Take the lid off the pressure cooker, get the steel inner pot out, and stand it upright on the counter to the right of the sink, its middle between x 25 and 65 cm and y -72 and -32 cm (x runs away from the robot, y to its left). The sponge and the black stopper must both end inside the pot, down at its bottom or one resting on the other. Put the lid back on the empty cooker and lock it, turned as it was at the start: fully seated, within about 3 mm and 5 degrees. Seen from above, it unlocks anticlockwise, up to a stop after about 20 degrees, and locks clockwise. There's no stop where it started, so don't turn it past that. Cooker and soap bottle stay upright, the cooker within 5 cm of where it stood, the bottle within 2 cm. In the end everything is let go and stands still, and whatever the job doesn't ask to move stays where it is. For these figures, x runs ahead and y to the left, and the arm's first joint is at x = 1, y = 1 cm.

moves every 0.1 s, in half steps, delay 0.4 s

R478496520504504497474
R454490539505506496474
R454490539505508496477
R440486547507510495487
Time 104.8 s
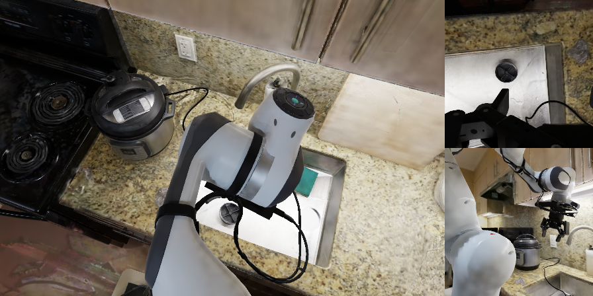C565 R503674303474596492411479540085e484591196

R435482558509512496500
R432480563509514496500
R427478567509514496500
R425478571509514496500
R427480572509514496500
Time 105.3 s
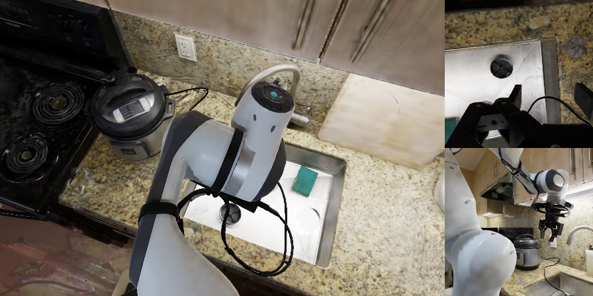C565 R496674309477597495411481542059e483591197

R425480575509514496500
R422482576508514498500
R425482575508514498500
R423482574508514498500
R422482576508516498500
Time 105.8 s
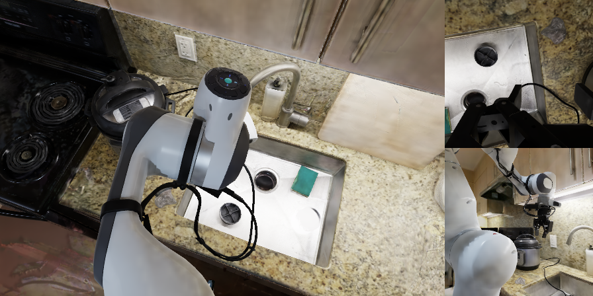C565 R482670320483598504413483547059e482591199

R426482574508514498500
R427482576507514495500
R429484577508514493500
R431484577508516493500
R430486578509516491500
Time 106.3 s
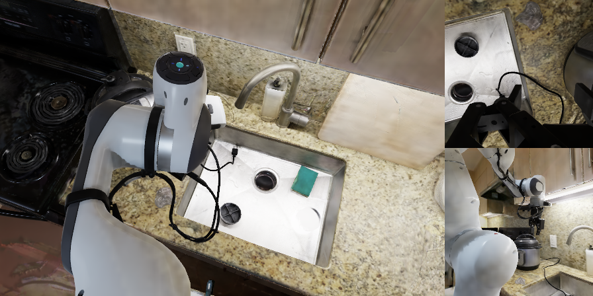C565 R469667330486598511416482552059e481590204

R428486579510518490500
R430488578510518490500
R428488579512518491500
R427490581515520490500
R428490579514520491500
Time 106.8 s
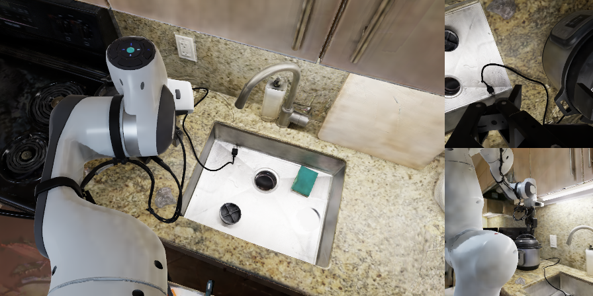C565 R456665341492598518420483558059e480590211

R425492580515520490500
R422492581516522491500
R424492582516522491500
R422494581516522491500
R429494577515522492500
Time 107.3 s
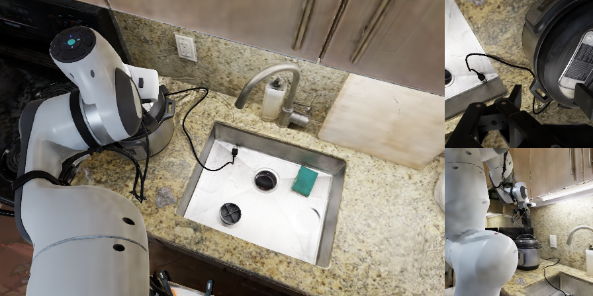C565 R443663352502596527426483565059e479590221

R435496569513520493500
R448498558510518494500
R465496544505514496500
R471496537505514496500
R476494532505512496500
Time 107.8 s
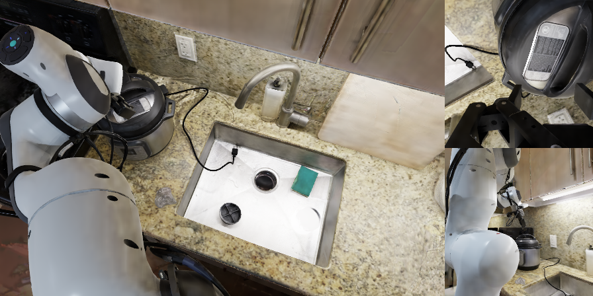C565 R430662364514591538433480571059e479592233

R475494530505512496500
R475496525503510495500
R478498524503510495500
R480498524502510496500
R480498524502508496500
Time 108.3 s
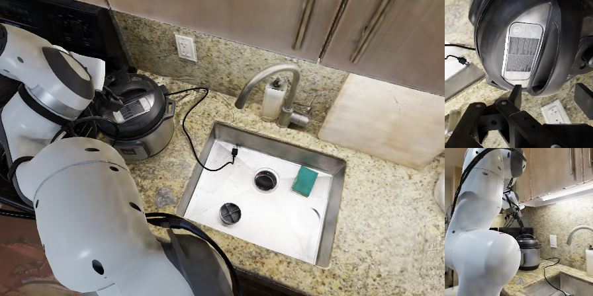C565 R425662369519589541437478575059e478595242

R484496521502508496500
R489496517502506496500
R492496514
R496496512
R498496508
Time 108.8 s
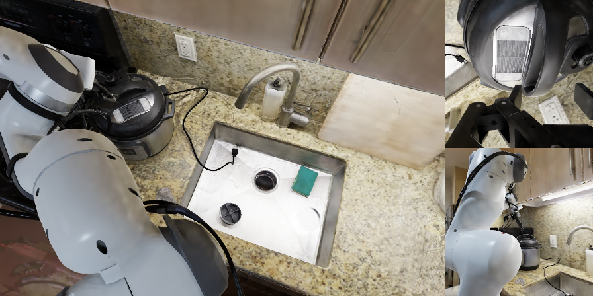C565 R421662372522588543440478577059e477597246

R498496508
R498496508
R498498508
R497500505
R500502504
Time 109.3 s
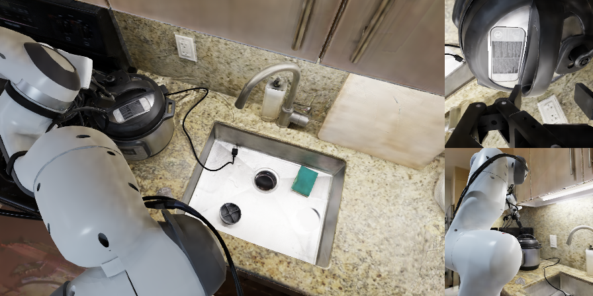C565 R421662373523587543440478577059e476598248

hold
hold
hold
hold
hold
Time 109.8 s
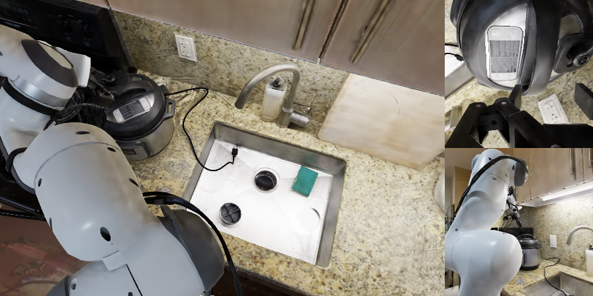C565 R420662374524587542441478578059e476599249

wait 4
R508518507
R514536517500502500500
R512536516
R509546521
R506546522
R503538520
R501536519503500504500
R499532518
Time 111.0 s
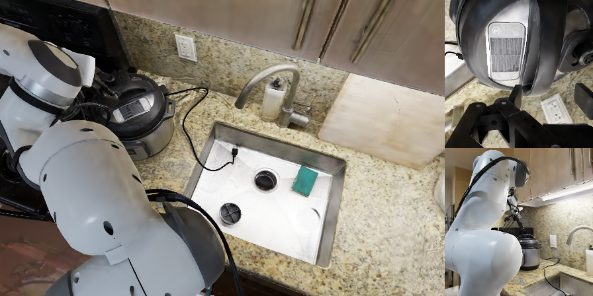C565 R423666375526587541442480579059e476600251

R499528515
R497526514
R498524512
R496522512
R497522510
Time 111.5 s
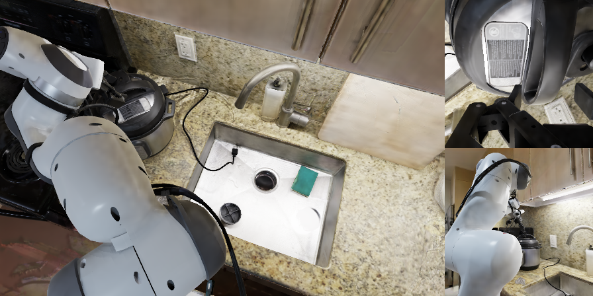C565 R425671378527587541443480580059e476601254

R497522510
R497520510
R497520510
R495516509
R494512506
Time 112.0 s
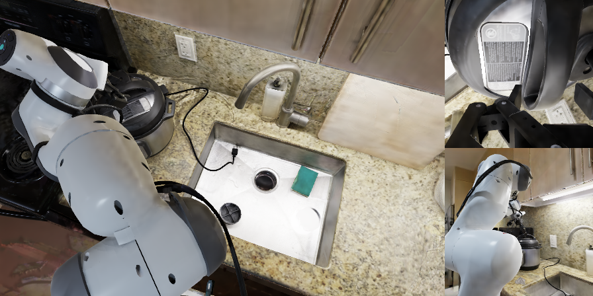C565 R426674380527587541443480580059e476602255

R494510506
R493508505
R493508505503500504460
R496508503503500504460
R499506502502500501460
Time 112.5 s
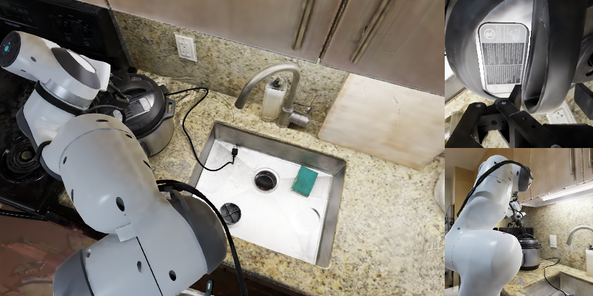C565 R426675380527587540443480580059e476602256

R499504502502500501460
R500500500500500500463
R501498498500500500472
R501498498500500500472
R501498498500500500472
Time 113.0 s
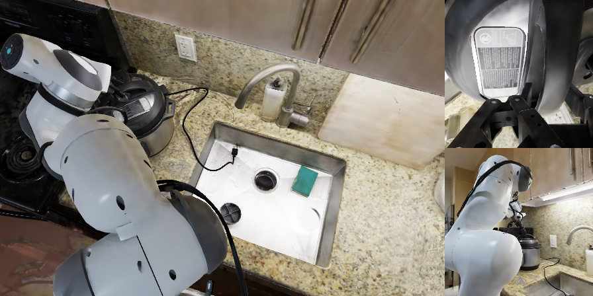C565 R425677381525587542443478579028e476602256

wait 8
R500500500500492500490
R498500499500484500490
R498500499498474499490
R498500499498466499490
R496500498497460501490
R496500498496456500490
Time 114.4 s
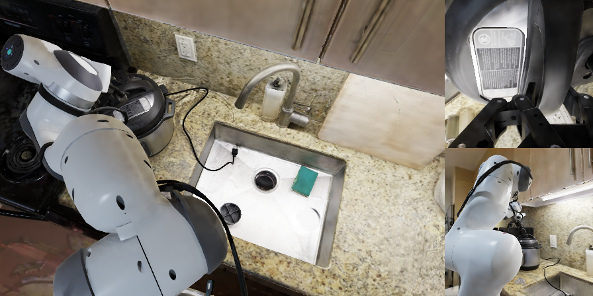C565 R425677381525587543442478579028e477602255

R495500497496458500490
R495500497497462501490
R495498497497472501490
R496494498497482501490
R496480498497488501490
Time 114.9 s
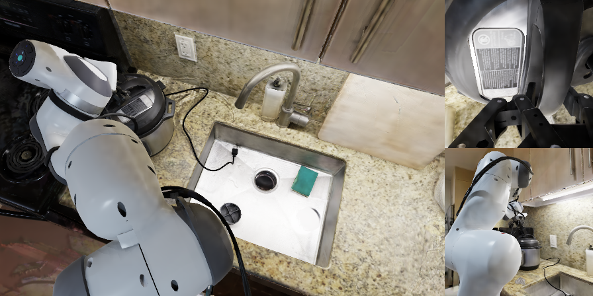C565 R425677381517587547428478566028e478600253

R496464498497492501490
R496436498497492501490
R496408498497494501490
R496410498
R496420498
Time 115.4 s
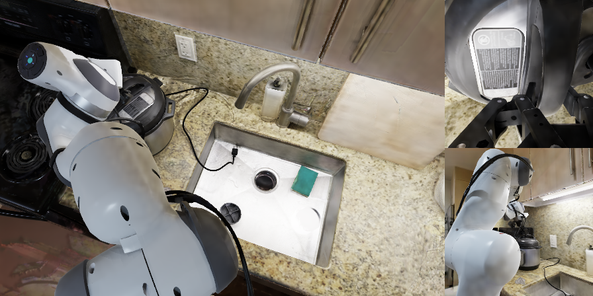C565 R425677381512587547422479559028e479599251

R498440499
R500454500
R501460503
R501464503
R501472503
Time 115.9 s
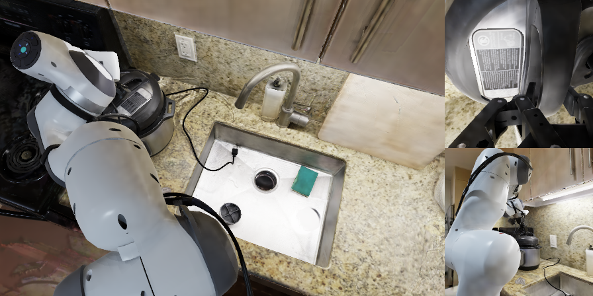C565 R424670381511587547421479558028e479598249

R502484501
R500496500
R500504500
R500506500
R500506500
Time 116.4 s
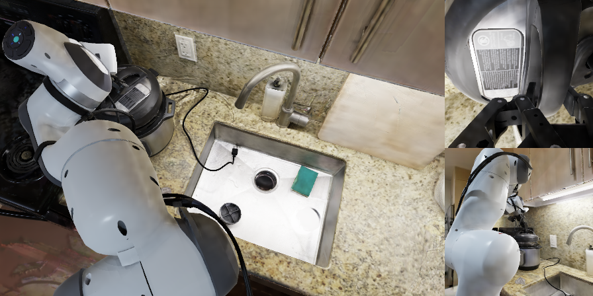C565 R424665381511588547421479557028e479598249

R500506500
R500506500
R500506500
R500506500
R499504502
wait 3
R491498484502488501490
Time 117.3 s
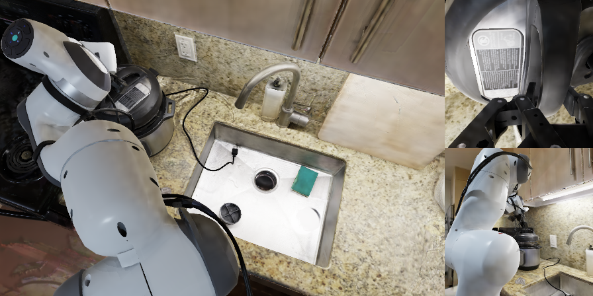C565 R425665381511588547420480557028e480598248

R482496465502476501490
R476490439502462501490
R477482417503452499490
R480476403504448497490
R485476394506448494490
R487478393507448495490
R489480394507448495490
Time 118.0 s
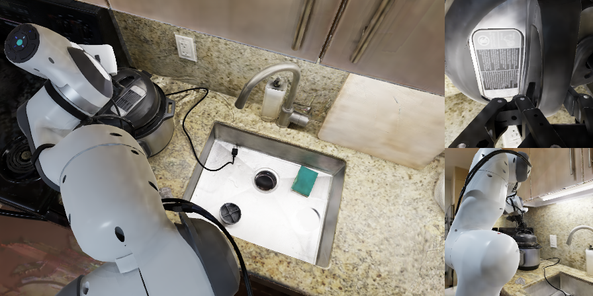C565 R419666376501589546413478544028e479596244

R490480397509448496490
R492480402509448496490
R489478403508448498490
R486476404508448498490
R482476406507446499490
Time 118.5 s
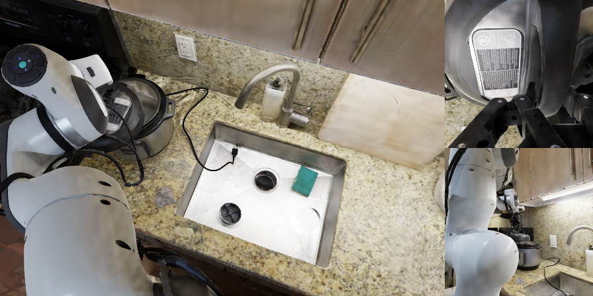C565 R412663358484589543403478510028e478591227

R482476404507446499490
R482480404504446500490
R481482401503448499490
R481488401500448500490
R481496401500448500490
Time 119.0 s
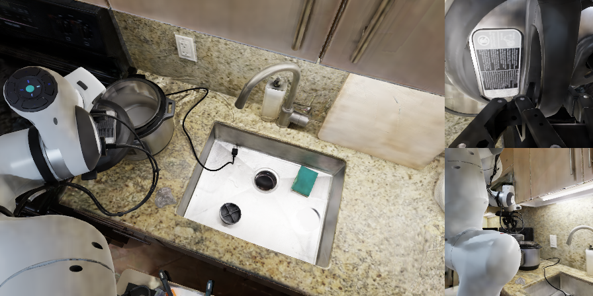C565 R407661342470588537406479474028e478590212

R481518408502450501490
R482538415501452503490
R489540433499462502490
R496556452499474502490
R501566469499484502490
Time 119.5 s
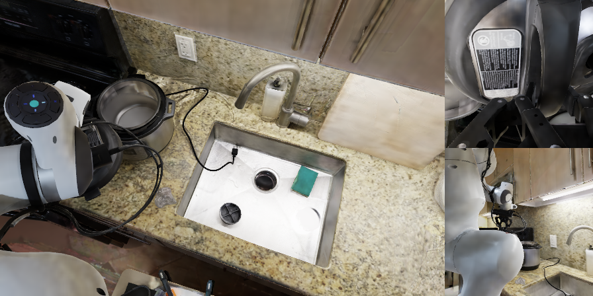C565 R401661325460588525421480443028e481590204

R502576480501488503490
R499586493501494503490
R499592502
R498594508
R496596512
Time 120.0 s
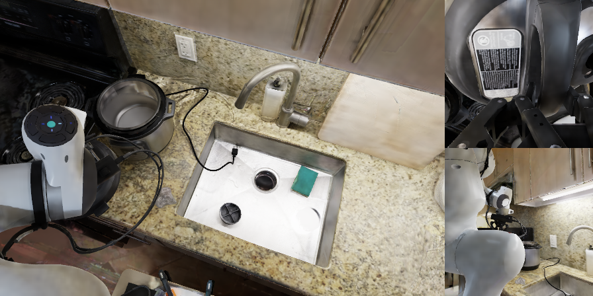C565 R400673315456588517433480428028e482590203

R496596512
R494594511
R494594511
R494594511
R494580511
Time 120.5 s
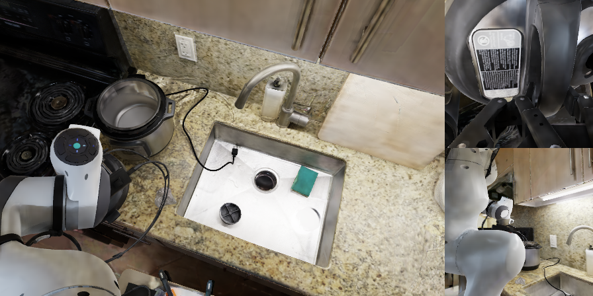C565 R401691315456588516434480427028e481590210

R495574509
R495566509
R493548508
R494542506
R494536506
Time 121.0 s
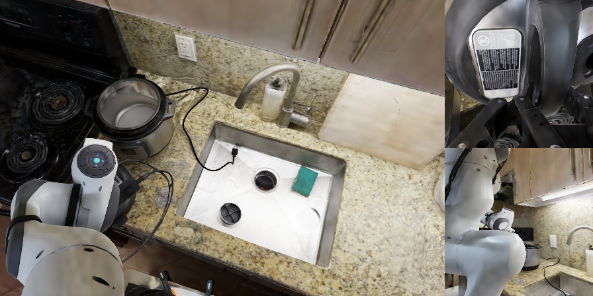C565 R401708316455588515434479427028e477590221

R494524506
R493522508
R492520507
R491514509
R489514508
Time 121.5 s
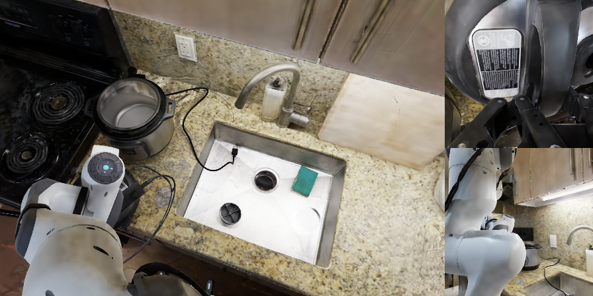C565 R401717317455588515434479427028e475592228

R489514508
R489512508
R489512508
R489508508
R489506508
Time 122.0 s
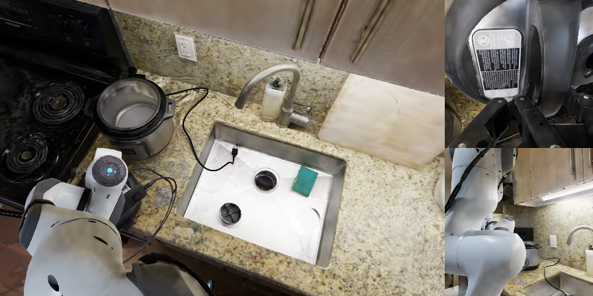C565 R401720317455588515434479427028e474592231

R490504506
R490502506
R490500506504502502531
R490500506502502501531
R491500504502502501531
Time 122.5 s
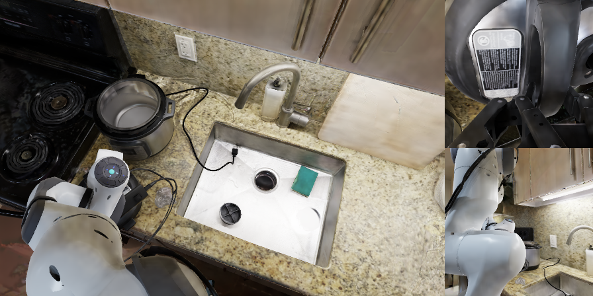C565 R402723317455588515434479427028e473593233

R494506499500502500523
R502514492498502499514
R505518491498502499505
R508518493
R510516494
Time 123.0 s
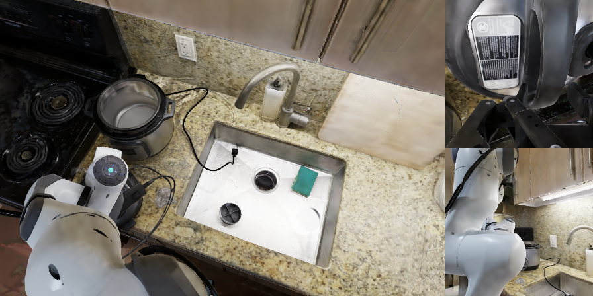C565 R399721319454587517434479427057e473593233

R506510497
R504504500
hold
hold
hold
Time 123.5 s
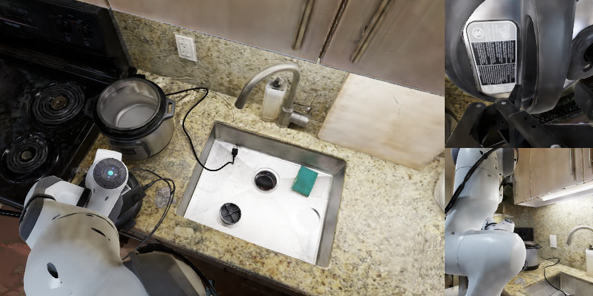C565 R400723318454588516434479428059e473593233

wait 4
R509466496
R520434493
R529408493496514500500
R536394488490530501500
R535408485487542500482
R535430485482548499482
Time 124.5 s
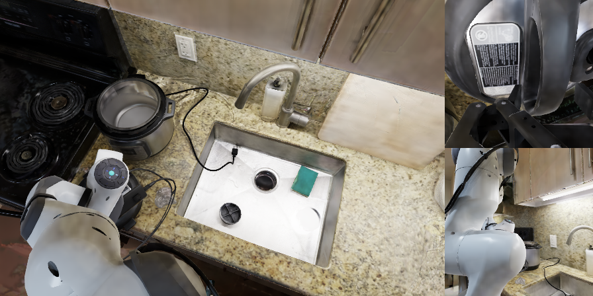C565 R401721319454587517434480428059e474593231

R532456488480550498485
R527474492480552498494
R525484495479554498500
R523486499479554498500
R521486502481554497500
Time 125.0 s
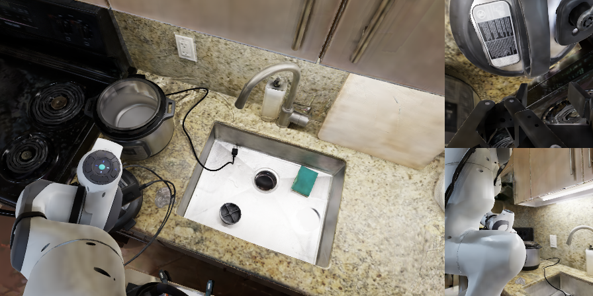C565 R403704321457587524418474449041e478590220

R520484504481554497500
R519482506481556497500
R519480508480556498500
R519478510480556498500
R519478510480556498500
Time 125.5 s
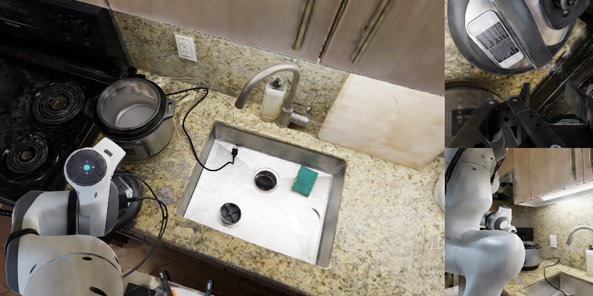C565 R405701322464589529407469482040e478590216

R519480510481556497500
R519480510480556496500
R521482511481556494500
R520480513481558494500
R522480514482558495500
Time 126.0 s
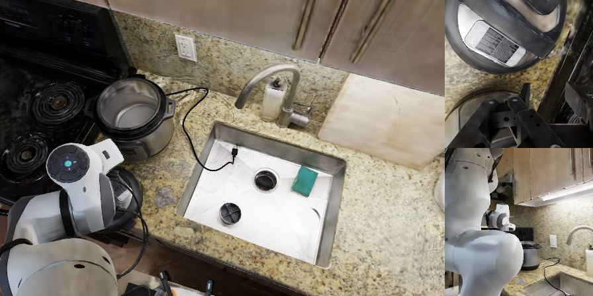C565 R405697324472591531408466516040e476590214

R522480514482558495500
R524482515482558495500
R524482515481558494500
R522482514481558494500
R521484516481558494500
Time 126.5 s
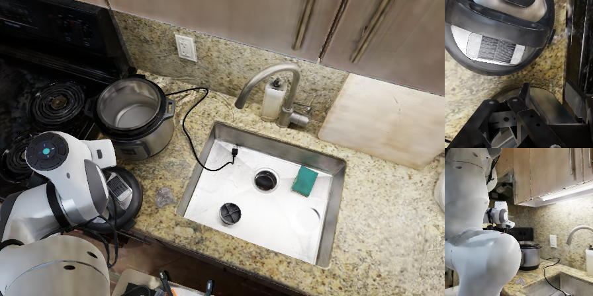C565 R405693327479593529418467546040e475590214

R519484519481558494500
R518486521480558496500
R517488523481558497500
R517488523481560497500
R518488526480560496500
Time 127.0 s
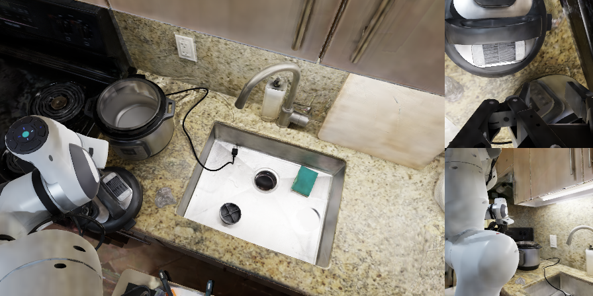C565 R407689328488596526438472574040e473591215

R519486528480558496500
R520484534480558496500
R524484540481558497500
R528484549480560498500
R531484556480560498500
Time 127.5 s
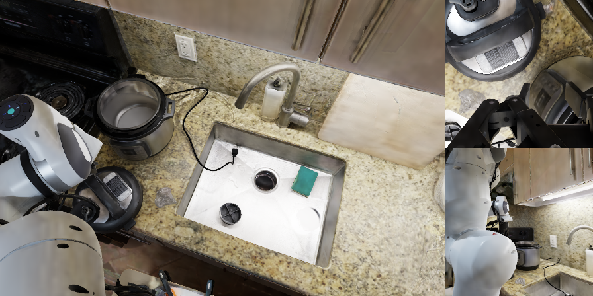C565 R408685332495598519470480593040e474591222

R537486570481554497500
R540488576484546496500
R540490576486540497500
R536496560488530498500
R531498548488522496500
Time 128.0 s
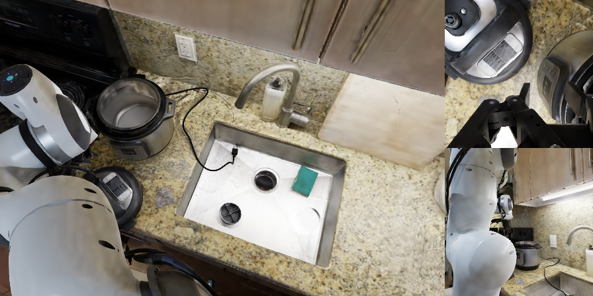C565 R411682339498599512499488599040e477593232

R528498540492516493500
R527496535495512493500
R524496531495510493500
R524496527496508491500
R523498524496508491500
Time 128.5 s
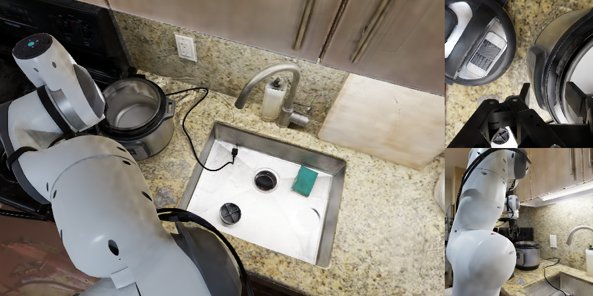C565 R415681350497600507514494599040e481596245

R524498522498510492500
R524498522497510494500
R525498521498510492500
R524498515498508492500
R519498510496508491500
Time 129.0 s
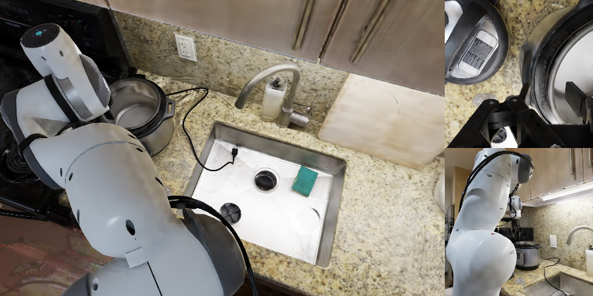C565 R417681354497600506515494599040e482598249

R518498505496508491500
R518496505498508492500
R519496506498508492500
R519498506498508492500
R515498506497506494500
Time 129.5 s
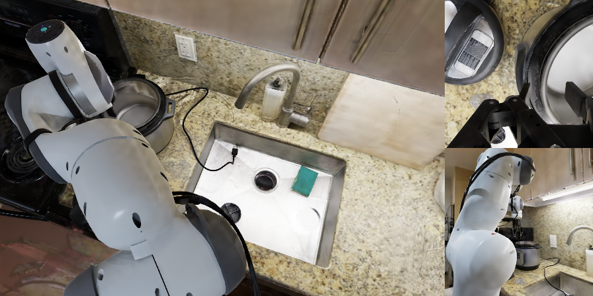C565 R417681356497600506516495599040e482599250

R509500505
hold
hold
hold
hold
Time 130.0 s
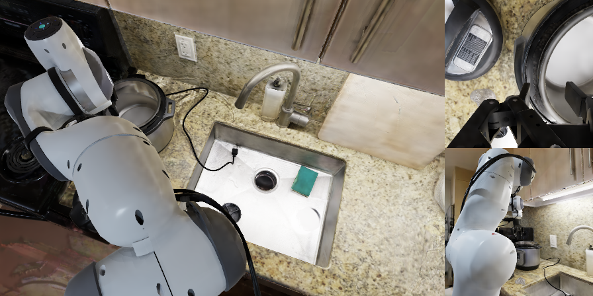C565 R420681356501600505519495598040e482599252

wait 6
R502524496495500502500
R500544496487500502500
R498558495485500503500
R495562497471500507500
R494554499463500510500
R488536505467498511500
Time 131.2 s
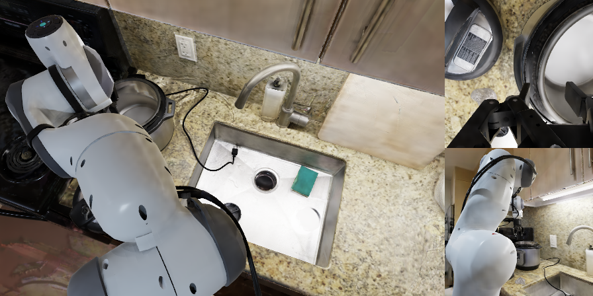C565 R420682356501600503519497598040e483601254

R485528508465498515500
R479522505462498516500
R478514504469498515500
R475510505471498516500
R477510501471498516500
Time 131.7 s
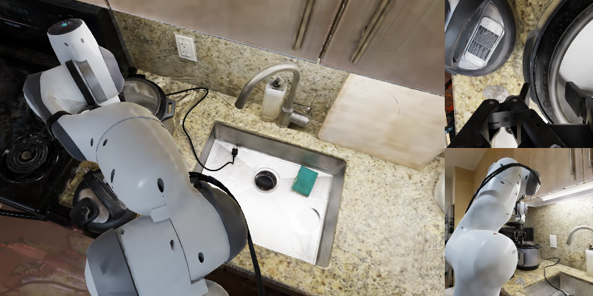C565 R422692355501599485520514597040e483607263

R478506499474498515500
R478506502476498514500
R478504502481498515500
R479504500482498513500
R479502500483498514500
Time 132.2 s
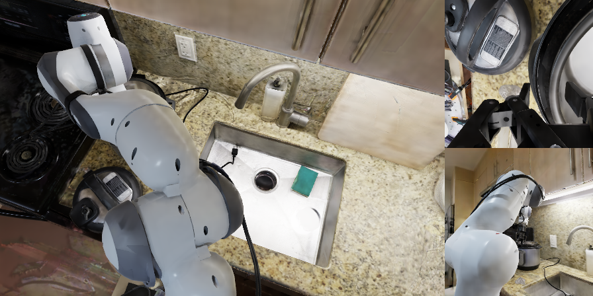C565 R422695354497594466521533592040e483617273

R480500498486498513500
R480500498489498512500
R482498499489496512500
R483496498492496511500
R483496498494498511500
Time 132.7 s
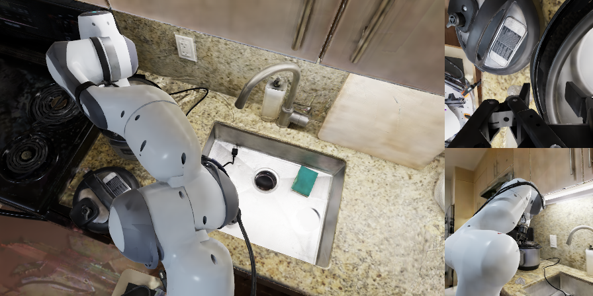C565 R422696354496591459520541589040e482622278

R483496498496498512500
R488496498498498508500
R491496500
R494498499
R496498500500500500460
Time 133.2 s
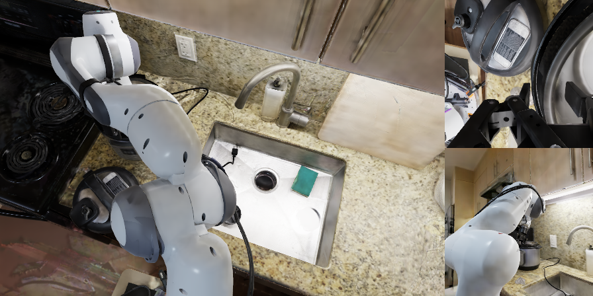C565 R420697354493589456518545588040e481625280

R500500500500500500460
R500500500500500500463
R502500496498500499472
R501500494498500499475
R501500494498500499475
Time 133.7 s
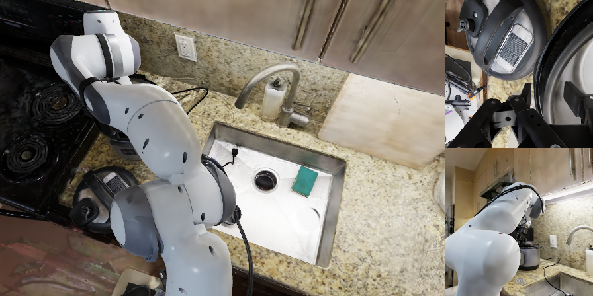C565 R419696354491589456517545588028e481625280

R501500494498500499475
R501500494
R501500494
R501500494
R501500494
R501500494
R501500494
R501500494
R501500494
R501500494
R501500494
R501500494
R501500494
R501500494
R501500494
R501500494
R501500494
R501500494
R501492498508500498490
R504482502519500494490
R504474505534500491490
R505468507549500490490
R507460508559500488476
R511458506562500486478
R512452504564500487481
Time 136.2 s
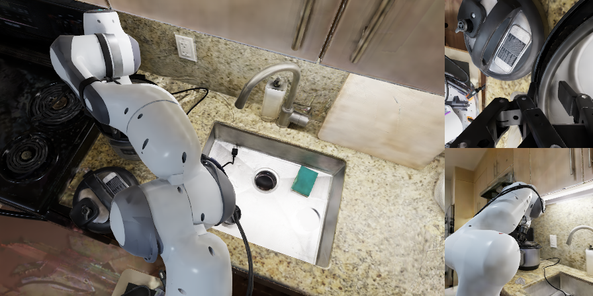C565 R419696355492591459517542589024e481622277

R512442507566500488482
R515424510567500489484
R516408513568498487485
R515374515568498487485
R516340518568498487486
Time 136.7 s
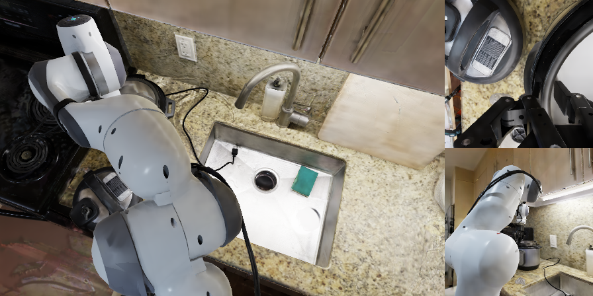C565 R418693356498599489519511597015e482607263

R514342521558498490490
R512356520547498493488
R512364516540498494489
R512366520534498496489
R510362524530498498490
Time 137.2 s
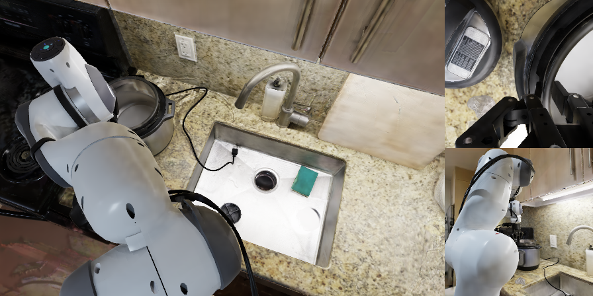C565 R419684356503599513519487597011e480598249

R510354524529498497490
R508380523523498499490
R508412523519498499490
R506440523515496501490
R506458523512496502490
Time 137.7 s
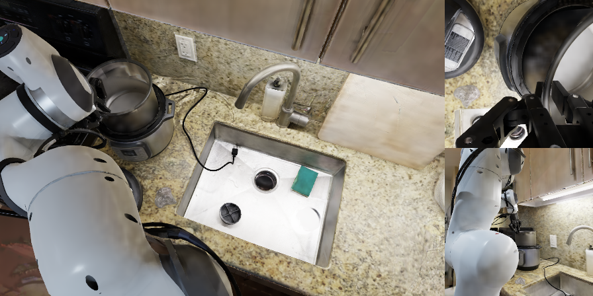C565 R419665355507596526519473594011e478593237

R505464525512496502490
R505464525512496502490
R505464525512496502490
R504468522511496501490
R500476516509498500490
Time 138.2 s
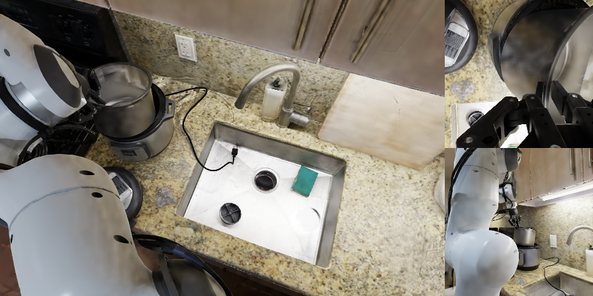C565 R420658355508595529519470593010e478592233

R500488509
R498498504
R499504502
R501506503
R501506503
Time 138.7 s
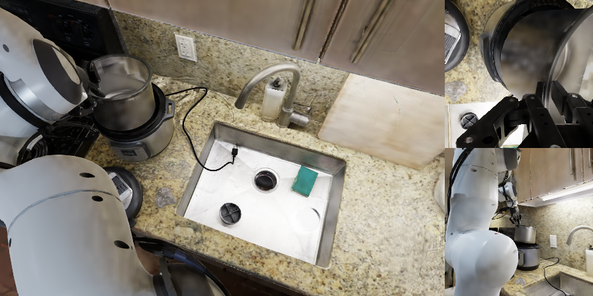C565 R420653358506594534518466592010e478592232

R501506503
R500506500
R499506502
R497504501
hold
hold
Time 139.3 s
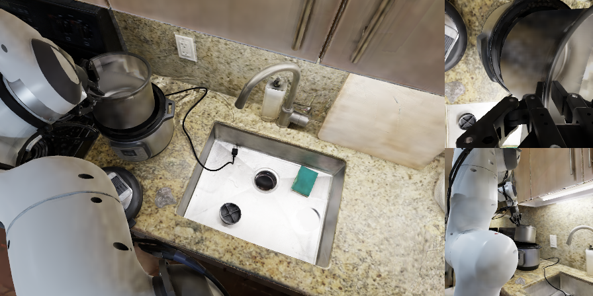C565 R420653358507594534518465592010e478592232

hold
R496498500506500501490
R496496498512500499490
R499494497517500498490
R503490490521502495490
R509486484522502496490
R510484481523504494490
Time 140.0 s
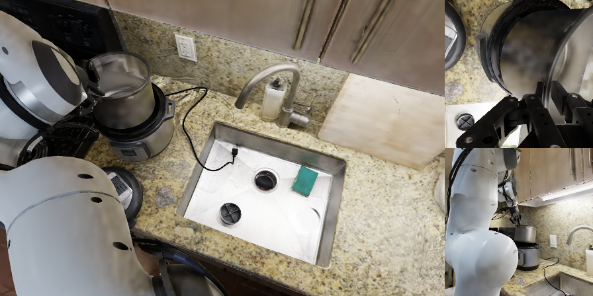C565 R419653359506593536517463591010e477592231

R514486483516504495490
R516490484511504497490
R516492488505504498490
R514494491505504498490
R515494494
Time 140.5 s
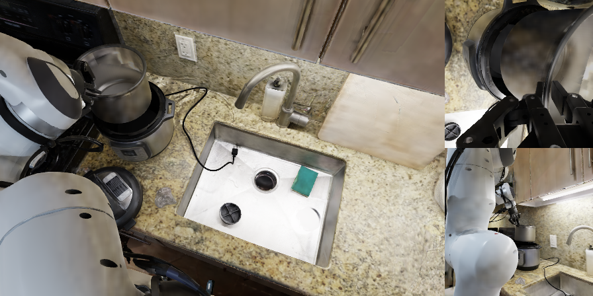C565 R418653359507588547515452587010e477591227

R514492496
R514492496
R511494497
R505496498
hold
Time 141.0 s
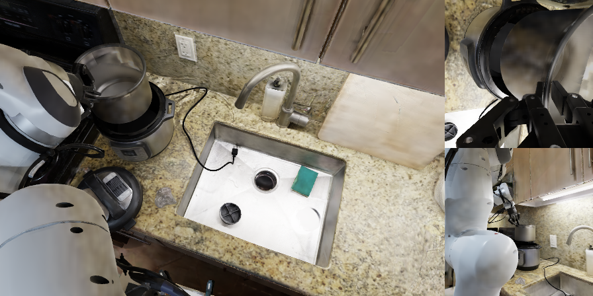C565 R419653358507587549515451586010e476591224

hold
hold
hold
R523502483499504502490
R546502466499508502490
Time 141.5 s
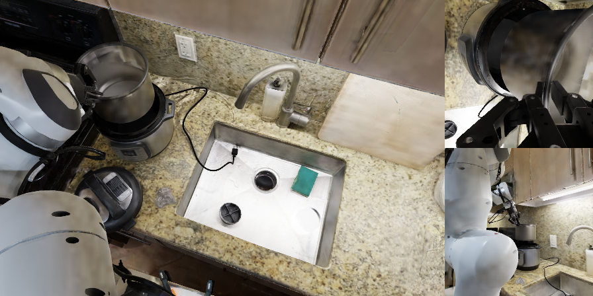C565 R420651357509586550516449585010e476591221

R550500459499508502490
R558498443499508502490
R563498434499506502490
R570498426497506501490
R573500424498506499490
R574500422500506500490
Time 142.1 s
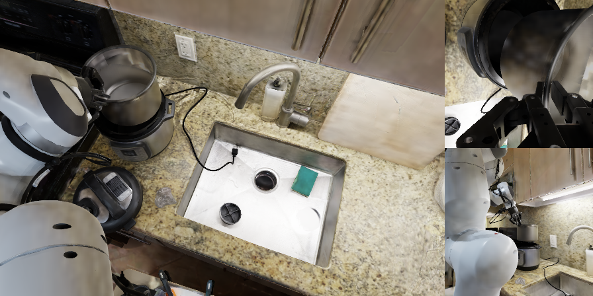C565 R427652354511586550520449584010e475590215

R571502423499506502490
R571504423499506502490
R572506425498506504490
R571508427498506504490
R572510430498506504490
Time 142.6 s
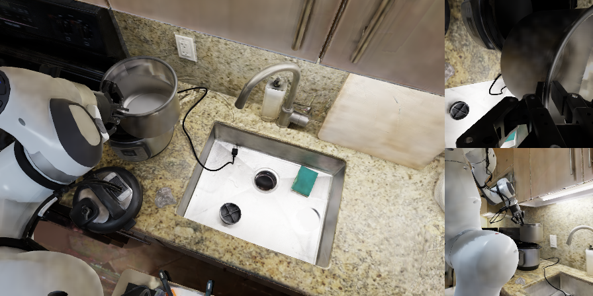C565 R443652342516586549527449582010e475592199

R573512433498506504490
R572514434496506503490
R573516437496506503490
R572518439496506503490
R573518441496506503490
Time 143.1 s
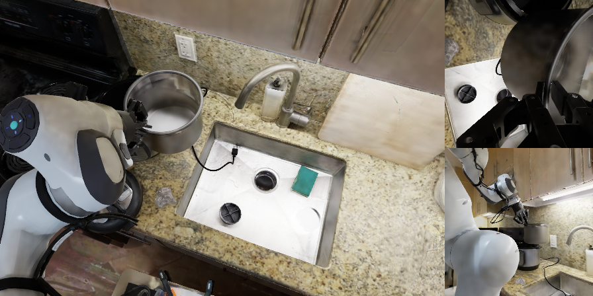C565 R457653333519585548533448579010e475595186

R573520444496506503490
R576520448496506503490
R577522451496508503490
R581522455496508503490
R585524457496508503490
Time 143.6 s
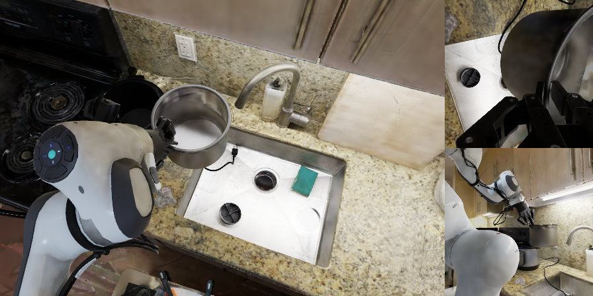C565 R473656323523585547539448576010e475600175

R584524462499508502490
R586524467499508502490
R586524471500508500490
R587524474500508500490
R590526476499508497490
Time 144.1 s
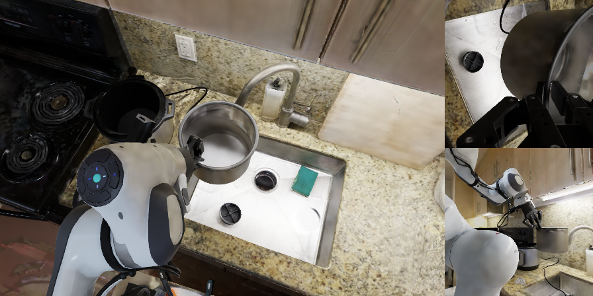C565 R489660315526586544545449573010e474605167

R592526477499508497490
R591526479499508497490
R591526479499508497490
R592526481499508497490
R592526481499508497490
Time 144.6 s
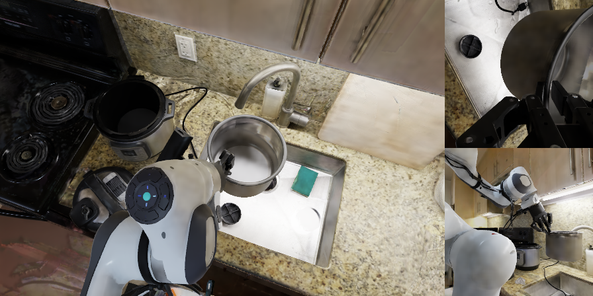C565 R505666310528586542552449569010e470607165

R592526481496508498490
R594528482496508498490
R593530484496508498490
R594532485496508498490
R596534486496508500490
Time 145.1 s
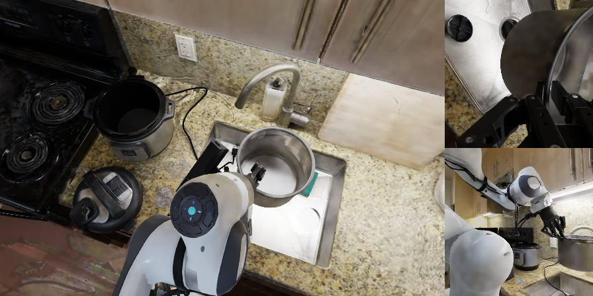C565 R523672305533586540558449563010e466607167

R595534488496508500490
R597534489496508500490
R599534490496508500490
R597534489496508500490
R600534488496510500490
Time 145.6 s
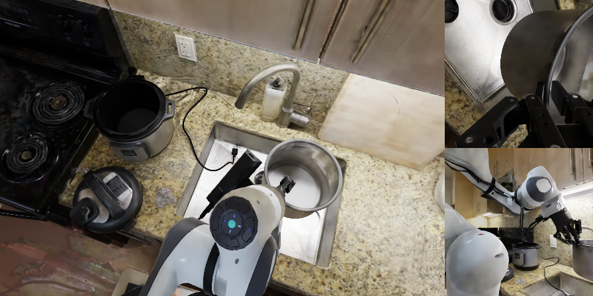C565 R538677301536586537563448558010e464605172

R600536488496510500490
R601534489496510500490
R603534490496508500490
R607532492493508501490
R609532493493508501490
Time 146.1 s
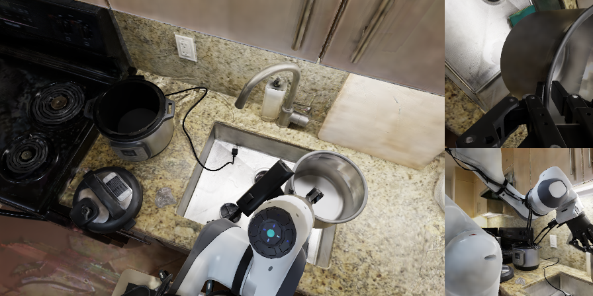C565 R556684296539585534568448552010e466599182

R610532494493510501490
R612534495496510500490
R611534492496510500490
R611536492496508500490
R612538490495508502490
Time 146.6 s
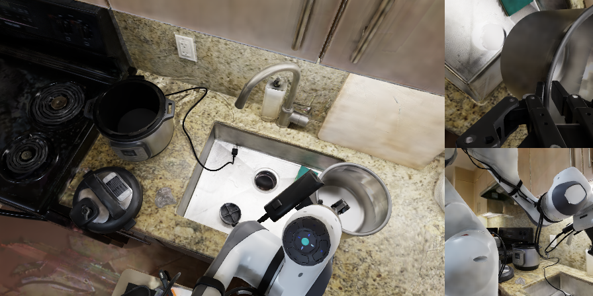C565 R571689292541586531572448547010e471594192

R612538490495508502490
R614538491494510499490
R614538491494510499490
R600534495496508500490
R590538498496506500490
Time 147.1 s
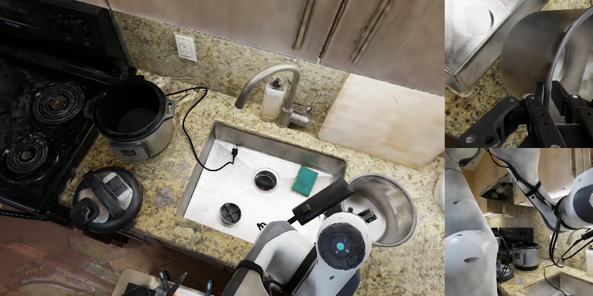C565 R587695288543586528576449541010e481590204

R580538500496506500490
R563532502
R553536503
R544536503
R536530506498502499490
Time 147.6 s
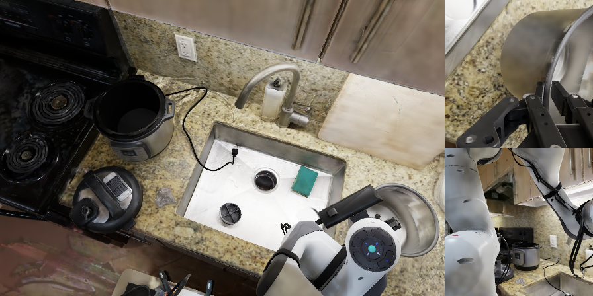C565 R602700285545586524578449536010e492589213

R529530505
R527528505
R524524506
R521522507
R519522506
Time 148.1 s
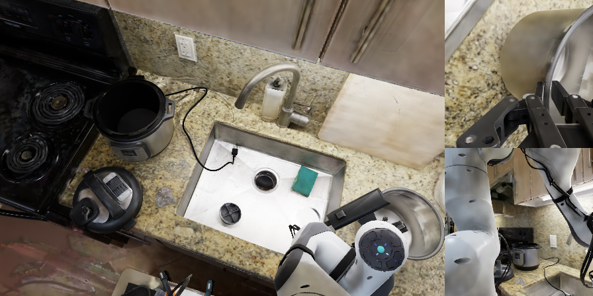C565 R607705284546586523578449535010e499590218

R519520506
R517520507
R517518507
R517516507
R517514507
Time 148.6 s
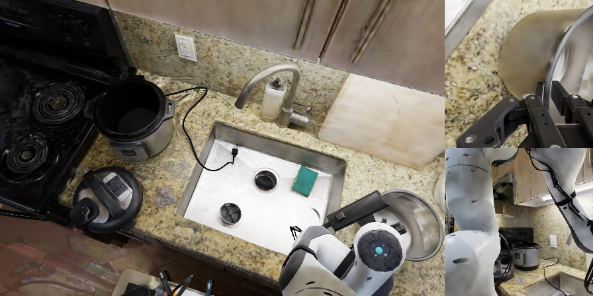C565 R608708284546586522578449535010e502591220

R517512507
R517510507499500502530
R517508507499500502530
R517508507499500502529
R512514504496500503520
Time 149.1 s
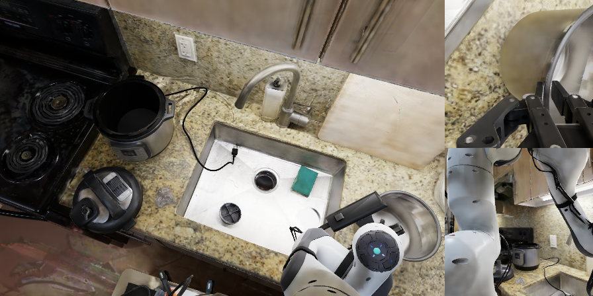C565 R608710284546586522579449535010e503591220

R506520501496500503511
R503520499
R499520497
R497514496
R497506496
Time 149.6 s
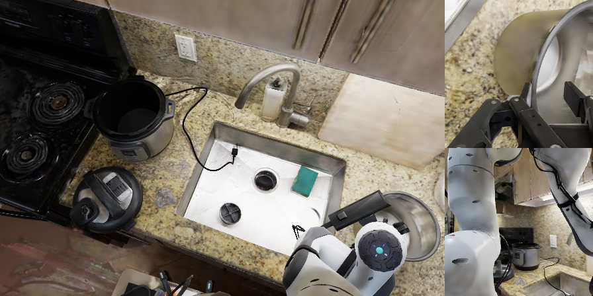C565 R610709285547585523578448534040e504591221

hold
R498496499
R498496499
R496496498
R496496498
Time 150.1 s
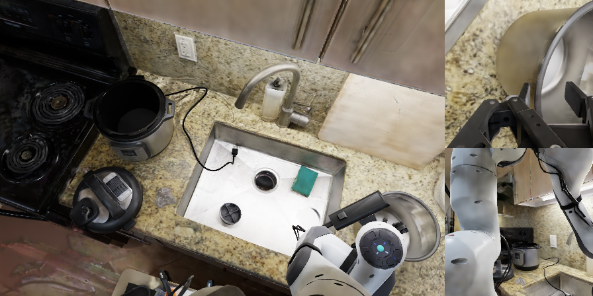C565 R610712285546586522579449535040e506592223

R496498498
R496498498
R496496498
R496496498
R496496498
R496498498
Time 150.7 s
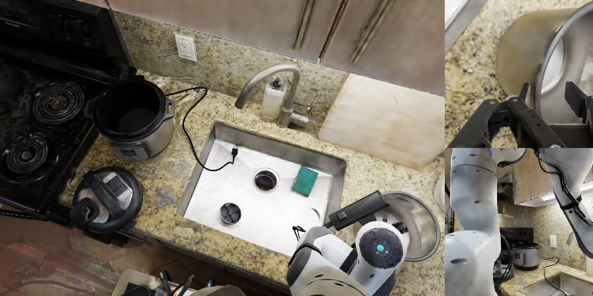C565 R610712285546586522578449536040e506592222

hold
hold
hold
hold
R481472492
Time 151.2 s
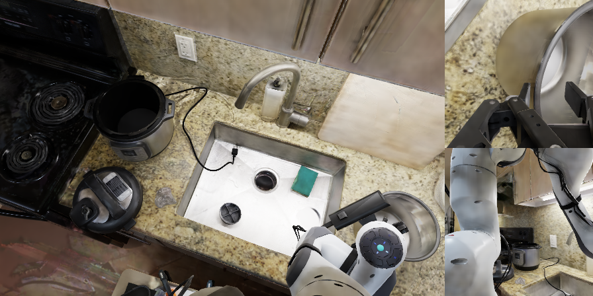C565 R610711285546586522579449535040e504591222

R466442484
R438436489498494504500
R412442495494490506500
R410462503493486508500
R406494515493484510500
R408522523492480511500
R410542528491480513500
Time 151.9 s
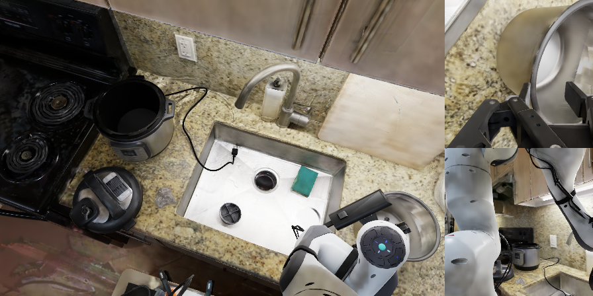C565 R606704283545587520579451536040e498590218

R411552534490478515500
R413552535490478515500
R416550537490478515500
R416550537490478515500
R416550538489478517500
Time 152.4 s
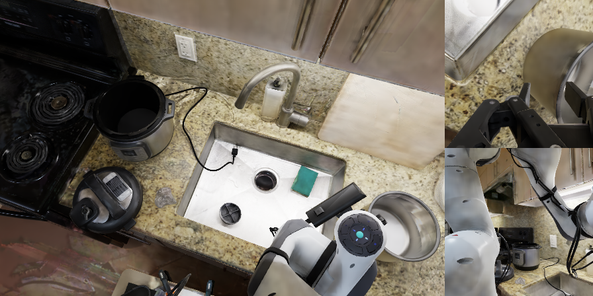C565 R590706286538591517578458547040e489589212

R417552539489478517500
R416554541489476517500
R418558542489476517500
R419560540489478517500
R419560540489478517500
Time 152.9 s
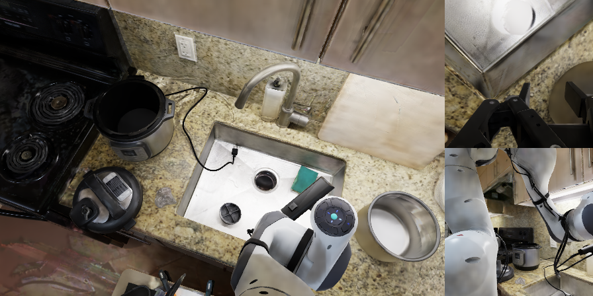C565 R574714291529595513574469559040e489589214

R418560542488478518500
R418560542486478517500
R417560544486478517500
R420560548488478518500
R421558548488478518500
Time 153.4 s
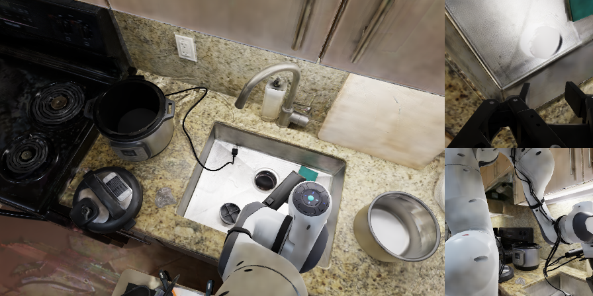C565 R559723297521597508568480570040e491589217

R421560550488478518500
R421560550486478517500
R421560550485478519500
R421562550485478519500
R418562551487478520500
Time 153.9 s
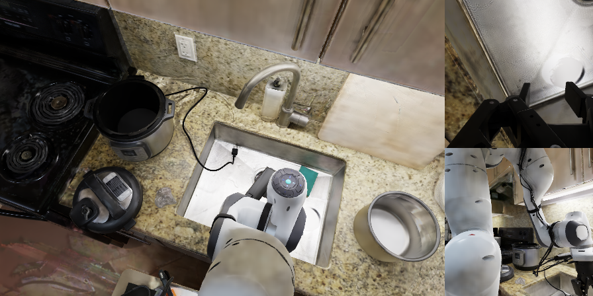C565 R542732302512599501559492580040e493590225

R418562551487478520500
R416564550487478520500
R416564550487478520500
R416564550485480519500
R418570547485480519500
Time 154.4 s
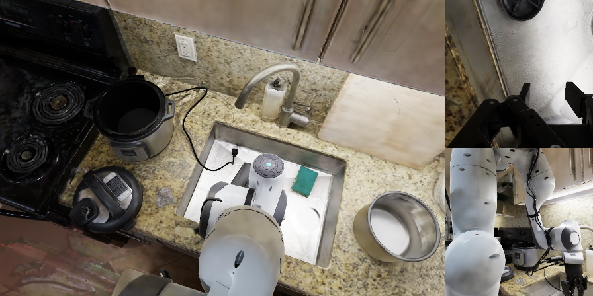C565 R527741308505600493549504587040e497593235

R424572543488482518500
R433572536489484517500
R444566531491488516500
R460560524492492514500
R472554519496494512500
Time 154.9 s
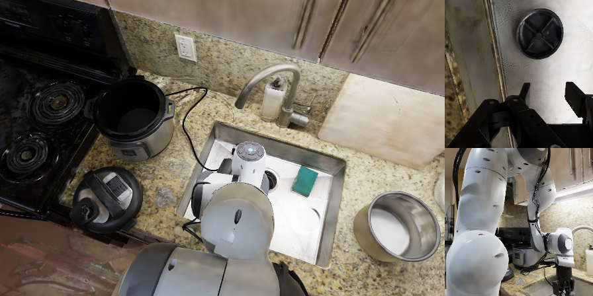C565 R514748313500599485539514591040e499597245

R479550514497496510500
R482544513498496508500
R483542514501496507500
R485540515501496507500
R487540516503496506500
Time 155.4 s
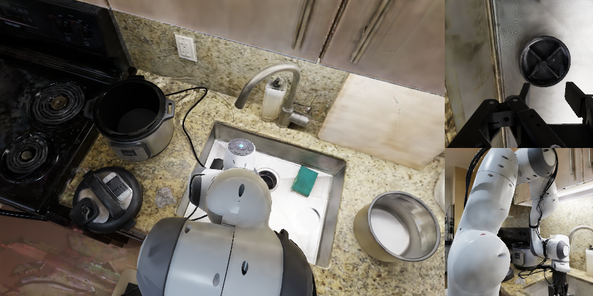C565 R508757315496598480534520592040e502601254

R489540517503496506500
R491536516504496505500
R493530517504496505500
R496526516503496504500
R496522516503496504500
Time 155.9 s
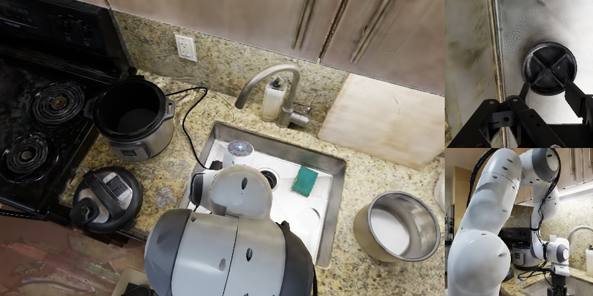C565 R506760314495598479533522592040e503603257

R498522517
R497520514
R495520513
R495514509
R497508505
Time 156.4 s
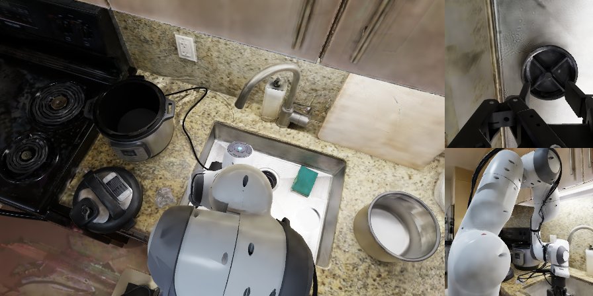C565 R506762315494598479533522592040e503605258

hold
hold
R500496500
R498496499
R499496497
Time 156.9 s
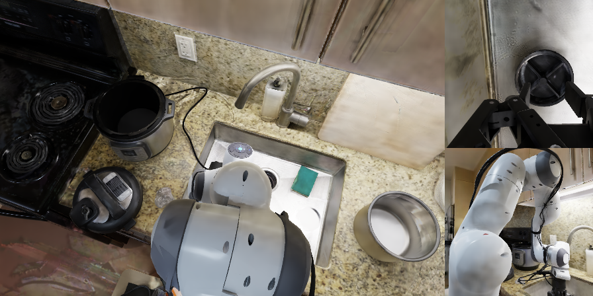C565 R506765316493598480531521593040e503606261

R499496497
R499496497
R499496497
R499496497
R499496497
R504514493500498500500
R507530490500494500500
R507532490500494500500
R507542488
R506546489
R505542491
R504538493
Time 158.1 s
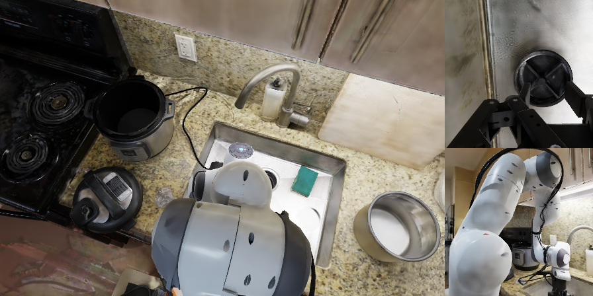C565 R506766316493598480530521593040e504607262

R503534495
R505530496
R505530496
R506530497
R506530497
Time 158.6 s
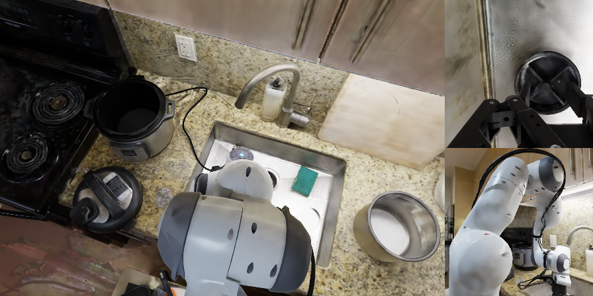C565 R506771314492598480530521593040e505610264

R506528497
R505524498
R506520501
R506516501
R507514504
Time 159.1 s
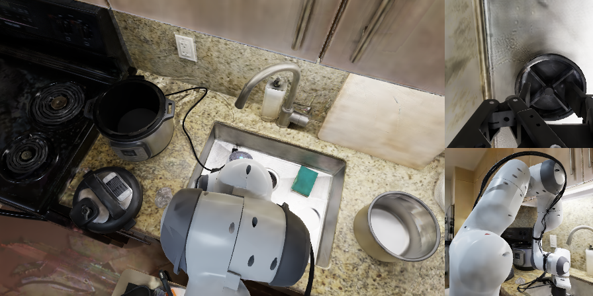C565 R505774314492598480530521593040e505611266

R507512504
R507512504
R505512503
R504510502
R501506503
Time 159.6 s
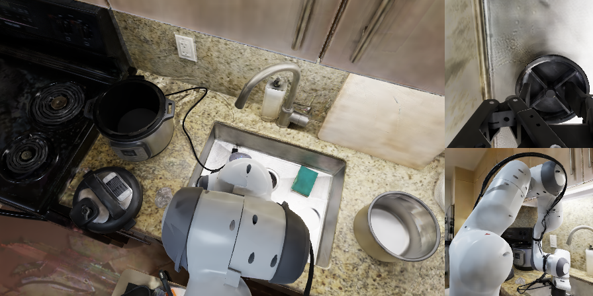C565 R506775313493598480529521593040e505612267

hold
hold
hold
hold
hold
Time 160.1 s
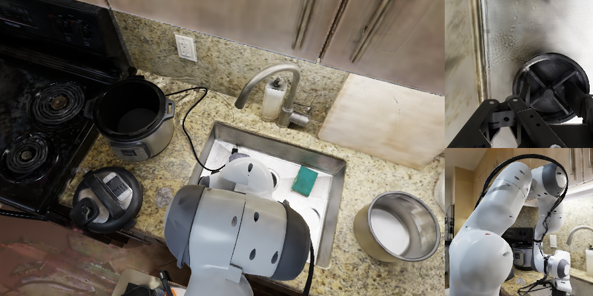C565 R506777314493598480528521594040e506613268

hold
R501498498500498500460
R501498498500498500460
R499498497500500500463
R499498497500500500472
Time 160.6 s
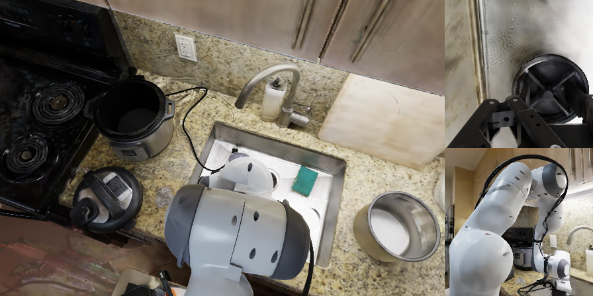C565 R506777314494598480529521593038e506613268

R499498497500500500475
R499498497500500500475
R499498497500500500475
hold
hold
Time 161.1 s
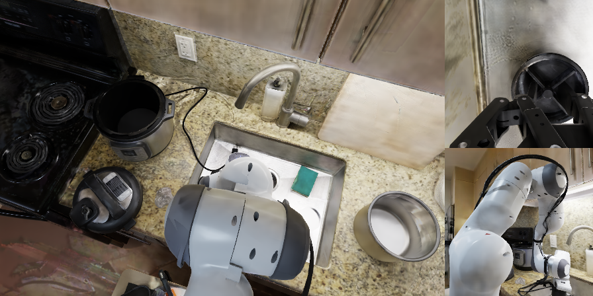C565 R506776314494598480528521594025e505612267

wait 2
R505468503
R511440506500496500490
R535408503502488501490
R557384495504480502490
R584378479504472505490
R599382467504468505490
R604390459504464505490
R602398458503462506490
R600400458503460506490
R599402460504460505490
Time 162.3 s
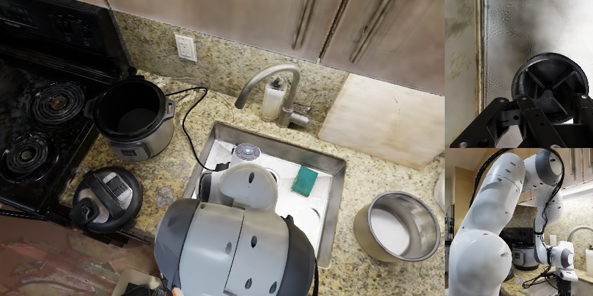C565 R518760316497598483518517597025e504605257

R600402463506460506490
R598402462506460506490
R597404464505462507490
R596404466505462507490
R598404471505460507490
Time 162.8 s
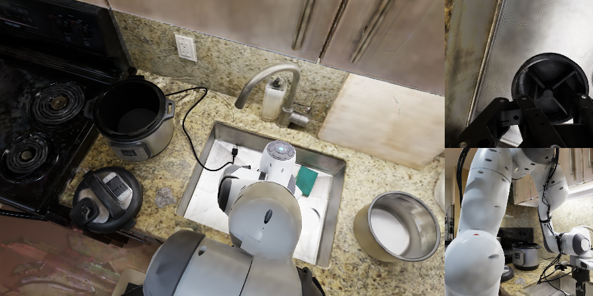C565 R539743311500599487494513599025e504597243

R600402475507460508490
R599404476507460508490
R601404477507460508490
R600406479507460508490
R601406482506460510490
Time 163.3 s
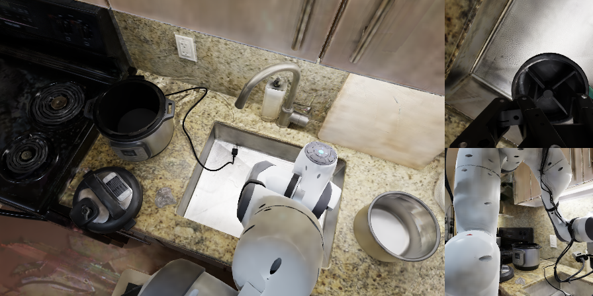C565 R559726305503600491470509595025e501593232

R604410481506462510490
R607412483507464508490
R603428485505468507490
R597444489504474509490
R588460493502478508490
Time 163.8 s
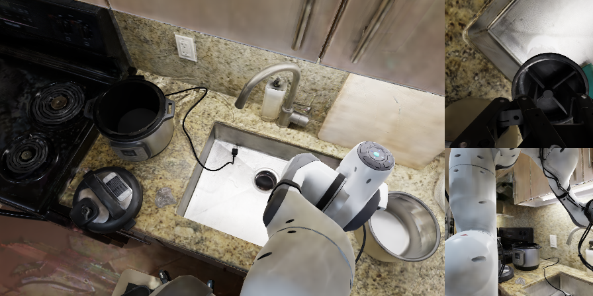C565 R581707300503600496447505585024e502591227

R590476497502482508490
R595484497502484508490
R595488497501486510490
R600494495501490510490
R599496497502492508490
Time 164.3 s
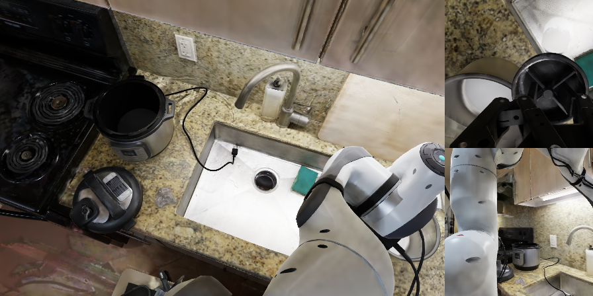C565 R598697295504600499436503577024e506592227

R591500499502494508490
R576502502501494507490
R563504505501496507490
R553502508502496508490
R546502507502496508490
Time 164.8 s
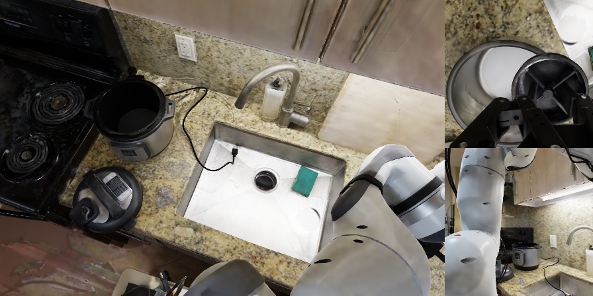C565 R612695292503600499433503574024e512595231

R540500506502496508490
R537500504503496506490
R534502505503496506490
R531502505503496506490
R529502505503496506490
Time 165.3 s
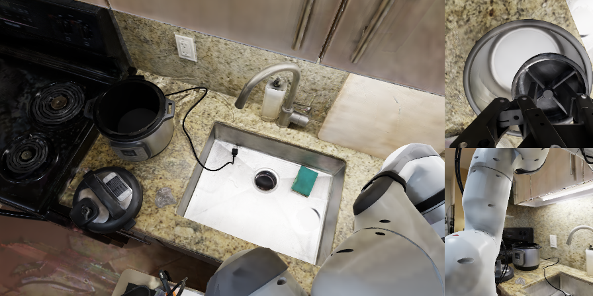C565 R621695292503600498433503574024e518598234

R527502505503496506490
R522502505502496508490
R515502506502496508490
R512502507503496506490
R512502507503496506490
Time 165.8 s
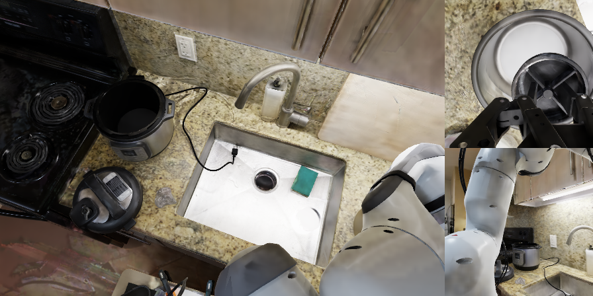C565 R625695291503600498433503574024e521599235

R511500506503496506490
R511500506503496506490
R509502505
R504502505
R500502504
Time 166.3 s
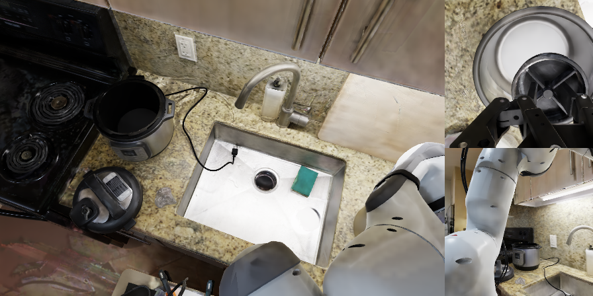C565 R626695291501600499432501574024e523600236

R496500503
R495498502
R496496498
R497496496
R497498496
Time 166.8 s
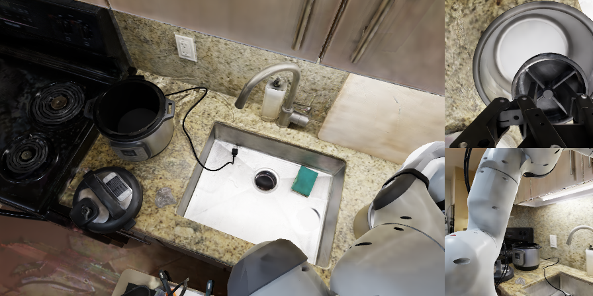C565 R627696292499600500431500573024e524602237

R496498498
R496498498
R496498498
R496528498
R496558498
R498560499
R504580502
R507590504
R507596504
R507602504
R507604504
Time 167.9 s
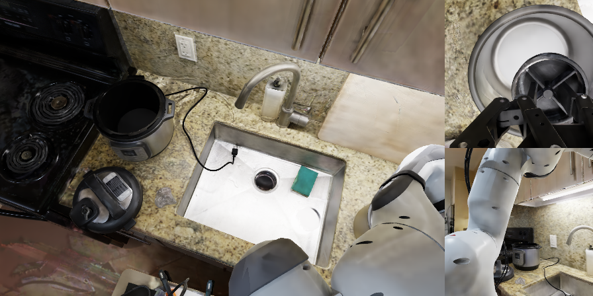C565 R626703291498600499432499573024e526603238

R510586503
R510578503
R510570503
R507554504
R507550504
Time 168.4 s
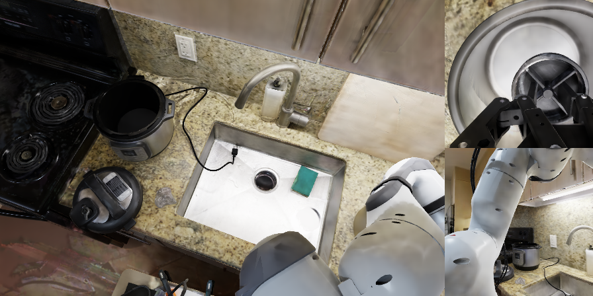C565 R626720291497600499432499573024e530606241

R507544504
R508538502
R506536501
R506534501
R506530501
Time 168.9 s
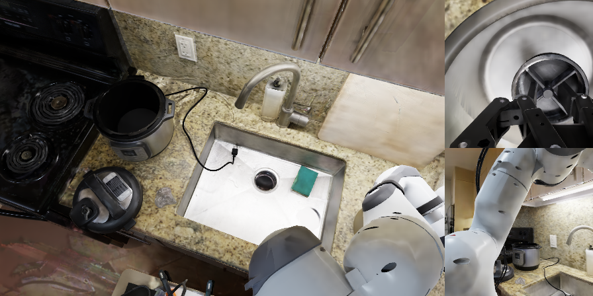C565 R626728292497600499432499573024e533609243

R505530503
R505530503
R505528503
R506528501
R506522501
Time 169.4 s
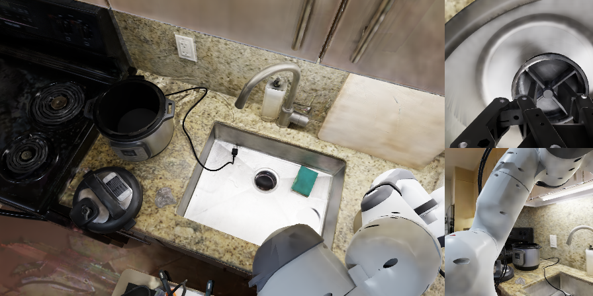C565 R626732291497600499432499573024e534611244

R506518501
R506514501503498495515
R505512503503498495515
R504510502502500496515
R500508500501500498509
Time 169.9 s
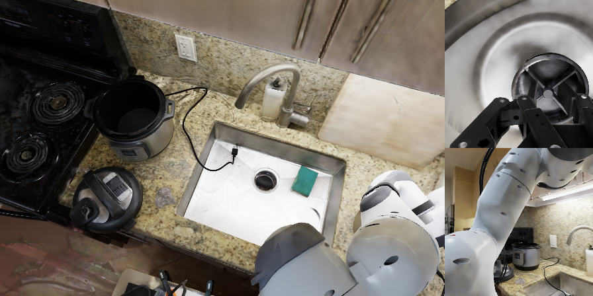C565 R626734291497600499432499573024e535612245

R500504500
hold
hold
hold
hold
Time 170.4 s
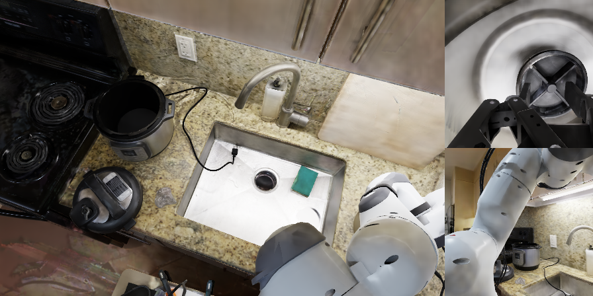C565 R627736292499600500432500573040e535612245

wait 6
R500468500
R500436500
R500394500
R495362497
R492344493
R491342488
R480354498
R469370511493500501500
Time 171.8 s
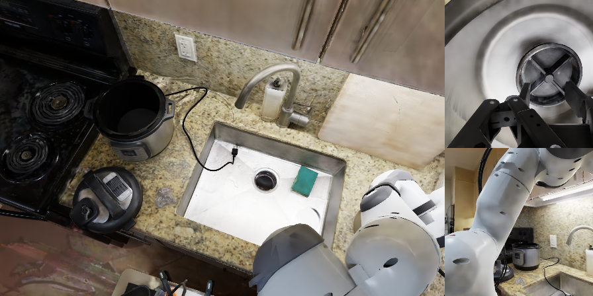C565 R628727293500600502432499573040e532609243

R452414531493500501540
R439452546490502501540
R435480549488504501540
R434494551488504501533
R433498548489504499524
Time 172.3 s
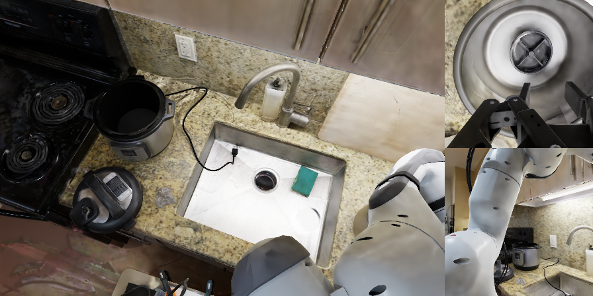C565 R625701297500600505431497572042e525603239

R434496542491504500515
R434498542491504500507
R434498542492504498500
R437500541493504496500
R438512539493502496500
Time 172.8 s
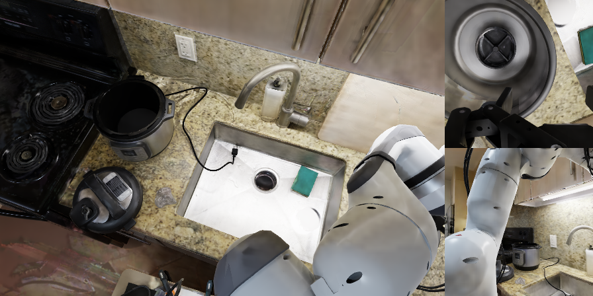C565 R614700311499600503430497571085e521601241

R440524540494500494500
R446532537495498493500
R452546533496496491500
R461558531498494492500
R467564528498494492500
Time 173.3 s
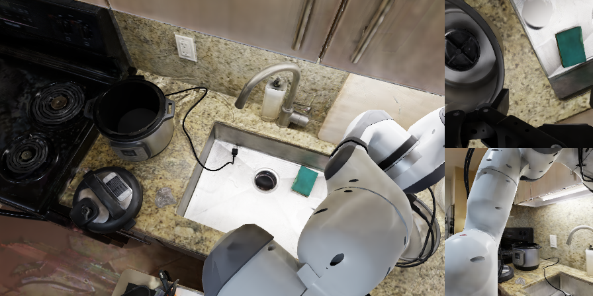C565 R600703324498600503429496570084e518601244

R473576524498494492500
R477584522498492492500
R481582519498490492500
R481586519498488492500
R481586519499486493500
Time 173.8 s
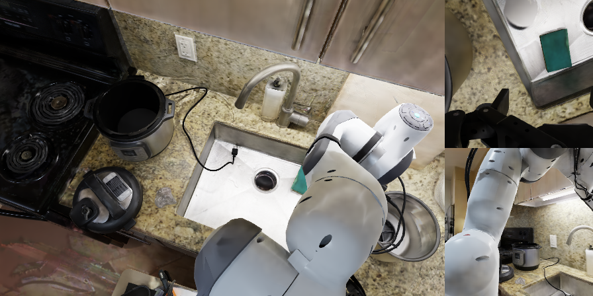C565 R592714331499600505425496566084e517603247

R482582520499486493500
R481584522499484493500
R480586524500484491500
R481582522500484491500
R479584523500484491500
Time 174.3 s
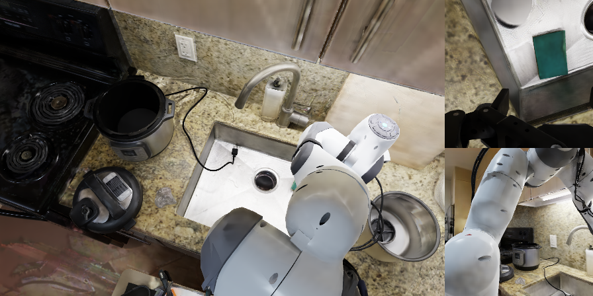C565 R587728336501600507421497561084e519606252

R479586523501484494500
R480584524501484494500
R485586524501484494500
R489582521499486493500
R492574519499488493500
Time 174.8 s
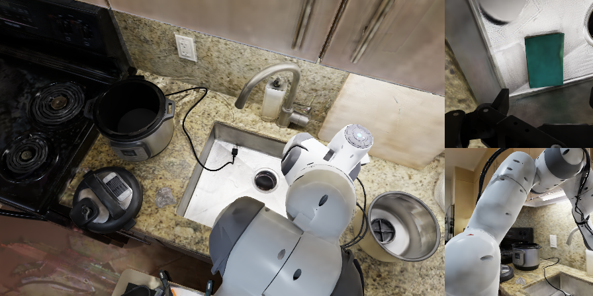C565 R582745341503600510416497554084e522613259

R497562519498490495500
R502552517498492495500
R508542518498494495500
R509534516498494495500
R510528515497494496500
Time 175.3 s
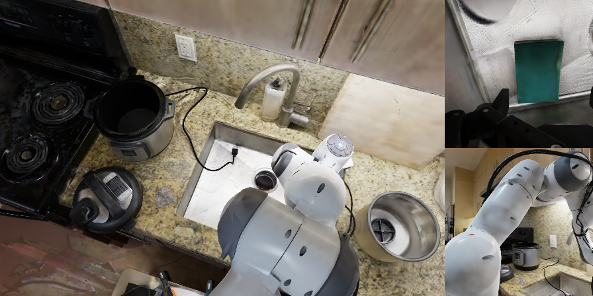C565 R578760343504599511413498549084e525619264

R509526512497496496500
R509524512499496497500
R509524512500496496500
R509524512500496496500
R508518511497496496500
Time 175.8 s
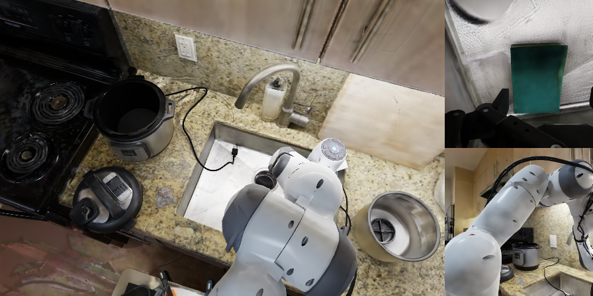C565 R578765344504599511412498548084e526623267

R506512510
R506508510
R506504510
R505504507
R505504507
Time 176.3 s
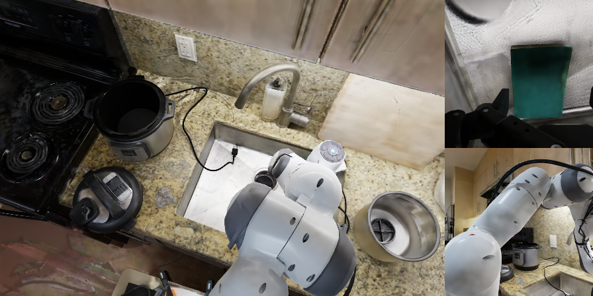C565 R578768345504599511412498548084e527625268

R504504505
R504504502
R503502499
hold
hold
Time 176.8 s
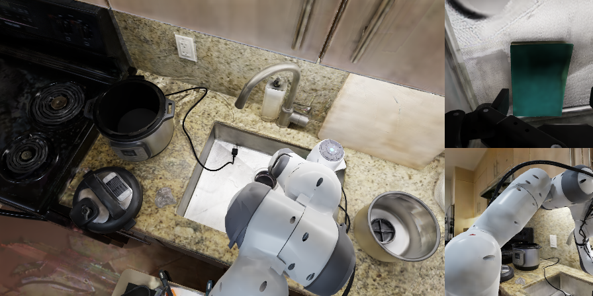C565 R579768346505599511411499546084e527626269

hold
hold
hold
hold
R504518502
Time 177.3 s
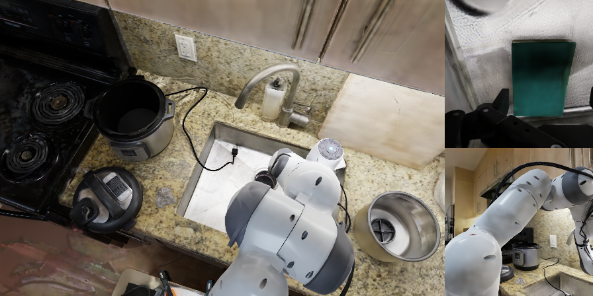C565 R579769346506599510411500546084e527627269

R509532505
R511534506
R511540508
R510540510
R508534511
R508530511
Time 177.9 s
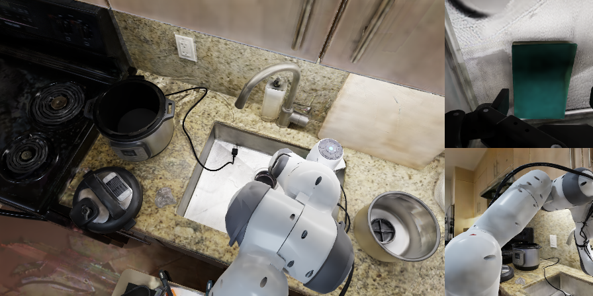C565 R579772346505599509411500546084e528629270

R508526511
R508522511
R508522511
R508522511505500498500
R508520511506500497500
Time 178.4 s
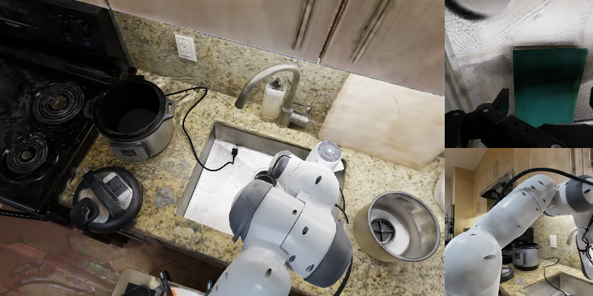C565 R580777346504600508411500546084e529632272

R508520511506500497500
R506514510506500497500
R506510510
R506506510
R506504510
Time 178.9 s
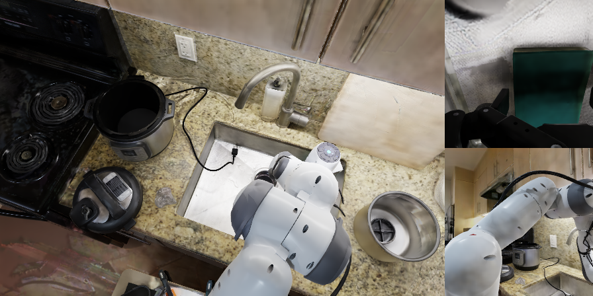C565 R580780346504600508411500546084e530635273

R506504510
R506504510
R503504506
R503504504
hold
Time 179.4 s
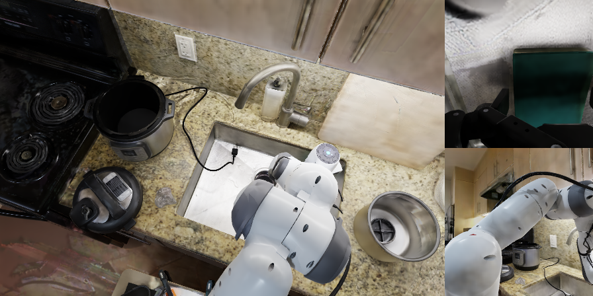C565 R580780347505599509411500546084e530636273

hold
hold
hold
hold
hold
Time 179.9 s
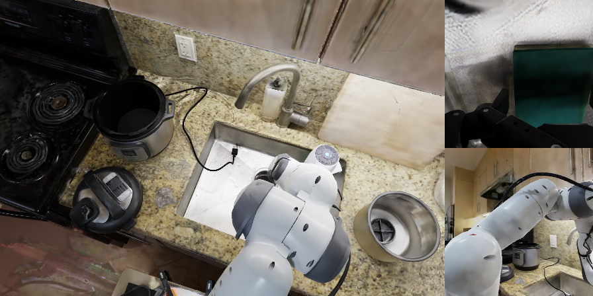C565 R581781348506599511411500546084e530636274

hold
R498500499499500502460
R498500499499500502460
R498500499499500502460
R498500499499500502460
R498500499499500502460
R498500499499500502460
R498500499499500502460
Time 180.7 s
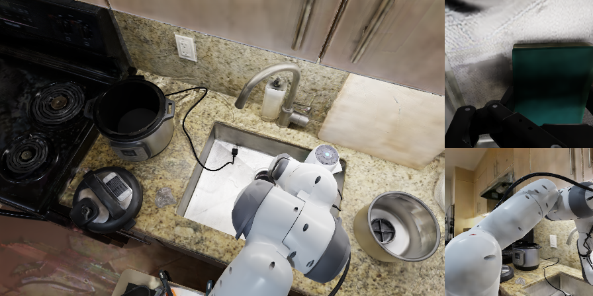C565 R581781348506599511411500546066e530636274

hold
hold
hold
hold
R491472488
R484444475
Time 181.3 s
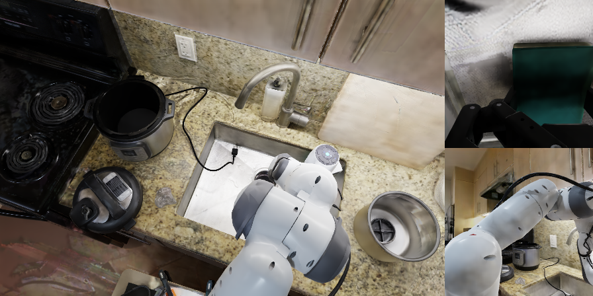C565 R581781348506599511411500546066e530636274

R478404465
R472368455
R472342451499494502490
R474332447497490501490
R485334444497478501490
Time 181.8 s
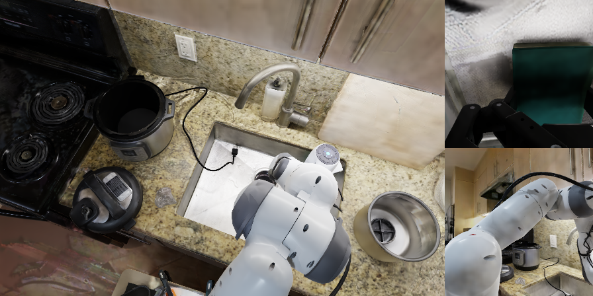C565 R581778347506599511412500547066e529633272

R496344441496466500490
R509364441494456499490
R517380443494452499490
R522394446492448498490
R524402452492446498490
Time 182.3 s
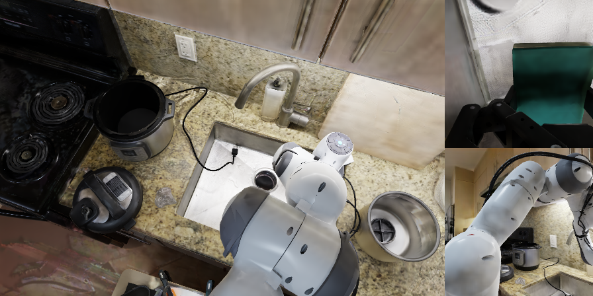C565 R581749343504599510407500536066e524616261

R526402457492446498490
R530400462493444496490
R533400463493444496490
R535400464493444496490
R540400460491446495490
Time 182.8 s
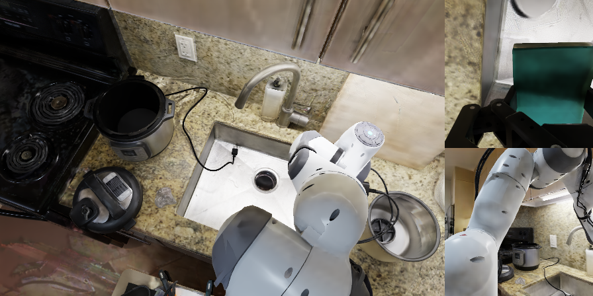C565 R587730336500600507400500504066e522607250

R544400456491446495490
R558404443491448495490
R569406431492448493490
R574426422492460493490
R572446418494470494490
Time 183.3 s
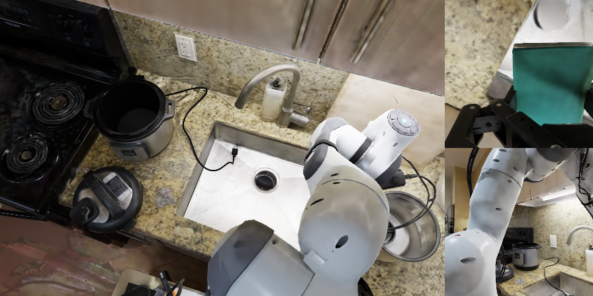C565 R593713331498600504404499473066e521603245

R564462423494478494490
R562476422494484494490
R561484421494490494490
R559488420494494494490
R562490420496496495490
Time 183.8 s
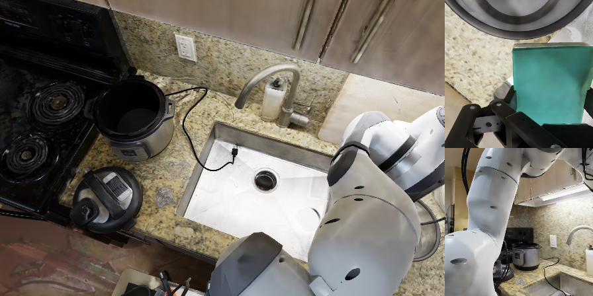C565 R606701318498600502413499450066e522601240

R560490423496498495490
R553492431
R544492444
R535494456
R531496464
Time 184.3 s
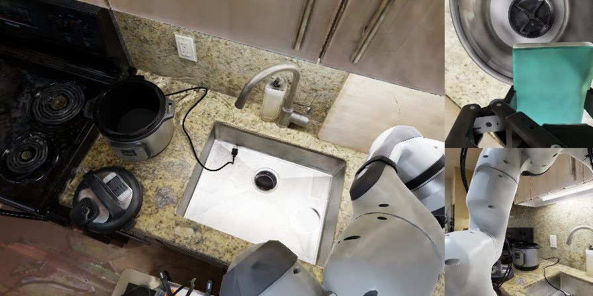C565 R618699303498600501416499447066e524601236

R527498471
R525498475
R523498478
R522498480
R522500480
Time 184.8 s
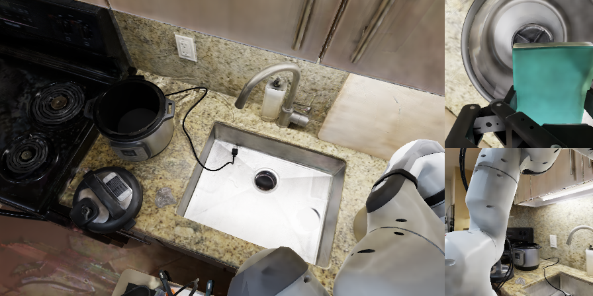C565 R623699296499600501416499446066e525601234

R522500480
R521500482
R518500487
R514498491
R511498497
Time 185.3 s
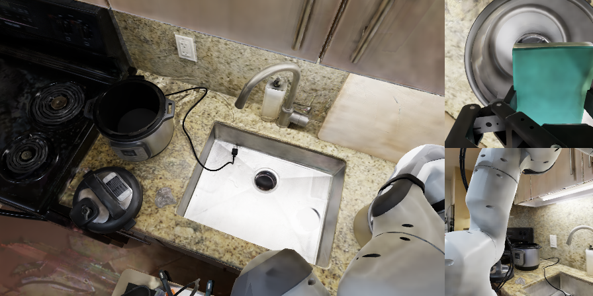C565 R625699293499600501416499446066e526601234

R509498496
R509500496
R509500496
R508500498
R506500497
R504500497
hold
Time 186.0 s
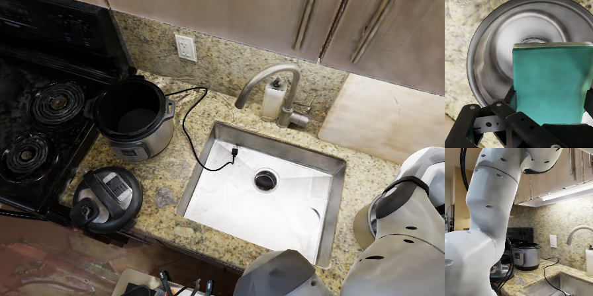C565 R627699292499600501416500446066e526602234

hold
hold
R500530500
R500560500
R501566498
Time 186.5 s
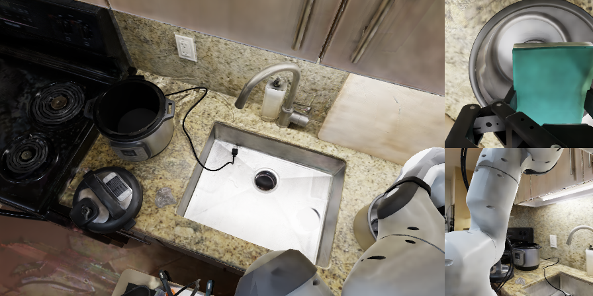C565 R627699291499600500416500446066e527602234

R503582499
R504590497
R502588496
R499588497
R499580497
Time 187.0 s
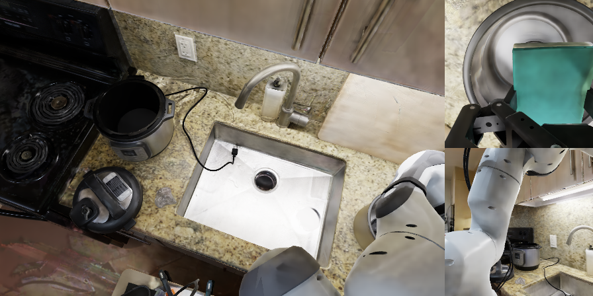C565 R627706291498600499416498446066e529604235

R499560497
R499550497
R499542497
R499534497
R499530497
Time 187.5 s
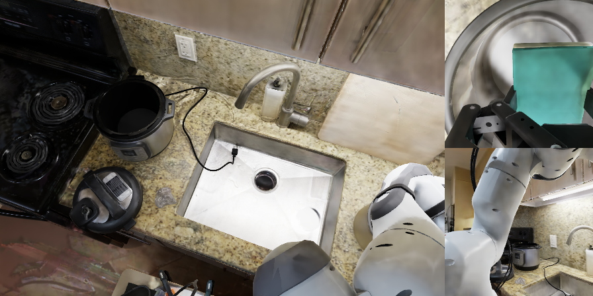C565 R628722291498600499416497446066e534608238

R499526497
R498524499
R498524499
R498524499
R497518496
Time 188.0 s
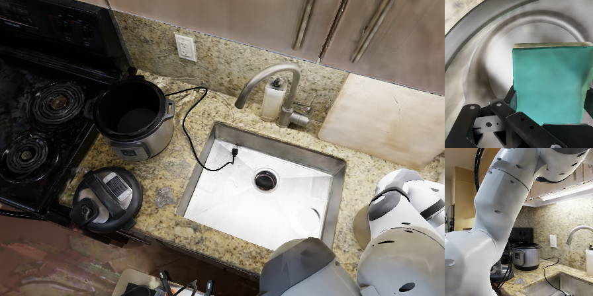C565 R628728291498600499416497446066e536610239

R497516496
R497516496
R497512496
R497508496
R497506496503500495514
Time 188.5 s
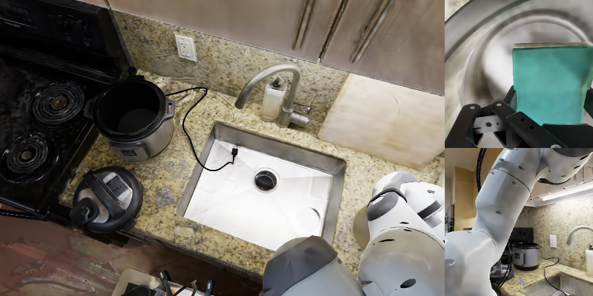C565 R628732291498600499416497446066e537611240

R499504497503500495513
R495502497502500496513
R495498497501500498508
R495494497
R495492497
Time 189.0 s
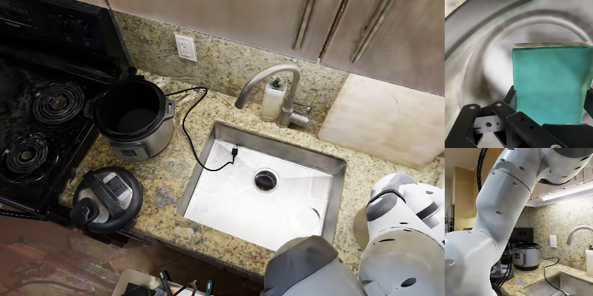C565 R628734291499600499416499446075e538612240

R496492498
R496494498
R498496499
hold
hold
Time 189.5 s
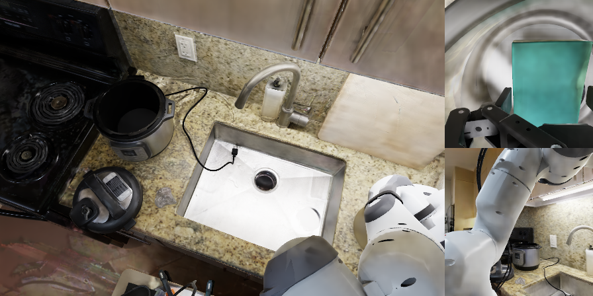C565 R628734291500600500416500446079e537611240

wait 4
R500468500
R500436500
R500394500
R498364499
R496348498
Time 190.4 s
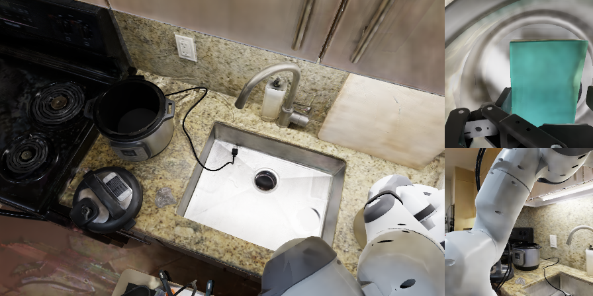C565 R628732291500600500416500446079e535609239

R496344500
R465370510498502499480
R438398523498504495480
R412446532499504490483
R395482534497506489493
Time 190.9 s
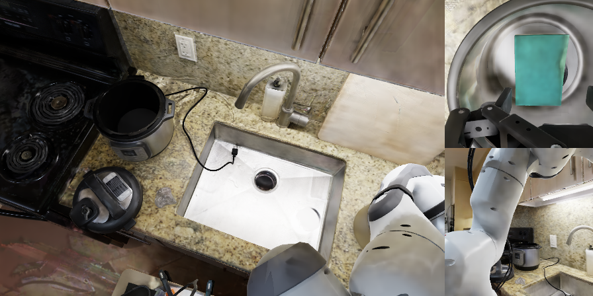C565 R628711291501600500416501446079e529604236

R394506531496506486500
R398514529497508485500
R402514526500508484500
R404510526500508484500
R404508526500508484500
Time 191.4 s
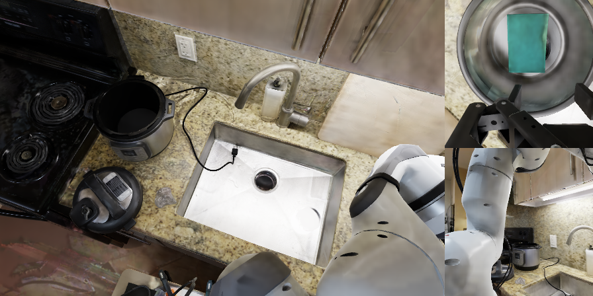C565 R616698297507600499416505446059e517597232

R406506526500508484500
R408506527500508484500
R409504526501508485500
R407504525503506486500
R410504524503506486500
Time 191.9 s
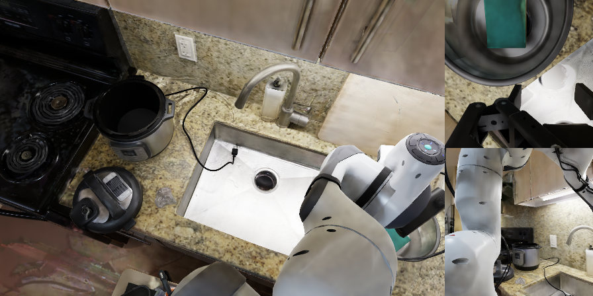C565 R596701304517598496416513448059e505593229

R409504521505506487500
R407504520504506488500
R408502519503506490500
R408502519505506491500
R408500519507506492500
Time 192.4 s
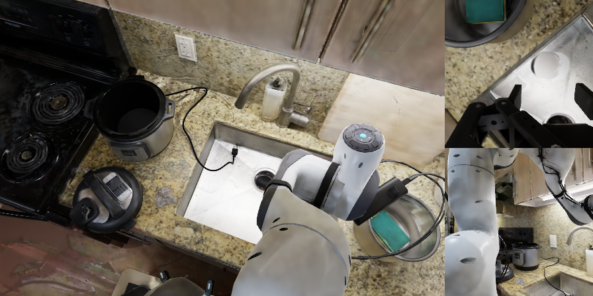C565 R581703309525597496416519449059e498591226

R409502517507504492500
R408500514507504495500
R407500511506504497500
R409500512508504498500
R406498510509502500500
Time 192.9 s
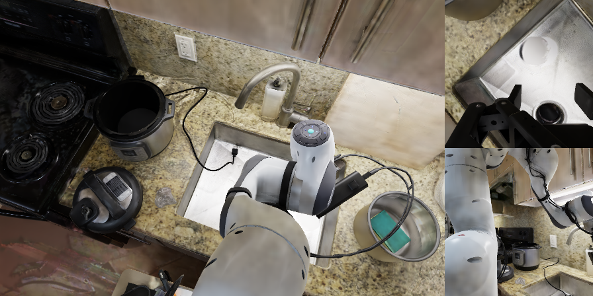C565 R562705312529596496417523449059e490590223

R403500511510502503500
R400500508511502506500
R399498507512504507500
R397498506511504508500
R398498504513502509500
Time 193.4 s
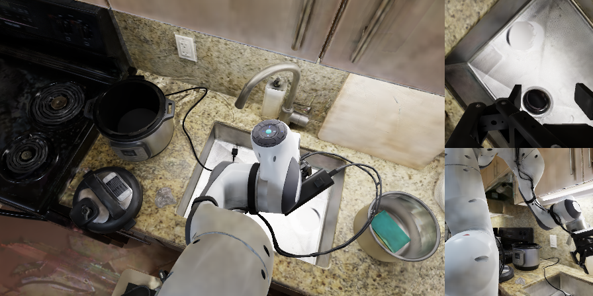C565 R544706315530595499418526448059e484590217

R398496504512502511500
R397498501512502511500
R399496502512502511500
R397498501512502511500
R396498503514502512500
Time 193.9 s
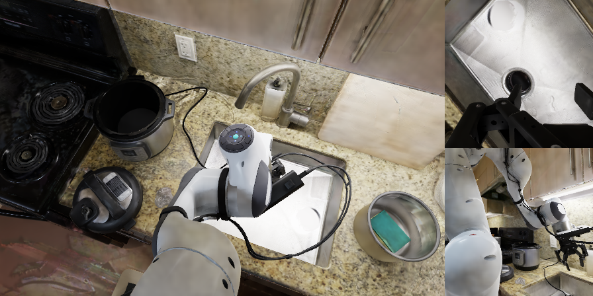C565 R525706316526596505418524448059e479590211

R399498502514502512500
R397498501511500513500
R397498501511500513500
R396496503511502513500
R396498503511502513500
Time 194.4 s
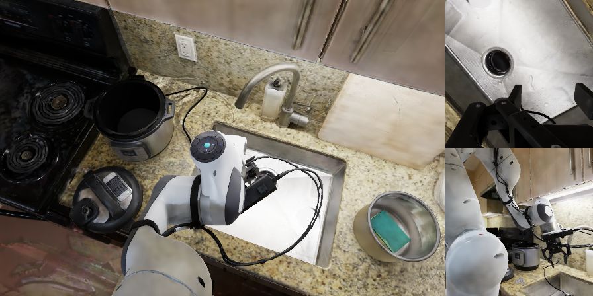C565 R509707316521597510418523447059e476591205

R396498503511502513500
R396498503511502513500
R396498503510500515500
R396498503509500516500
R396496503508498518500
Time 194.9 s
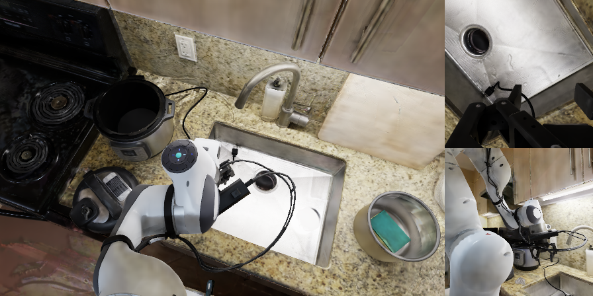C565 R490707315514598516419521446059e475591199

R396496503507498520500
R393496504506498522500
R394496502505498521500
R392498503504496522500
R390498502503494524500
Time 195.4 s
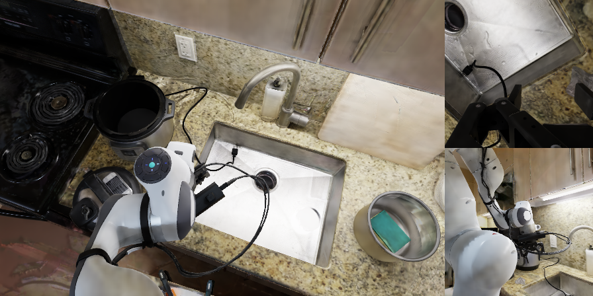C565 R472707315506598521419517443059e476592196

R391500505500492525500
R390500506499490527500
R390500511497488530500
R389498513495486531500
R387498516495486531500
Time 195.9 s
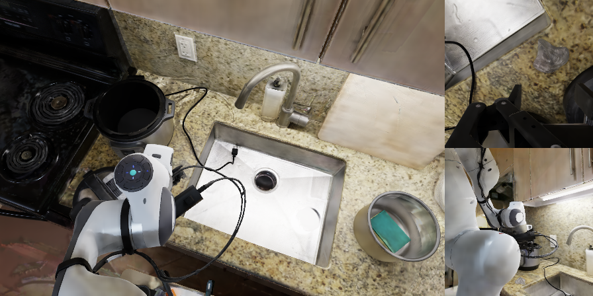C565 R454706314494597524421509440059e478592196

R386498518495484531500
R386498518495484531500
R384500517494484533500
R390502518495486531500
R398504520495488527500
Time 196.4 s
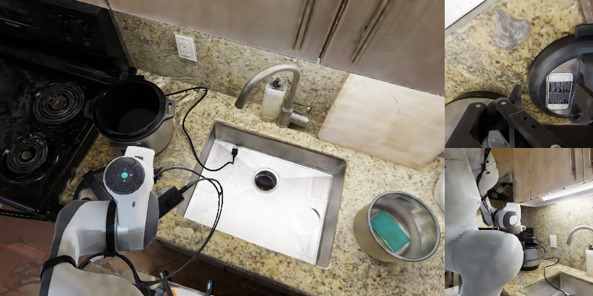C565 R436705312477595521426497433059e482591199

R414504520497490523500
R429512523498492517500
R444518524498496512500
R453522524497498510500
R458522523497498510500
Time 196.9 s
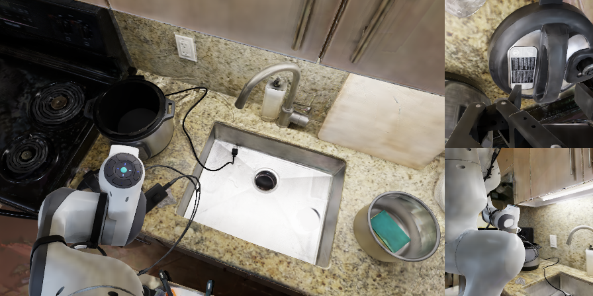C565 R419705312460590516434484427059e483590207

R461520522498500508500
R463518523500500509500
R464516521500500509500
R464516519498500508500
R466514520499500506500
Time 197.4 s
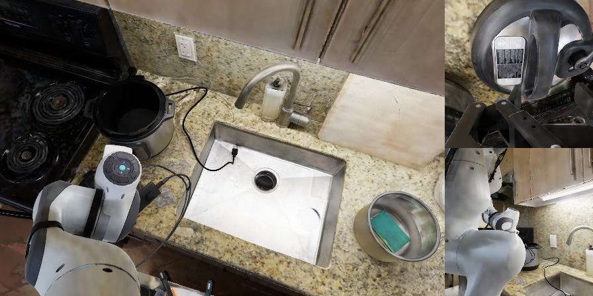C565 R413708313456589514436481425059e481590214

R471510521
R474506518
R477502517
R478500515
R478500515499502506500
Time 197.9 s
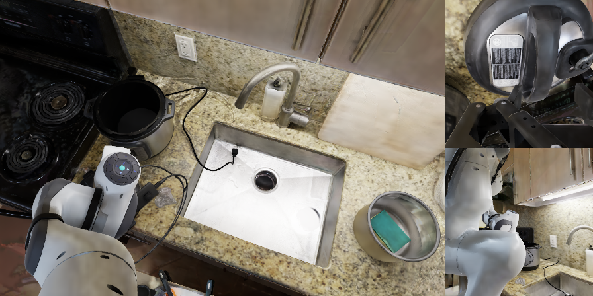C565 R411710313455588514437480425059e480590217

R478500515
R482502516
R489504512
R493504508
hold
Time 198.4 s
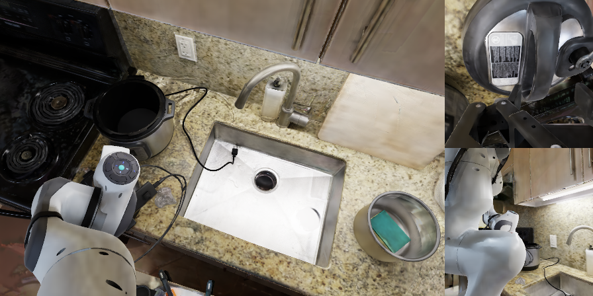C565 R409710314454588514437479425059e479590219

hold
R501496498
R502496496
R502496496
R502496496
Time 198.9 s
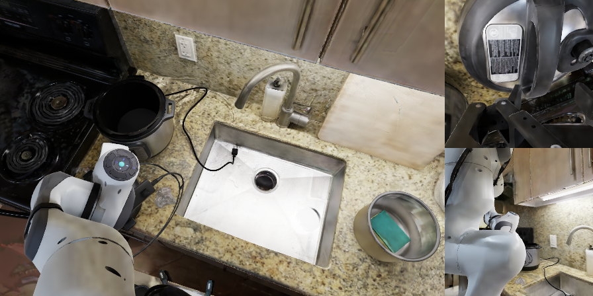C565 R408711316453587513437477425059e479590221

R504496497
R504496497
R504496497
R502496496
R494516499
R486532501
R484536500
R482546504
R481548506
R480542507
R478538511
R477532513
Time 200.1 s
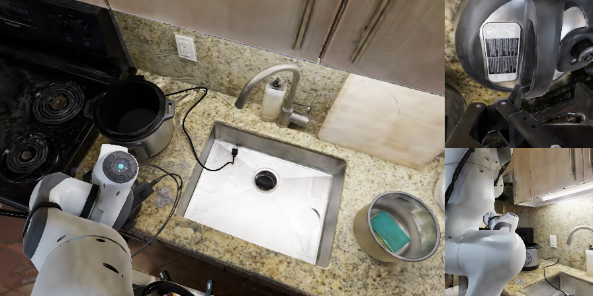C565 R406714315453587514437478425059e478591223

R480530512
R480528512
R480528512
R481526510
R481526510
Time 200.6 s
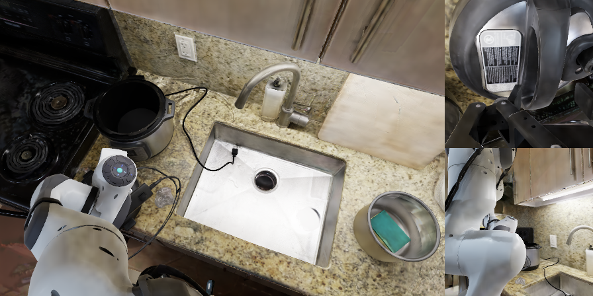C565 R405718316453587514437478426059e476591227

R484522509
R485516508
R487514507
R487510507
R489510508500498500460
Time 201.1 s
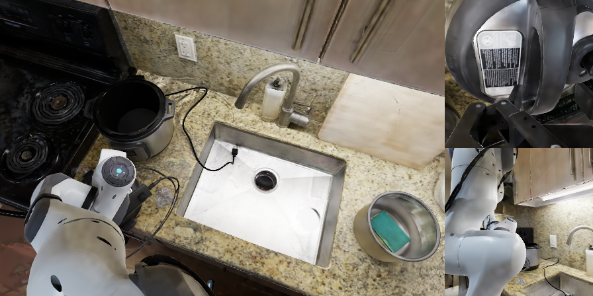C565 R403721316453587514437478425059e474592230

R490510506500498500460
R492510507500500500460
R494510506500500500460
R498506504500500500463
R500500500500500500472
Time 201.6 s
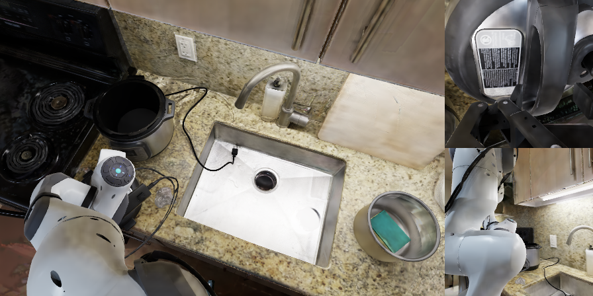C565 R402722316453587514438478425042e474593232

R503496499500500500471
R503496499500500500471
hold
hold
hold
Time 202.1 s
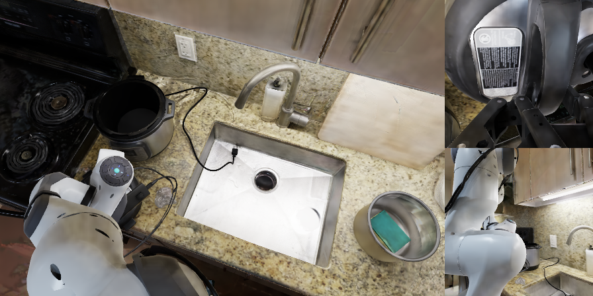C565 R402722317453587514437478425029e474593231

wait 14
R503462499
R503428499
R501386498
R497350496
R497330494
R497322494
R497324494
R496328498
R495332502
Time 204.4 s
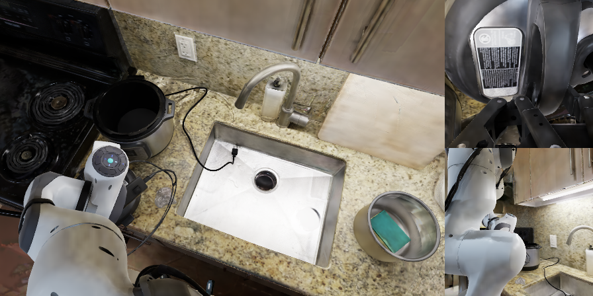C565 R402708318454588513438479424029e478591223

R493332505
R498336520498512504490
R503340533498520504490
R509370555500534504490
R515400569499544506490
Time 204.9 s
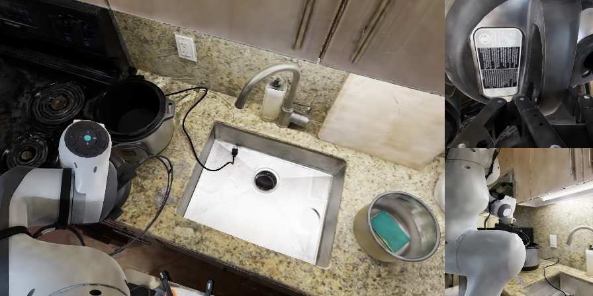C565 R403679316454588514438479424029e483590206

R516436579499552506490
R515462581499554506490
R511478588501556507490
R507486592502556508490
R505490596502556508490
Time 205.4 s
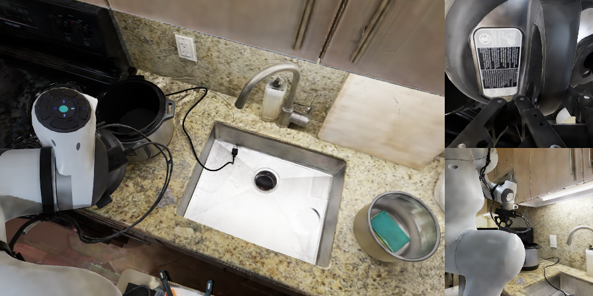C565 R408659324457587524422478441029e484590200

R507492597502556508490
R508492600501556510490
R507490601503556511490
R506488603505556512490
R503486604505556512490
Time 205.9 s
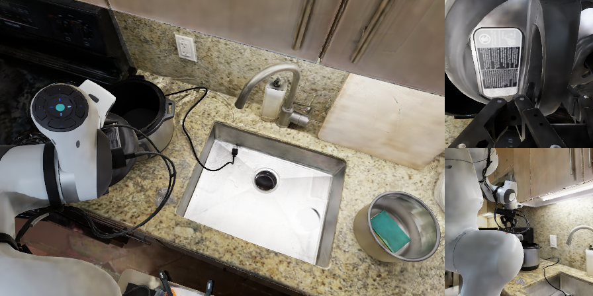C565 R414660335466587536408477469029e481590203

R503486604505556512490
R501486603505556512490
R502484606506554515490
R501484607506554515490
R500484605506552515490
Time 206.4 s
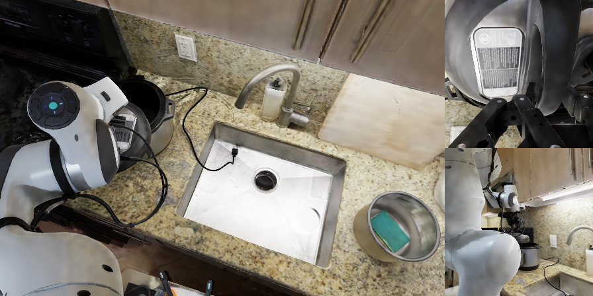C565 R421663348480586547403476504029e477590210

R499484602506550515490
R494484590504544514490
R493484580504538514490
R487484570502530513490
R485488562503524511490
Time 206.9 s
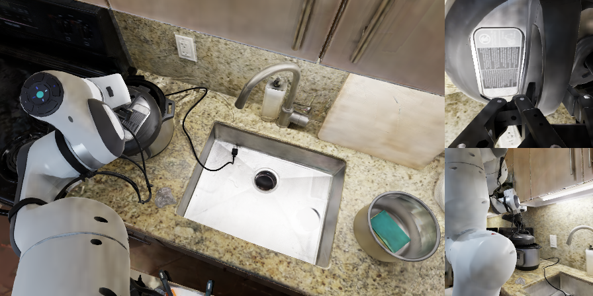C565 R428666363498585553412473540029e477591222

R481484549501516510490
R479488543502510508490
R477490538502508508490
R477492533503506506490
R477494531502504505490
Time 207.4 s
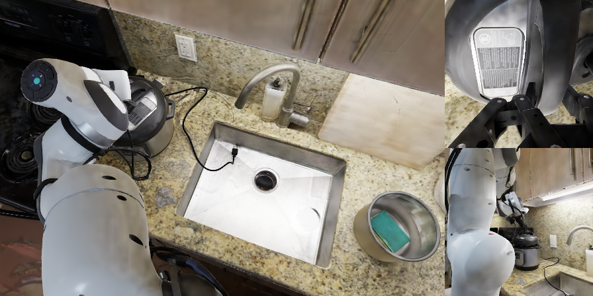C565 R430668370505584553421470554028e479592231

R475496530502502505490
R474492527
R472490526503500506490
R471490525504500505490
R469486524504500505490
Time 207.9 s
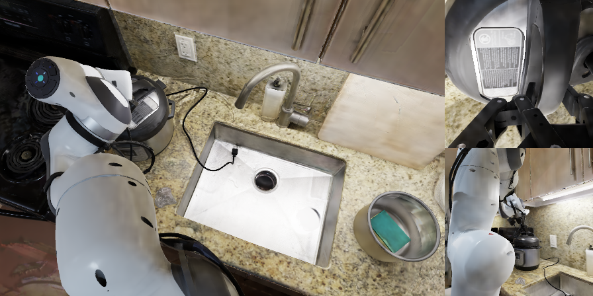C565 R431671373506585553424470557028e480593236

R470482522503500506490
R468480521503498506490
R470478522503498506490
R470478522503498506490
R470478522503498506490
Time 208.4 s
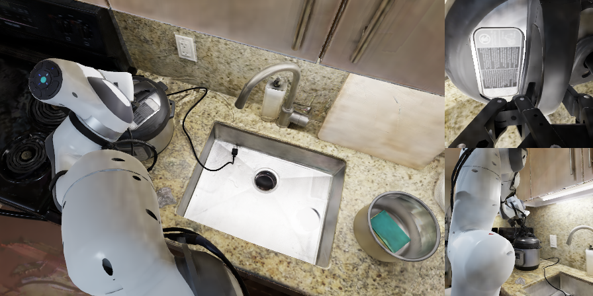C565 R431673373507585553424470558028e481593237

R473482520
R481488515
R491496509
hold
hold
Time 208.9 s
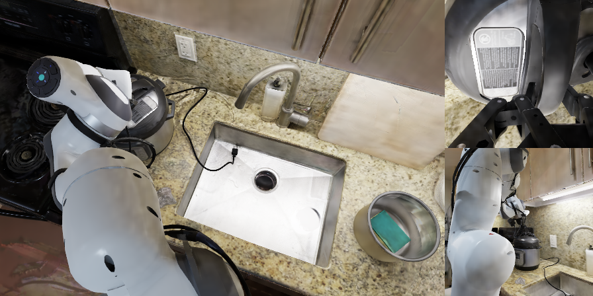C565 R428670375505584554424468557028e481594238

R503500495
R503498495
R503498495
R502498496
R502498496
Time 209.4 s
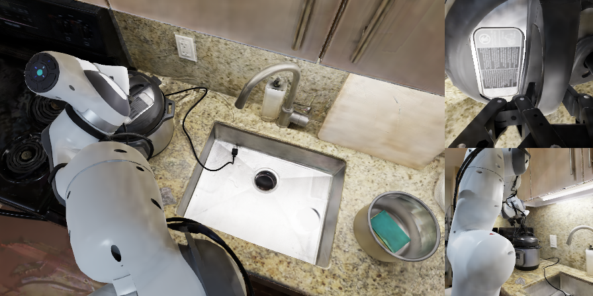C565 R427670377504584554425467557028e481594240

R502498496
R502498496
R504498497
R501498503
R496500507502502496490
R493502512
R489504517500500496490
R488510518
R487516520495500497490
R490522519492500498490
R490526519490498497490
R490526519490498497490
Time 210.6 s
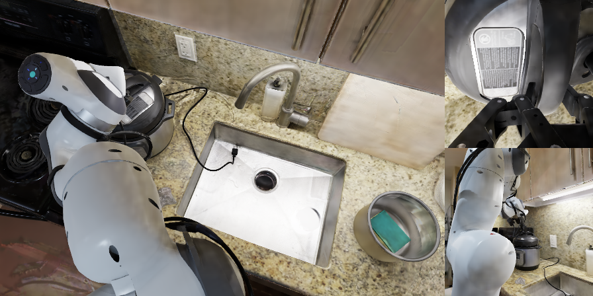C565 R426669377507583555424469557028e481595241

R490524518490498497490
R491522516492498498490
R491520516492496498490
R492518514494496499490
R493520512492496498490
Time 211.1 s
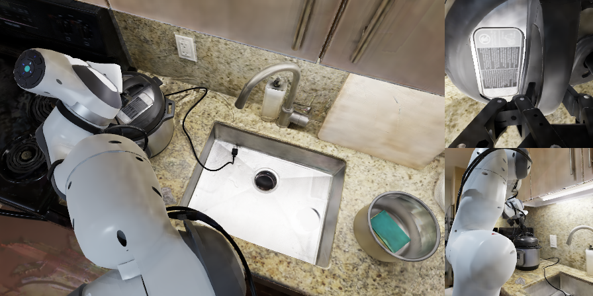C565 R426672378511585551424474559028e481596245

R494520511494496499490
R495522509494496499490
R495522509494494499490
R495522509494494499490
R494522506495494497490
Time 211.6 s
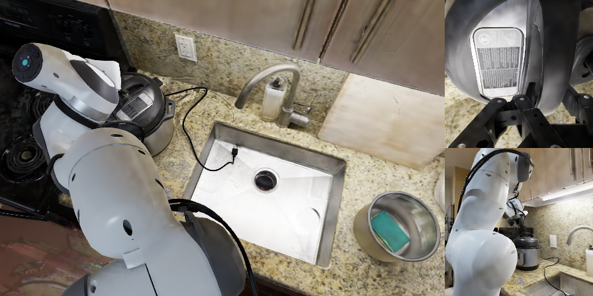C565 R425672379512586549424476561028e481597247

R494522506495494497490
R495522504494494499490
R496522503494496499490
R497514501
hold
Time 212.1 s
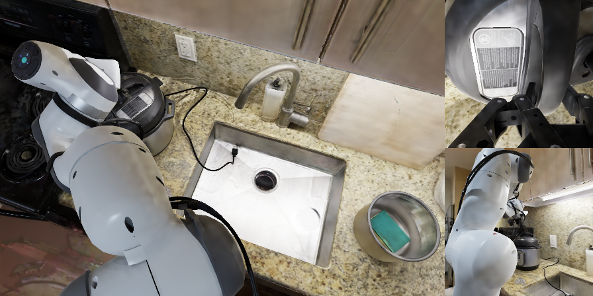C565 R425672379512586549424476560028e481598249

R499494497
R499494497
R499494497
R499494497
R499494497
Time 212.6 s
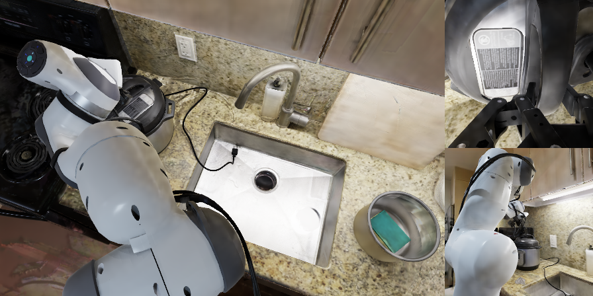C565 R425676380512588546423479560028e481599251

R499494497
R499494497
R499494497
R499496497
R501496498500508500490
R502498496498518499490
R502500496500528500490
R501504498500534500490
R503508499500538500490
R504512500498540499490
R504512502498538499490
R505514503498536499490
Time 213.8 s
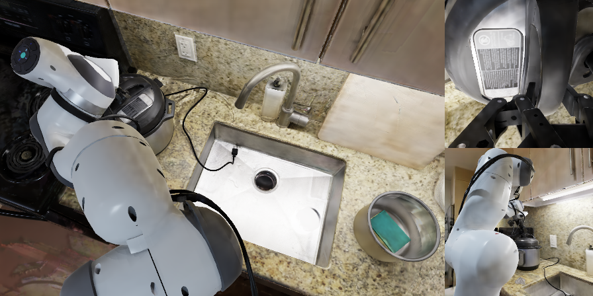C565 R425674379515588545428479566028e480600252

R504514505500528500490
R505514507502520501490
R505514507502516501490
R503514506504516502490
R503514506504516502490
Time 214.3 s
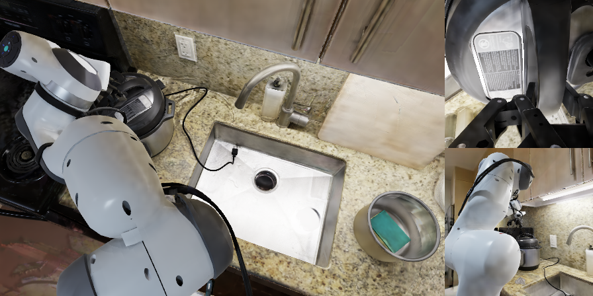C565 R425674379524588540441480578029e478601254

R503514506504516502490
R505512507503514504490
R505512507503512504490
R505510507501508503490
R503508506
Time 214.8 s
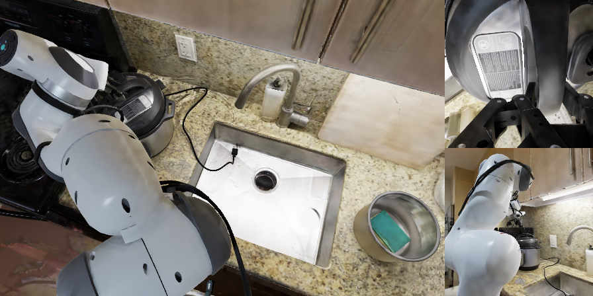C565 R425674379526588540443481579029e478602255

R503506504
R501504503
R501504503
R501504503
R501504503
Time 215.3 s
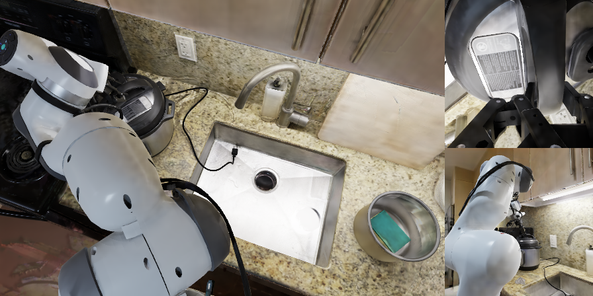C565 R425675379526588539447479582030e477603256

R501504503
R501504503
R501504503
hold
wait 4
R501502498498488499490
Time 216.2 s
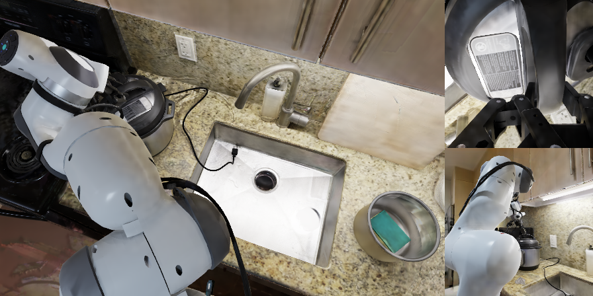C565 R425675380527588539448479583029e477603257

R498502499498480499490
R498502499498472499490
R498504499497466501490
R497504501497464501490
R497504501496462503490
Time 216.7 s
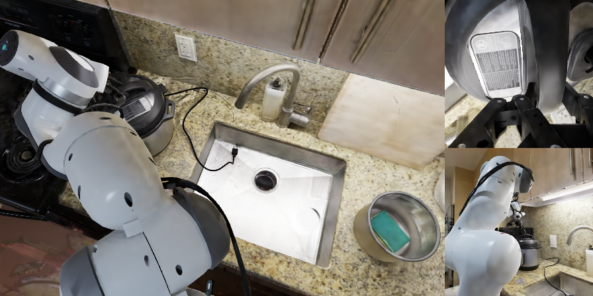C565 R425675380527588540447479582028e478603257

R497504501498470504490
R497504501498476504490
R497504501499482502490
R497504501499486502490
R497504501499486502490
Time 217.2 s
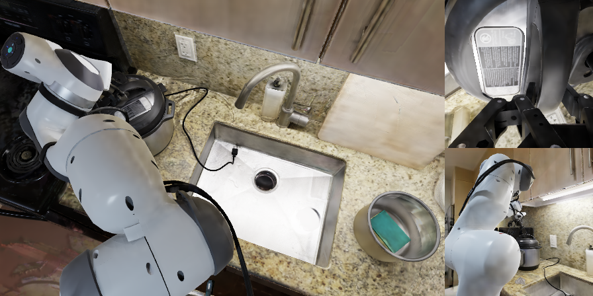C565 R425675380521588542435481574028e479602255

R497504501499486502490
R497504501499486502490
R497504501499486502490
R497504501499486502490
R497504501499486502490
R497504501499486502490
R497504501499486502490
R497504501499486502490
R498498499499494502490
R499494497498502499490
R500494496498508499490
R500494496498514499490
R500494496498520499490
R500494496498522499490
R499494497498518499490
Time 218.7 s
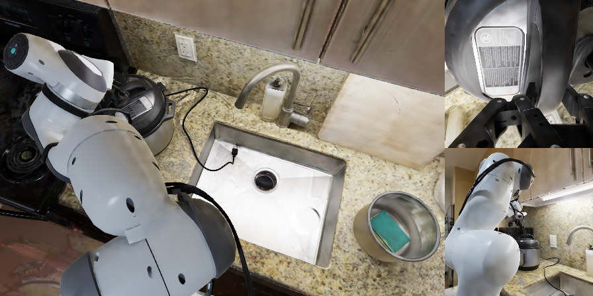C565 R425675380521588542435480574028e479601255

R499494497498512499490
R499494497498506499490
R499494497
R499494497
R499494497
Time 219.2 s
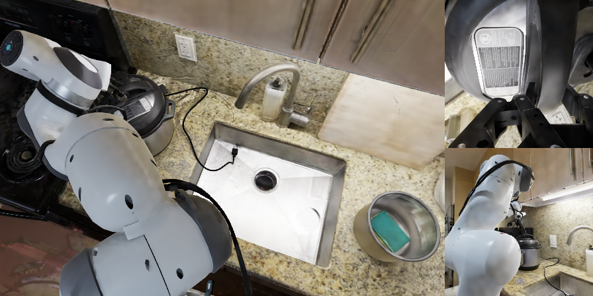C565 R425676380525588540443480580028e478602256

R499494497
R499494497
R502494496
R502494496
R502494496
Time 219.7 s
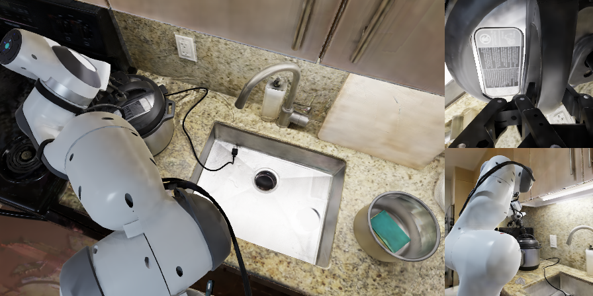C565 R425675380525589539444480581028e478603257

R500494496
R500494496
R499494497499500497527
R499494497499500497527
R499496497501500498527
R497502496500498500520
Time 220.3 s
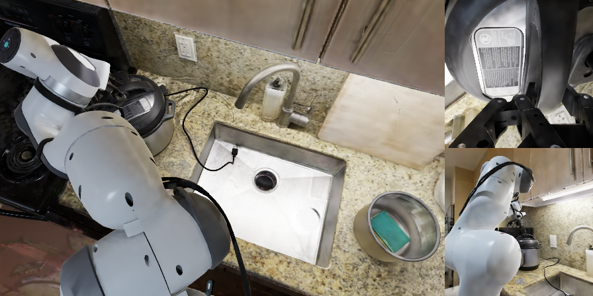C565 R425675380526589538444481581028e477603257

R498512495498498499511
R499516493
R501514494
R500514496
R501510498
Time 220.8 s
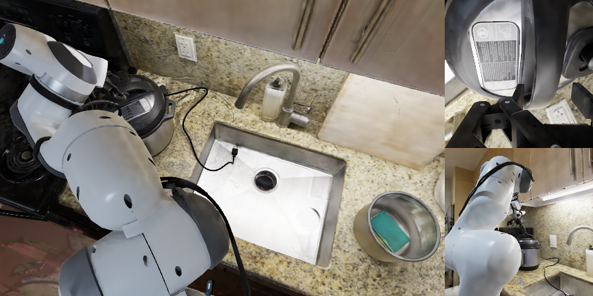C565 R425673380526588539445481581055e477603257

R500504500
hold
hold
hold
R494482494
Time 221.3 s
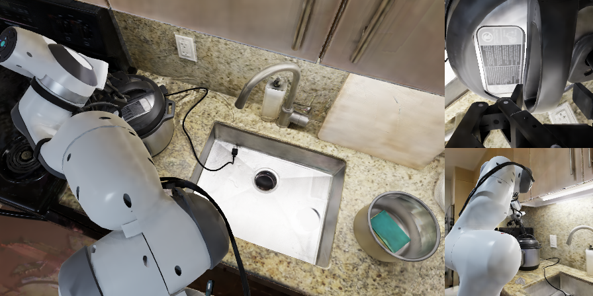C565 R425675379527589538445482581055e477603257

R487464486
R479438475
R473418465
R474414459
R476420455
R484446466495502502500
R492472477494502503500
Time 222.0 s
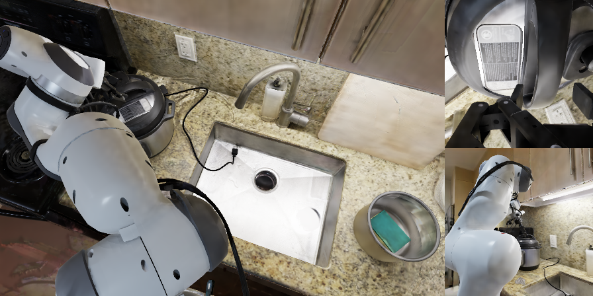C565 R424669378527588540443481580055e476602255

R497492485494502503500
R499500488494502503500
R499502490494502503500
R499502490494502503500
R499500493494502503500
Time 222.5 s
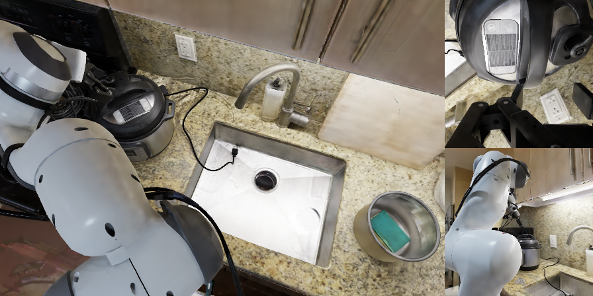C565 R421659374527587541443480580055e475600251

R500498496
hold
hold
hold
hold
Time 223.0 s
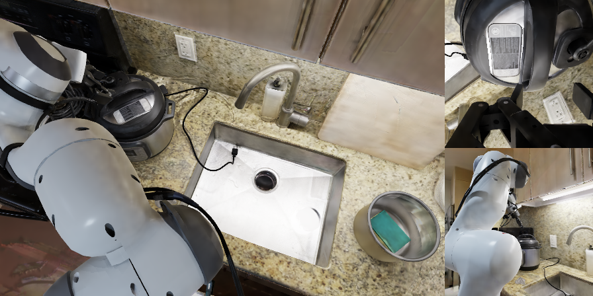C565 R421659372527588539444481581055e475600251

hold
hold
hold
hold
hold
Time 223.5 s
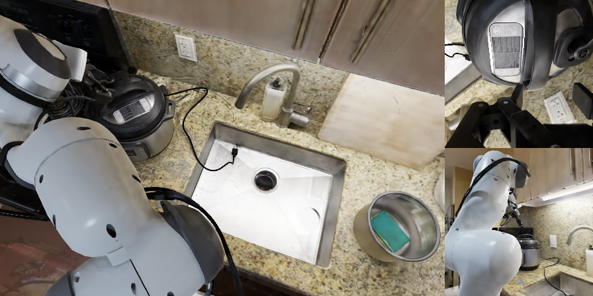C565 R421659372526589538444482581055e476600251

hold
hold
hold
hold
hold
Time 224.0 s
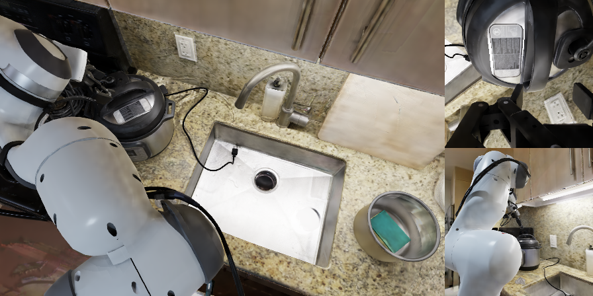C565 R421659372526589538444482581055e476600251

hold
hold
hold
hold
hold
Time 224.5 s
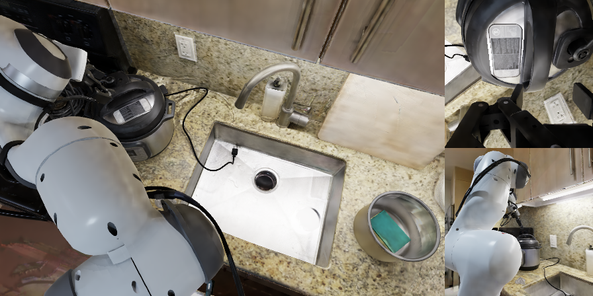C565 R421659373526589538444482581055e476600251

hold
hold
hold
hold
hold
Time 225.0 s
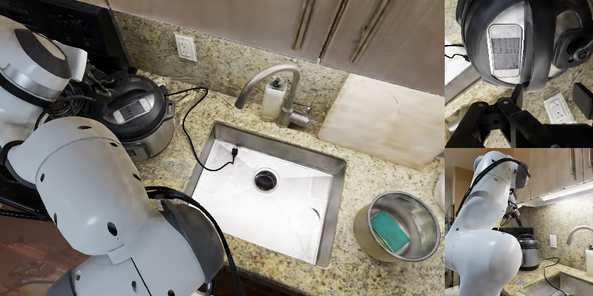C565 R421659373526589538444482581055e476600251

done
